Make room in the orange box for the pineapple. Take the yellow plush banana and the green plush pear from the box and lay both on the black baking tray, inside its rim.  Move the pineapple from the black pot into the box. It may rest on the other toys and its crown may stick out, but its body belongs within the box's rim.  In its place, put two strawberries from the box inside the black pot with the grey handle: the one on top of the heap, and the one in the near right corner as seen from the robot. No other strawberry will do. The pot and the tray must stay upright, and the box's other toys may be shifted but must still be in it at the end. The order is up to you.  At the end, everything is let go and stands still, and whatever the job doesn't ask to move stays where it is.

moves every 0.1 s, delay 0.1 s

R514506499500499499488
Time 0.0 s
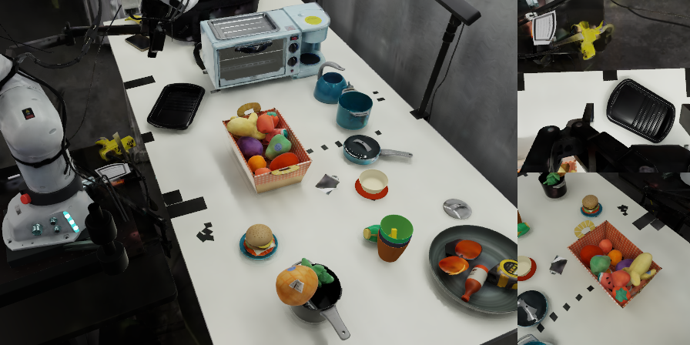C545 R426659531464592514469474591087e366566443

R528511497500497497488
R530512497500497497490
R538515496500496496500
R544515497500494495500
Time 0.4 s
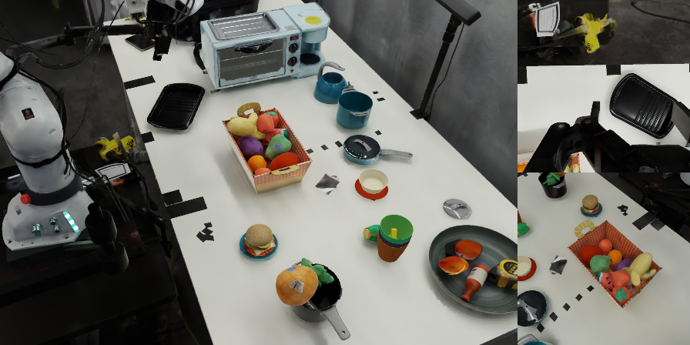C545 R431662530466593514468474591075e368566444

R550515497500493494500
R540510499500495496500
R541511500499494496500
R544513499499493495500
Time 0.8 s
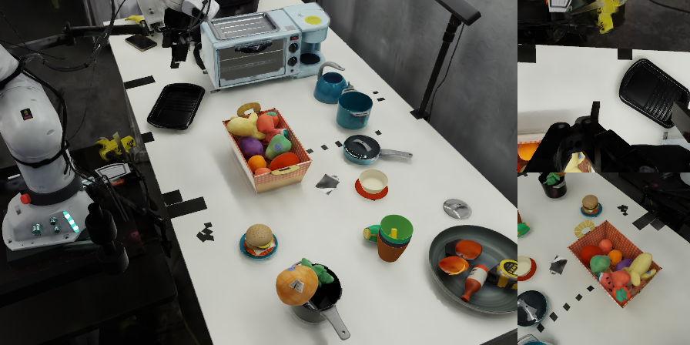C545 R441667528469594513463476590075e374565448

R550515499499492494500
R540511500499494496500
R541513499499494495500
R544514499499493494500
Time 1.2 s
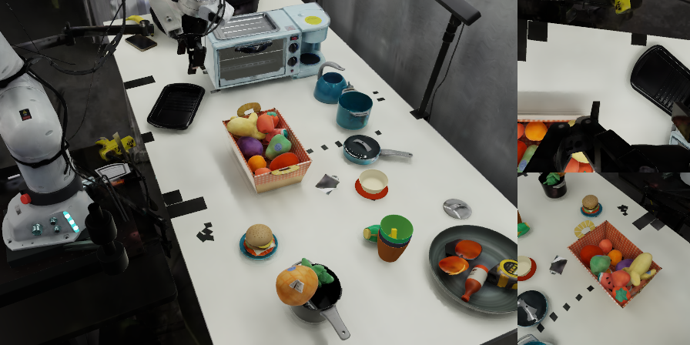C545 R451671527473596511457478588075e380565451

R550516498499492493500
R540512499500494495500
R542513499499493495500
R545515498499492495500
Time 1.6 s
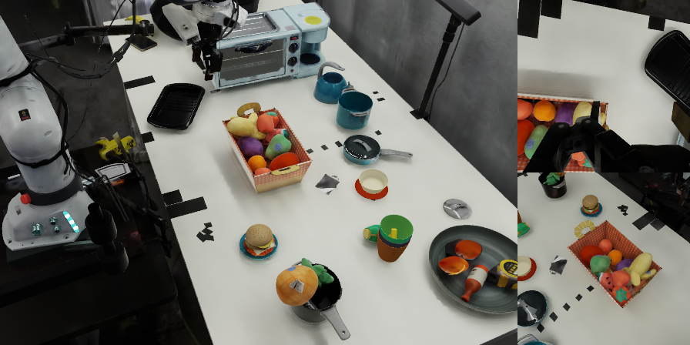C545 R462676526479597509451482585075e387566455

R550517498499492494500
R540513499499494495500
R542515499499493495500
R544516498499492494500
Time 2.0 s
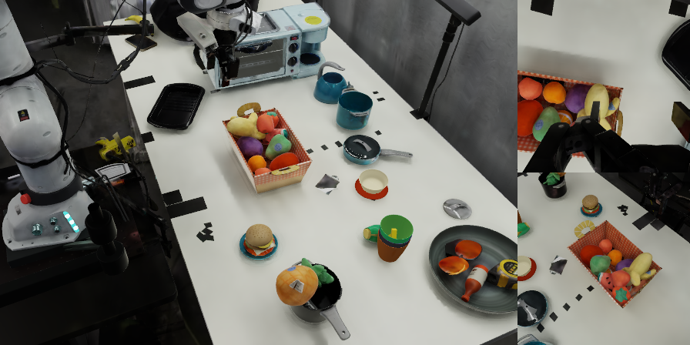C545 R473681525483598507446485583075e394567458

R550518498498491493500
R540514498499493495500
R541516499498494496500
R544518498498493495500
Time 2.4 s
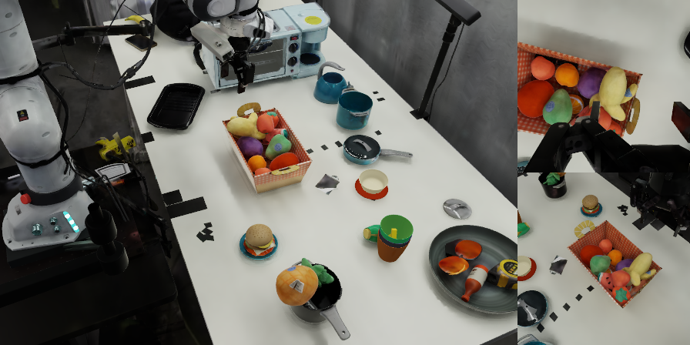C545 R483686524488599505440489579075e400569461

R550521498498492494500
R541516499499494495500
R541519498499494496500
R541520498499494495500
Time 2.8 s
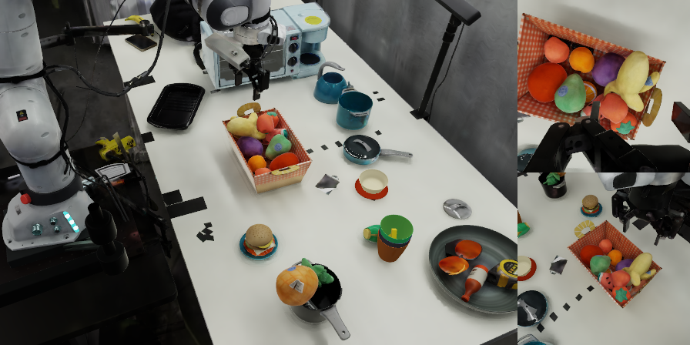C545 R493692522492600503436493576075e407572464

R541520498498493495500
R539519498498494495500
R533518499498495496500
R527516500499495497500
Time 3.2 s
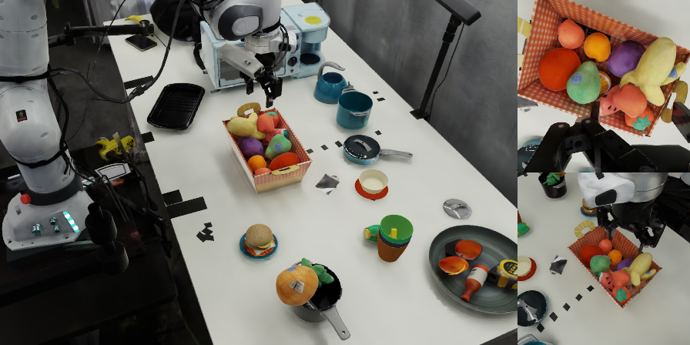C545 R501698521496600501432496573075e413575466

R523513500499496497500
R520510500499496498500
R518508500499497498500
R517507500499497498500
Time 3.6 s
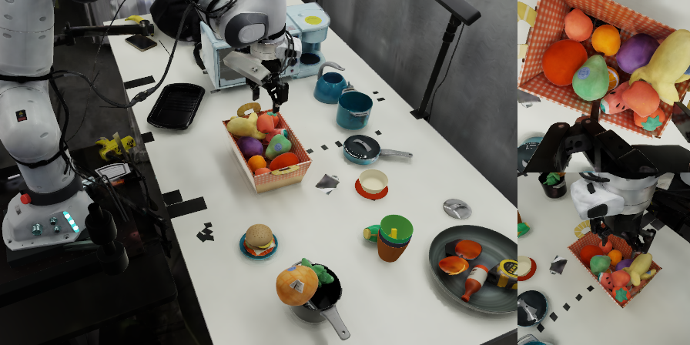C545 R505703521497600500430498572075e417578468

R517507499500497498500
R517507499500497497500
R516506499499497498500
R514503499499498498500
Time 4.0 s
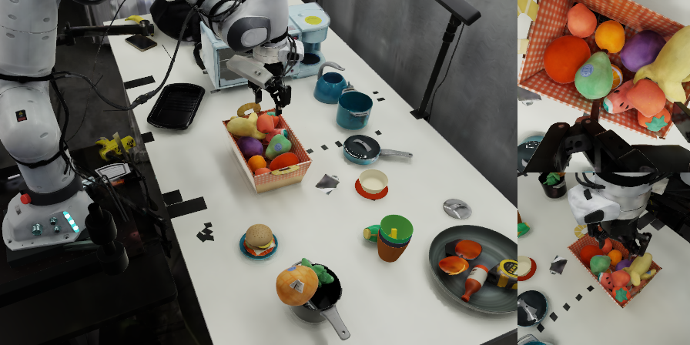C545 R507705521498600500430499571075e419579469

R512501500
R511499500
R511499500
R511499500
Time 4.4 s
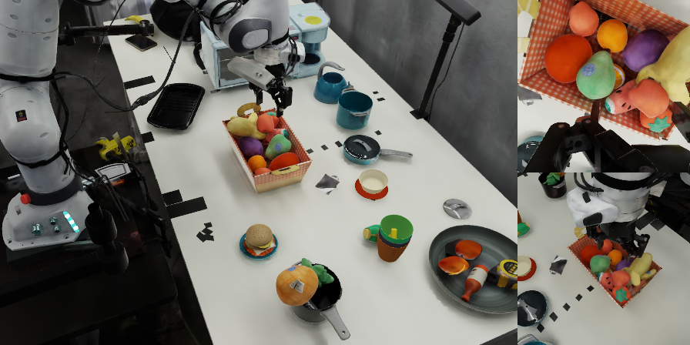C545 R507706521499600500429499571075e420579469

R509500500
R506500500
R503501500
hold
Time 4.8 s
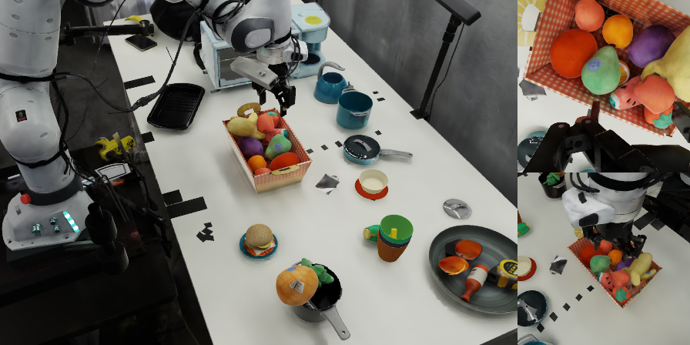C545 R510705521500600500429500570075e421580469

hold
hold
hold
R505510491499495499500
R511521483497491499500
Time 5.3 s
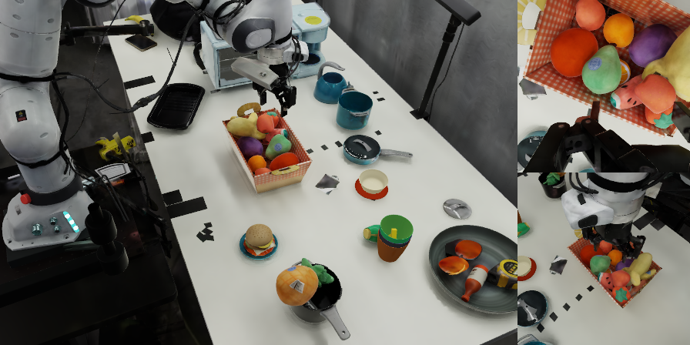C545 R510706521500600500428500570075e421580470

R514531476496489499500
R512541479496489499500
R509545485496490499500
R506544492497492499500
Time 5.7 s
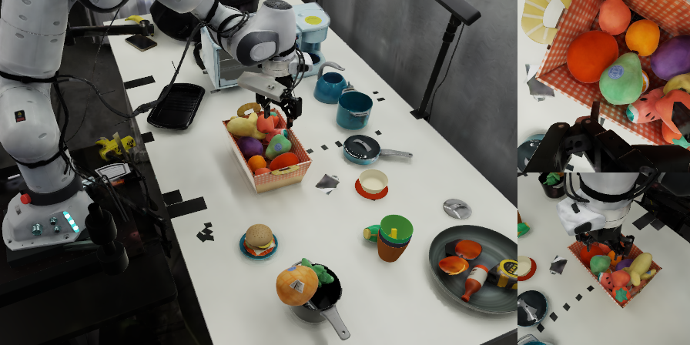C545 R514714514502600496421504561075e425583470

R503534497498494500500
R503527499499497500500
R503521500
R504518500
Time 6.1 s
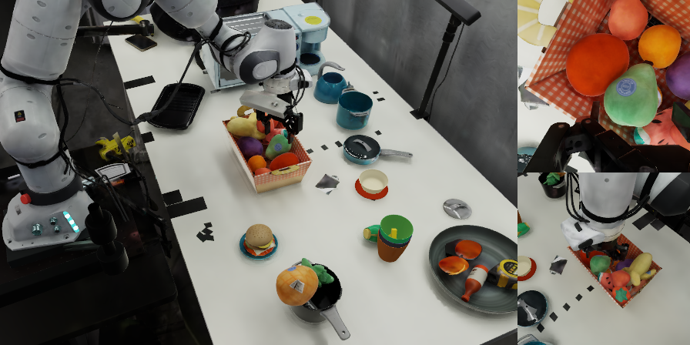C545 R514725512502600494418505557075e430588472

R503516500
R502513501
R502511501
R502510501
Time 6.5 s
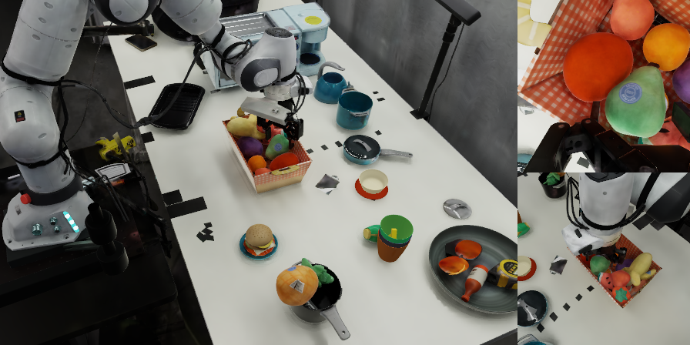C545 R515730512502600494418505556075e433591473

R501510500
R501510500
R501508500
R501505501
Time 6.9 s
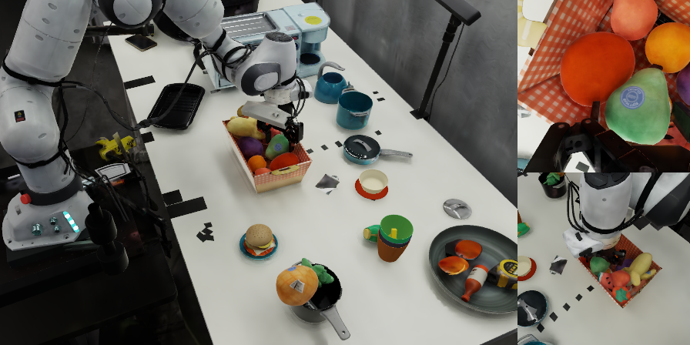C545 R515733512502600494417505556075e434593474

R501502501
hold
hold
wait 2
R500501500500500500460
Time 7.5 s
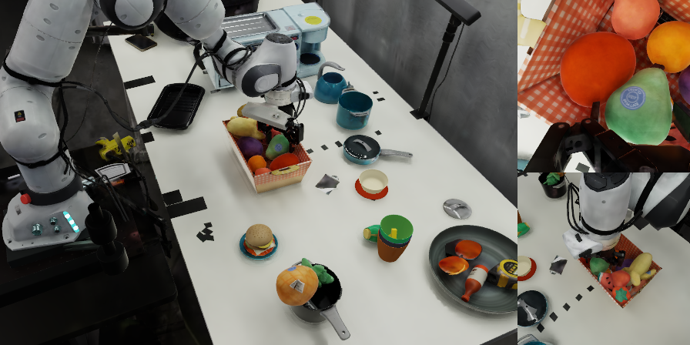C545 R515734512502600494417505556075e434593474

R500501500500500500460
R500501500500500500460
R498502500500500500460
R498503499500500500460
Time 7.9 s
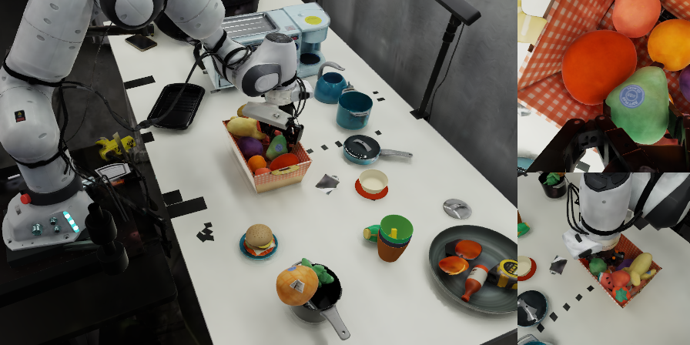C545 R516734512503600494417506556055e434593474

R498503499500500500460
R498487499500500500460
R498471499
R497453500500501501490
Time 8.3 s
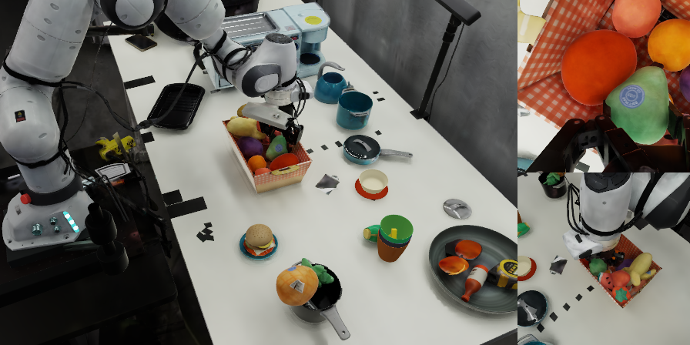C545 R516734512503600494417506556055e434593474

R494438500
R481426506500503503490
R468422514500504505490
R454436521501505506490
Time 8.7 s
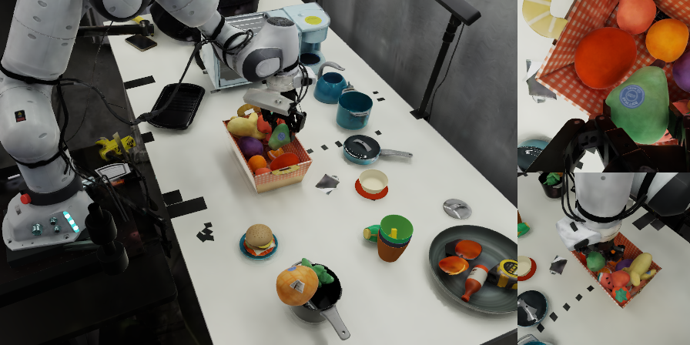C545 R517720513504600493418507556055e429588472

R446451524501506506490
R442466523501506506490
R453478514501505505490
R453485513501506505490
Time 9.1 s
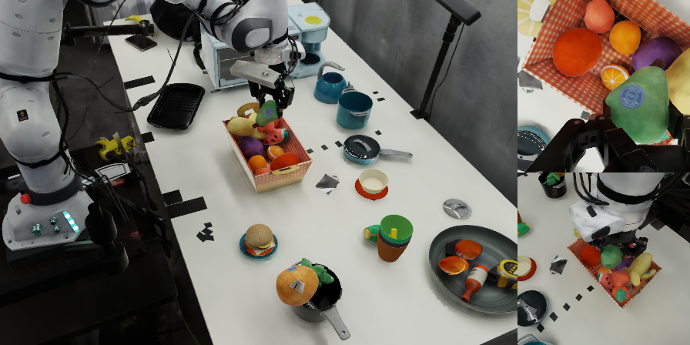C545 R507707521500600494419504558055e421581471

R452488514501506505490
R447488518501507506490
R454488514500506505490
R453489515500506505490
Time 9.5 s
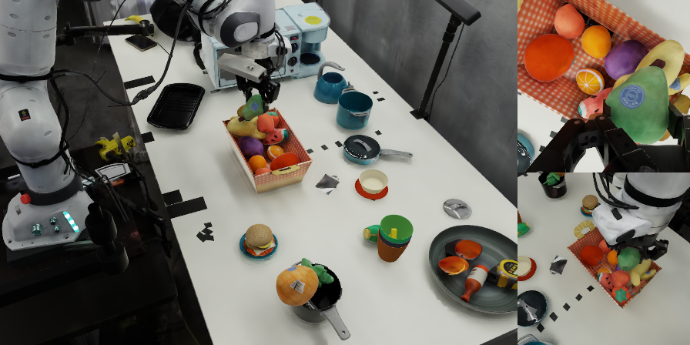C545 R497707527497600495421501561055e417579471

R452491515500506505490
R447493518500507506490
R455493513500506505490
R455494514500506505490
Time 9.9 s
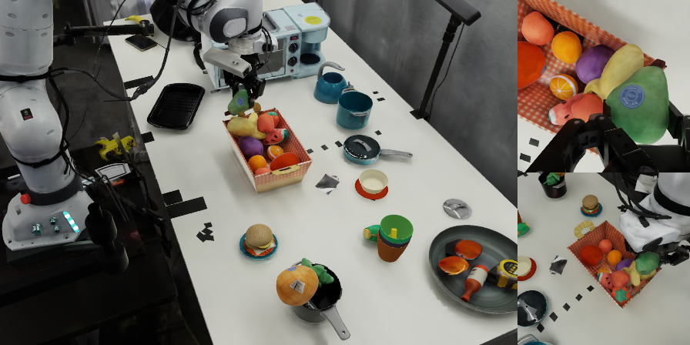C545 R487708534494600495423499564055e414577473

R454496514500506505490
R450498517500507505490
R458496513500506504490
R457498514501506504490
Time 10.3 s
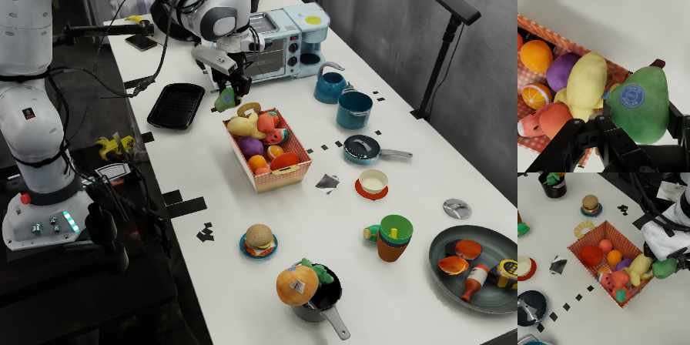C545 R477710540491599495425496566055e412577474

R457500515501506504490
R453502518501506504490
R462500514501506503490
R461503516501506503490
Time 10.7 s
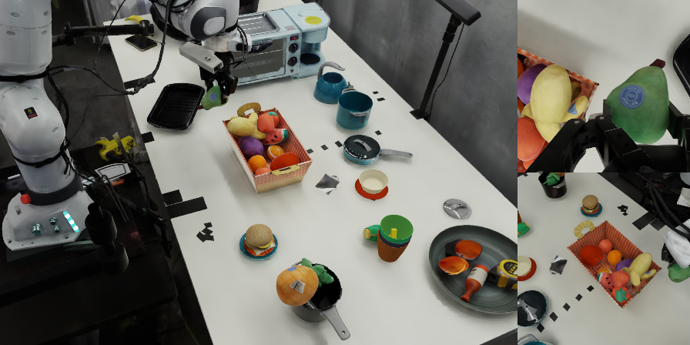C545 R466712545487599495427494568055e411577476

R461506517501506503490
R457510521501507504490
R465509517501506503490
R464511518501506504490
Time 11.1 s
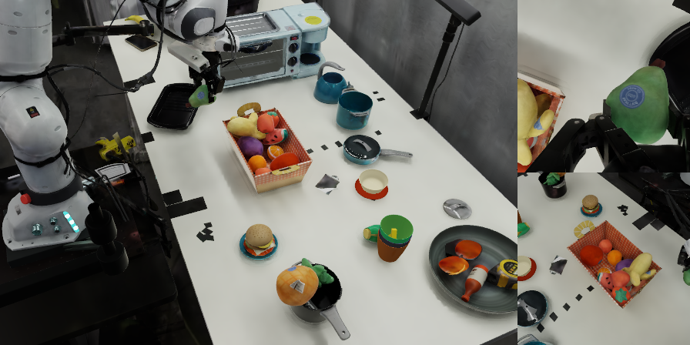C545 R456715551485599495430492571055e410578478

R463513518501506504490
R459515521501506504490
R466511517501506503490
R466514517500506503490
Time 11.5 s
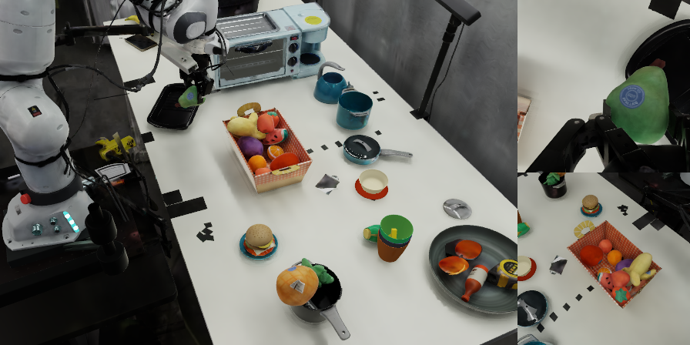C545 R447720556482598496432490573055e410579482

R465516518500506503490
R462519520500506504490
R468514517501505503490
R471518517501505503490
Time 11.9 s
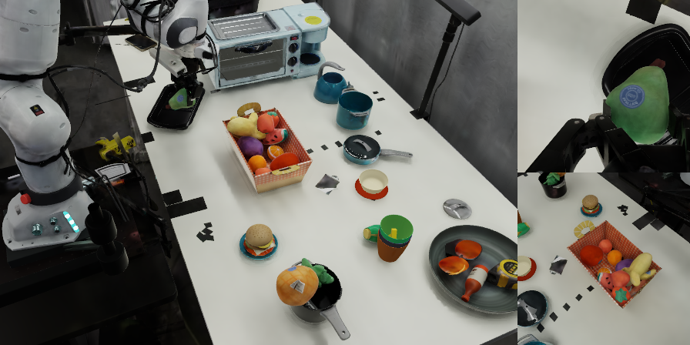C545 R438726561480598496434490574055e411582486

R475519515501505503490
R477521515500506504490
R479519514500505504490
R485517513501505503490
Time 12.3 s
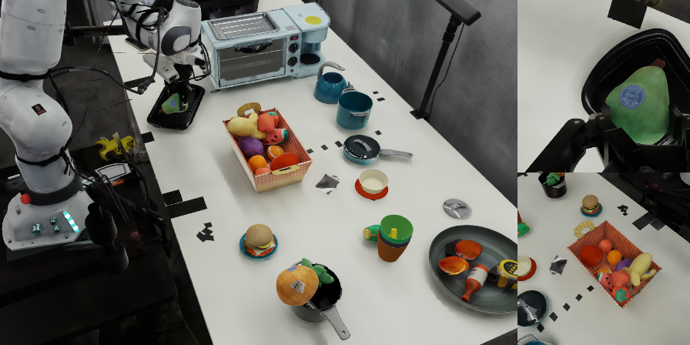C545 R432733564478598496436489576055e412585490

R491514511501504502490
R494511508501504502490
R495508507501503502490
R496506507500503501490
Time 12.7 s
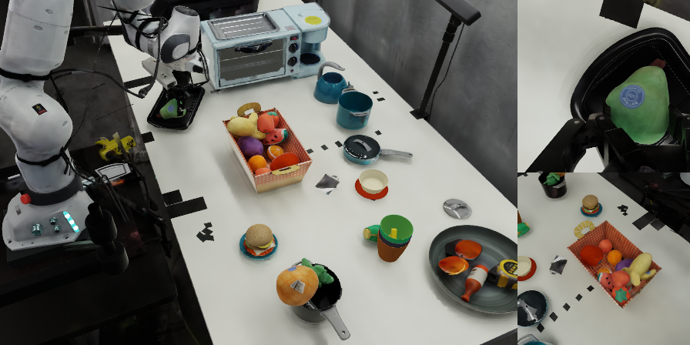C545 R430739565477597497437488576055e414589493

R497505506500503501490
R497504506500503501490
R497505506500503501490
R498502505
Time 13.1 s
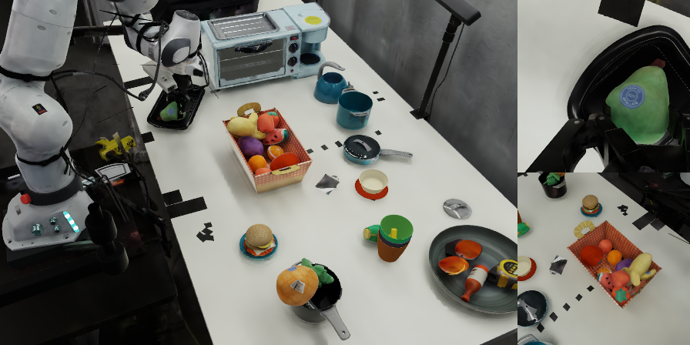C545 R429741565477597497437487577055e415591495

R498500505
R498497505
R498497505
R498497505
R498497505
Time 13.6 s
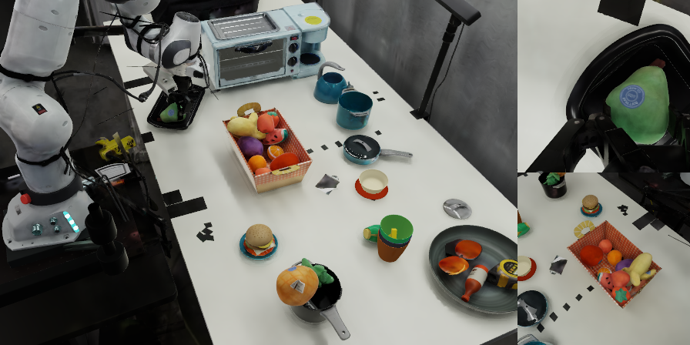C545 R429743566476597497437487577055e416592495

R498497505
R498497504
R498498502
R498499500
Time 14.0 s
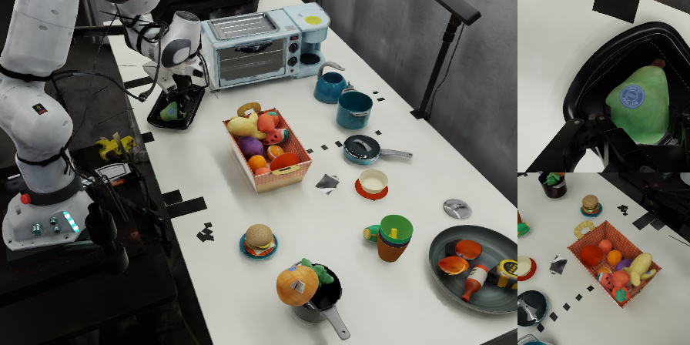C545 R429742567476597498439487578055e415592495

hold
hold
hold
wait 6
R500499498500500500533
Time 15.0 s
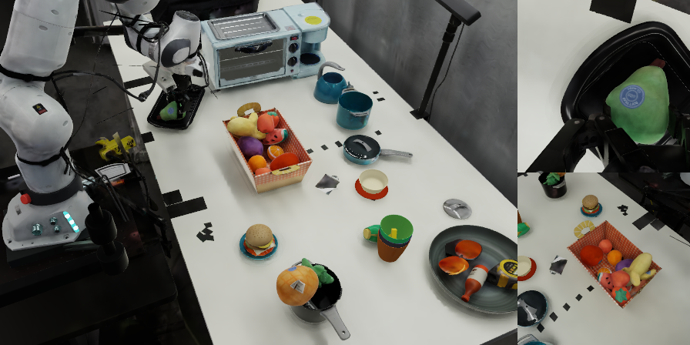C545 R429742567476597498439487578055e415592496

R500499498500500500533
R500498498500500500533
R500498498500500500525
R500484498500500500516
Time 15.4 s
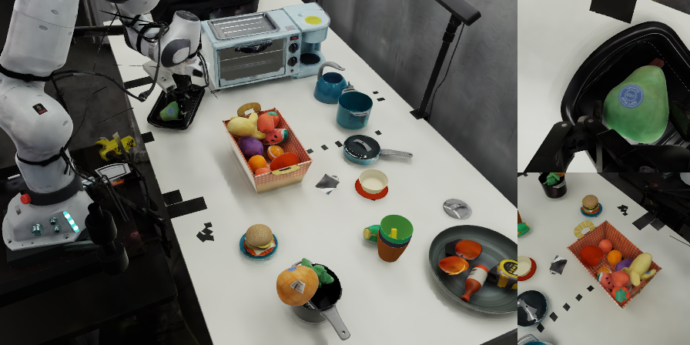C545 R429742567476597498439487578076e415591495

R500470499500500500507
R506458488
R513450477499499500500
R519455465
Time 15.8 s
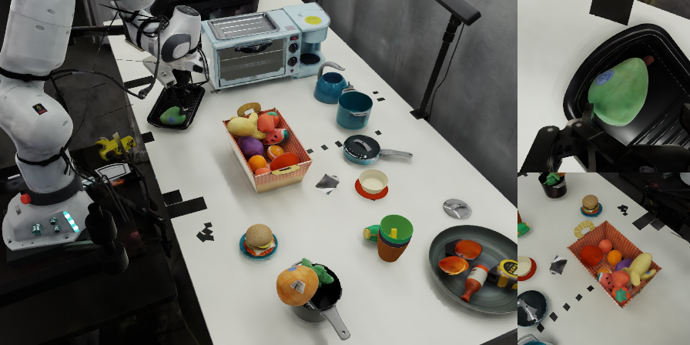C545 R430737567476597497440487579088e414589493

R522463456499498501500
R522472452
R515481462
R514484462500498501500
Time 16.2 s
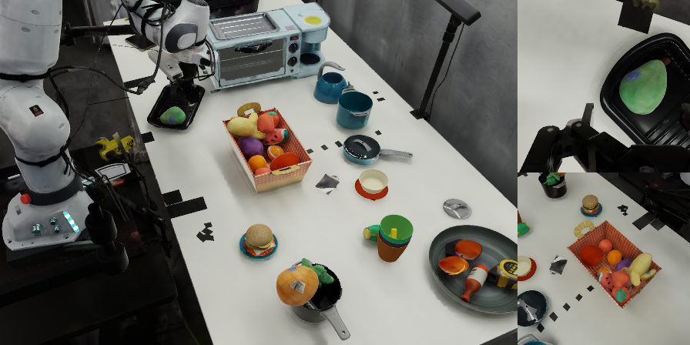C545 R437727557475597496440488579088e412582485

R515485461499498501500
R519483457
R516485465
R517484464500498500500
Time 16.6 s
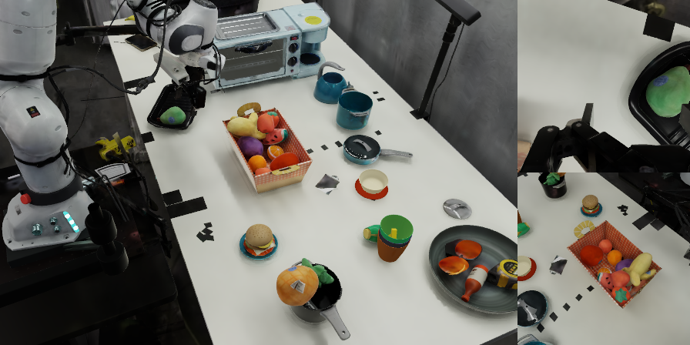C545 R442724547474596494441489580088e411579480

R517484462499497500500
R519484458499497501500
R516486465
R518487463
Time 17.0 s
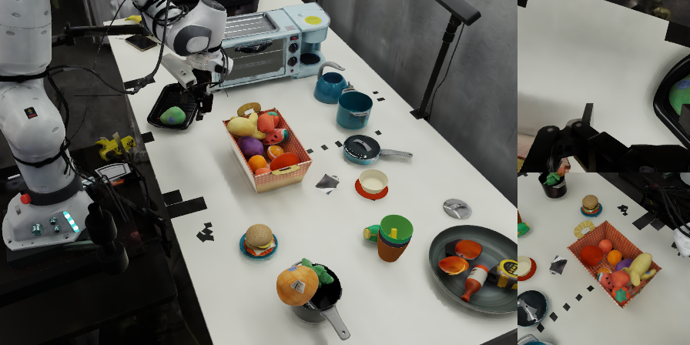C545 R448721537472596493441489580088e410577476

R519487461499497500500
R521486457498497500500
R517488464499497500500
R519488462498497499500
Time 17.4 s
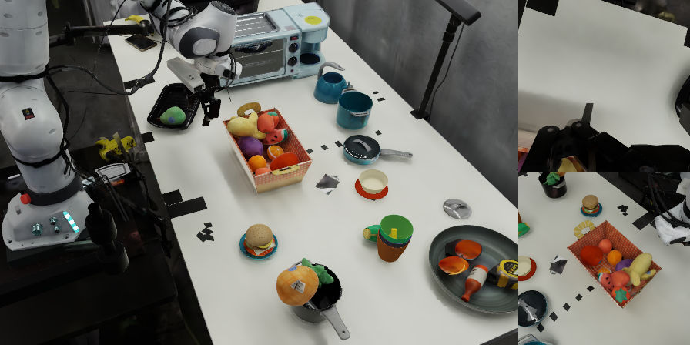C545 R454718528471595492442489580088e410575472

R520488460498496499500
R522487455498496499500
R518489463498496499500
R519488461498496499500
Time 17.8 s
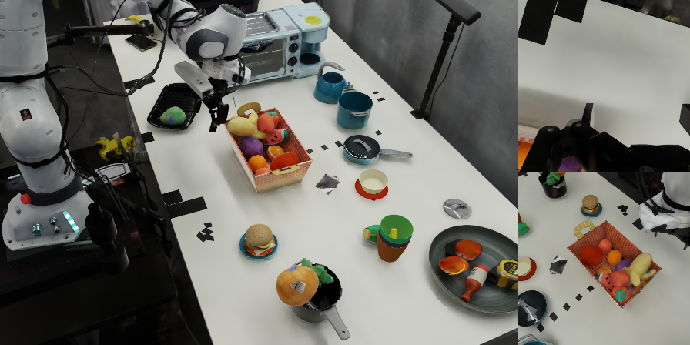C545 R460716518470595491442489581088e410574469

R520488460498496499500
R523488455497496500500
R518489463498496500500
R520489463498496500500
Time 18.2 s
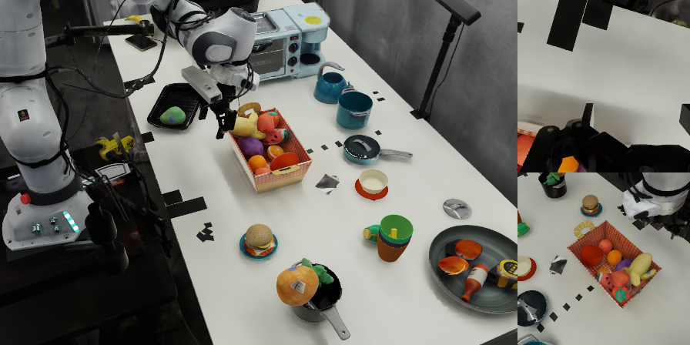C545 R464714509469594489442490581088e410573466

R522489462498496500500
R526488458497496500500
R523489466497496499500
R524489465497496499500
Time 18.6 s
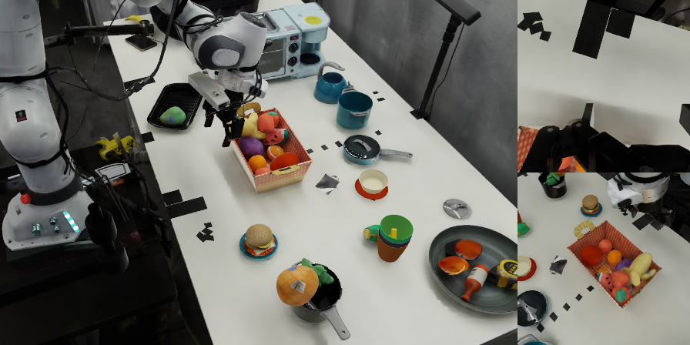C545 R470712497468594487442491581088e410573463

R525488464497496500500
R528488459497496500500
R524490466498496500500
R525491464498496500500
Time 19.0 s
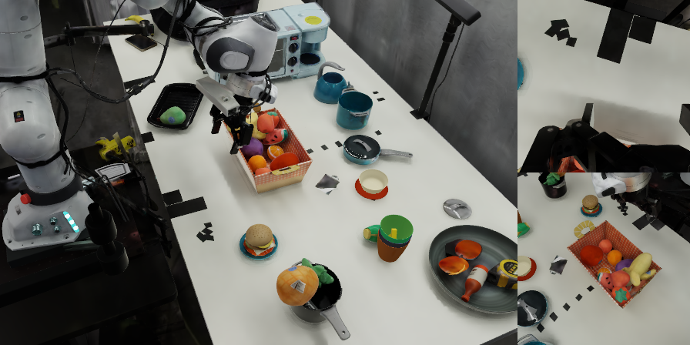C545 R476710488467593485441492581088e411573461

R526491463497496501500
R529491458497496501500
R525493467497496501500
R526495465497497501500
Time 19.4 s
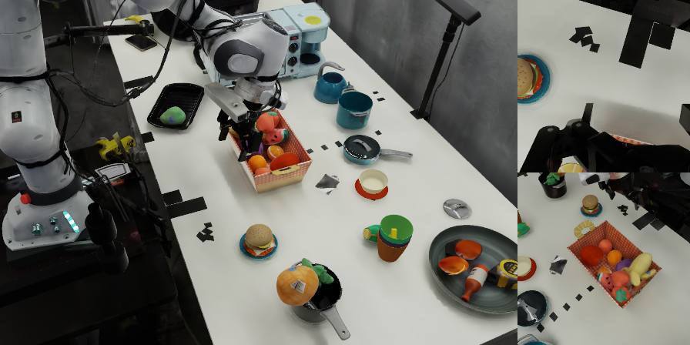C545 R481708479467593484441493581088e412573459

R527496463497496501500
R530496458496496501500
R526497466497496501500
R527496464497496501500
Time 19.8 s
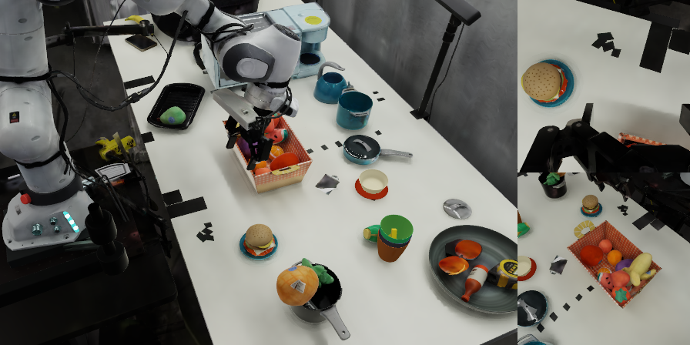C545 R486706469466592482441494581088e414574458

R528496462497496502500
R531495457496496502500
R527497465497496501500
R528497464497497501500
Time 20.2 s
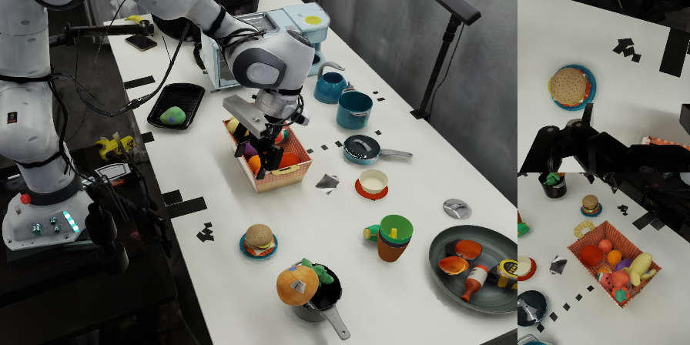C545 R493704458465592480441495581088e418575456

R528497462496496502500
R531496457496496502500
R527497465497496502500
R528497463497496501500
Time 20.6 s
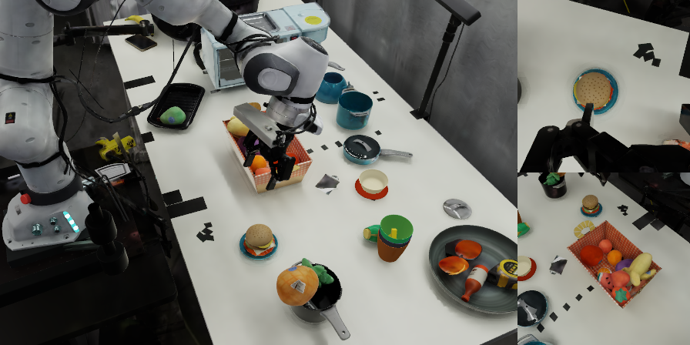C545 R499703448464591479441496581088e421577455

R529497460496496502500
R531496455496496502500
R526497463497497502500
R528498462497497501500
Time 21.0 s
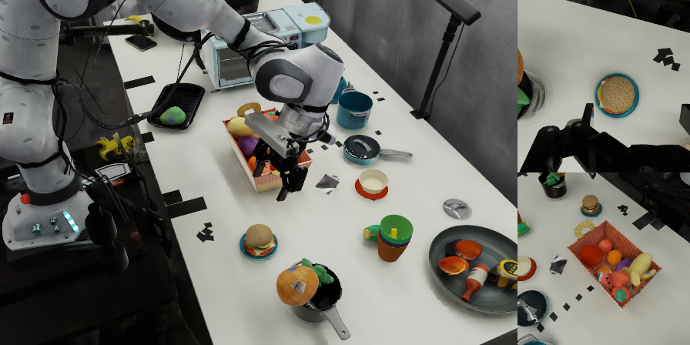C545 R504702438463590477441496581088e425580454

R529498460496496502500
R531497455496496502500
R526498463497496502500
R527499461497497502500
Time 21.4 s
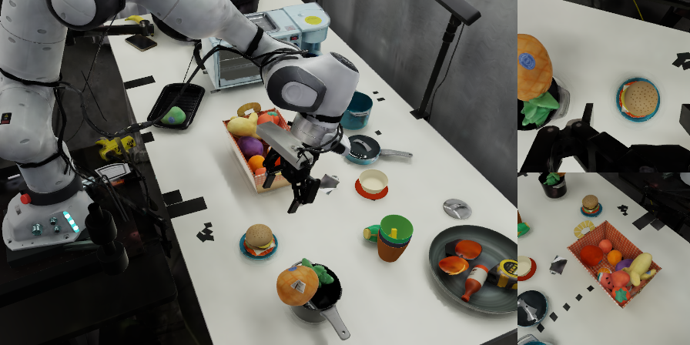C545 R510701428463589476441497581088e430583452

R528499459497496502500
R531498454496496502500
R527499462496496501500
R527500460497497501500
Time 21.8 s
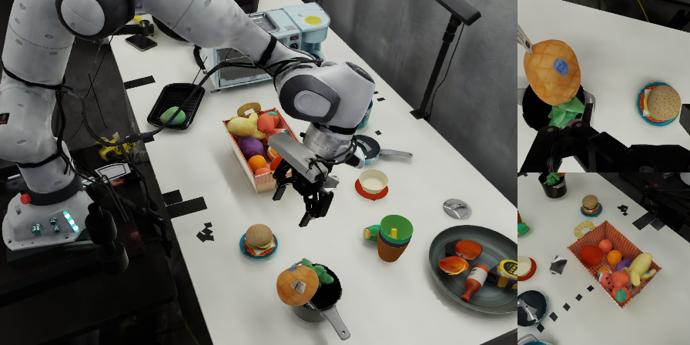C545 R516700418462589474441498581088e434587450

R526501460497497502500
R526500458497496502500
R525501460497496502500
R521501470497496502500
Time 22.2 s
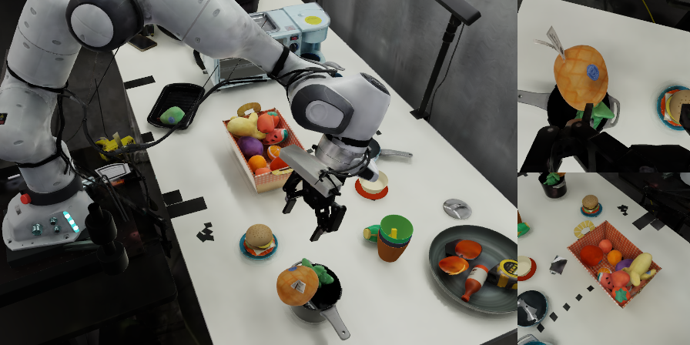C545 R520700408461588473441498581088e439591447

R517503475497497502500
R515504478497497501500
R514504478497497501500
R512503478497496501500
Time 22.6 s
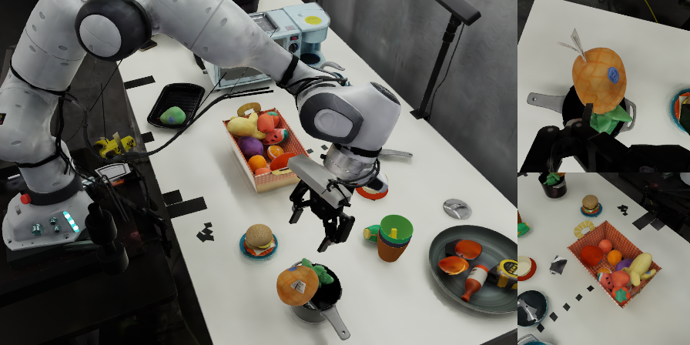C545 R523701403461588472441499581088e442595446

R511503478498496501500
R511502480498496501500
R511502480498497501500
R510502481498497501500
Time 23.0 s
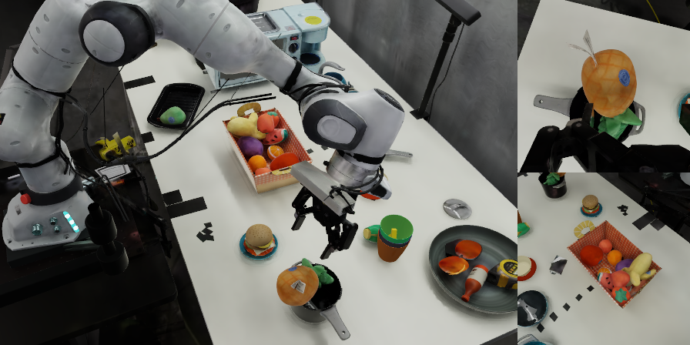C545 R525702399460587472440499580088e443597445

R510502483498497501500
R509501486498497501500
R508500488498497501500
R507499490498497501500
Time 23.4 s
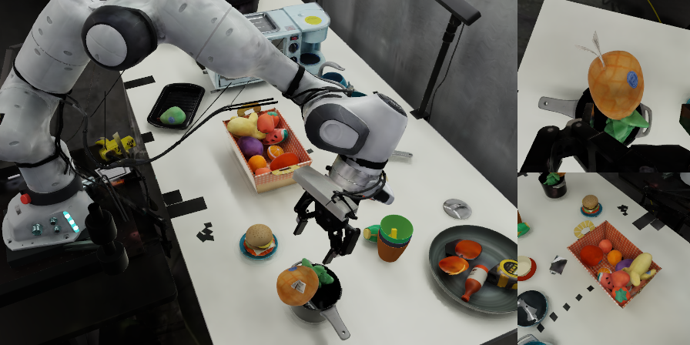C545 R525703397460587472441499580088e445598444

R507499490498497501500
R506499490498497501500
R505499491498497501500
R504500494
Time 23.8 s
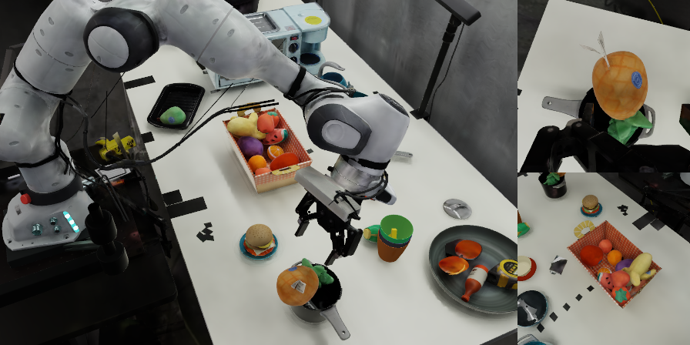C545 R526703396460587470439500580088e445599444

R502500497
hold
hold
hold
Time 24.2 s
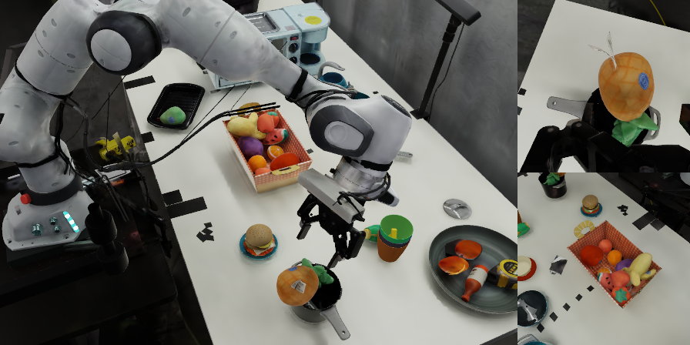C545 R527703395460586469438500579088e446600443

hold
R493513497501496499500
R487526492501493499500
R484535490501491499500
R481538489501492499500
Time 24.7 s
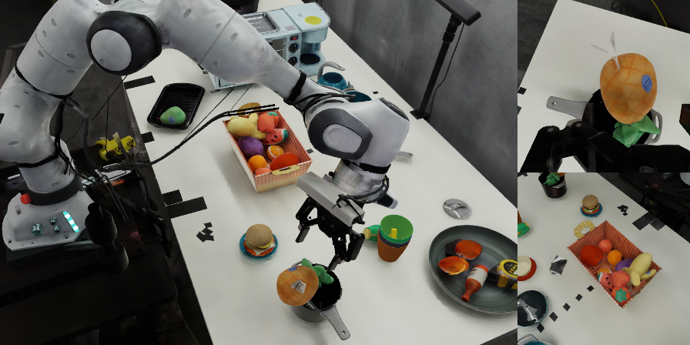C545 R526706393461586467435500576088e446600443

R482535490501494498500
R485529493501495498500
R489520496501497497500
R491516497501498497500
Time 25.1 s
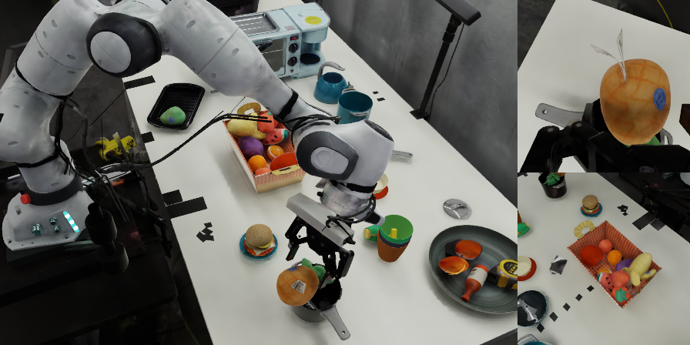C545 R522716390462585465431499573088e446601443

R493514498501498497500
R493513497501499497500
R493513497
R493513497
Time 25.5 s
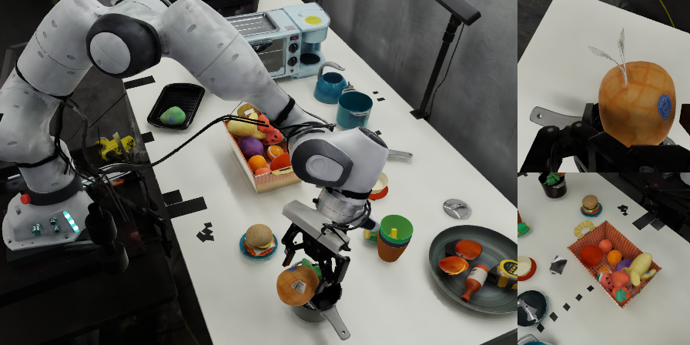C545 R520719388462586465431499572088e446601442

R494513498
R494513498
R495511499
R496508499
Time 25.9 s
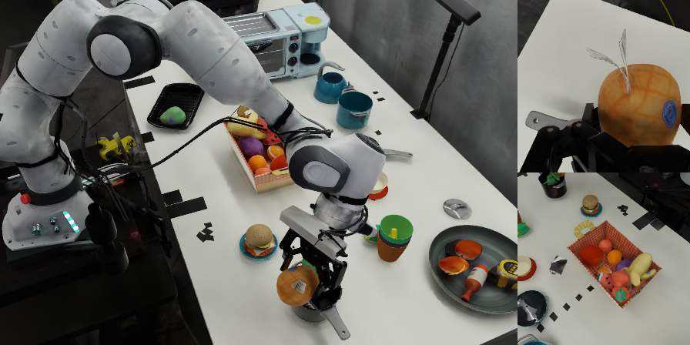C545 R519721387462586465431499572088e447602442

R496506500
R497505501
R497504501
R497504501
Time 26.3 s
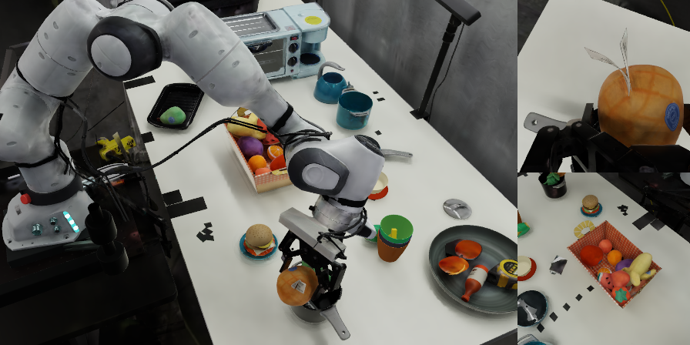C545 R519722387462586465431499572088e447602441

R496503501
R496500502
R497497502
R498495502
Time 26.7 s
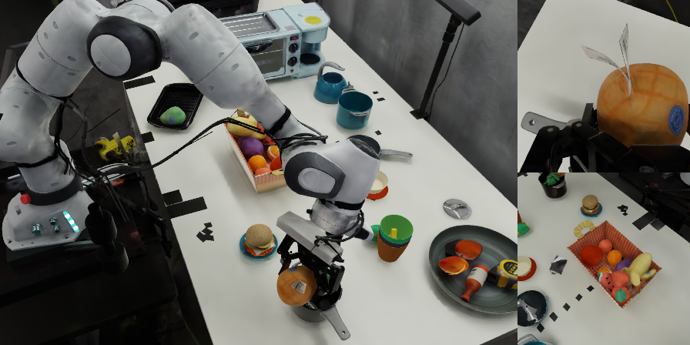C545 R519724387464587465430500571088e447602441

R499495502
R500497502
hold
R500502501
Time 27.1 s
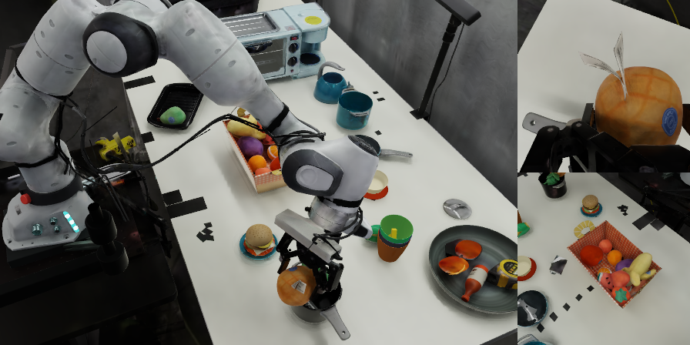C545 R518723387465587466430500571088e446600441

R500502501
R501502501
R501502501
R502501500
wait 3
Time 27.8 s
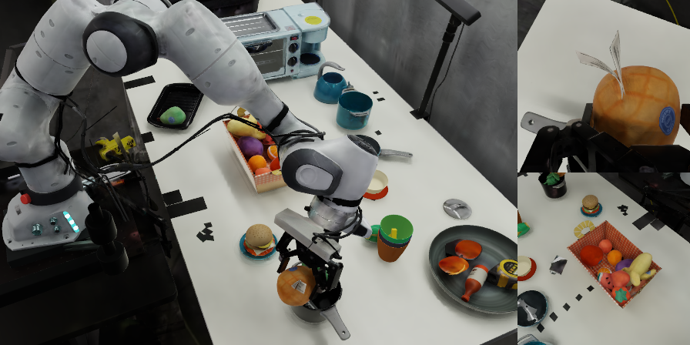C545 R518723387465587465430500571088e445600442

hold
R501502499499500500460
R501502499499500500460
R501502499500500500460
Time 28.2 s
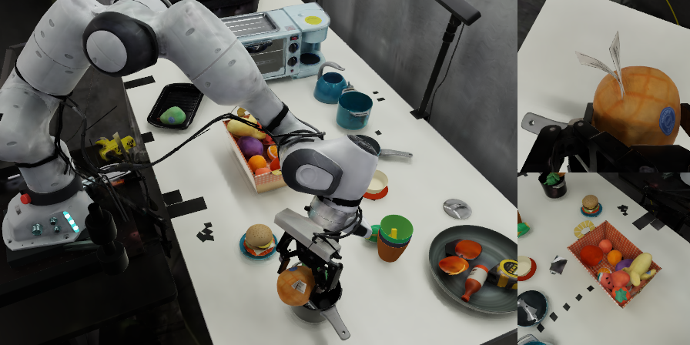C545 R518723387465587465430500572080e446600442

R501503500500500500460
R501503500500500500460
R501503500500500500460
R501487500500500500460
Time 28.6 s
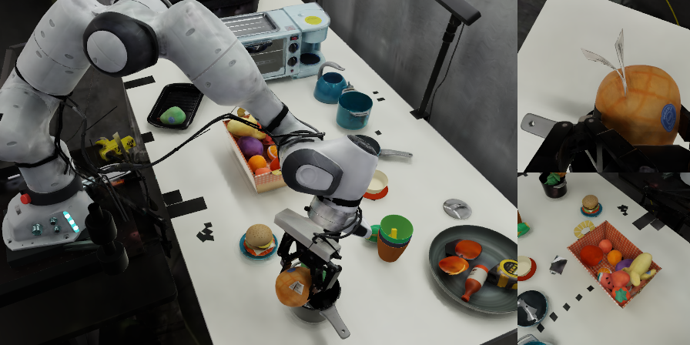C545 R518723387464587465430500572071e445600442

R502472501
R500465514501501498490
R497461528501503496490
R492462537502504496490
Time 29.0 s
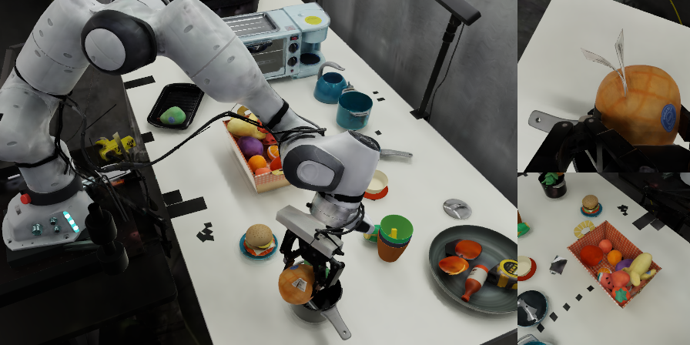C545 R520720388467587465430502572071e444598442

R486469546503506496490
R482476551504506496490
R479480554504507495490
R480485541504506497490
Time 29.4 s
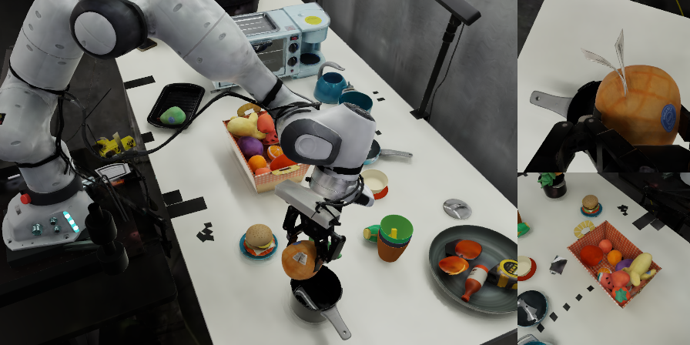C545 R521713399471589466433507574071e440593446

R482487542505506495490
R484488543505507494490
R485489548506508492490
R486490539505506494490
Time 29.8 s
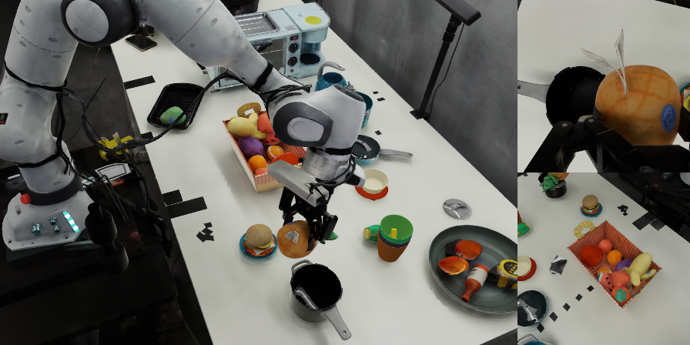C545 R520711411473591468437509578071e436588449

R485490541505506494490
R485490543505507493490
R485491549506508492490
R486491539505506494490
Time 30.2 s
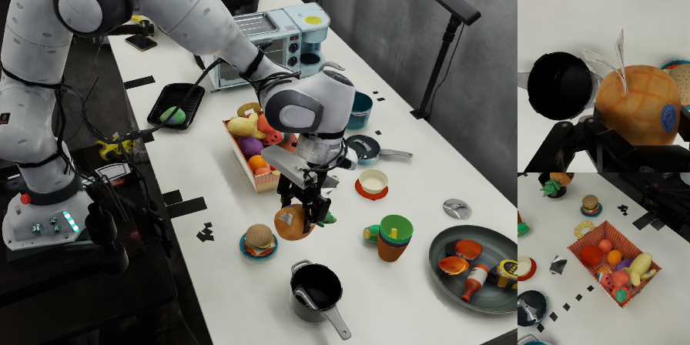C545 R519710423478593471442511581071e432585451

R485491540506506494490
R486491542506507493490
R485492548507508492490
R486492537505506494490
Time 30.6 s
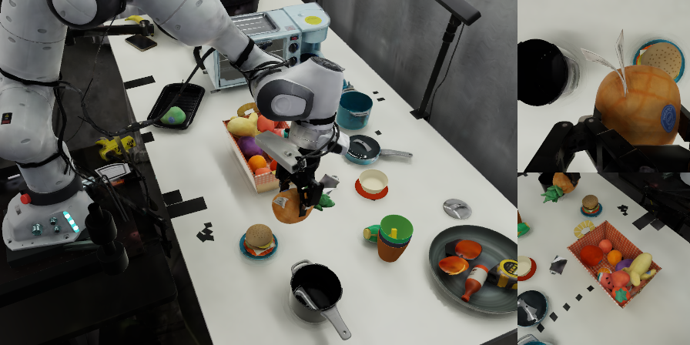C545 R518709434482595475448512584071e429582453

R485492539505506494490
R486493541506507493490
R485493547507508492490
R486493536506506494490
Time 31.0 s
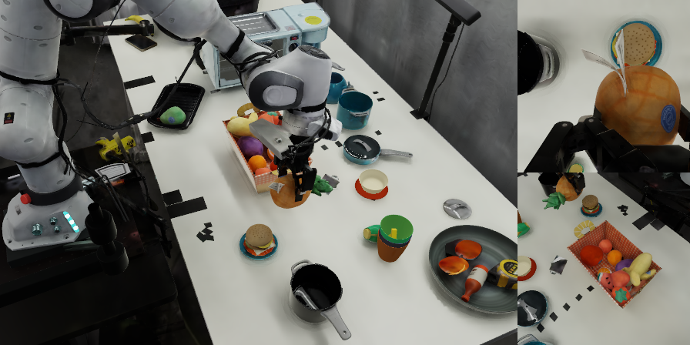C545 R517709446488597479454513588071e425580455

R485493538506507494490
R486493540506508494490
R486494546507508493490
R486494535505506495490
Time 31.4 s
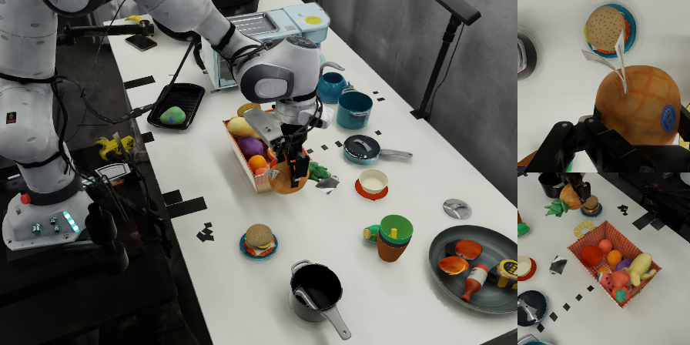C545 R517709458494598483460513591071e423578457

R485495537506506495490
R486495538506507495490
R486496544507508494490
R487495534505506495490
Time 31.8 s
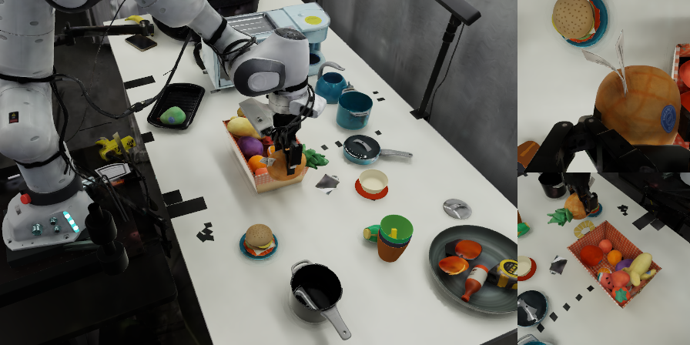C545 R516710469499599487466512593071e421577459

R486496536506506495490
R487496537506507495490
R487497542507508495490
R487496532505506496490
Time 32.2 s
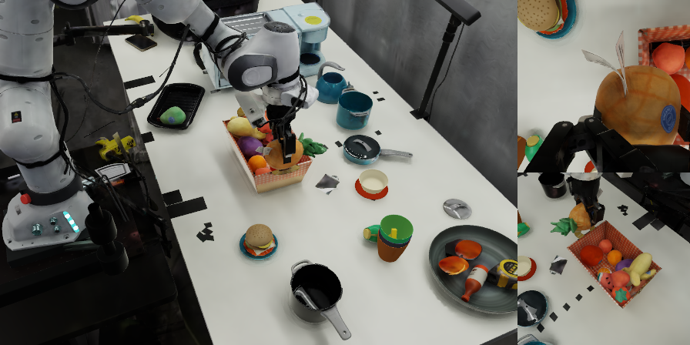C545 R515711481504600491472510596071e419577461

R487497534505506496490
R488499536505506496490
R488501542506507495490
R489501531505505497490
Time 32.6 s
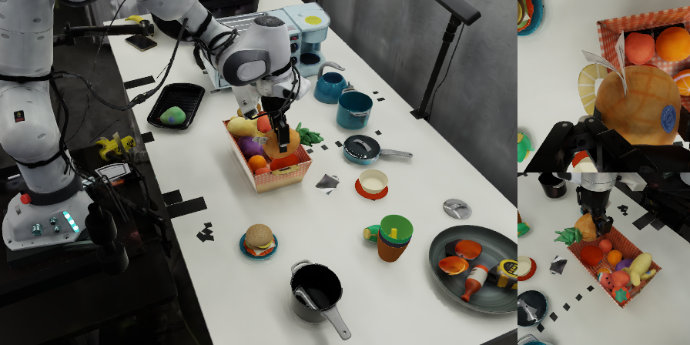C545 R513711493509599495478507597071e419577464

R490505532505505497490
R492509533505506497490
R492513539505507497490
R492522533504506497490
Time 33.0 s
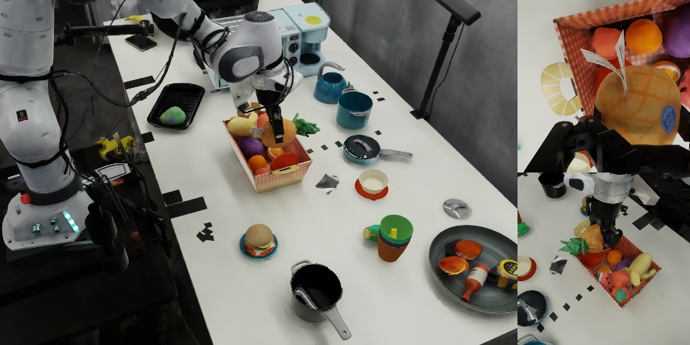C545 R512713504513599499483504599071e419578467

R494527524503504498490
R497529514502503499490
R500522505
R501517500
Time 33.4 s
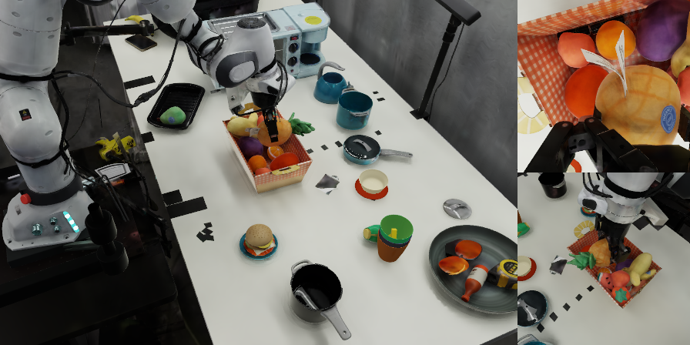C545 R510720512515599501487501599071e421581471

R502513500
R503511500
R503510500
R504509500
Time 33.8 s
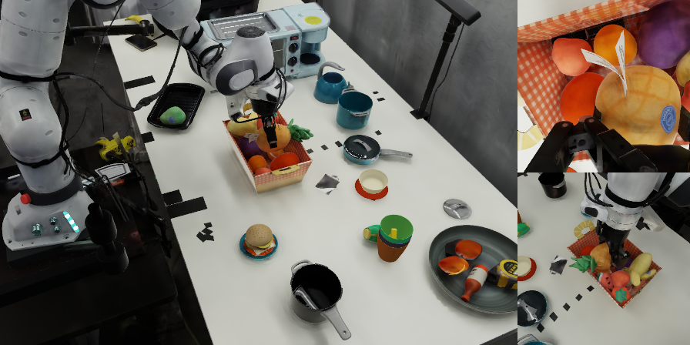C545 R509725512515599501488501599071e424583473

R504508500
R504508500
R504508500
R504505499
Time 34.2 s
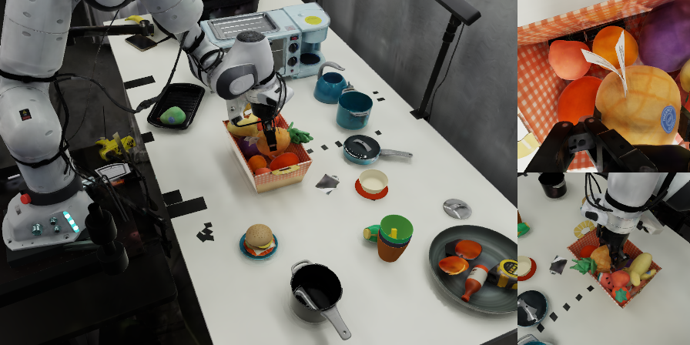C545 R509728512515599501488500599071e425585474

R504502499
R504500499
R504498499
R504498499
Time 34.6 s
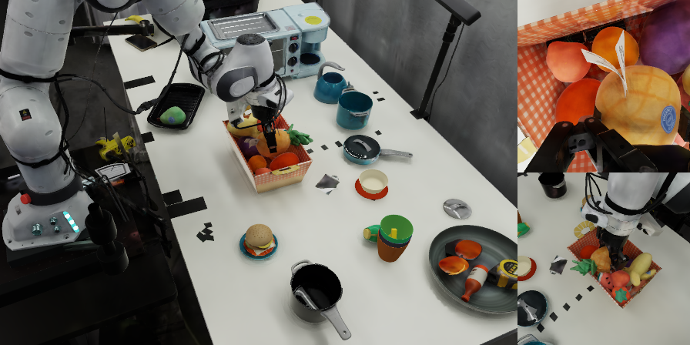C545 R509730512515599501488500599071e426586474

R503499499
hold
hold
hold
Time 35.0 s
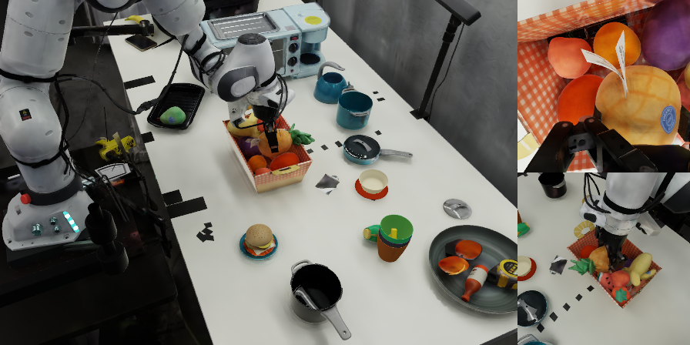C545 R510729512516599501488501599071e426586474

hold
hold
hold
hold
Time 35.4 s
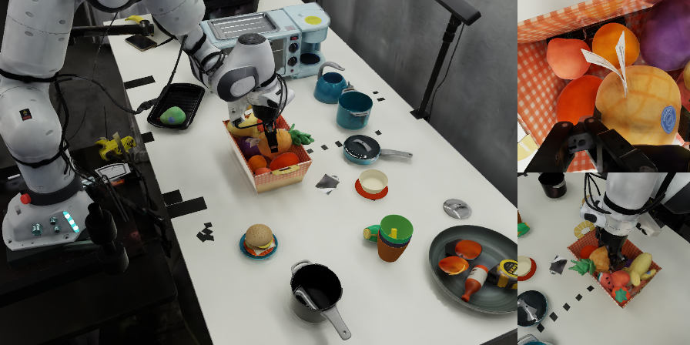C545 R510729512515599501489500599071e426586474

hold
R500499499500499500517
R500499500500499500517
R500499500500499500517
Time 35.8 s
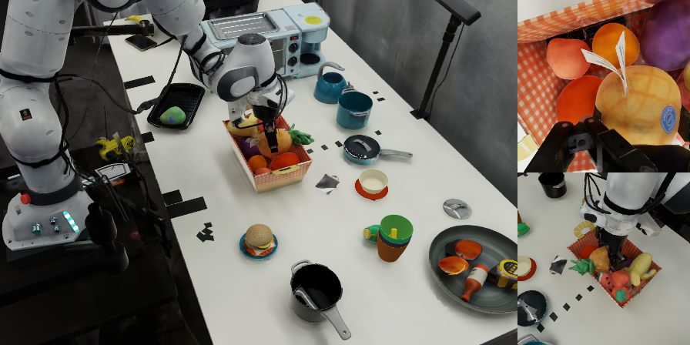C545 R510729512515599501489500599074e426586474

R500498500500499500511
R497484499
R494470499
R491461497499496501500
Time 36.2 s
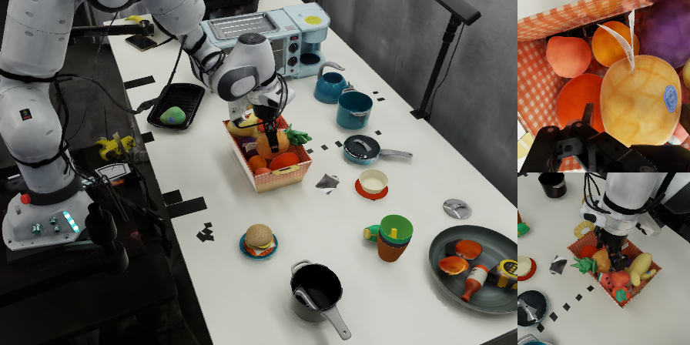C545 R511729512516599502488500599088e426585474

R488455495497493502500
R484462489494486504500
R481471484492481505500
R481483480491477505500
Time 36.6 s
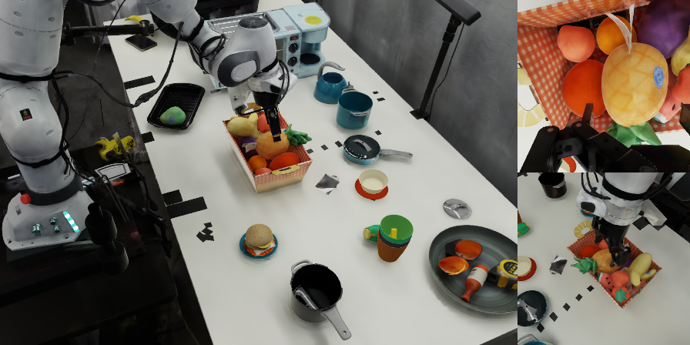C545 R511718512515599500480502598088e421581471

R482491478490475505500
R483496476490475506500
R484498476490474507500
R485499476490474507500
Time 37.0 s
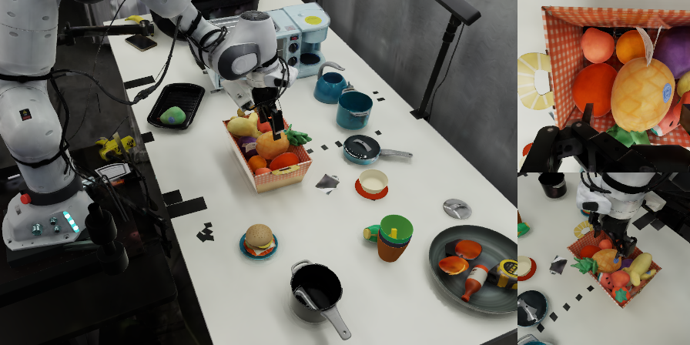C545 R508716508510599495457509590088e419579470

R487499478490474507500
R489500479491474507500
R490501480491474507500
R493499484493481505500
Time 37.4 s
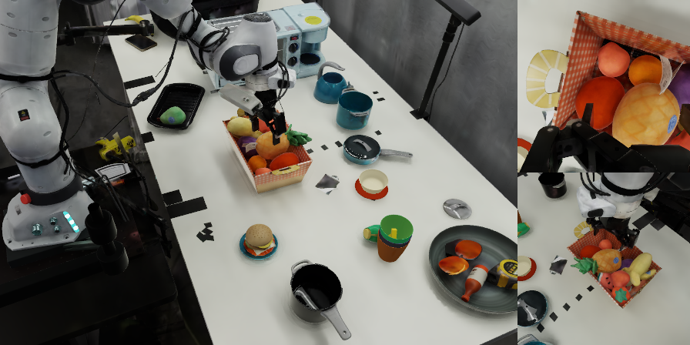C545 R504718503505599489435512575088e420579469

R495501486494484505500
R496502487494485505500
R497504488494485505500
R499504490495488504500
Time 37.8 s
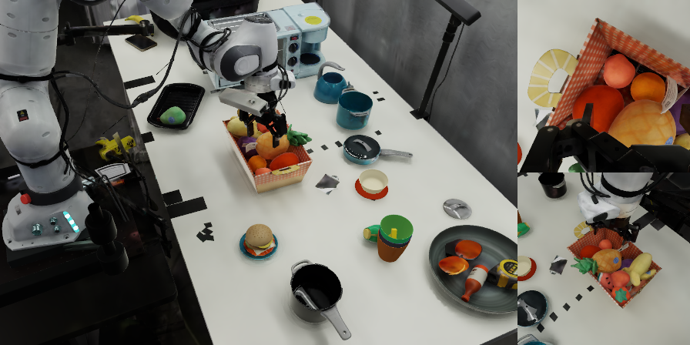C545 R503718500502599485424511564088e420579468

R500506491496489504500
R501507492496489504500
R501508491495488504500
R502506493496491503500
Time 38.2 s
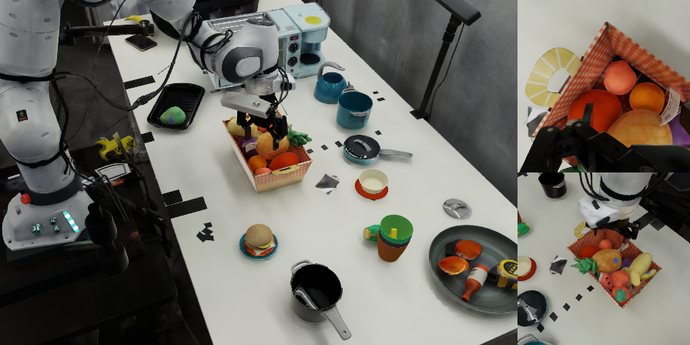C545 R502720498500598482416509553088e421580468

R502504494497494502500
R502501496497497501500
R502499496498498500500
R502499496
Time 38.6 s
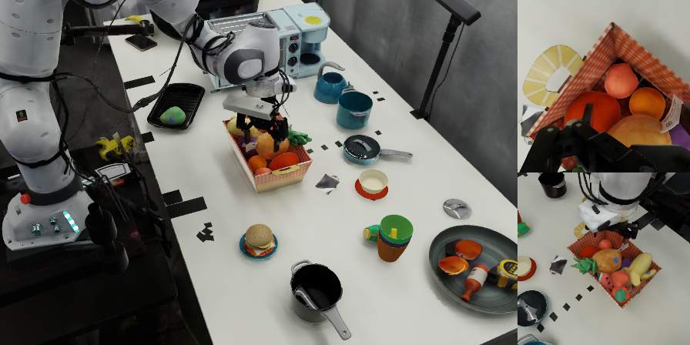C545 R502722498499598481413509549088e422581469

R502499496
R501499496
R501499497
hold
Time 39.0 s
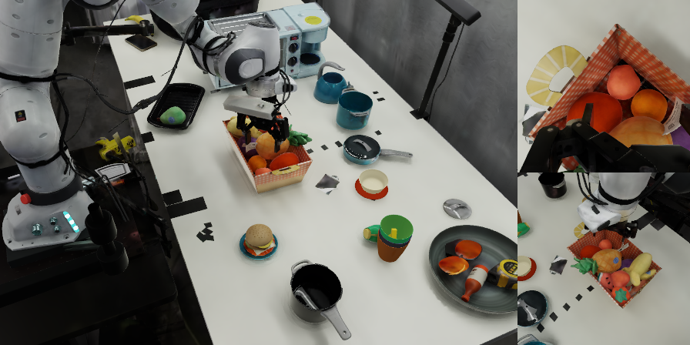C545 R502722497499598480412509547088e423581468

hold
hold
hold
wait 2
R500515497499501500469
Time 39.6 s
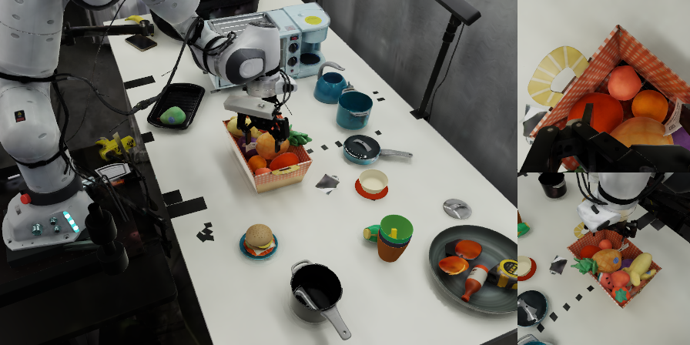C545 R502721497499598479412509547088e423581468

R501530495499501500469
R502539493500500500471
R504542494501500499481
R506539494501500499491
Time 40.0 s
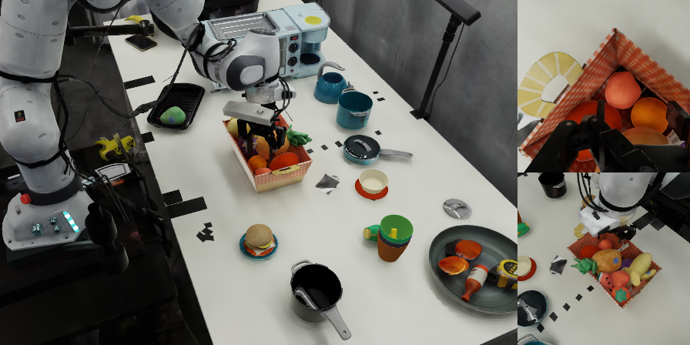C545 R501728495498597478413509548061e426583469

R507533495
R508522498
R508518499502500497500
R508515499502500497500
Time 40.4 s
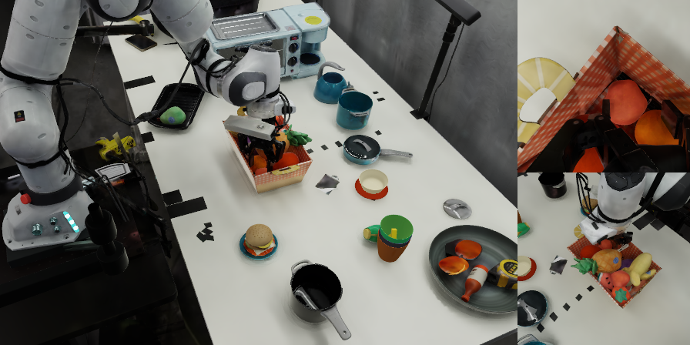C545 R501737493497597478413508548057e431588471

R506515497501500497500
R505515497
R504515497
R503515497
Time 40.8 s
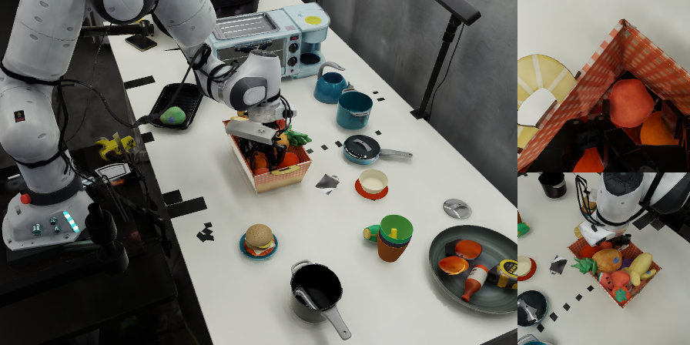C545 R502740493497597478413509548057e432590471

R503515497
R502513497
R502511498
R501509499
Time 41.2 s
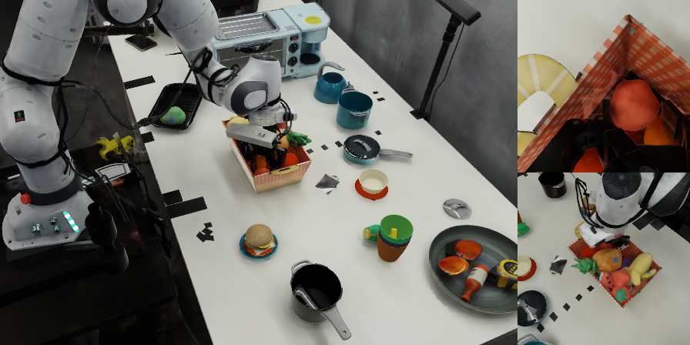C545 R502742492498597478413509548057e433591472

R501507499
R501506499
R501506499
R501505499
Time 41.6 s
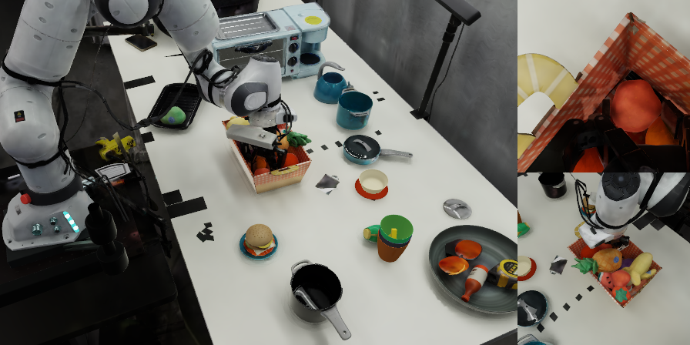C545 R502743492498598478413509548057e434592472

R500503500
hold
R498499501
R498499501
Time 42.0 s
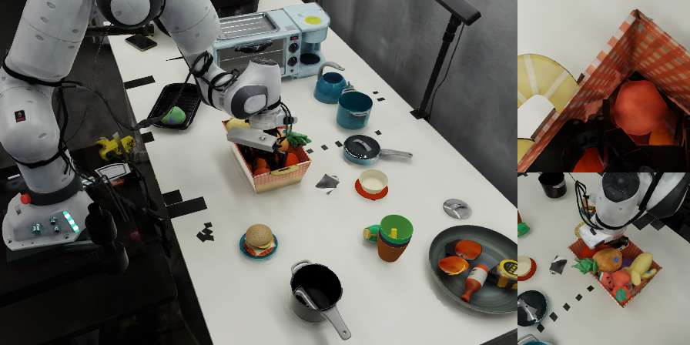C545 R503744492499598478413510548057e434593473

R498499500
R498499500
R498499500
R498499500
R498499500
R498499500
R498499500501500501460
R498499500501500501460
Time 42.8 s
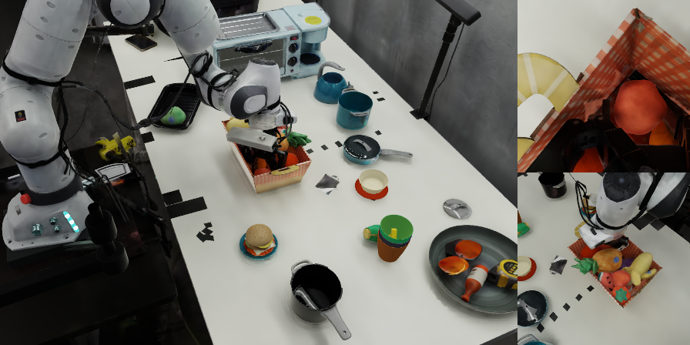C545 R503744492500598478413510548056e434593473

R498500499500500501460
R499500499500500501460
R499500499500500501460
R500501499500500501460
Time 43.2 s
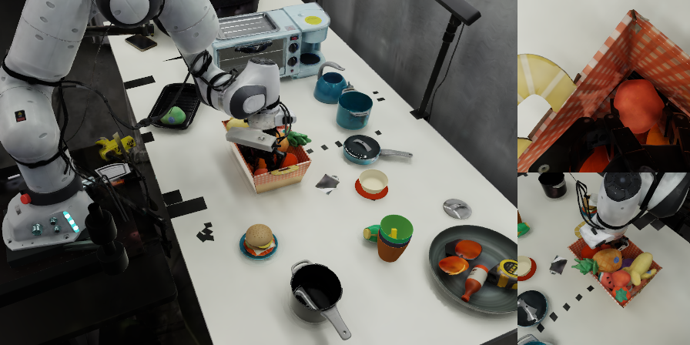C545 R503744492499598479413510548041e434592473

R499485499500500501460
R498470499
R497455498
R496443498
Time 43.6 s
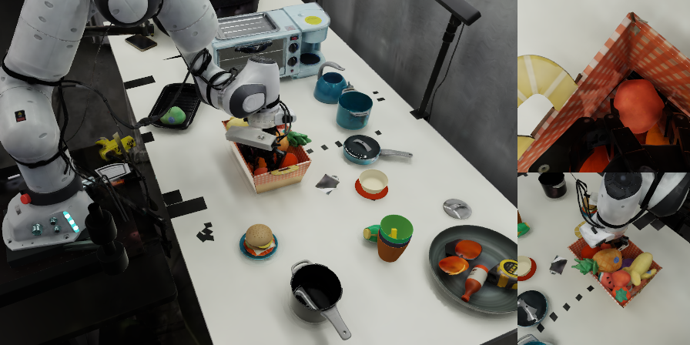C545 R503742492500598479413510548041e433591472

R496436496
R495435494
R497434481500499503490
R500435468500499503490
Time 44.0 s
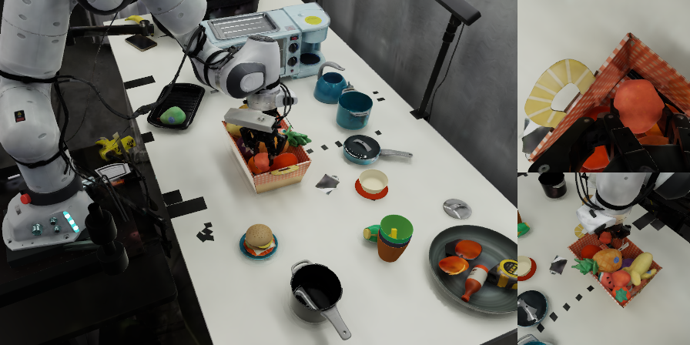C545 R503726491500598478413511548041e425583468

R504446458500500503490
R506457454501500503490
R507467454501500503490
R504479467501499503490
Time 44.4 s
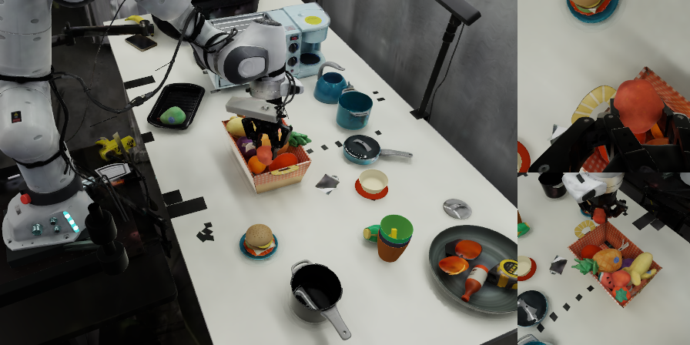C545 R505712480498598478413509548041e418576461

R505483468500499503490
R506485467500499503490
R509484461500499503490
R508485469
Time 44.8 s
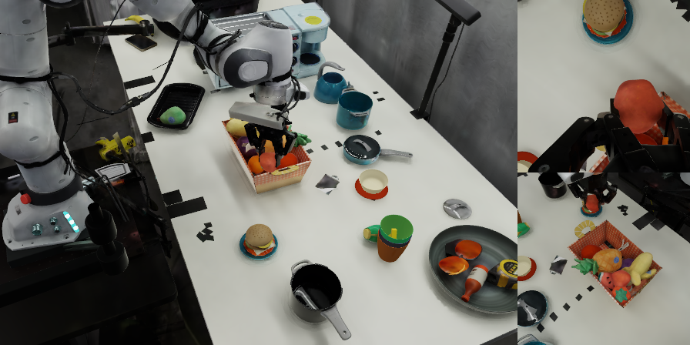C545 R507708469497597478413508548041e416575458

R510485466
R511486465500500503490
R514486459500500503490
R513487468
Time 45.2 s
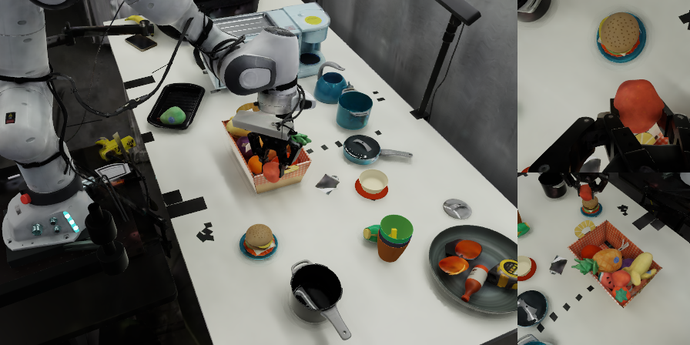C545 R509707458496597478413507548041e416574455

R515488467
R516489465501499503490
R518490460501499503490
R517492468500499503490
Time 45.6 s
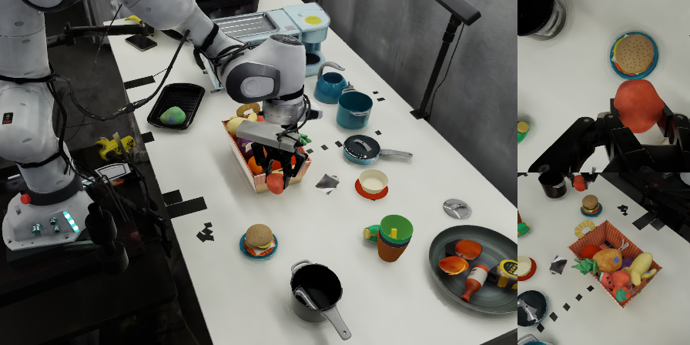C545 R511705447495597478413506548041e416574453

R519495466500499503490
R520497465500499503490
R523499459500500503490
R520499467500500503490
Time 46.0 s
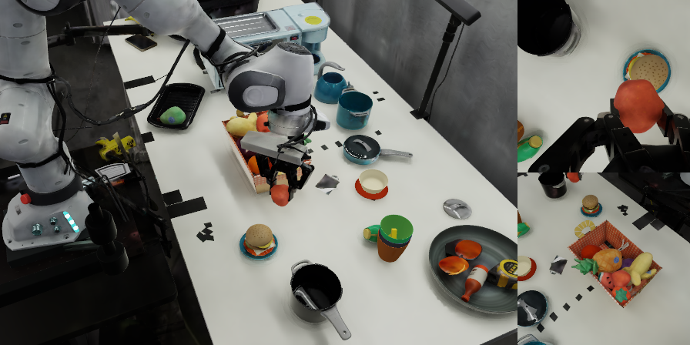C545 R513704436494597478412506548041e417575450

R521500465500500503490
R522501464500499503490
R524502459500499504490
R521501467500499503490
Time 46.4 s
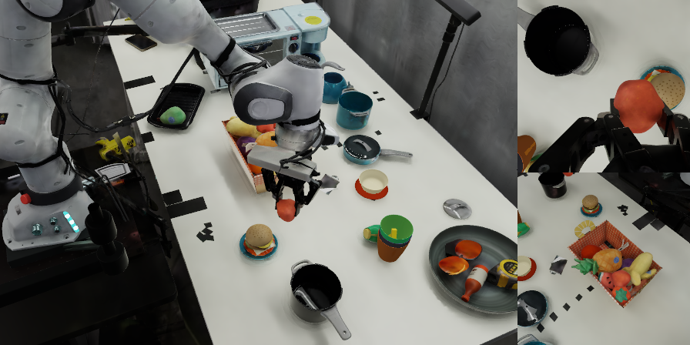C545 R516704425493597477413505548041e421577448

R522503464500500503490
R522504463500500503490
R524505458501500503490
R521504466
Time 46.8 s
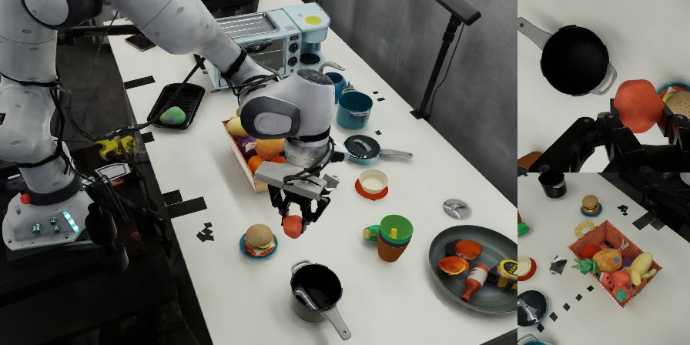C545 R519706414491597477413504548041e425579446

R522507464
R522508465500499503490
R522509465500499503490
R522509467
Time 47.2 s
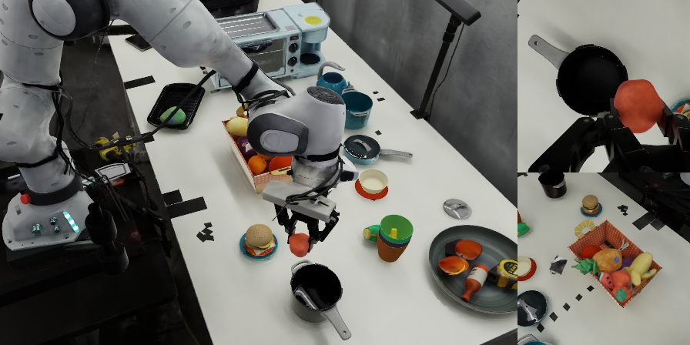C545 R522708404490597477413502549041e429583443

R519506477
R517507482
R515507487
R515507488
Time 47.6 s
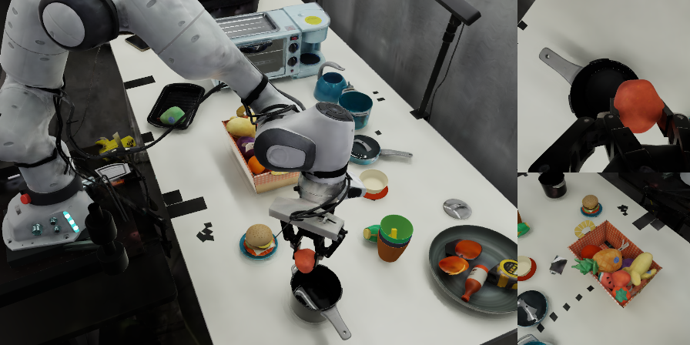C545 R524711397489597477413502549041e433586440

R514507488
R514506488
R514505488
R514505489
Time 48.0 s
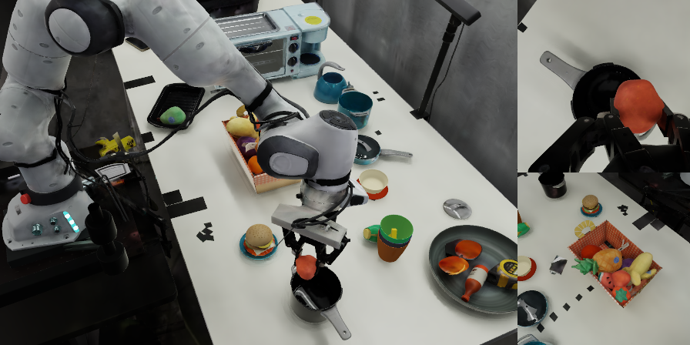C545 R525714394488597477413501549041e435588440

R515505489
R514504490
R514502492
R514500494
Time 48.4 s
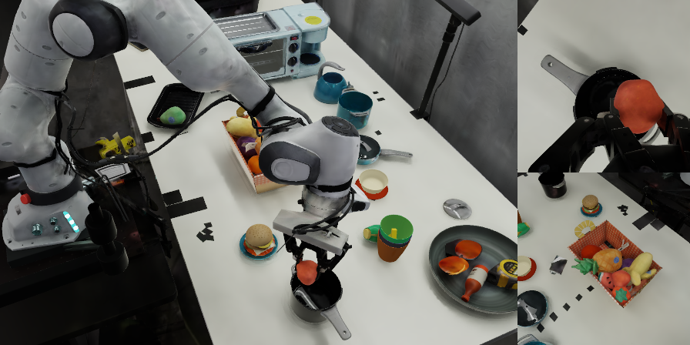C545 R525716393487597477413500549041e437590439

R513499495
R513499496
R512499496
R511499496
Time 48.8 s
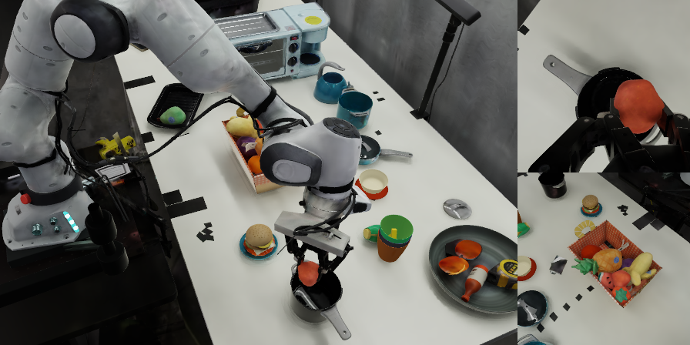C545 R526716392488597477413501549041e437590439

R507500497
R503500499
hold
R498499501
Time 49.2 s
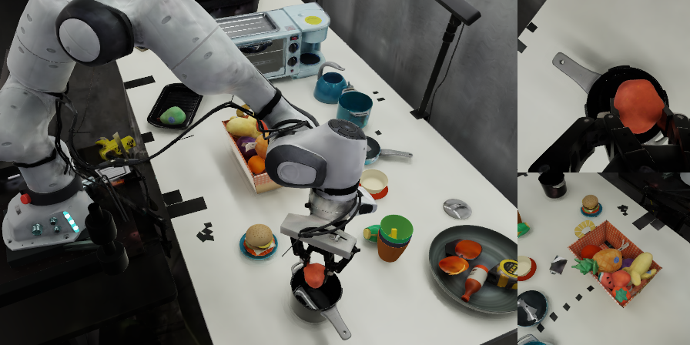C545 R529716391489597477412501548041e439592438

R498498501
R498499501
R498499501
R498499501
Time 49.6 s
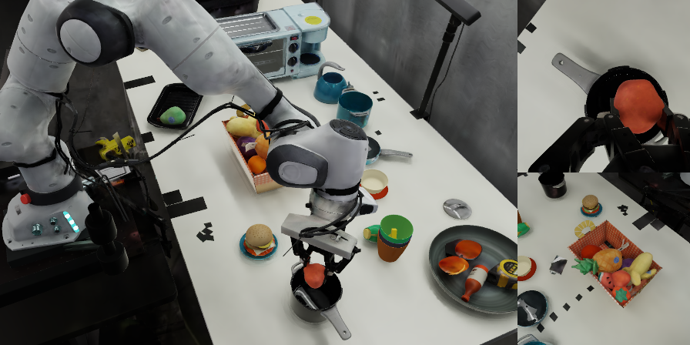C545 R529716391488597477412500548041e439592438

R498499501
R499499501
R499499501
R499499501
R500514502
R502529502
R504539503
R505546500
R507545497
R508540495
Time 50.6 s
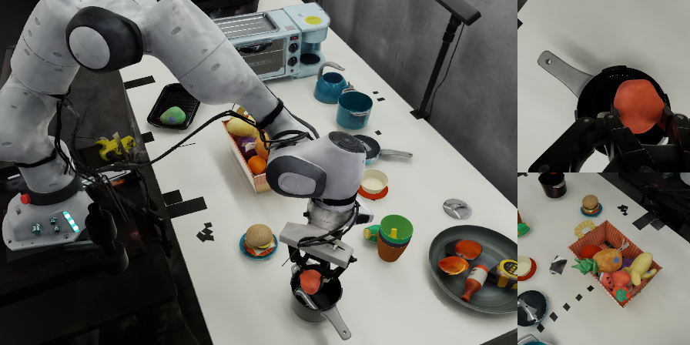C545 R527723392486596478412498548041e441595438

R509528495
R509523494
R509519494
R509518494
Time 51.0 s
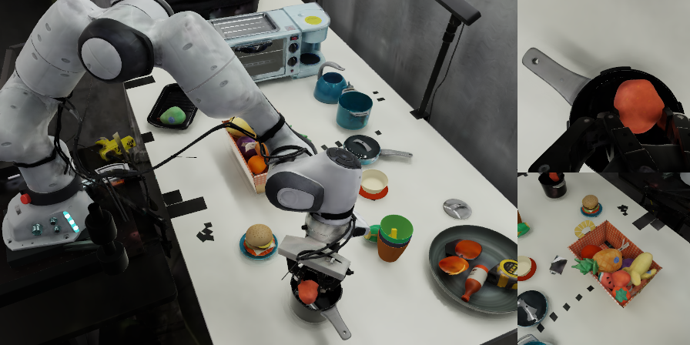C545 R527733391485596478412498547041e445600437

R509517494
R508516495
R508516496
R508516496
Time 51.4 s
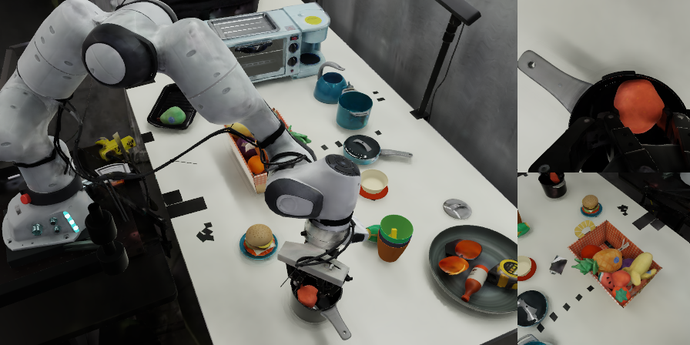C545 R526736390485596477412498547041e446602437

R508516496
R508513497
R508510497
R509508498
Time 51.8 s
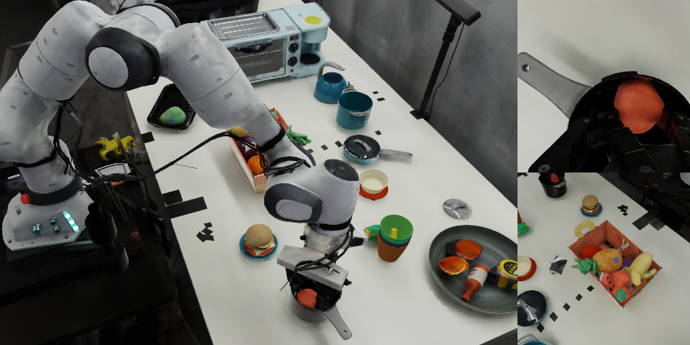C545 R526739389485596477412498547041e447604437

R509506498
R509506498
R507506499
R504505500
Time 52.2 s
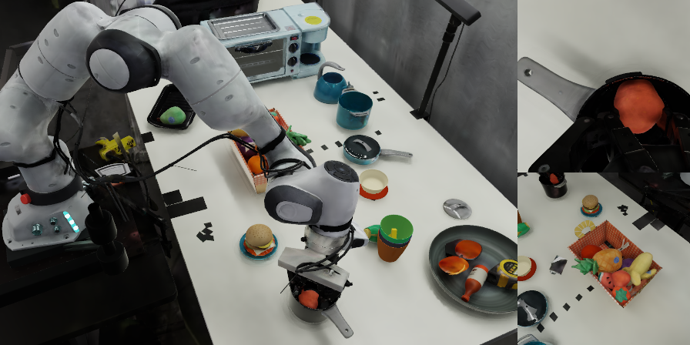C545 R528739389487597477412499547041e448604436

R503503501
hold
hold
hold
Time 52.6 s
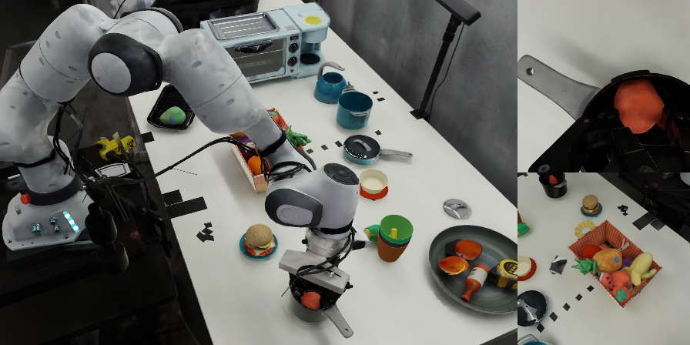C545 R529741389488597478412500548041e448605436

hold
R498499499
R498499499
R498499499
R498499499
R498499499
hold
R499499500499500501515
R499499500499500501515
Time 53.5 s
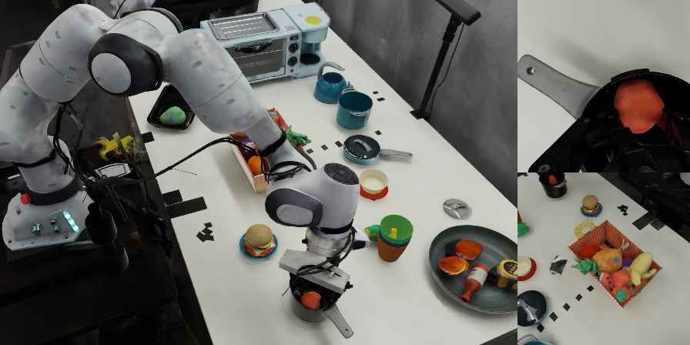C545 R529741389488597478412501548041e448605436

R499498500499500501515
R498499500500500501509
R498486504
R500473507
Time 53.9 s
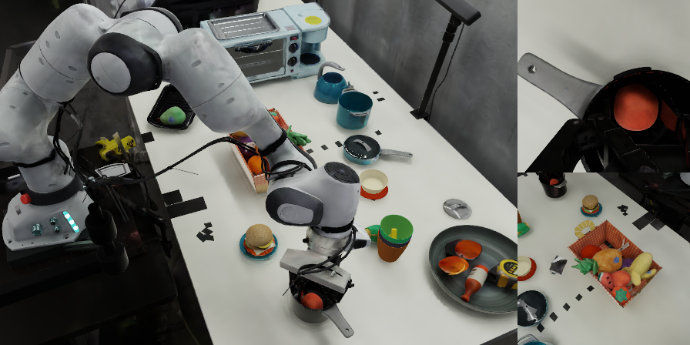C545 R529740389489597477412501548056e448605436

R501459511
R503447515
R500449526500502501500
R495456536500504501500
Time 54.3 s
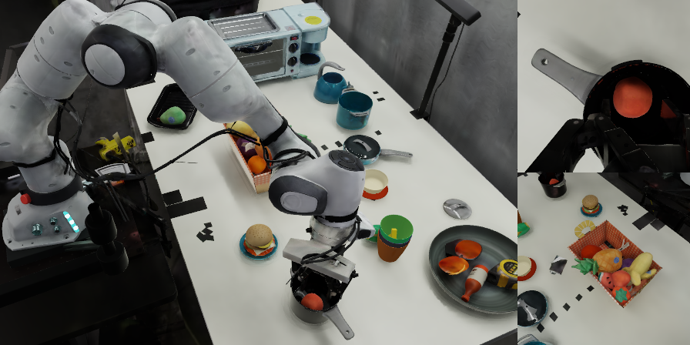C545 R531733390489597478412501548056e446602437

R491466541500505500500
R486475546500506500500
R483480548501506500500
R481481549501507500500
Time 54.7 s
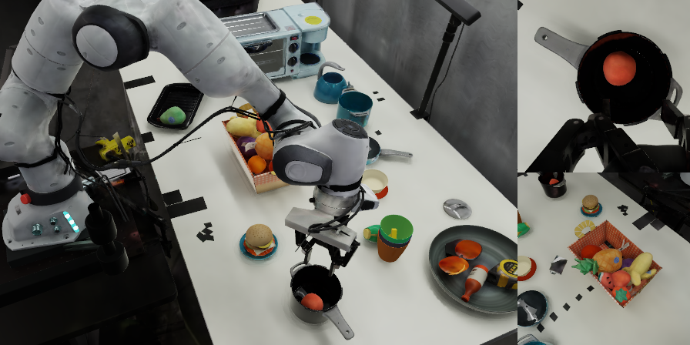C545 R533723400489597478415502552056e442596441

R482484536501505500500
R482484537501506500500
R481484539501507500500
R481484545502508500500
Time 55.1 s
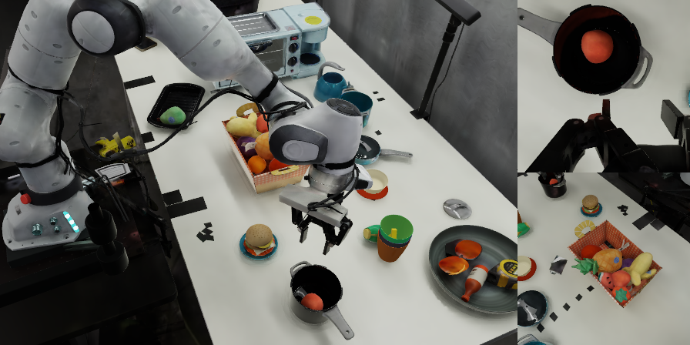C545 R531719413489597479418503557056e439591446

R483486537502506500500
R483486539502506500500
R482486541502507500500
R481486547502508500500
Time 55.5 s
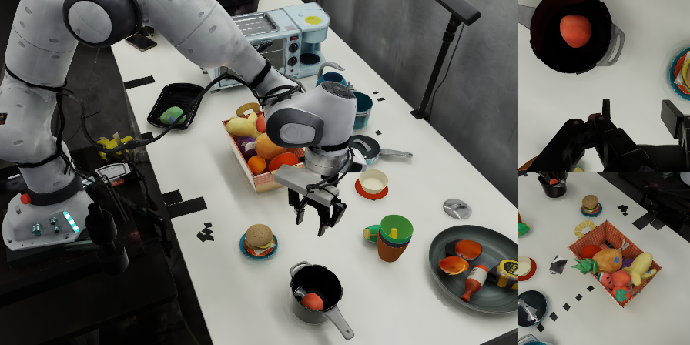C545 R529717423489597480421504562056e436589449

R483488539502507500500
R483488541502507500500
R482488542503508500500
R481487547503509499500
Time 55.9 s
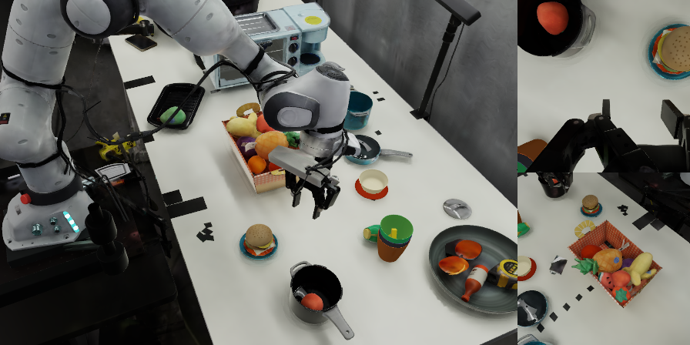C545 R527714436489597480426505567056e433586453

R483489538503508500500
R482489539503508500500
R482489541503509500500
R481489546503509500500
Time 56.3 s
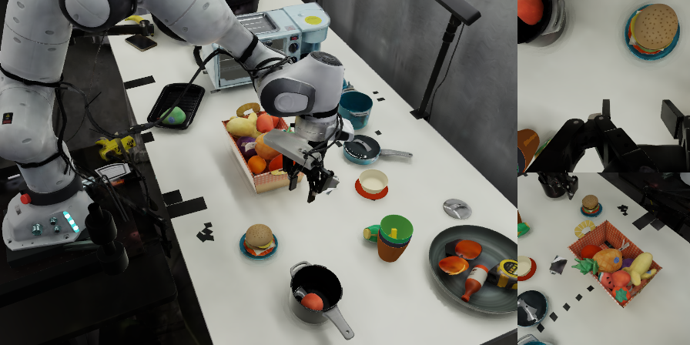C545 R525712447489598482431505572056e431584455

R482490538503507500500
R482490540503508500500
R482490541503509500500
R481489546503510500500
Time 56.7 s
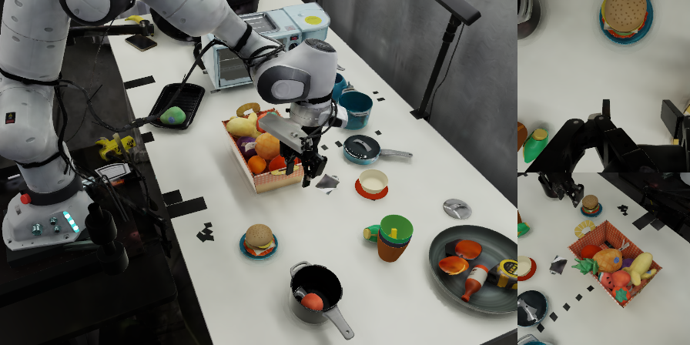C545 R523711459490598484437506577056e429583458

R482490536502507501500
R482490538502507501500
R482491540502508501500
R481491545503510501500
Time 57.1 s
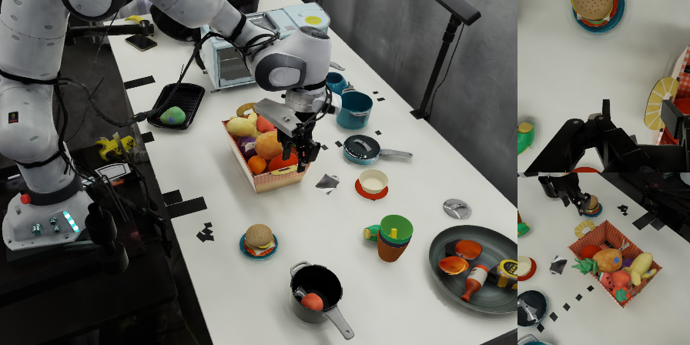C545 R521710470490598486443506582056e427582461

R483492536503508501500
R484491538502508501500
R484491539502508501500
R484491545502509501500
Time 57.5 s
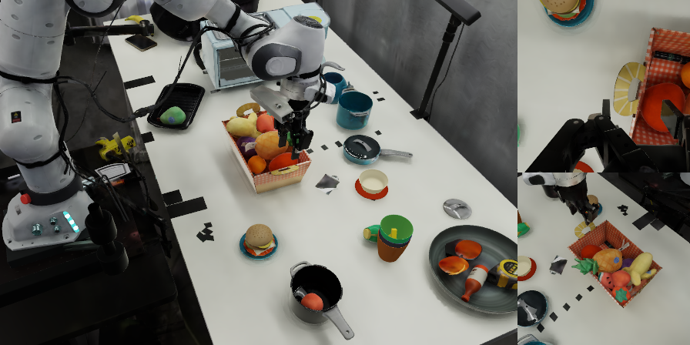C545 R518709482490599488449505586056e426582464

R486491537502507501500
R487491538502507501500
R488492540502508501500
R487492545502509501500
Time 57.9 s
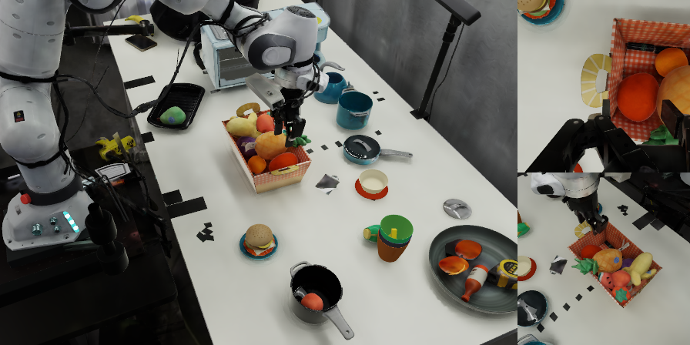C545 R516708493490599489455505589056e425582466

R489493537502507501500
R489494539502507502500
R490496541502507502500
R490497546502508502500
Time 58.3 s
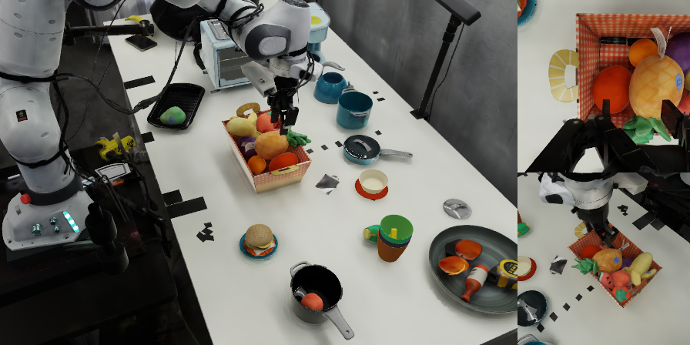C545 R513707504490599491462504592056e424582469

R492498538501506502500
R492501540501506502500
R492503540501506502500
R492504540501506502500
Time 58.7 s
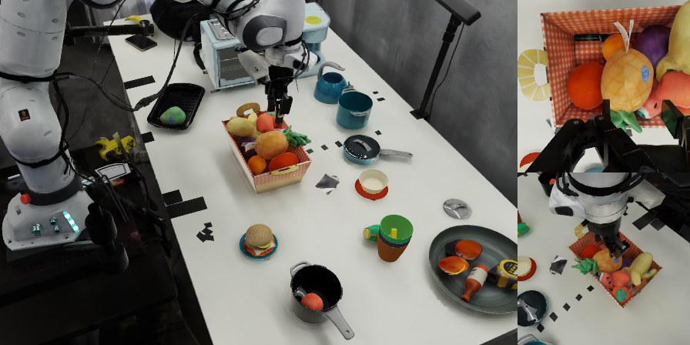C545 R511706516491599493467504594056e423583472

R492504537501506502500
R494503527501504503500
R495505522501504503500
R496506518501503503500
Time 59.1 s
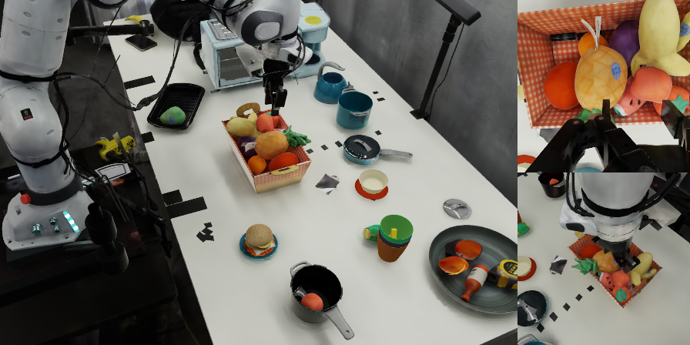C545 R509707525491599494471504596056e424585475

R496507517501503502500
R496507517501503502500
R496506516501502502500
R497506516501502502500
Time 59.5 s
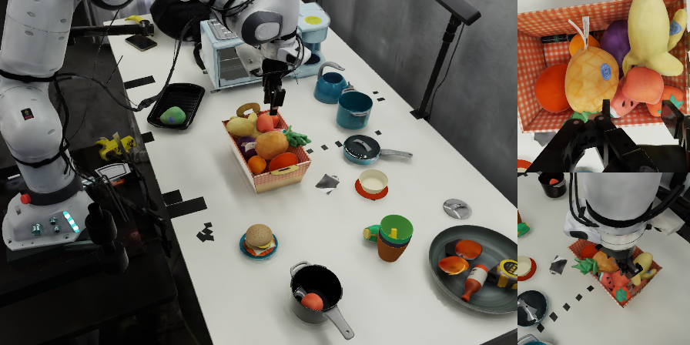C545 R508709528490599494474503596056e425586477

R497506516501502502500
R498506516502502501500
R498504514
R499503512
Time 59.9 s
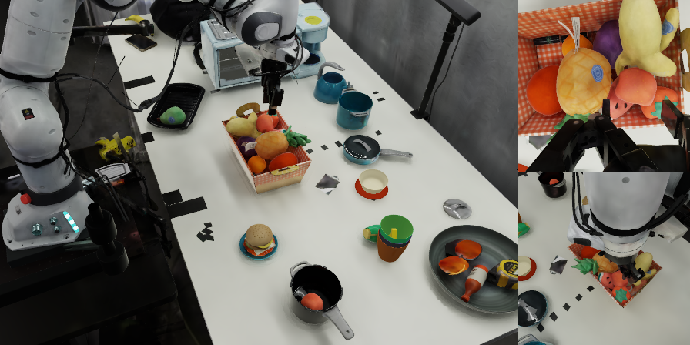C545 R507711530489599494475503597056e425587478

R500502510
R501501509
R501501508
R501501508
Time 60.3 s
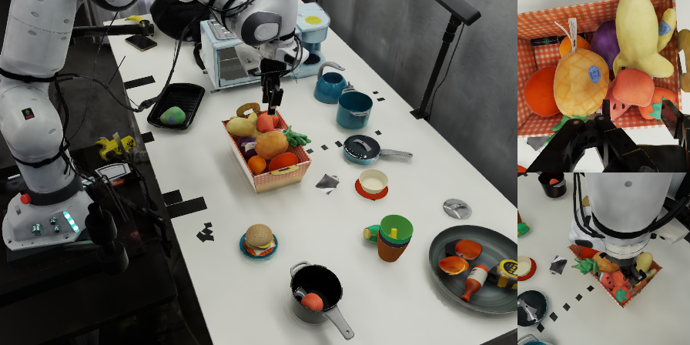C545 R506711531489599494475503597056e425587478

R501501507
R501502505
R501501502
hold
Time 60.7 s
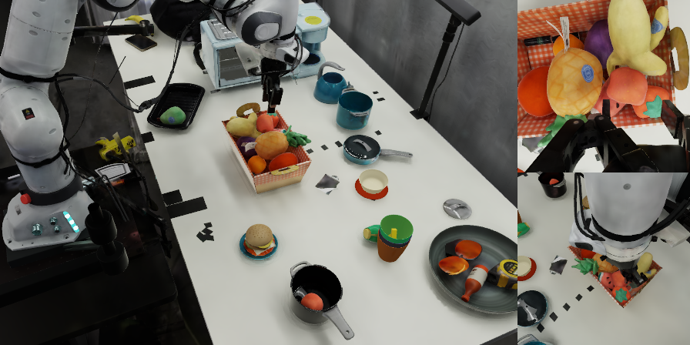C545 R506711533489599496476502597056e426588479

hold
hold
hold
hold
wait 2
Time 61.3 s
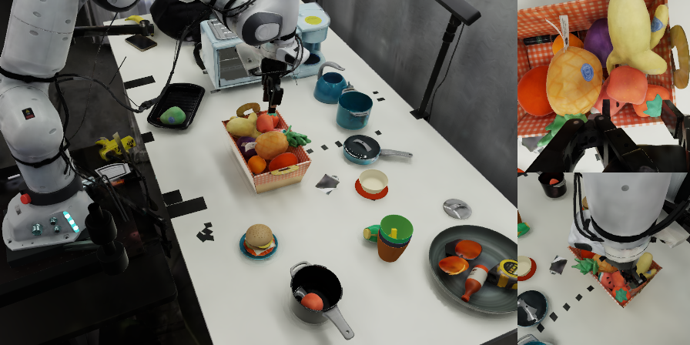C545 R507711533489599496476502597056e426588479

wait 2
R496513499500500501508
R494525498500500501508
R493533497500500500507
R493529496
R493526496
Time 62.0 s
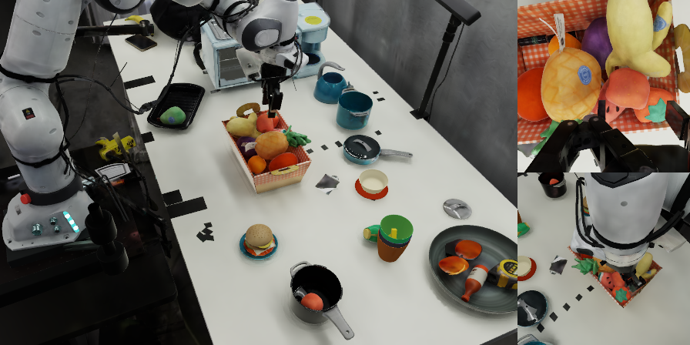C545 R506717533489599496476502597064e427590480

R494520496
R494517497
R494515497
R494514497
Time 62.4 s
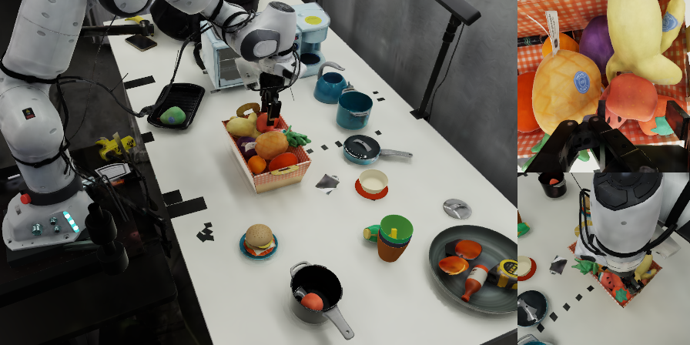C545 R506723533489599495476502597064e429592482

R494513497
R494512497
R494511497
R494510497
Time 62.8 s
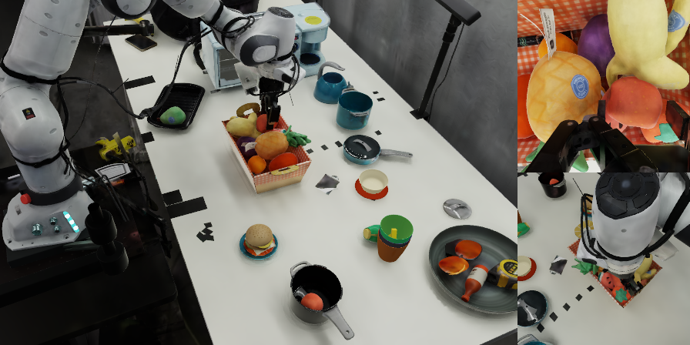C545 R505726532489599495476502597064e430593482

R495508497
R495506498
R495504498
R495503498
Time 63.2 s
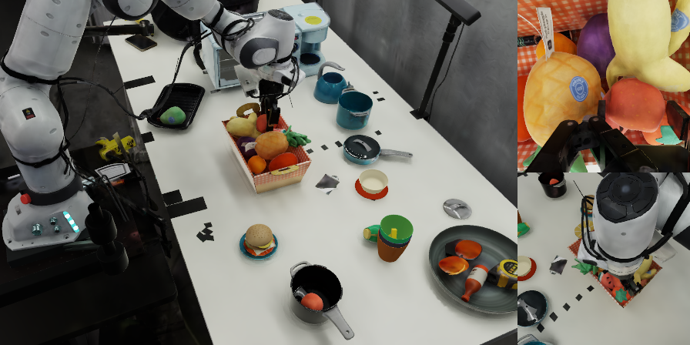C545 R505728532489599495476502597064e430594483

R495503498
R495503498
R495503498
R495503498
R496502498
R496502497
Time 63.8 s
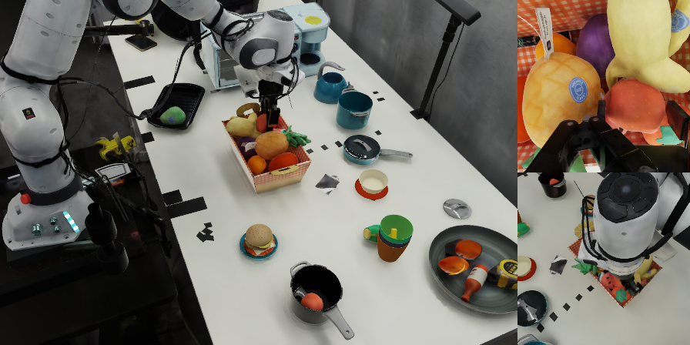C545 R505728532489599496476502597064e430594483

R496502498
R497502498
R498502498
R499501499
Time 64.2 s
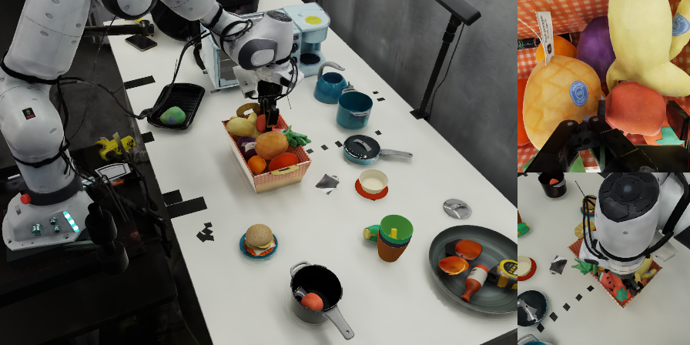C545 R504728532489599496476502597064e430594482

hold
hold
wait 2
R500501500500500500460
R500501500500500500460
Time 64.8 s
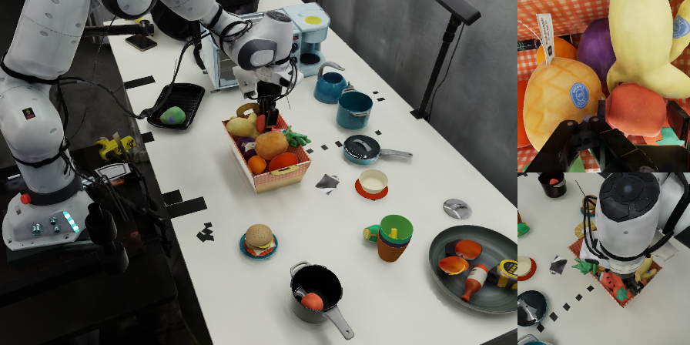C545 R504728532489599496476502597063e430593482

R500501500500500500460
R501503498499500501460
R502502500499500500460
R503500501500500500460
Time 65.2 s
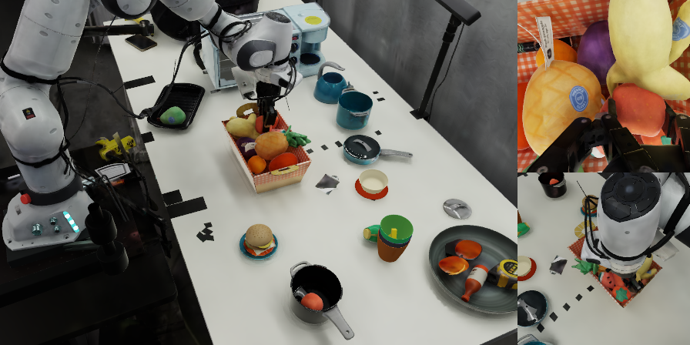C545 R503729532488599496476502597045e430593482

R504484501500500500460
R504467501
R506451494
R506438486
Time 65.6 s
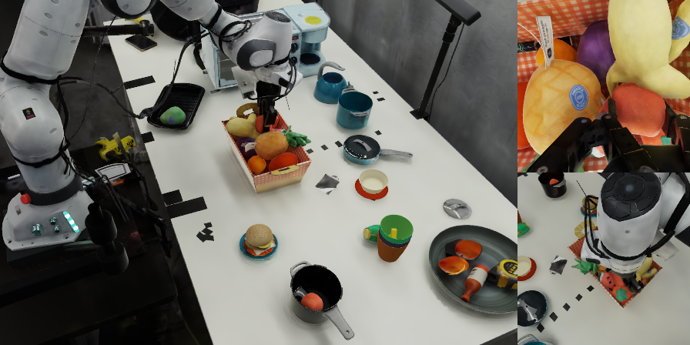C545 R503727532489599496476501597045e429592482

R508441472
R508449461
R506461453499499500490
R502473460
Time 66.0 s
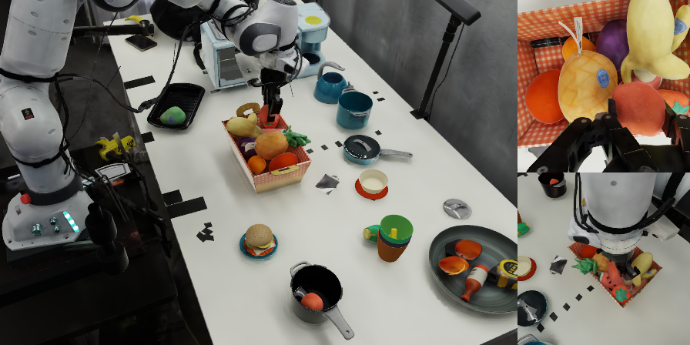C545 R507714526490599496477501597045e426587477

R500478460
R500479458499499500490
R502479454
R502480461
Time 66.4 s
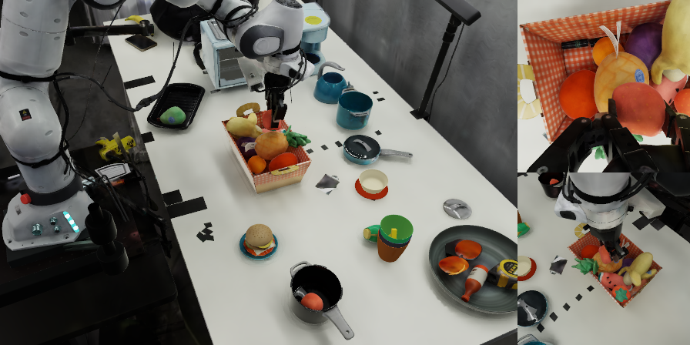C545 R509711516489599496477501597045e424584473

R504480460500499499490
R504481458
R505482454500499498490
R504484462
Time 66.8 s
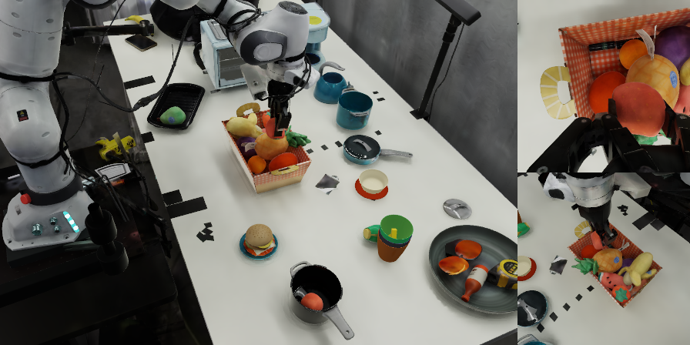C545 R511708502489599496477501597045e423581468

R505485462
R507485461501499497490
R508486456501499497490
R507486463501499497490
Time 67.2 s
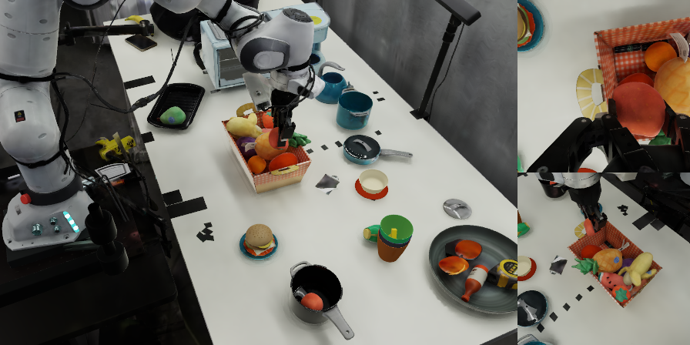C545 R513707490490599496477501597045e422579464

R507487462501499497490
R507487462501499497490
R508488458501499497490
R507488466
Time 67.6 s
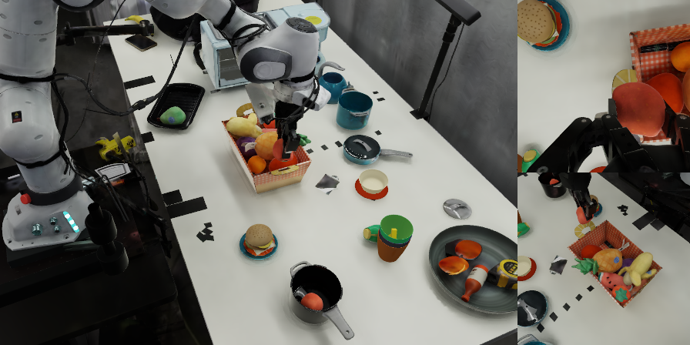C545 R516706478491600497476501597045e422578461

R507489464501499497490
R508489463501499497490
R509489458501500497490
R508489466
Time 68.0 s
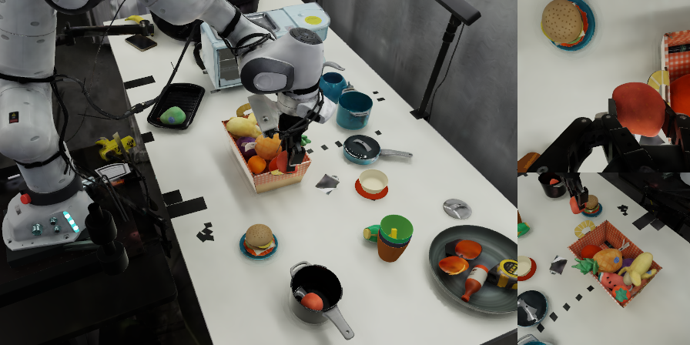C545 R518706466492600497476501597045e422578458

R508490465501500497490
R509491464502499497490
R511492460502499497490
R509492467502500497490
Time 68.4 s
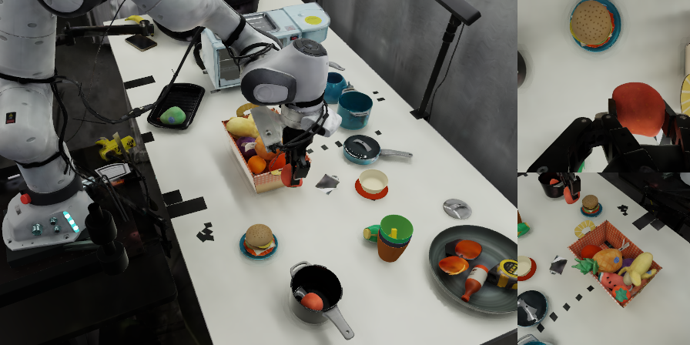C545 R520706454493600497476502597045e423578455

R511494465502500497490
R512495464
R514497460
R514497467
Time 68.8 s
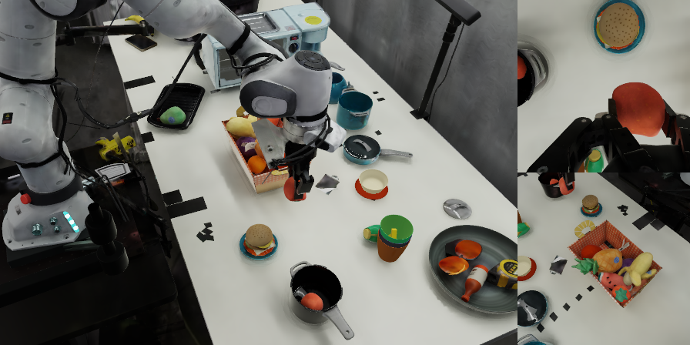C545 R521705444495600498476501597045e423578452

R517498465
R520498464501500497490
R522499459501500497490
R521498466
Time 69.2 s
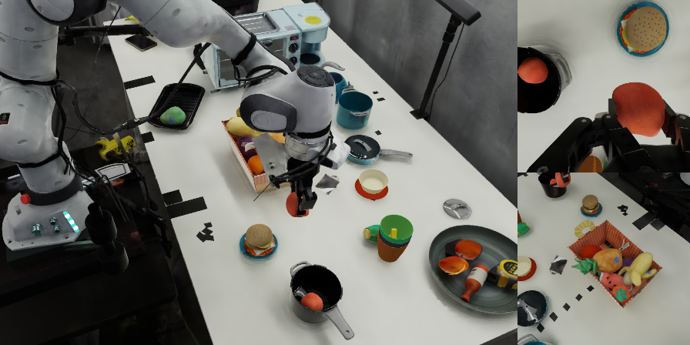C545 R522706431495600498476501597045e425579449

R521499464
R522500462
R523502458501499498490
R521501465
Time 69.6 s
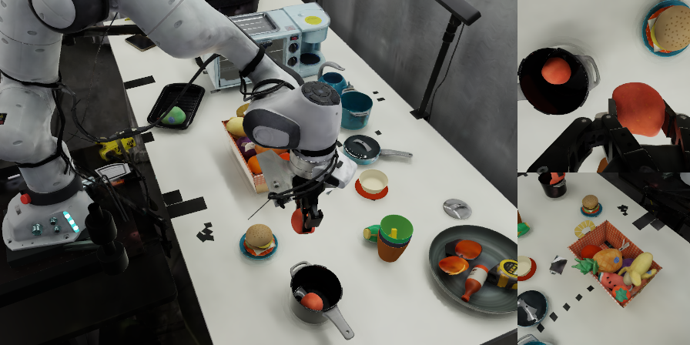C545 R525708419496600498476501597045e428581446

R521502463
R521503463501499498490
R521503463
R520503465
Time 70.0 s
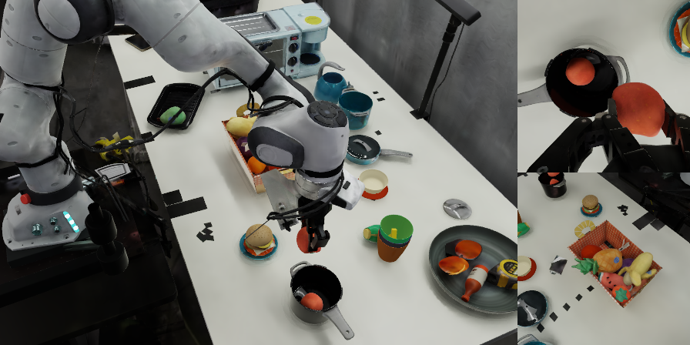C545 R527710408497600499476500597045e432584442

R518501476
R517502482
R516502487
R516502488501500498490
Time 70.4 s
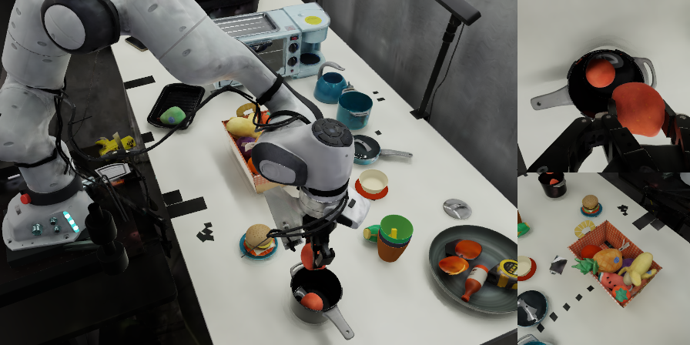C545 R529713400498600499476501597045e434587440

R515502488
R514501488
R514500489
R515500490
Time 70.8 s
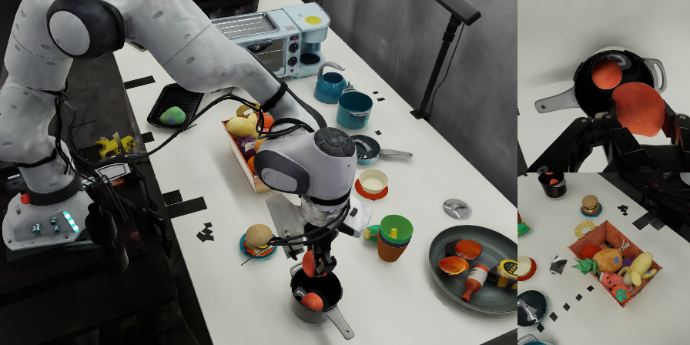C545 R530715397498600499476500597045e437590438

R515500490
R515499491
R514498493
R514496495
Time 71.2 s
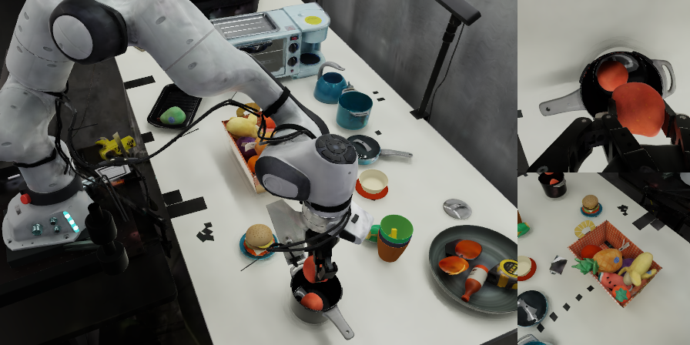C545 R530717395497600499476500597045e438591437

R514495497
R513494498
R513493498
R512493499
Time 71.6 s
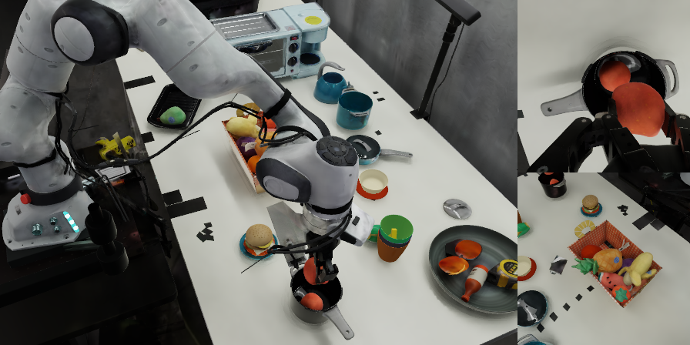C545 R530717394498600499476500597045e438591437

R511495499
R507497499
R503499500
hold
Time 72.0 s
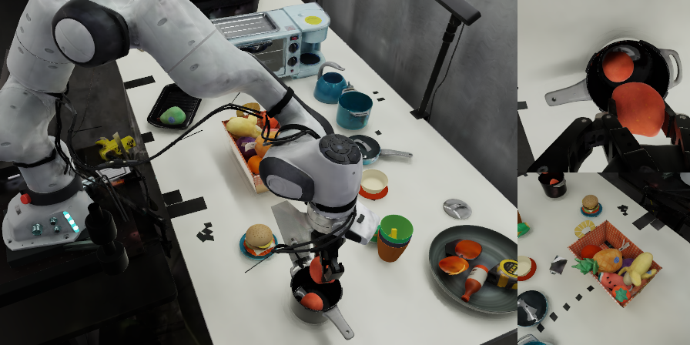C545 R534716394500600499476501597045e438592437

hold
R498500501
R498499501
R498499501
R498499501
R498499501
hold
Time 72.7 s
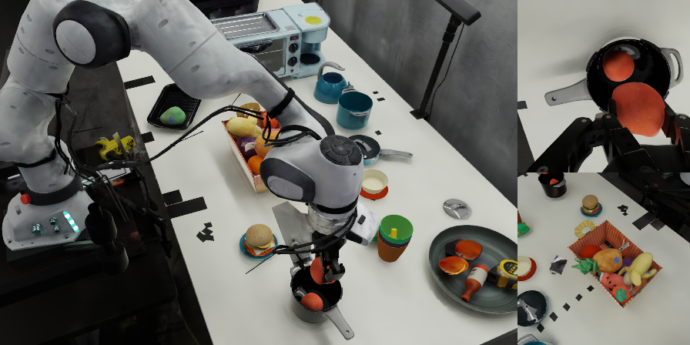C545 R534716394500600499476500597045e439592436

hold
hold
R504513501
R507526501
R508528501
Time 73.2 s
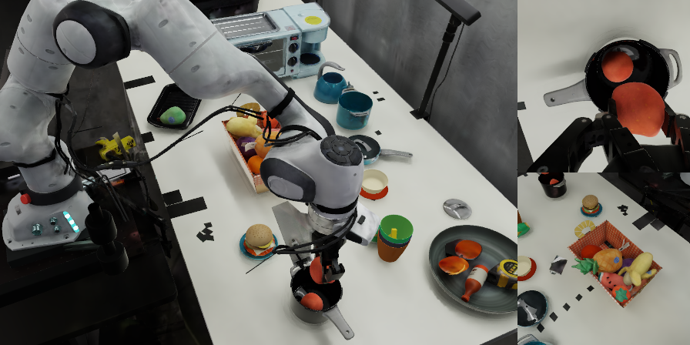C545 R533717394499600500476500597045e439593436

R508533499
R509532497
R509529496
R508521495
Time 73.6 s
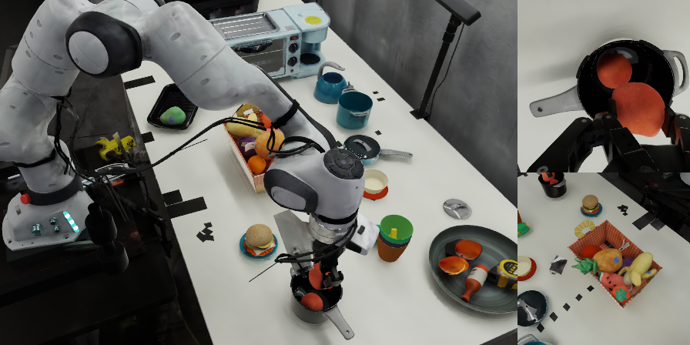C545 R534724396497600501476498597045e442597436

R508518495499500497490
R508515496499500497490
R507514496499500497490
R507514497498500497490
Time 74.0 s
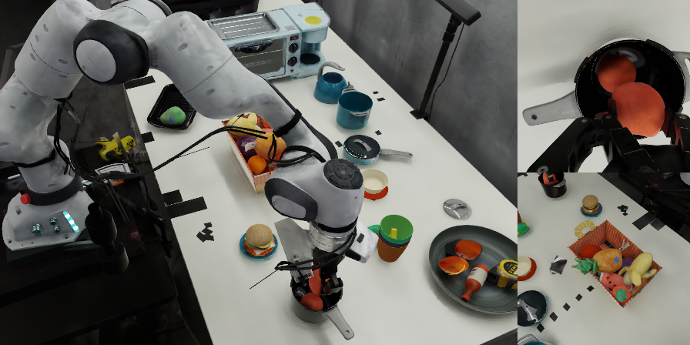C545 R534730395497600501476498597045e445600435

R507514497498500497490
R507514497498500497490
R506514497
R506512497
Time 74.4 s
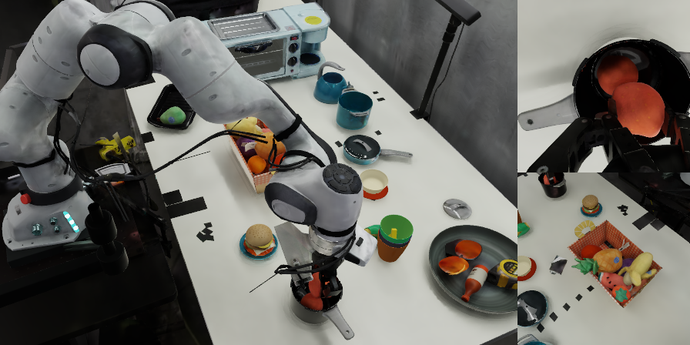C545 R534733395497600501476498597045e446601435

R506509497
R506506497
R506504497
R506503497
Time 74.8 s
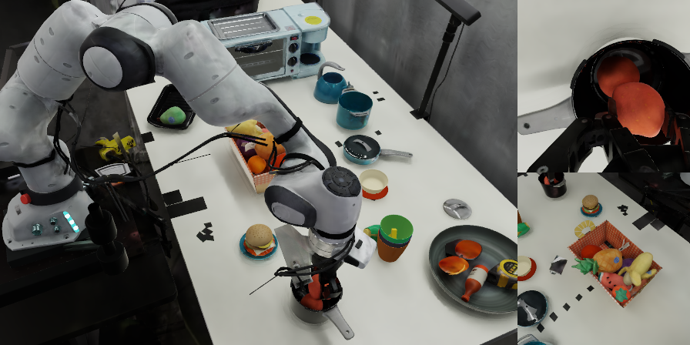C545 R534735395498600501476499597045e446602435

R505503497
R503503498
R501502499
hold
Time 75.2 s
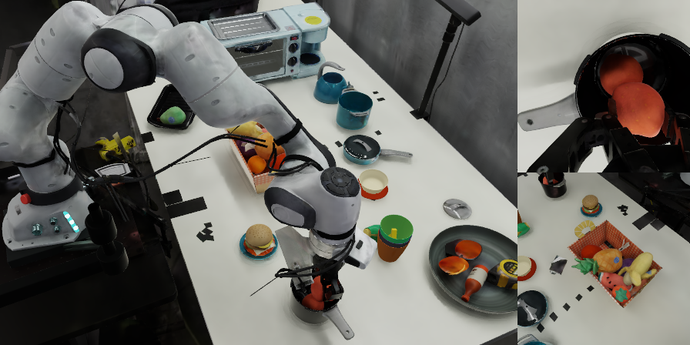C545 R535735394500600500476500597045e447603435

hold
hold
hold
R500499500500500500515
R500499500500500500515
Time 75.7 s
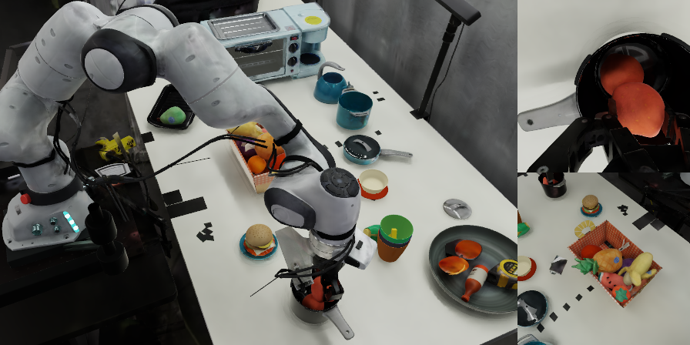C545 R536735394500600499476501597045e447603435

R500499500500500500515
R500499500500500501509
R500484500
R500469500
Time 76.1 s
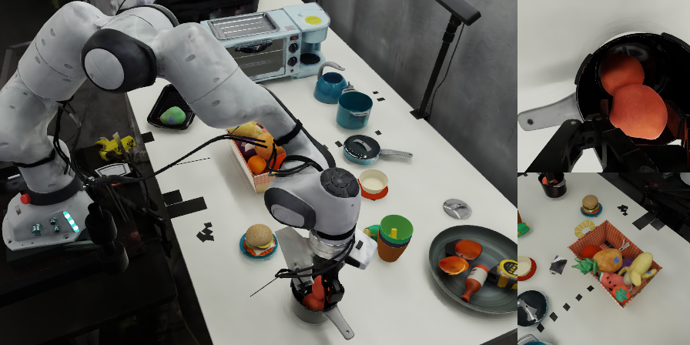C545 R536735394500600499476501597060e446603435

R494457513501499502500
R485449526502499504500
R478454538503499506500
R471463547503499507500
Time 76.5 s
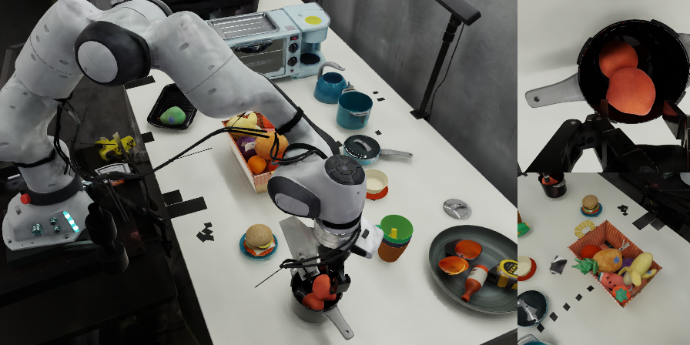C545 R538726397501600501475499597060e444599436

R466473549502500507500
R468482539501501507500
R467485538501501507500
R466485539501501507500
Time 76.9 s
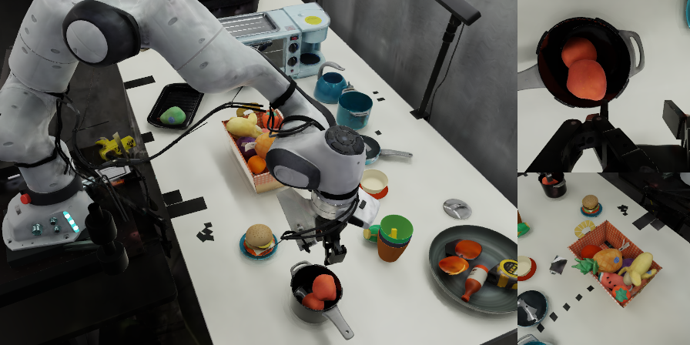C545 R535719410498600505473495596060e440593440

R465484543501501507500
R468485536500501507500
R468484537500501507500
R467485538501501507500
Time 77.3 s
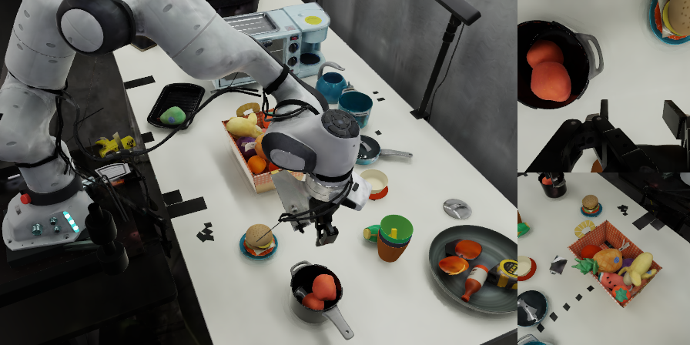C545 R531717422494600508472491595060e437589443

R466485542501501508500
R468487534500501507500
R468487536500501507500
R467487538501501507500
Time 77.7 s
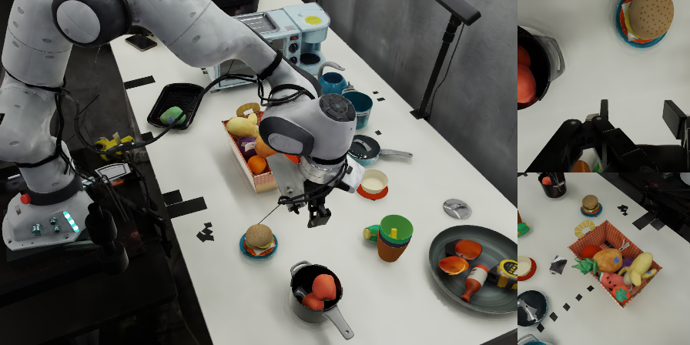C545 R527714433490599511471487595060e434586446

R466487542501501508500
R469488534501501507500
R469488536501501507500
R468488537502501507500
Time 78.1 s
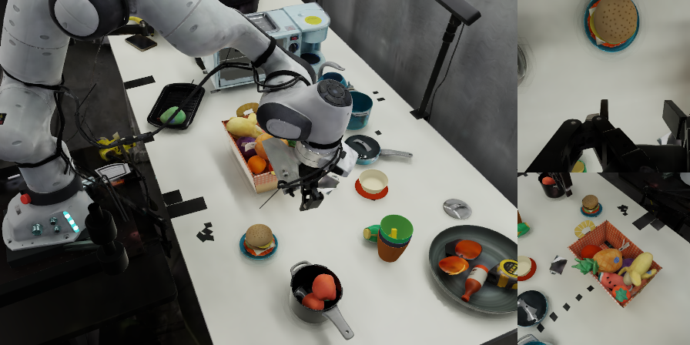C545 R523713445486598513469483594060e432584448

R467488542502502507500
R470489535502502506500
R469489537502502506500
R468489539502502507500
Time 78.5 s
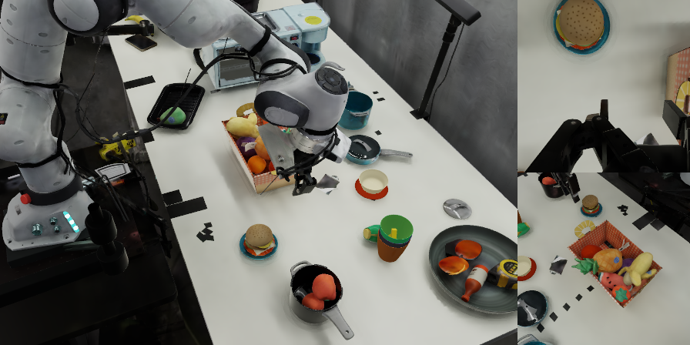C545 R519711456482597516468479592060e430583451

R466489543502502508500
R470490535501502507500
R470491535501502507500
R469491536502502507500
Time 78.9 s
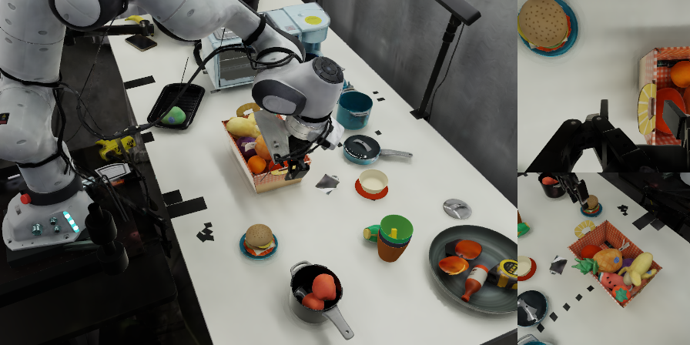C545 R515710468478596519468474591060e428582453

R467491541502501507500
R470491533501502506500
R469492534501502506500
R468492536501502507500
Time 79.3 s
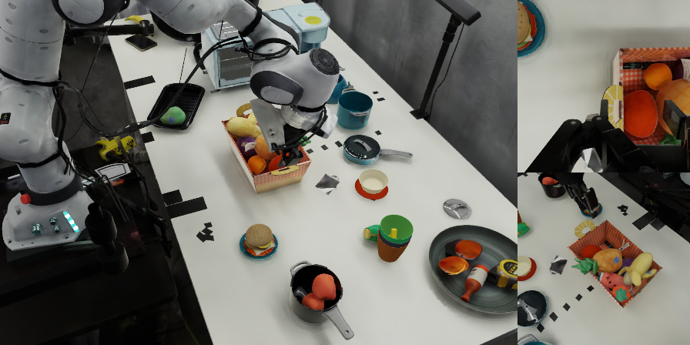C545 R511709479474594523468470590060e428582455

R466492539501501508500
R470492531500501507500
R470493533500501506500
R470494534501502506500
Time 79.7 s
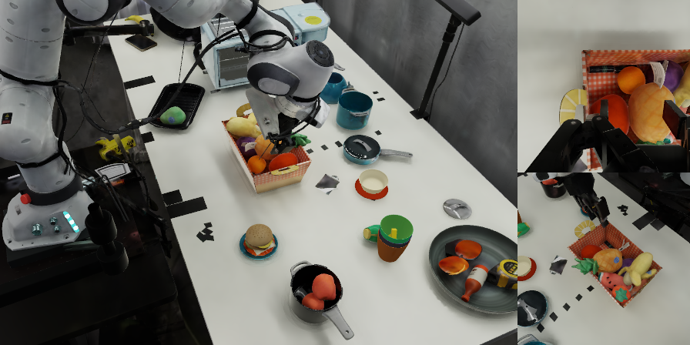C545 R506708491470592525468465588060e427581457

R468494539501502507500
R470495530500502506500
R470497531500502506500
R470499531500502506500
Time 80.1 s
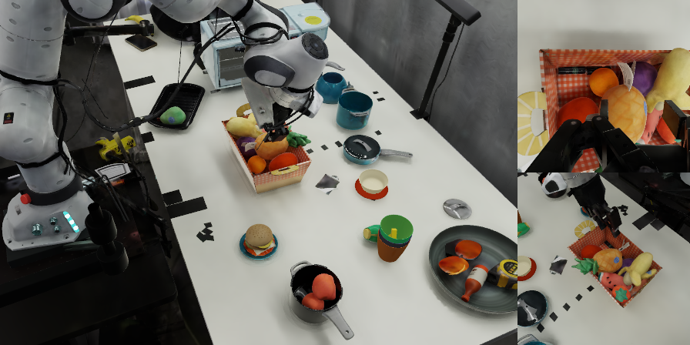C545 R502708503467590528468461587060e426581460

R470500531500502507500
R472501529499501506500
R477502518498501505500
R479505513498502505500
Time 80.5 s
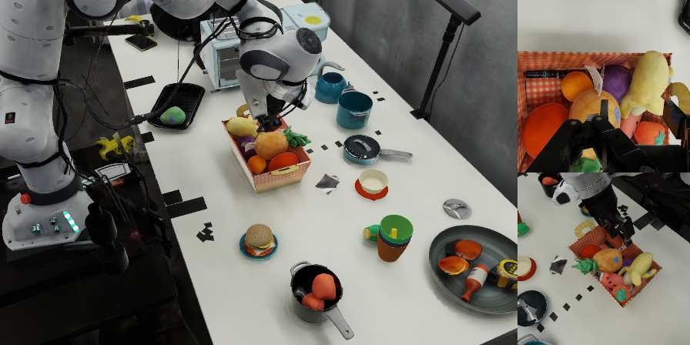C545 R497708513465588531469458585060e426582462

R481506510498502505500
R481508509498502504500
R482508509497502504500
R483507508497502504500
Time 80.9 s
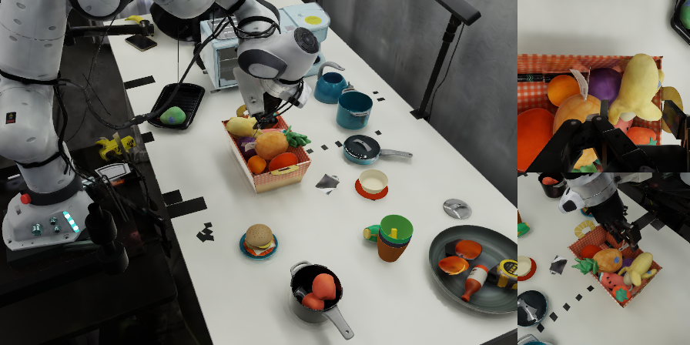C545 R494709517463587531469456584060e427582463

R485506507497503503500
R486506507497503503500
R487506506497503502500
R487506506497503502500
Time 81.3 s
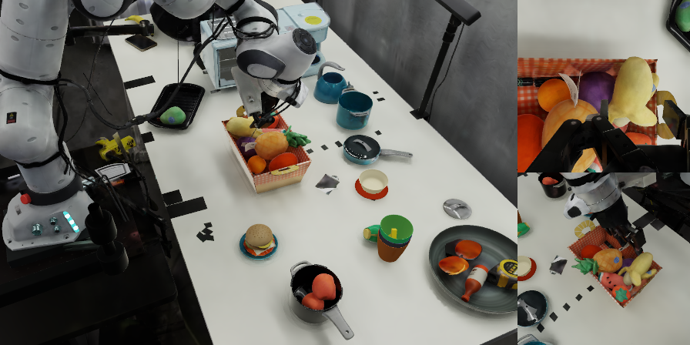C545 R492710520461586532469455584060e427583464

R489506504497503502500
R490505501497503502500
R491504499497503501500
R492503498497503501500
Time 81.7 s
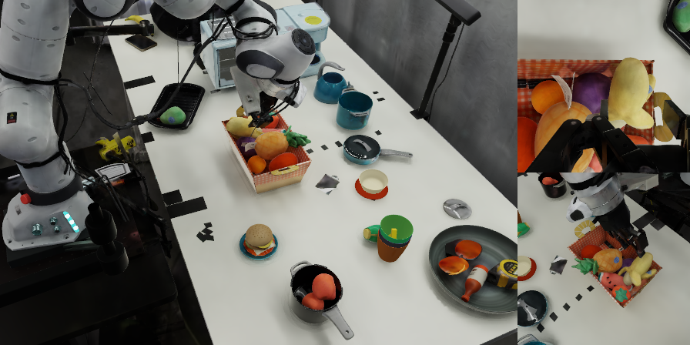C545 R491711521460586532470455584060e427583464

R492503498497502501500
R491503498497502501500
R492503498497502501500
R494501498497501501500
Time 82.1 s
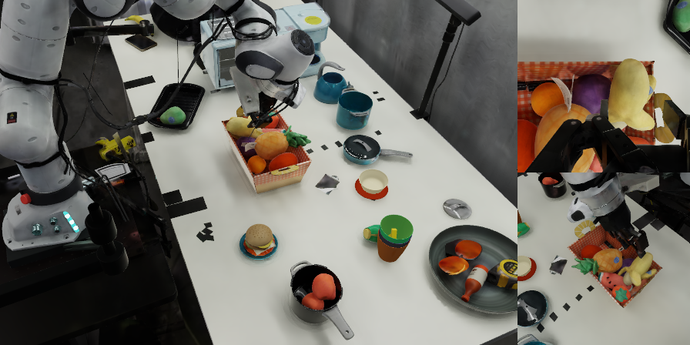C545 R491711522460586532471455585060e427583464

R496500498
R499498497
R500498496
R500498496
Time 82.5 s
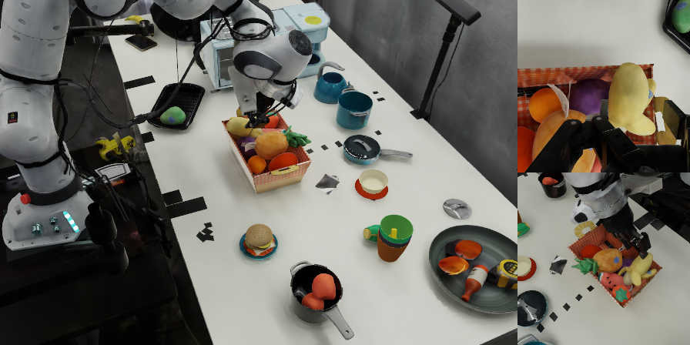C545 R489712522460586531473456586060e427583465

R500498496
R499498497
R499499498
R498499499
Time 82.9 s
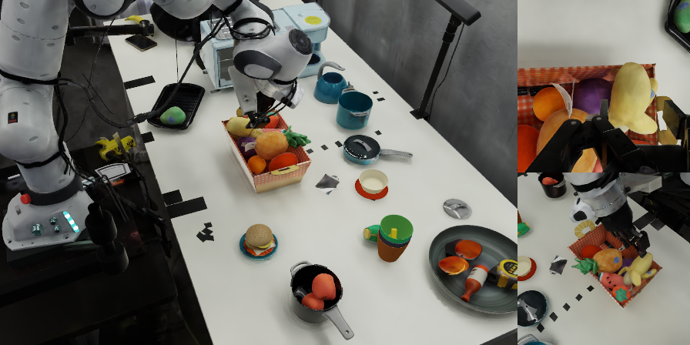C545 R490711521460587531472457586060e427583465

hold
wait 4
R494512506501502500507
R489521510501502500507
R487528514501503500507
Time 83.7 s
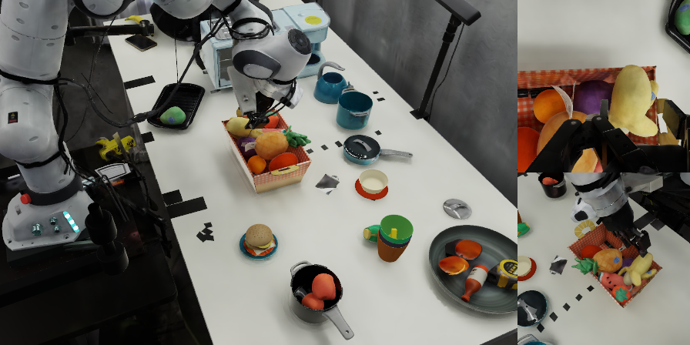C545 R488712521460587530472457586062e426583465

R490525515501503499500
R494524516502503499500
R497522515502503499500
R498521514503503500500
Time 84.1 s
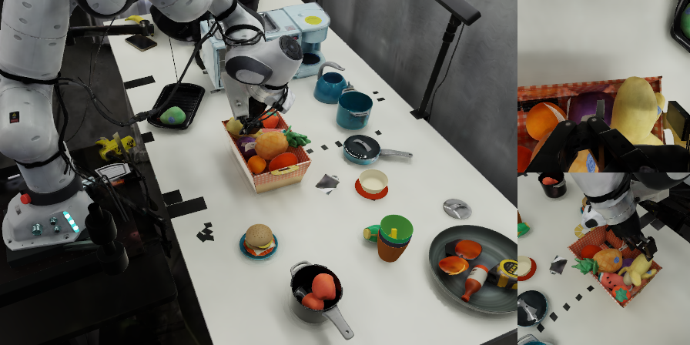C545 R484718523460587529472459587067e427583467

R499520513503503500500
R500518513503503499500
R501517513503502499500
R501515513503502499500
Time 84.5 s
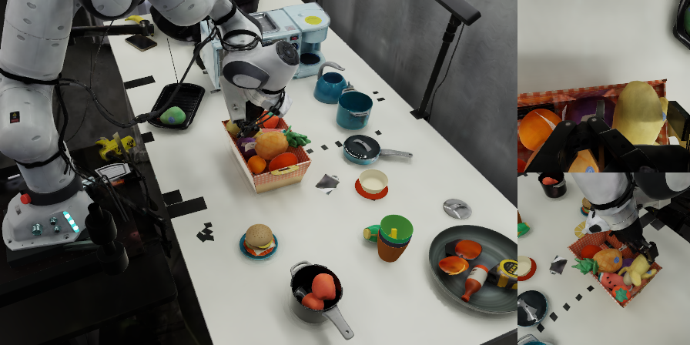C545 R482722524460587529473459587067e428585468

R500515512503502499500
R501514512503502499500
R502512510503502499500
R503510510503502499500
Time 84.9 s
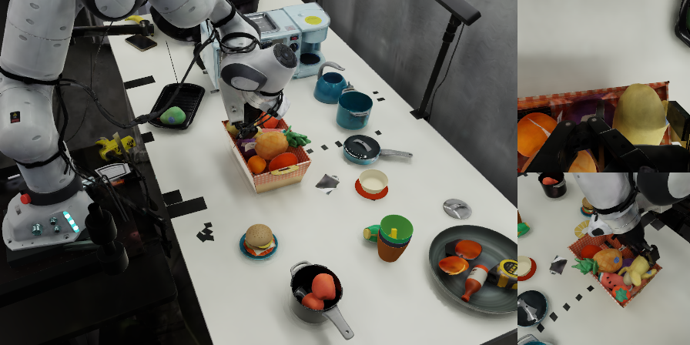C545 R481724525460587529473459587067e429585468

R504508509503501499500
R504507509503501499500
R504507509503501499500
R504507509503501499500
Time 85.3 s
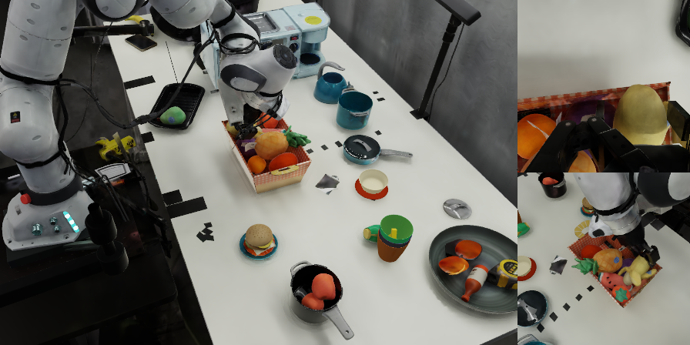C545 R481725525460587529474459587067e429586469

R503507507
R503505505
R503503503
R504500501
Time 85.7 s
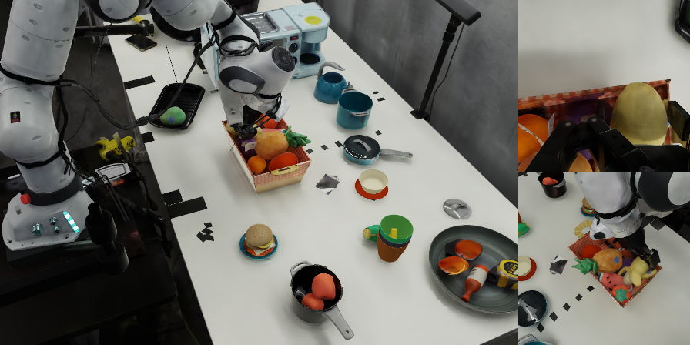C545 R481727527461587531474458587067e430587469

R504498501
R503498501
R502499501
hold
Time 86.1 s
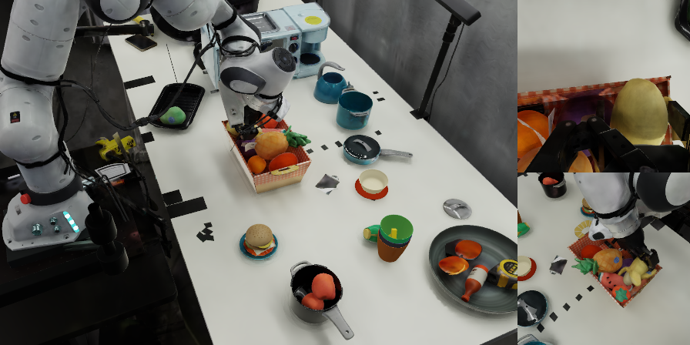C545 R482727527462587532474457586067e430587469

hold
hold
hold
hold
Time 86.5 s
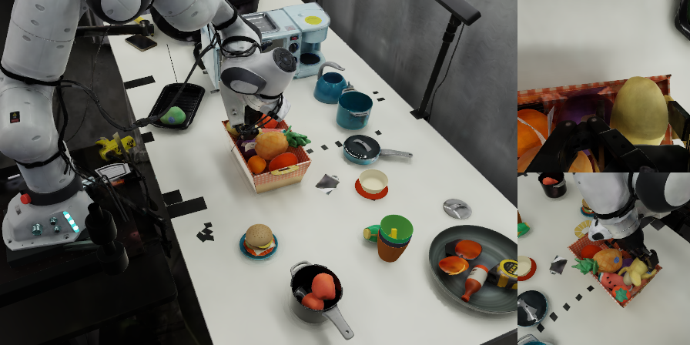C545 R482727528462587532474457586067e430587469

R499499499
R499499499500500501460
R498499499500500501460
R498499500500500501460
R498500500500500501460
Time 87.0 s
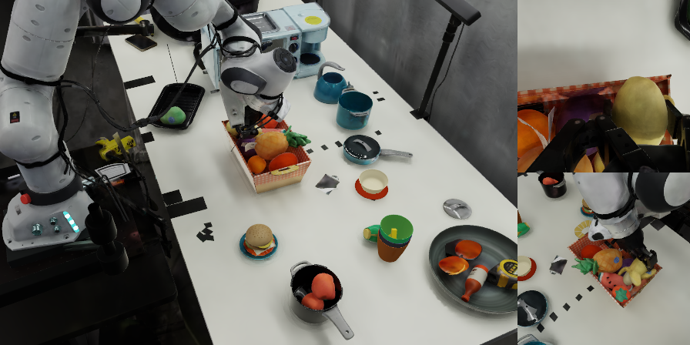C545 R482727527462587532474457586055e430587469

R498501500500500500460
R498501500500500500460
R494487497500500500460
R491472494500500500460
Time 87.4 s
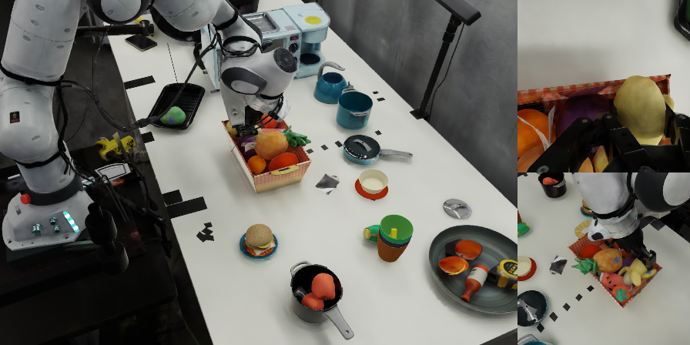C545 R482727527461586532474457586044e430587469

R486455491500497499490
R482441489500495498490
R473432492500491496490
R464429496499487495490
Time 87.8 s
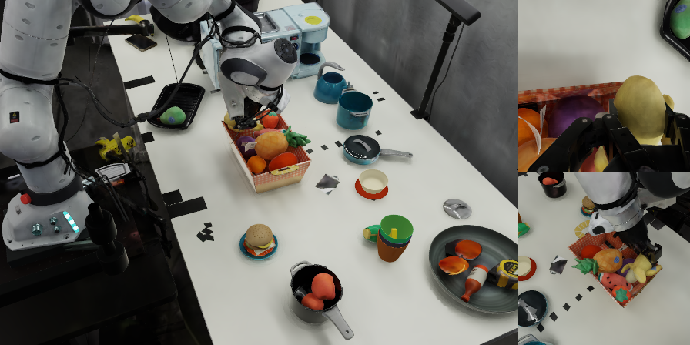C545 R480717528459585533472454585044e425583467

R459441503499486494490
R457455510498486494490
R457468514498486494490
R469482507497490495490
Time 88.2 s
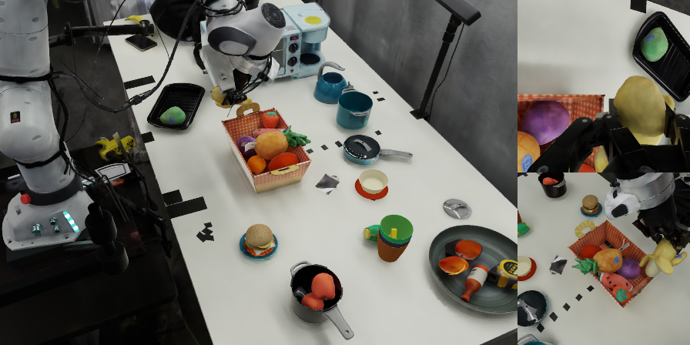C545 R471699533458586529460454579044e414575464

R471490510498490496490
R472494513498490496490
R469495519498488496490
R476496513498490496490
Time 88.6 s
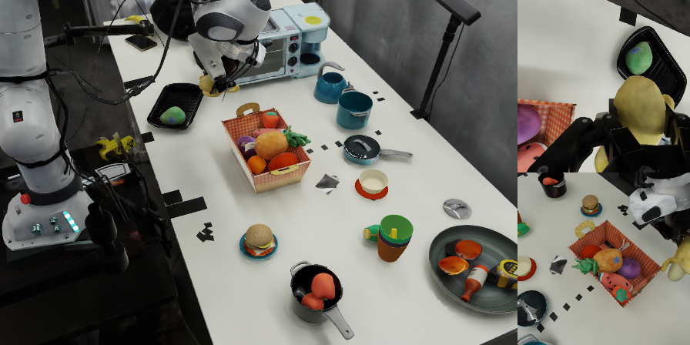C545 R462696540457587526451454574044e409573465

R477498517499489495490
R479501520499489495490
R477503526500487494490
R485503520499490494490
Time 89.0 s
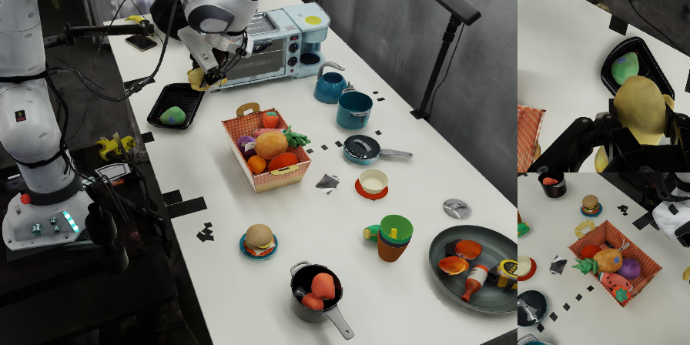C545 R453696547455587521443454568044e407573467

R487508525500490494490
R488513528500489494490
R486518534501488495490
R492516527501490495490
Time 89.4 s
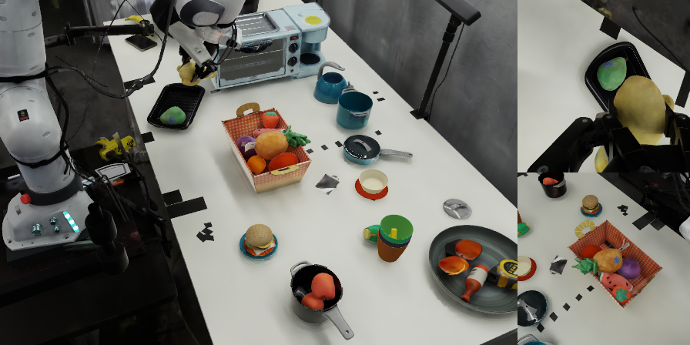C545 R446696555454587517435454561044e407573470

R492519529501490495490
R492521530501489495490
R489524535501487495490
R493520529501490496490
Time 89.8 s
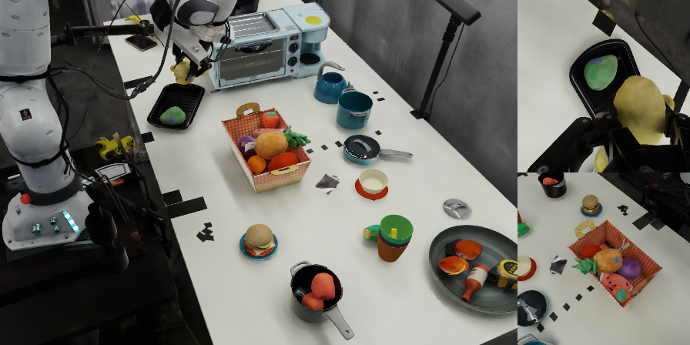C545 R440701563454588513429454553044e410576475

R493524530502490496490
R494527530502490496490
R492531533502488496490
R495525527501491496490
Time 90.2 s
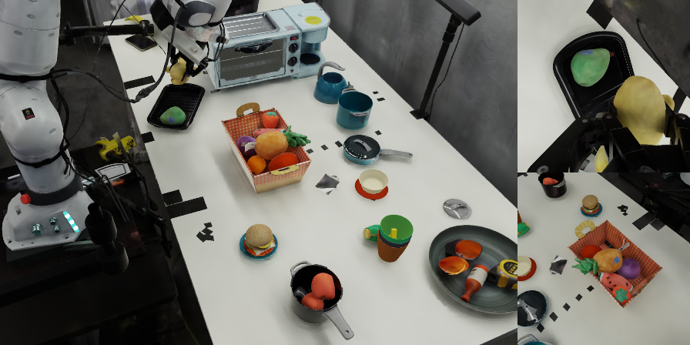C545 R435707570453588510423454545044e414581481

R495530527502491496490
R496534527502490496490
R495539528503489496490
R498532524502491496490
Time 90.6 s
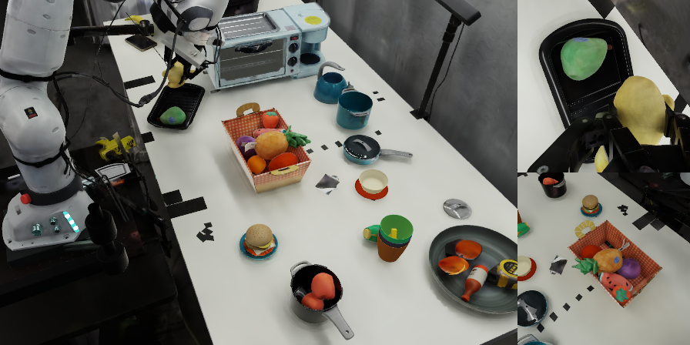C545 R431715577452588506420454537044e418587487

R500535520502492496490
R503535517502493496490
R504535514502493496490
R504533513502493496490
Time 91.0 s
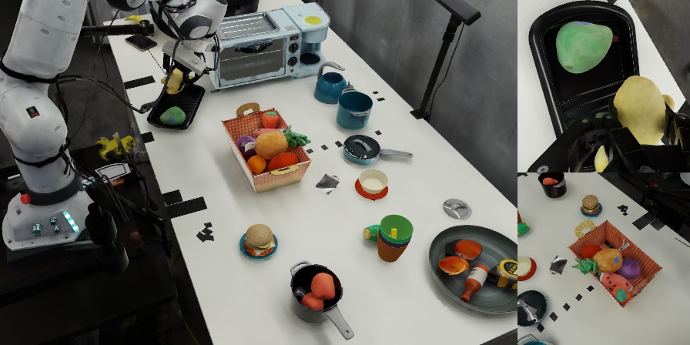C545 R428724581452587504417453530044e421593492

R505529511502495496490
R507525509501497496490
R508520507501498496490
R508517506501498495490
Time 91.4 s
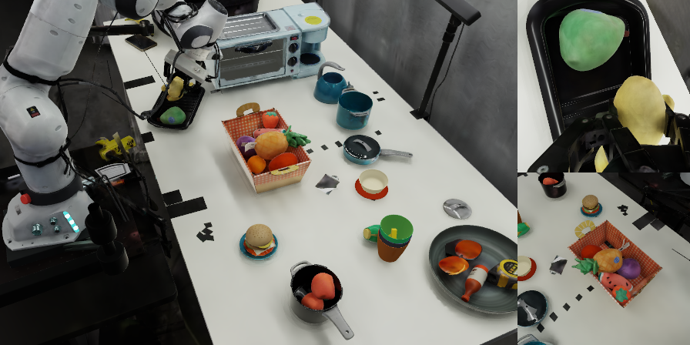C545 R428732582451587503417452527044e424599495

R508515506501498495490
R508514505501498495490
R508514505500499495490
R508514505500499495490
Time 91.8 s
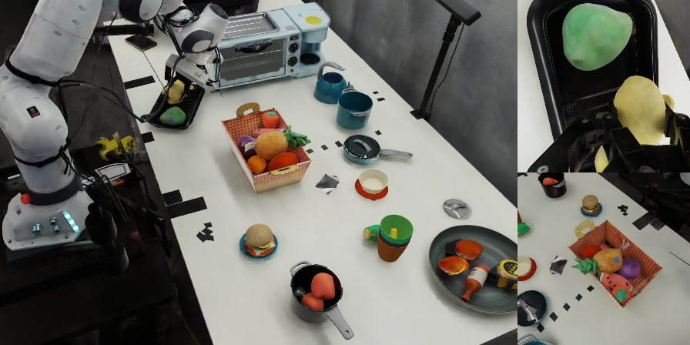C545 R428735583450587503417451526044e425601497

R508512504500499495490
R508509504501498495490
R508507504501498494490
R508505504501498494490
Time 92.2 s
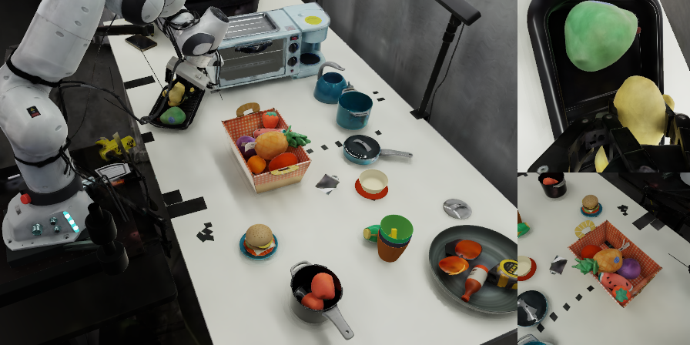C545 R428738583450587503417451526044e426603497

R507504504500499494490
R507504504500499495490
R505503503500499496490
R504502502
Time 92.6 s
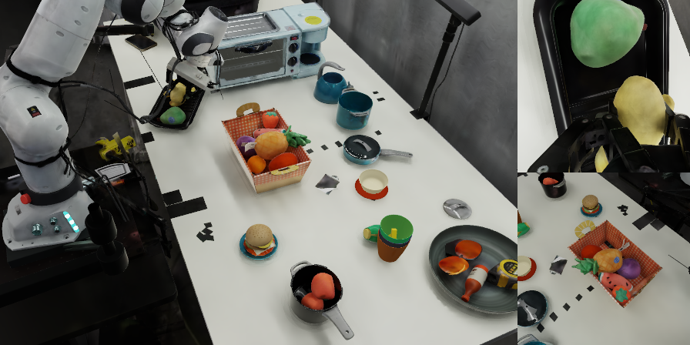C545 R429738583453588503415453525044e425603498

R502501501
hold
hold
hold
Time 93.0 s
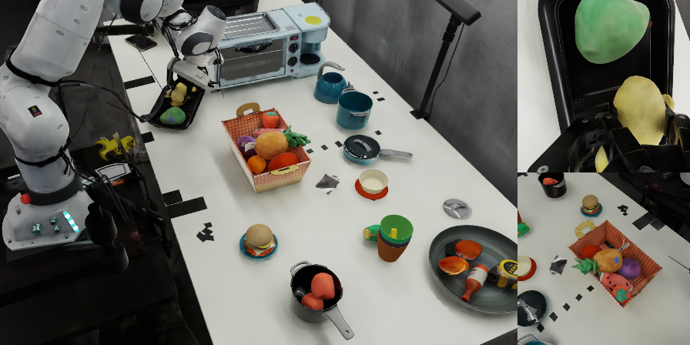C545 R430739584454589503414455524044e425603498

hold
hold
R500499500500501500531
R500499500500500500531
R500499500500500500532
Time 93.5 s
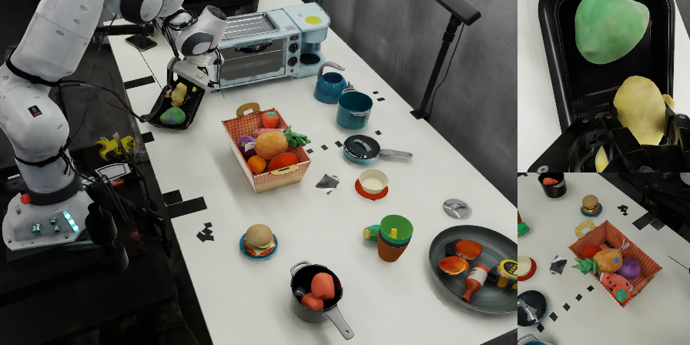C545 R430739584454589503414455525047e425603498

R500499500500500500524
R499487500500500500515
R499475500500500500506
R503460495
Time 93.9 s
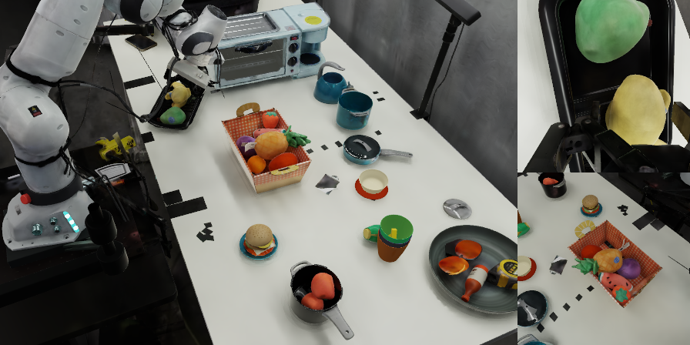C545 R430738584455589503414455525075e425602498

R505447489
R512445476
R518448465
R514461463
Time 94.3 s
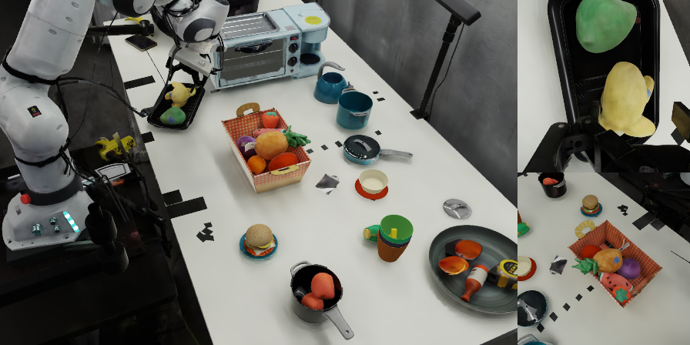C545 R435727584456590504413457525075e423597495

R508474467499499503500
R500484473500498503500
R495489479500497503500
R494490482500497503500
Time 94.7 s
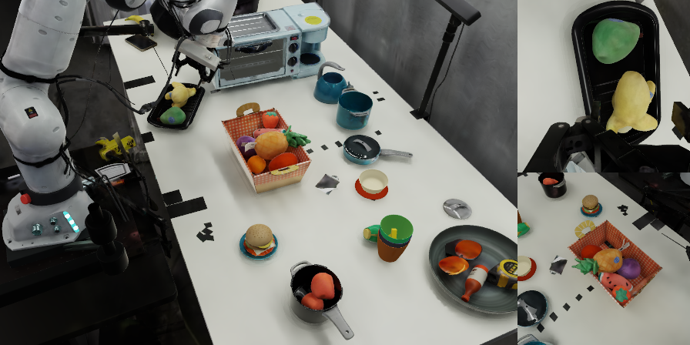C545 R441719578457590503414458528075e422592490

R494489483501497503500
R496488482501497503500
R496489483501497503500
R495490485501497503500
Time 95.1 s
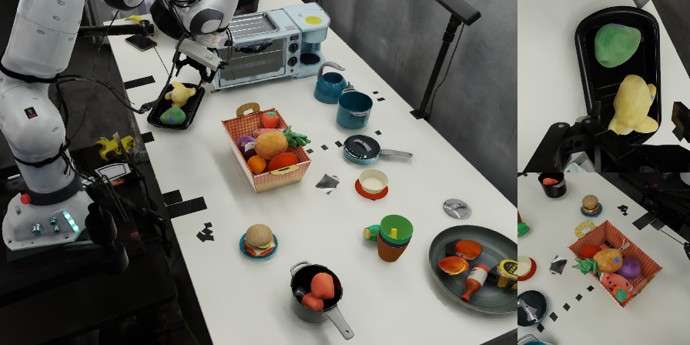C545 R441719576457590503414458528075e422591489

R493492487501497503500
R491493488501497503500
R491493488501497503500
R492493491501498503500
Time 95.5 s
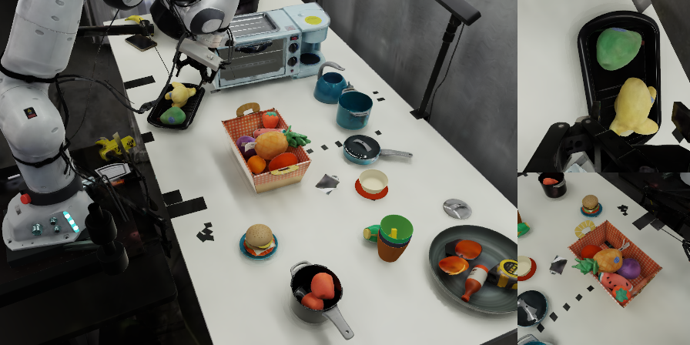C545 R442718575456590503414457527075e421590488

R495494494
R497496498
R498499500
hold
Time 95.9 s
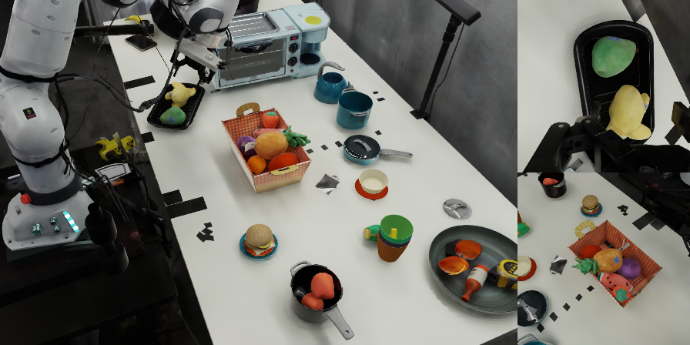C545 R440716572455589503414455525075e420588486

R500502502
R501501502
R501501502
R501501502
R501501502
R501501502
R501501502
R501501502
R501501502
R501501502
R501501502
R501501502
R501501502
R501501502
R501501502
R501501502
R501501502
R501501501
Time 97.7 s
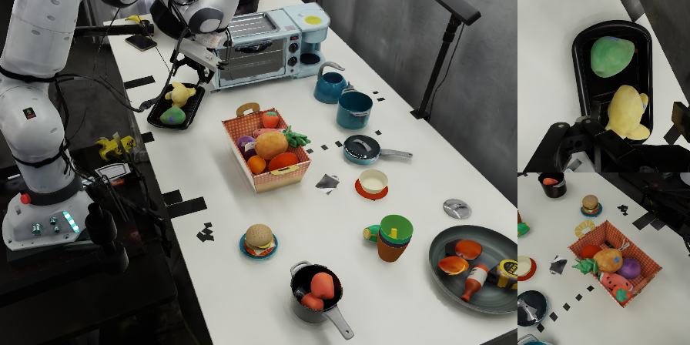C545 R440716572454589503414455525075e420588486

done
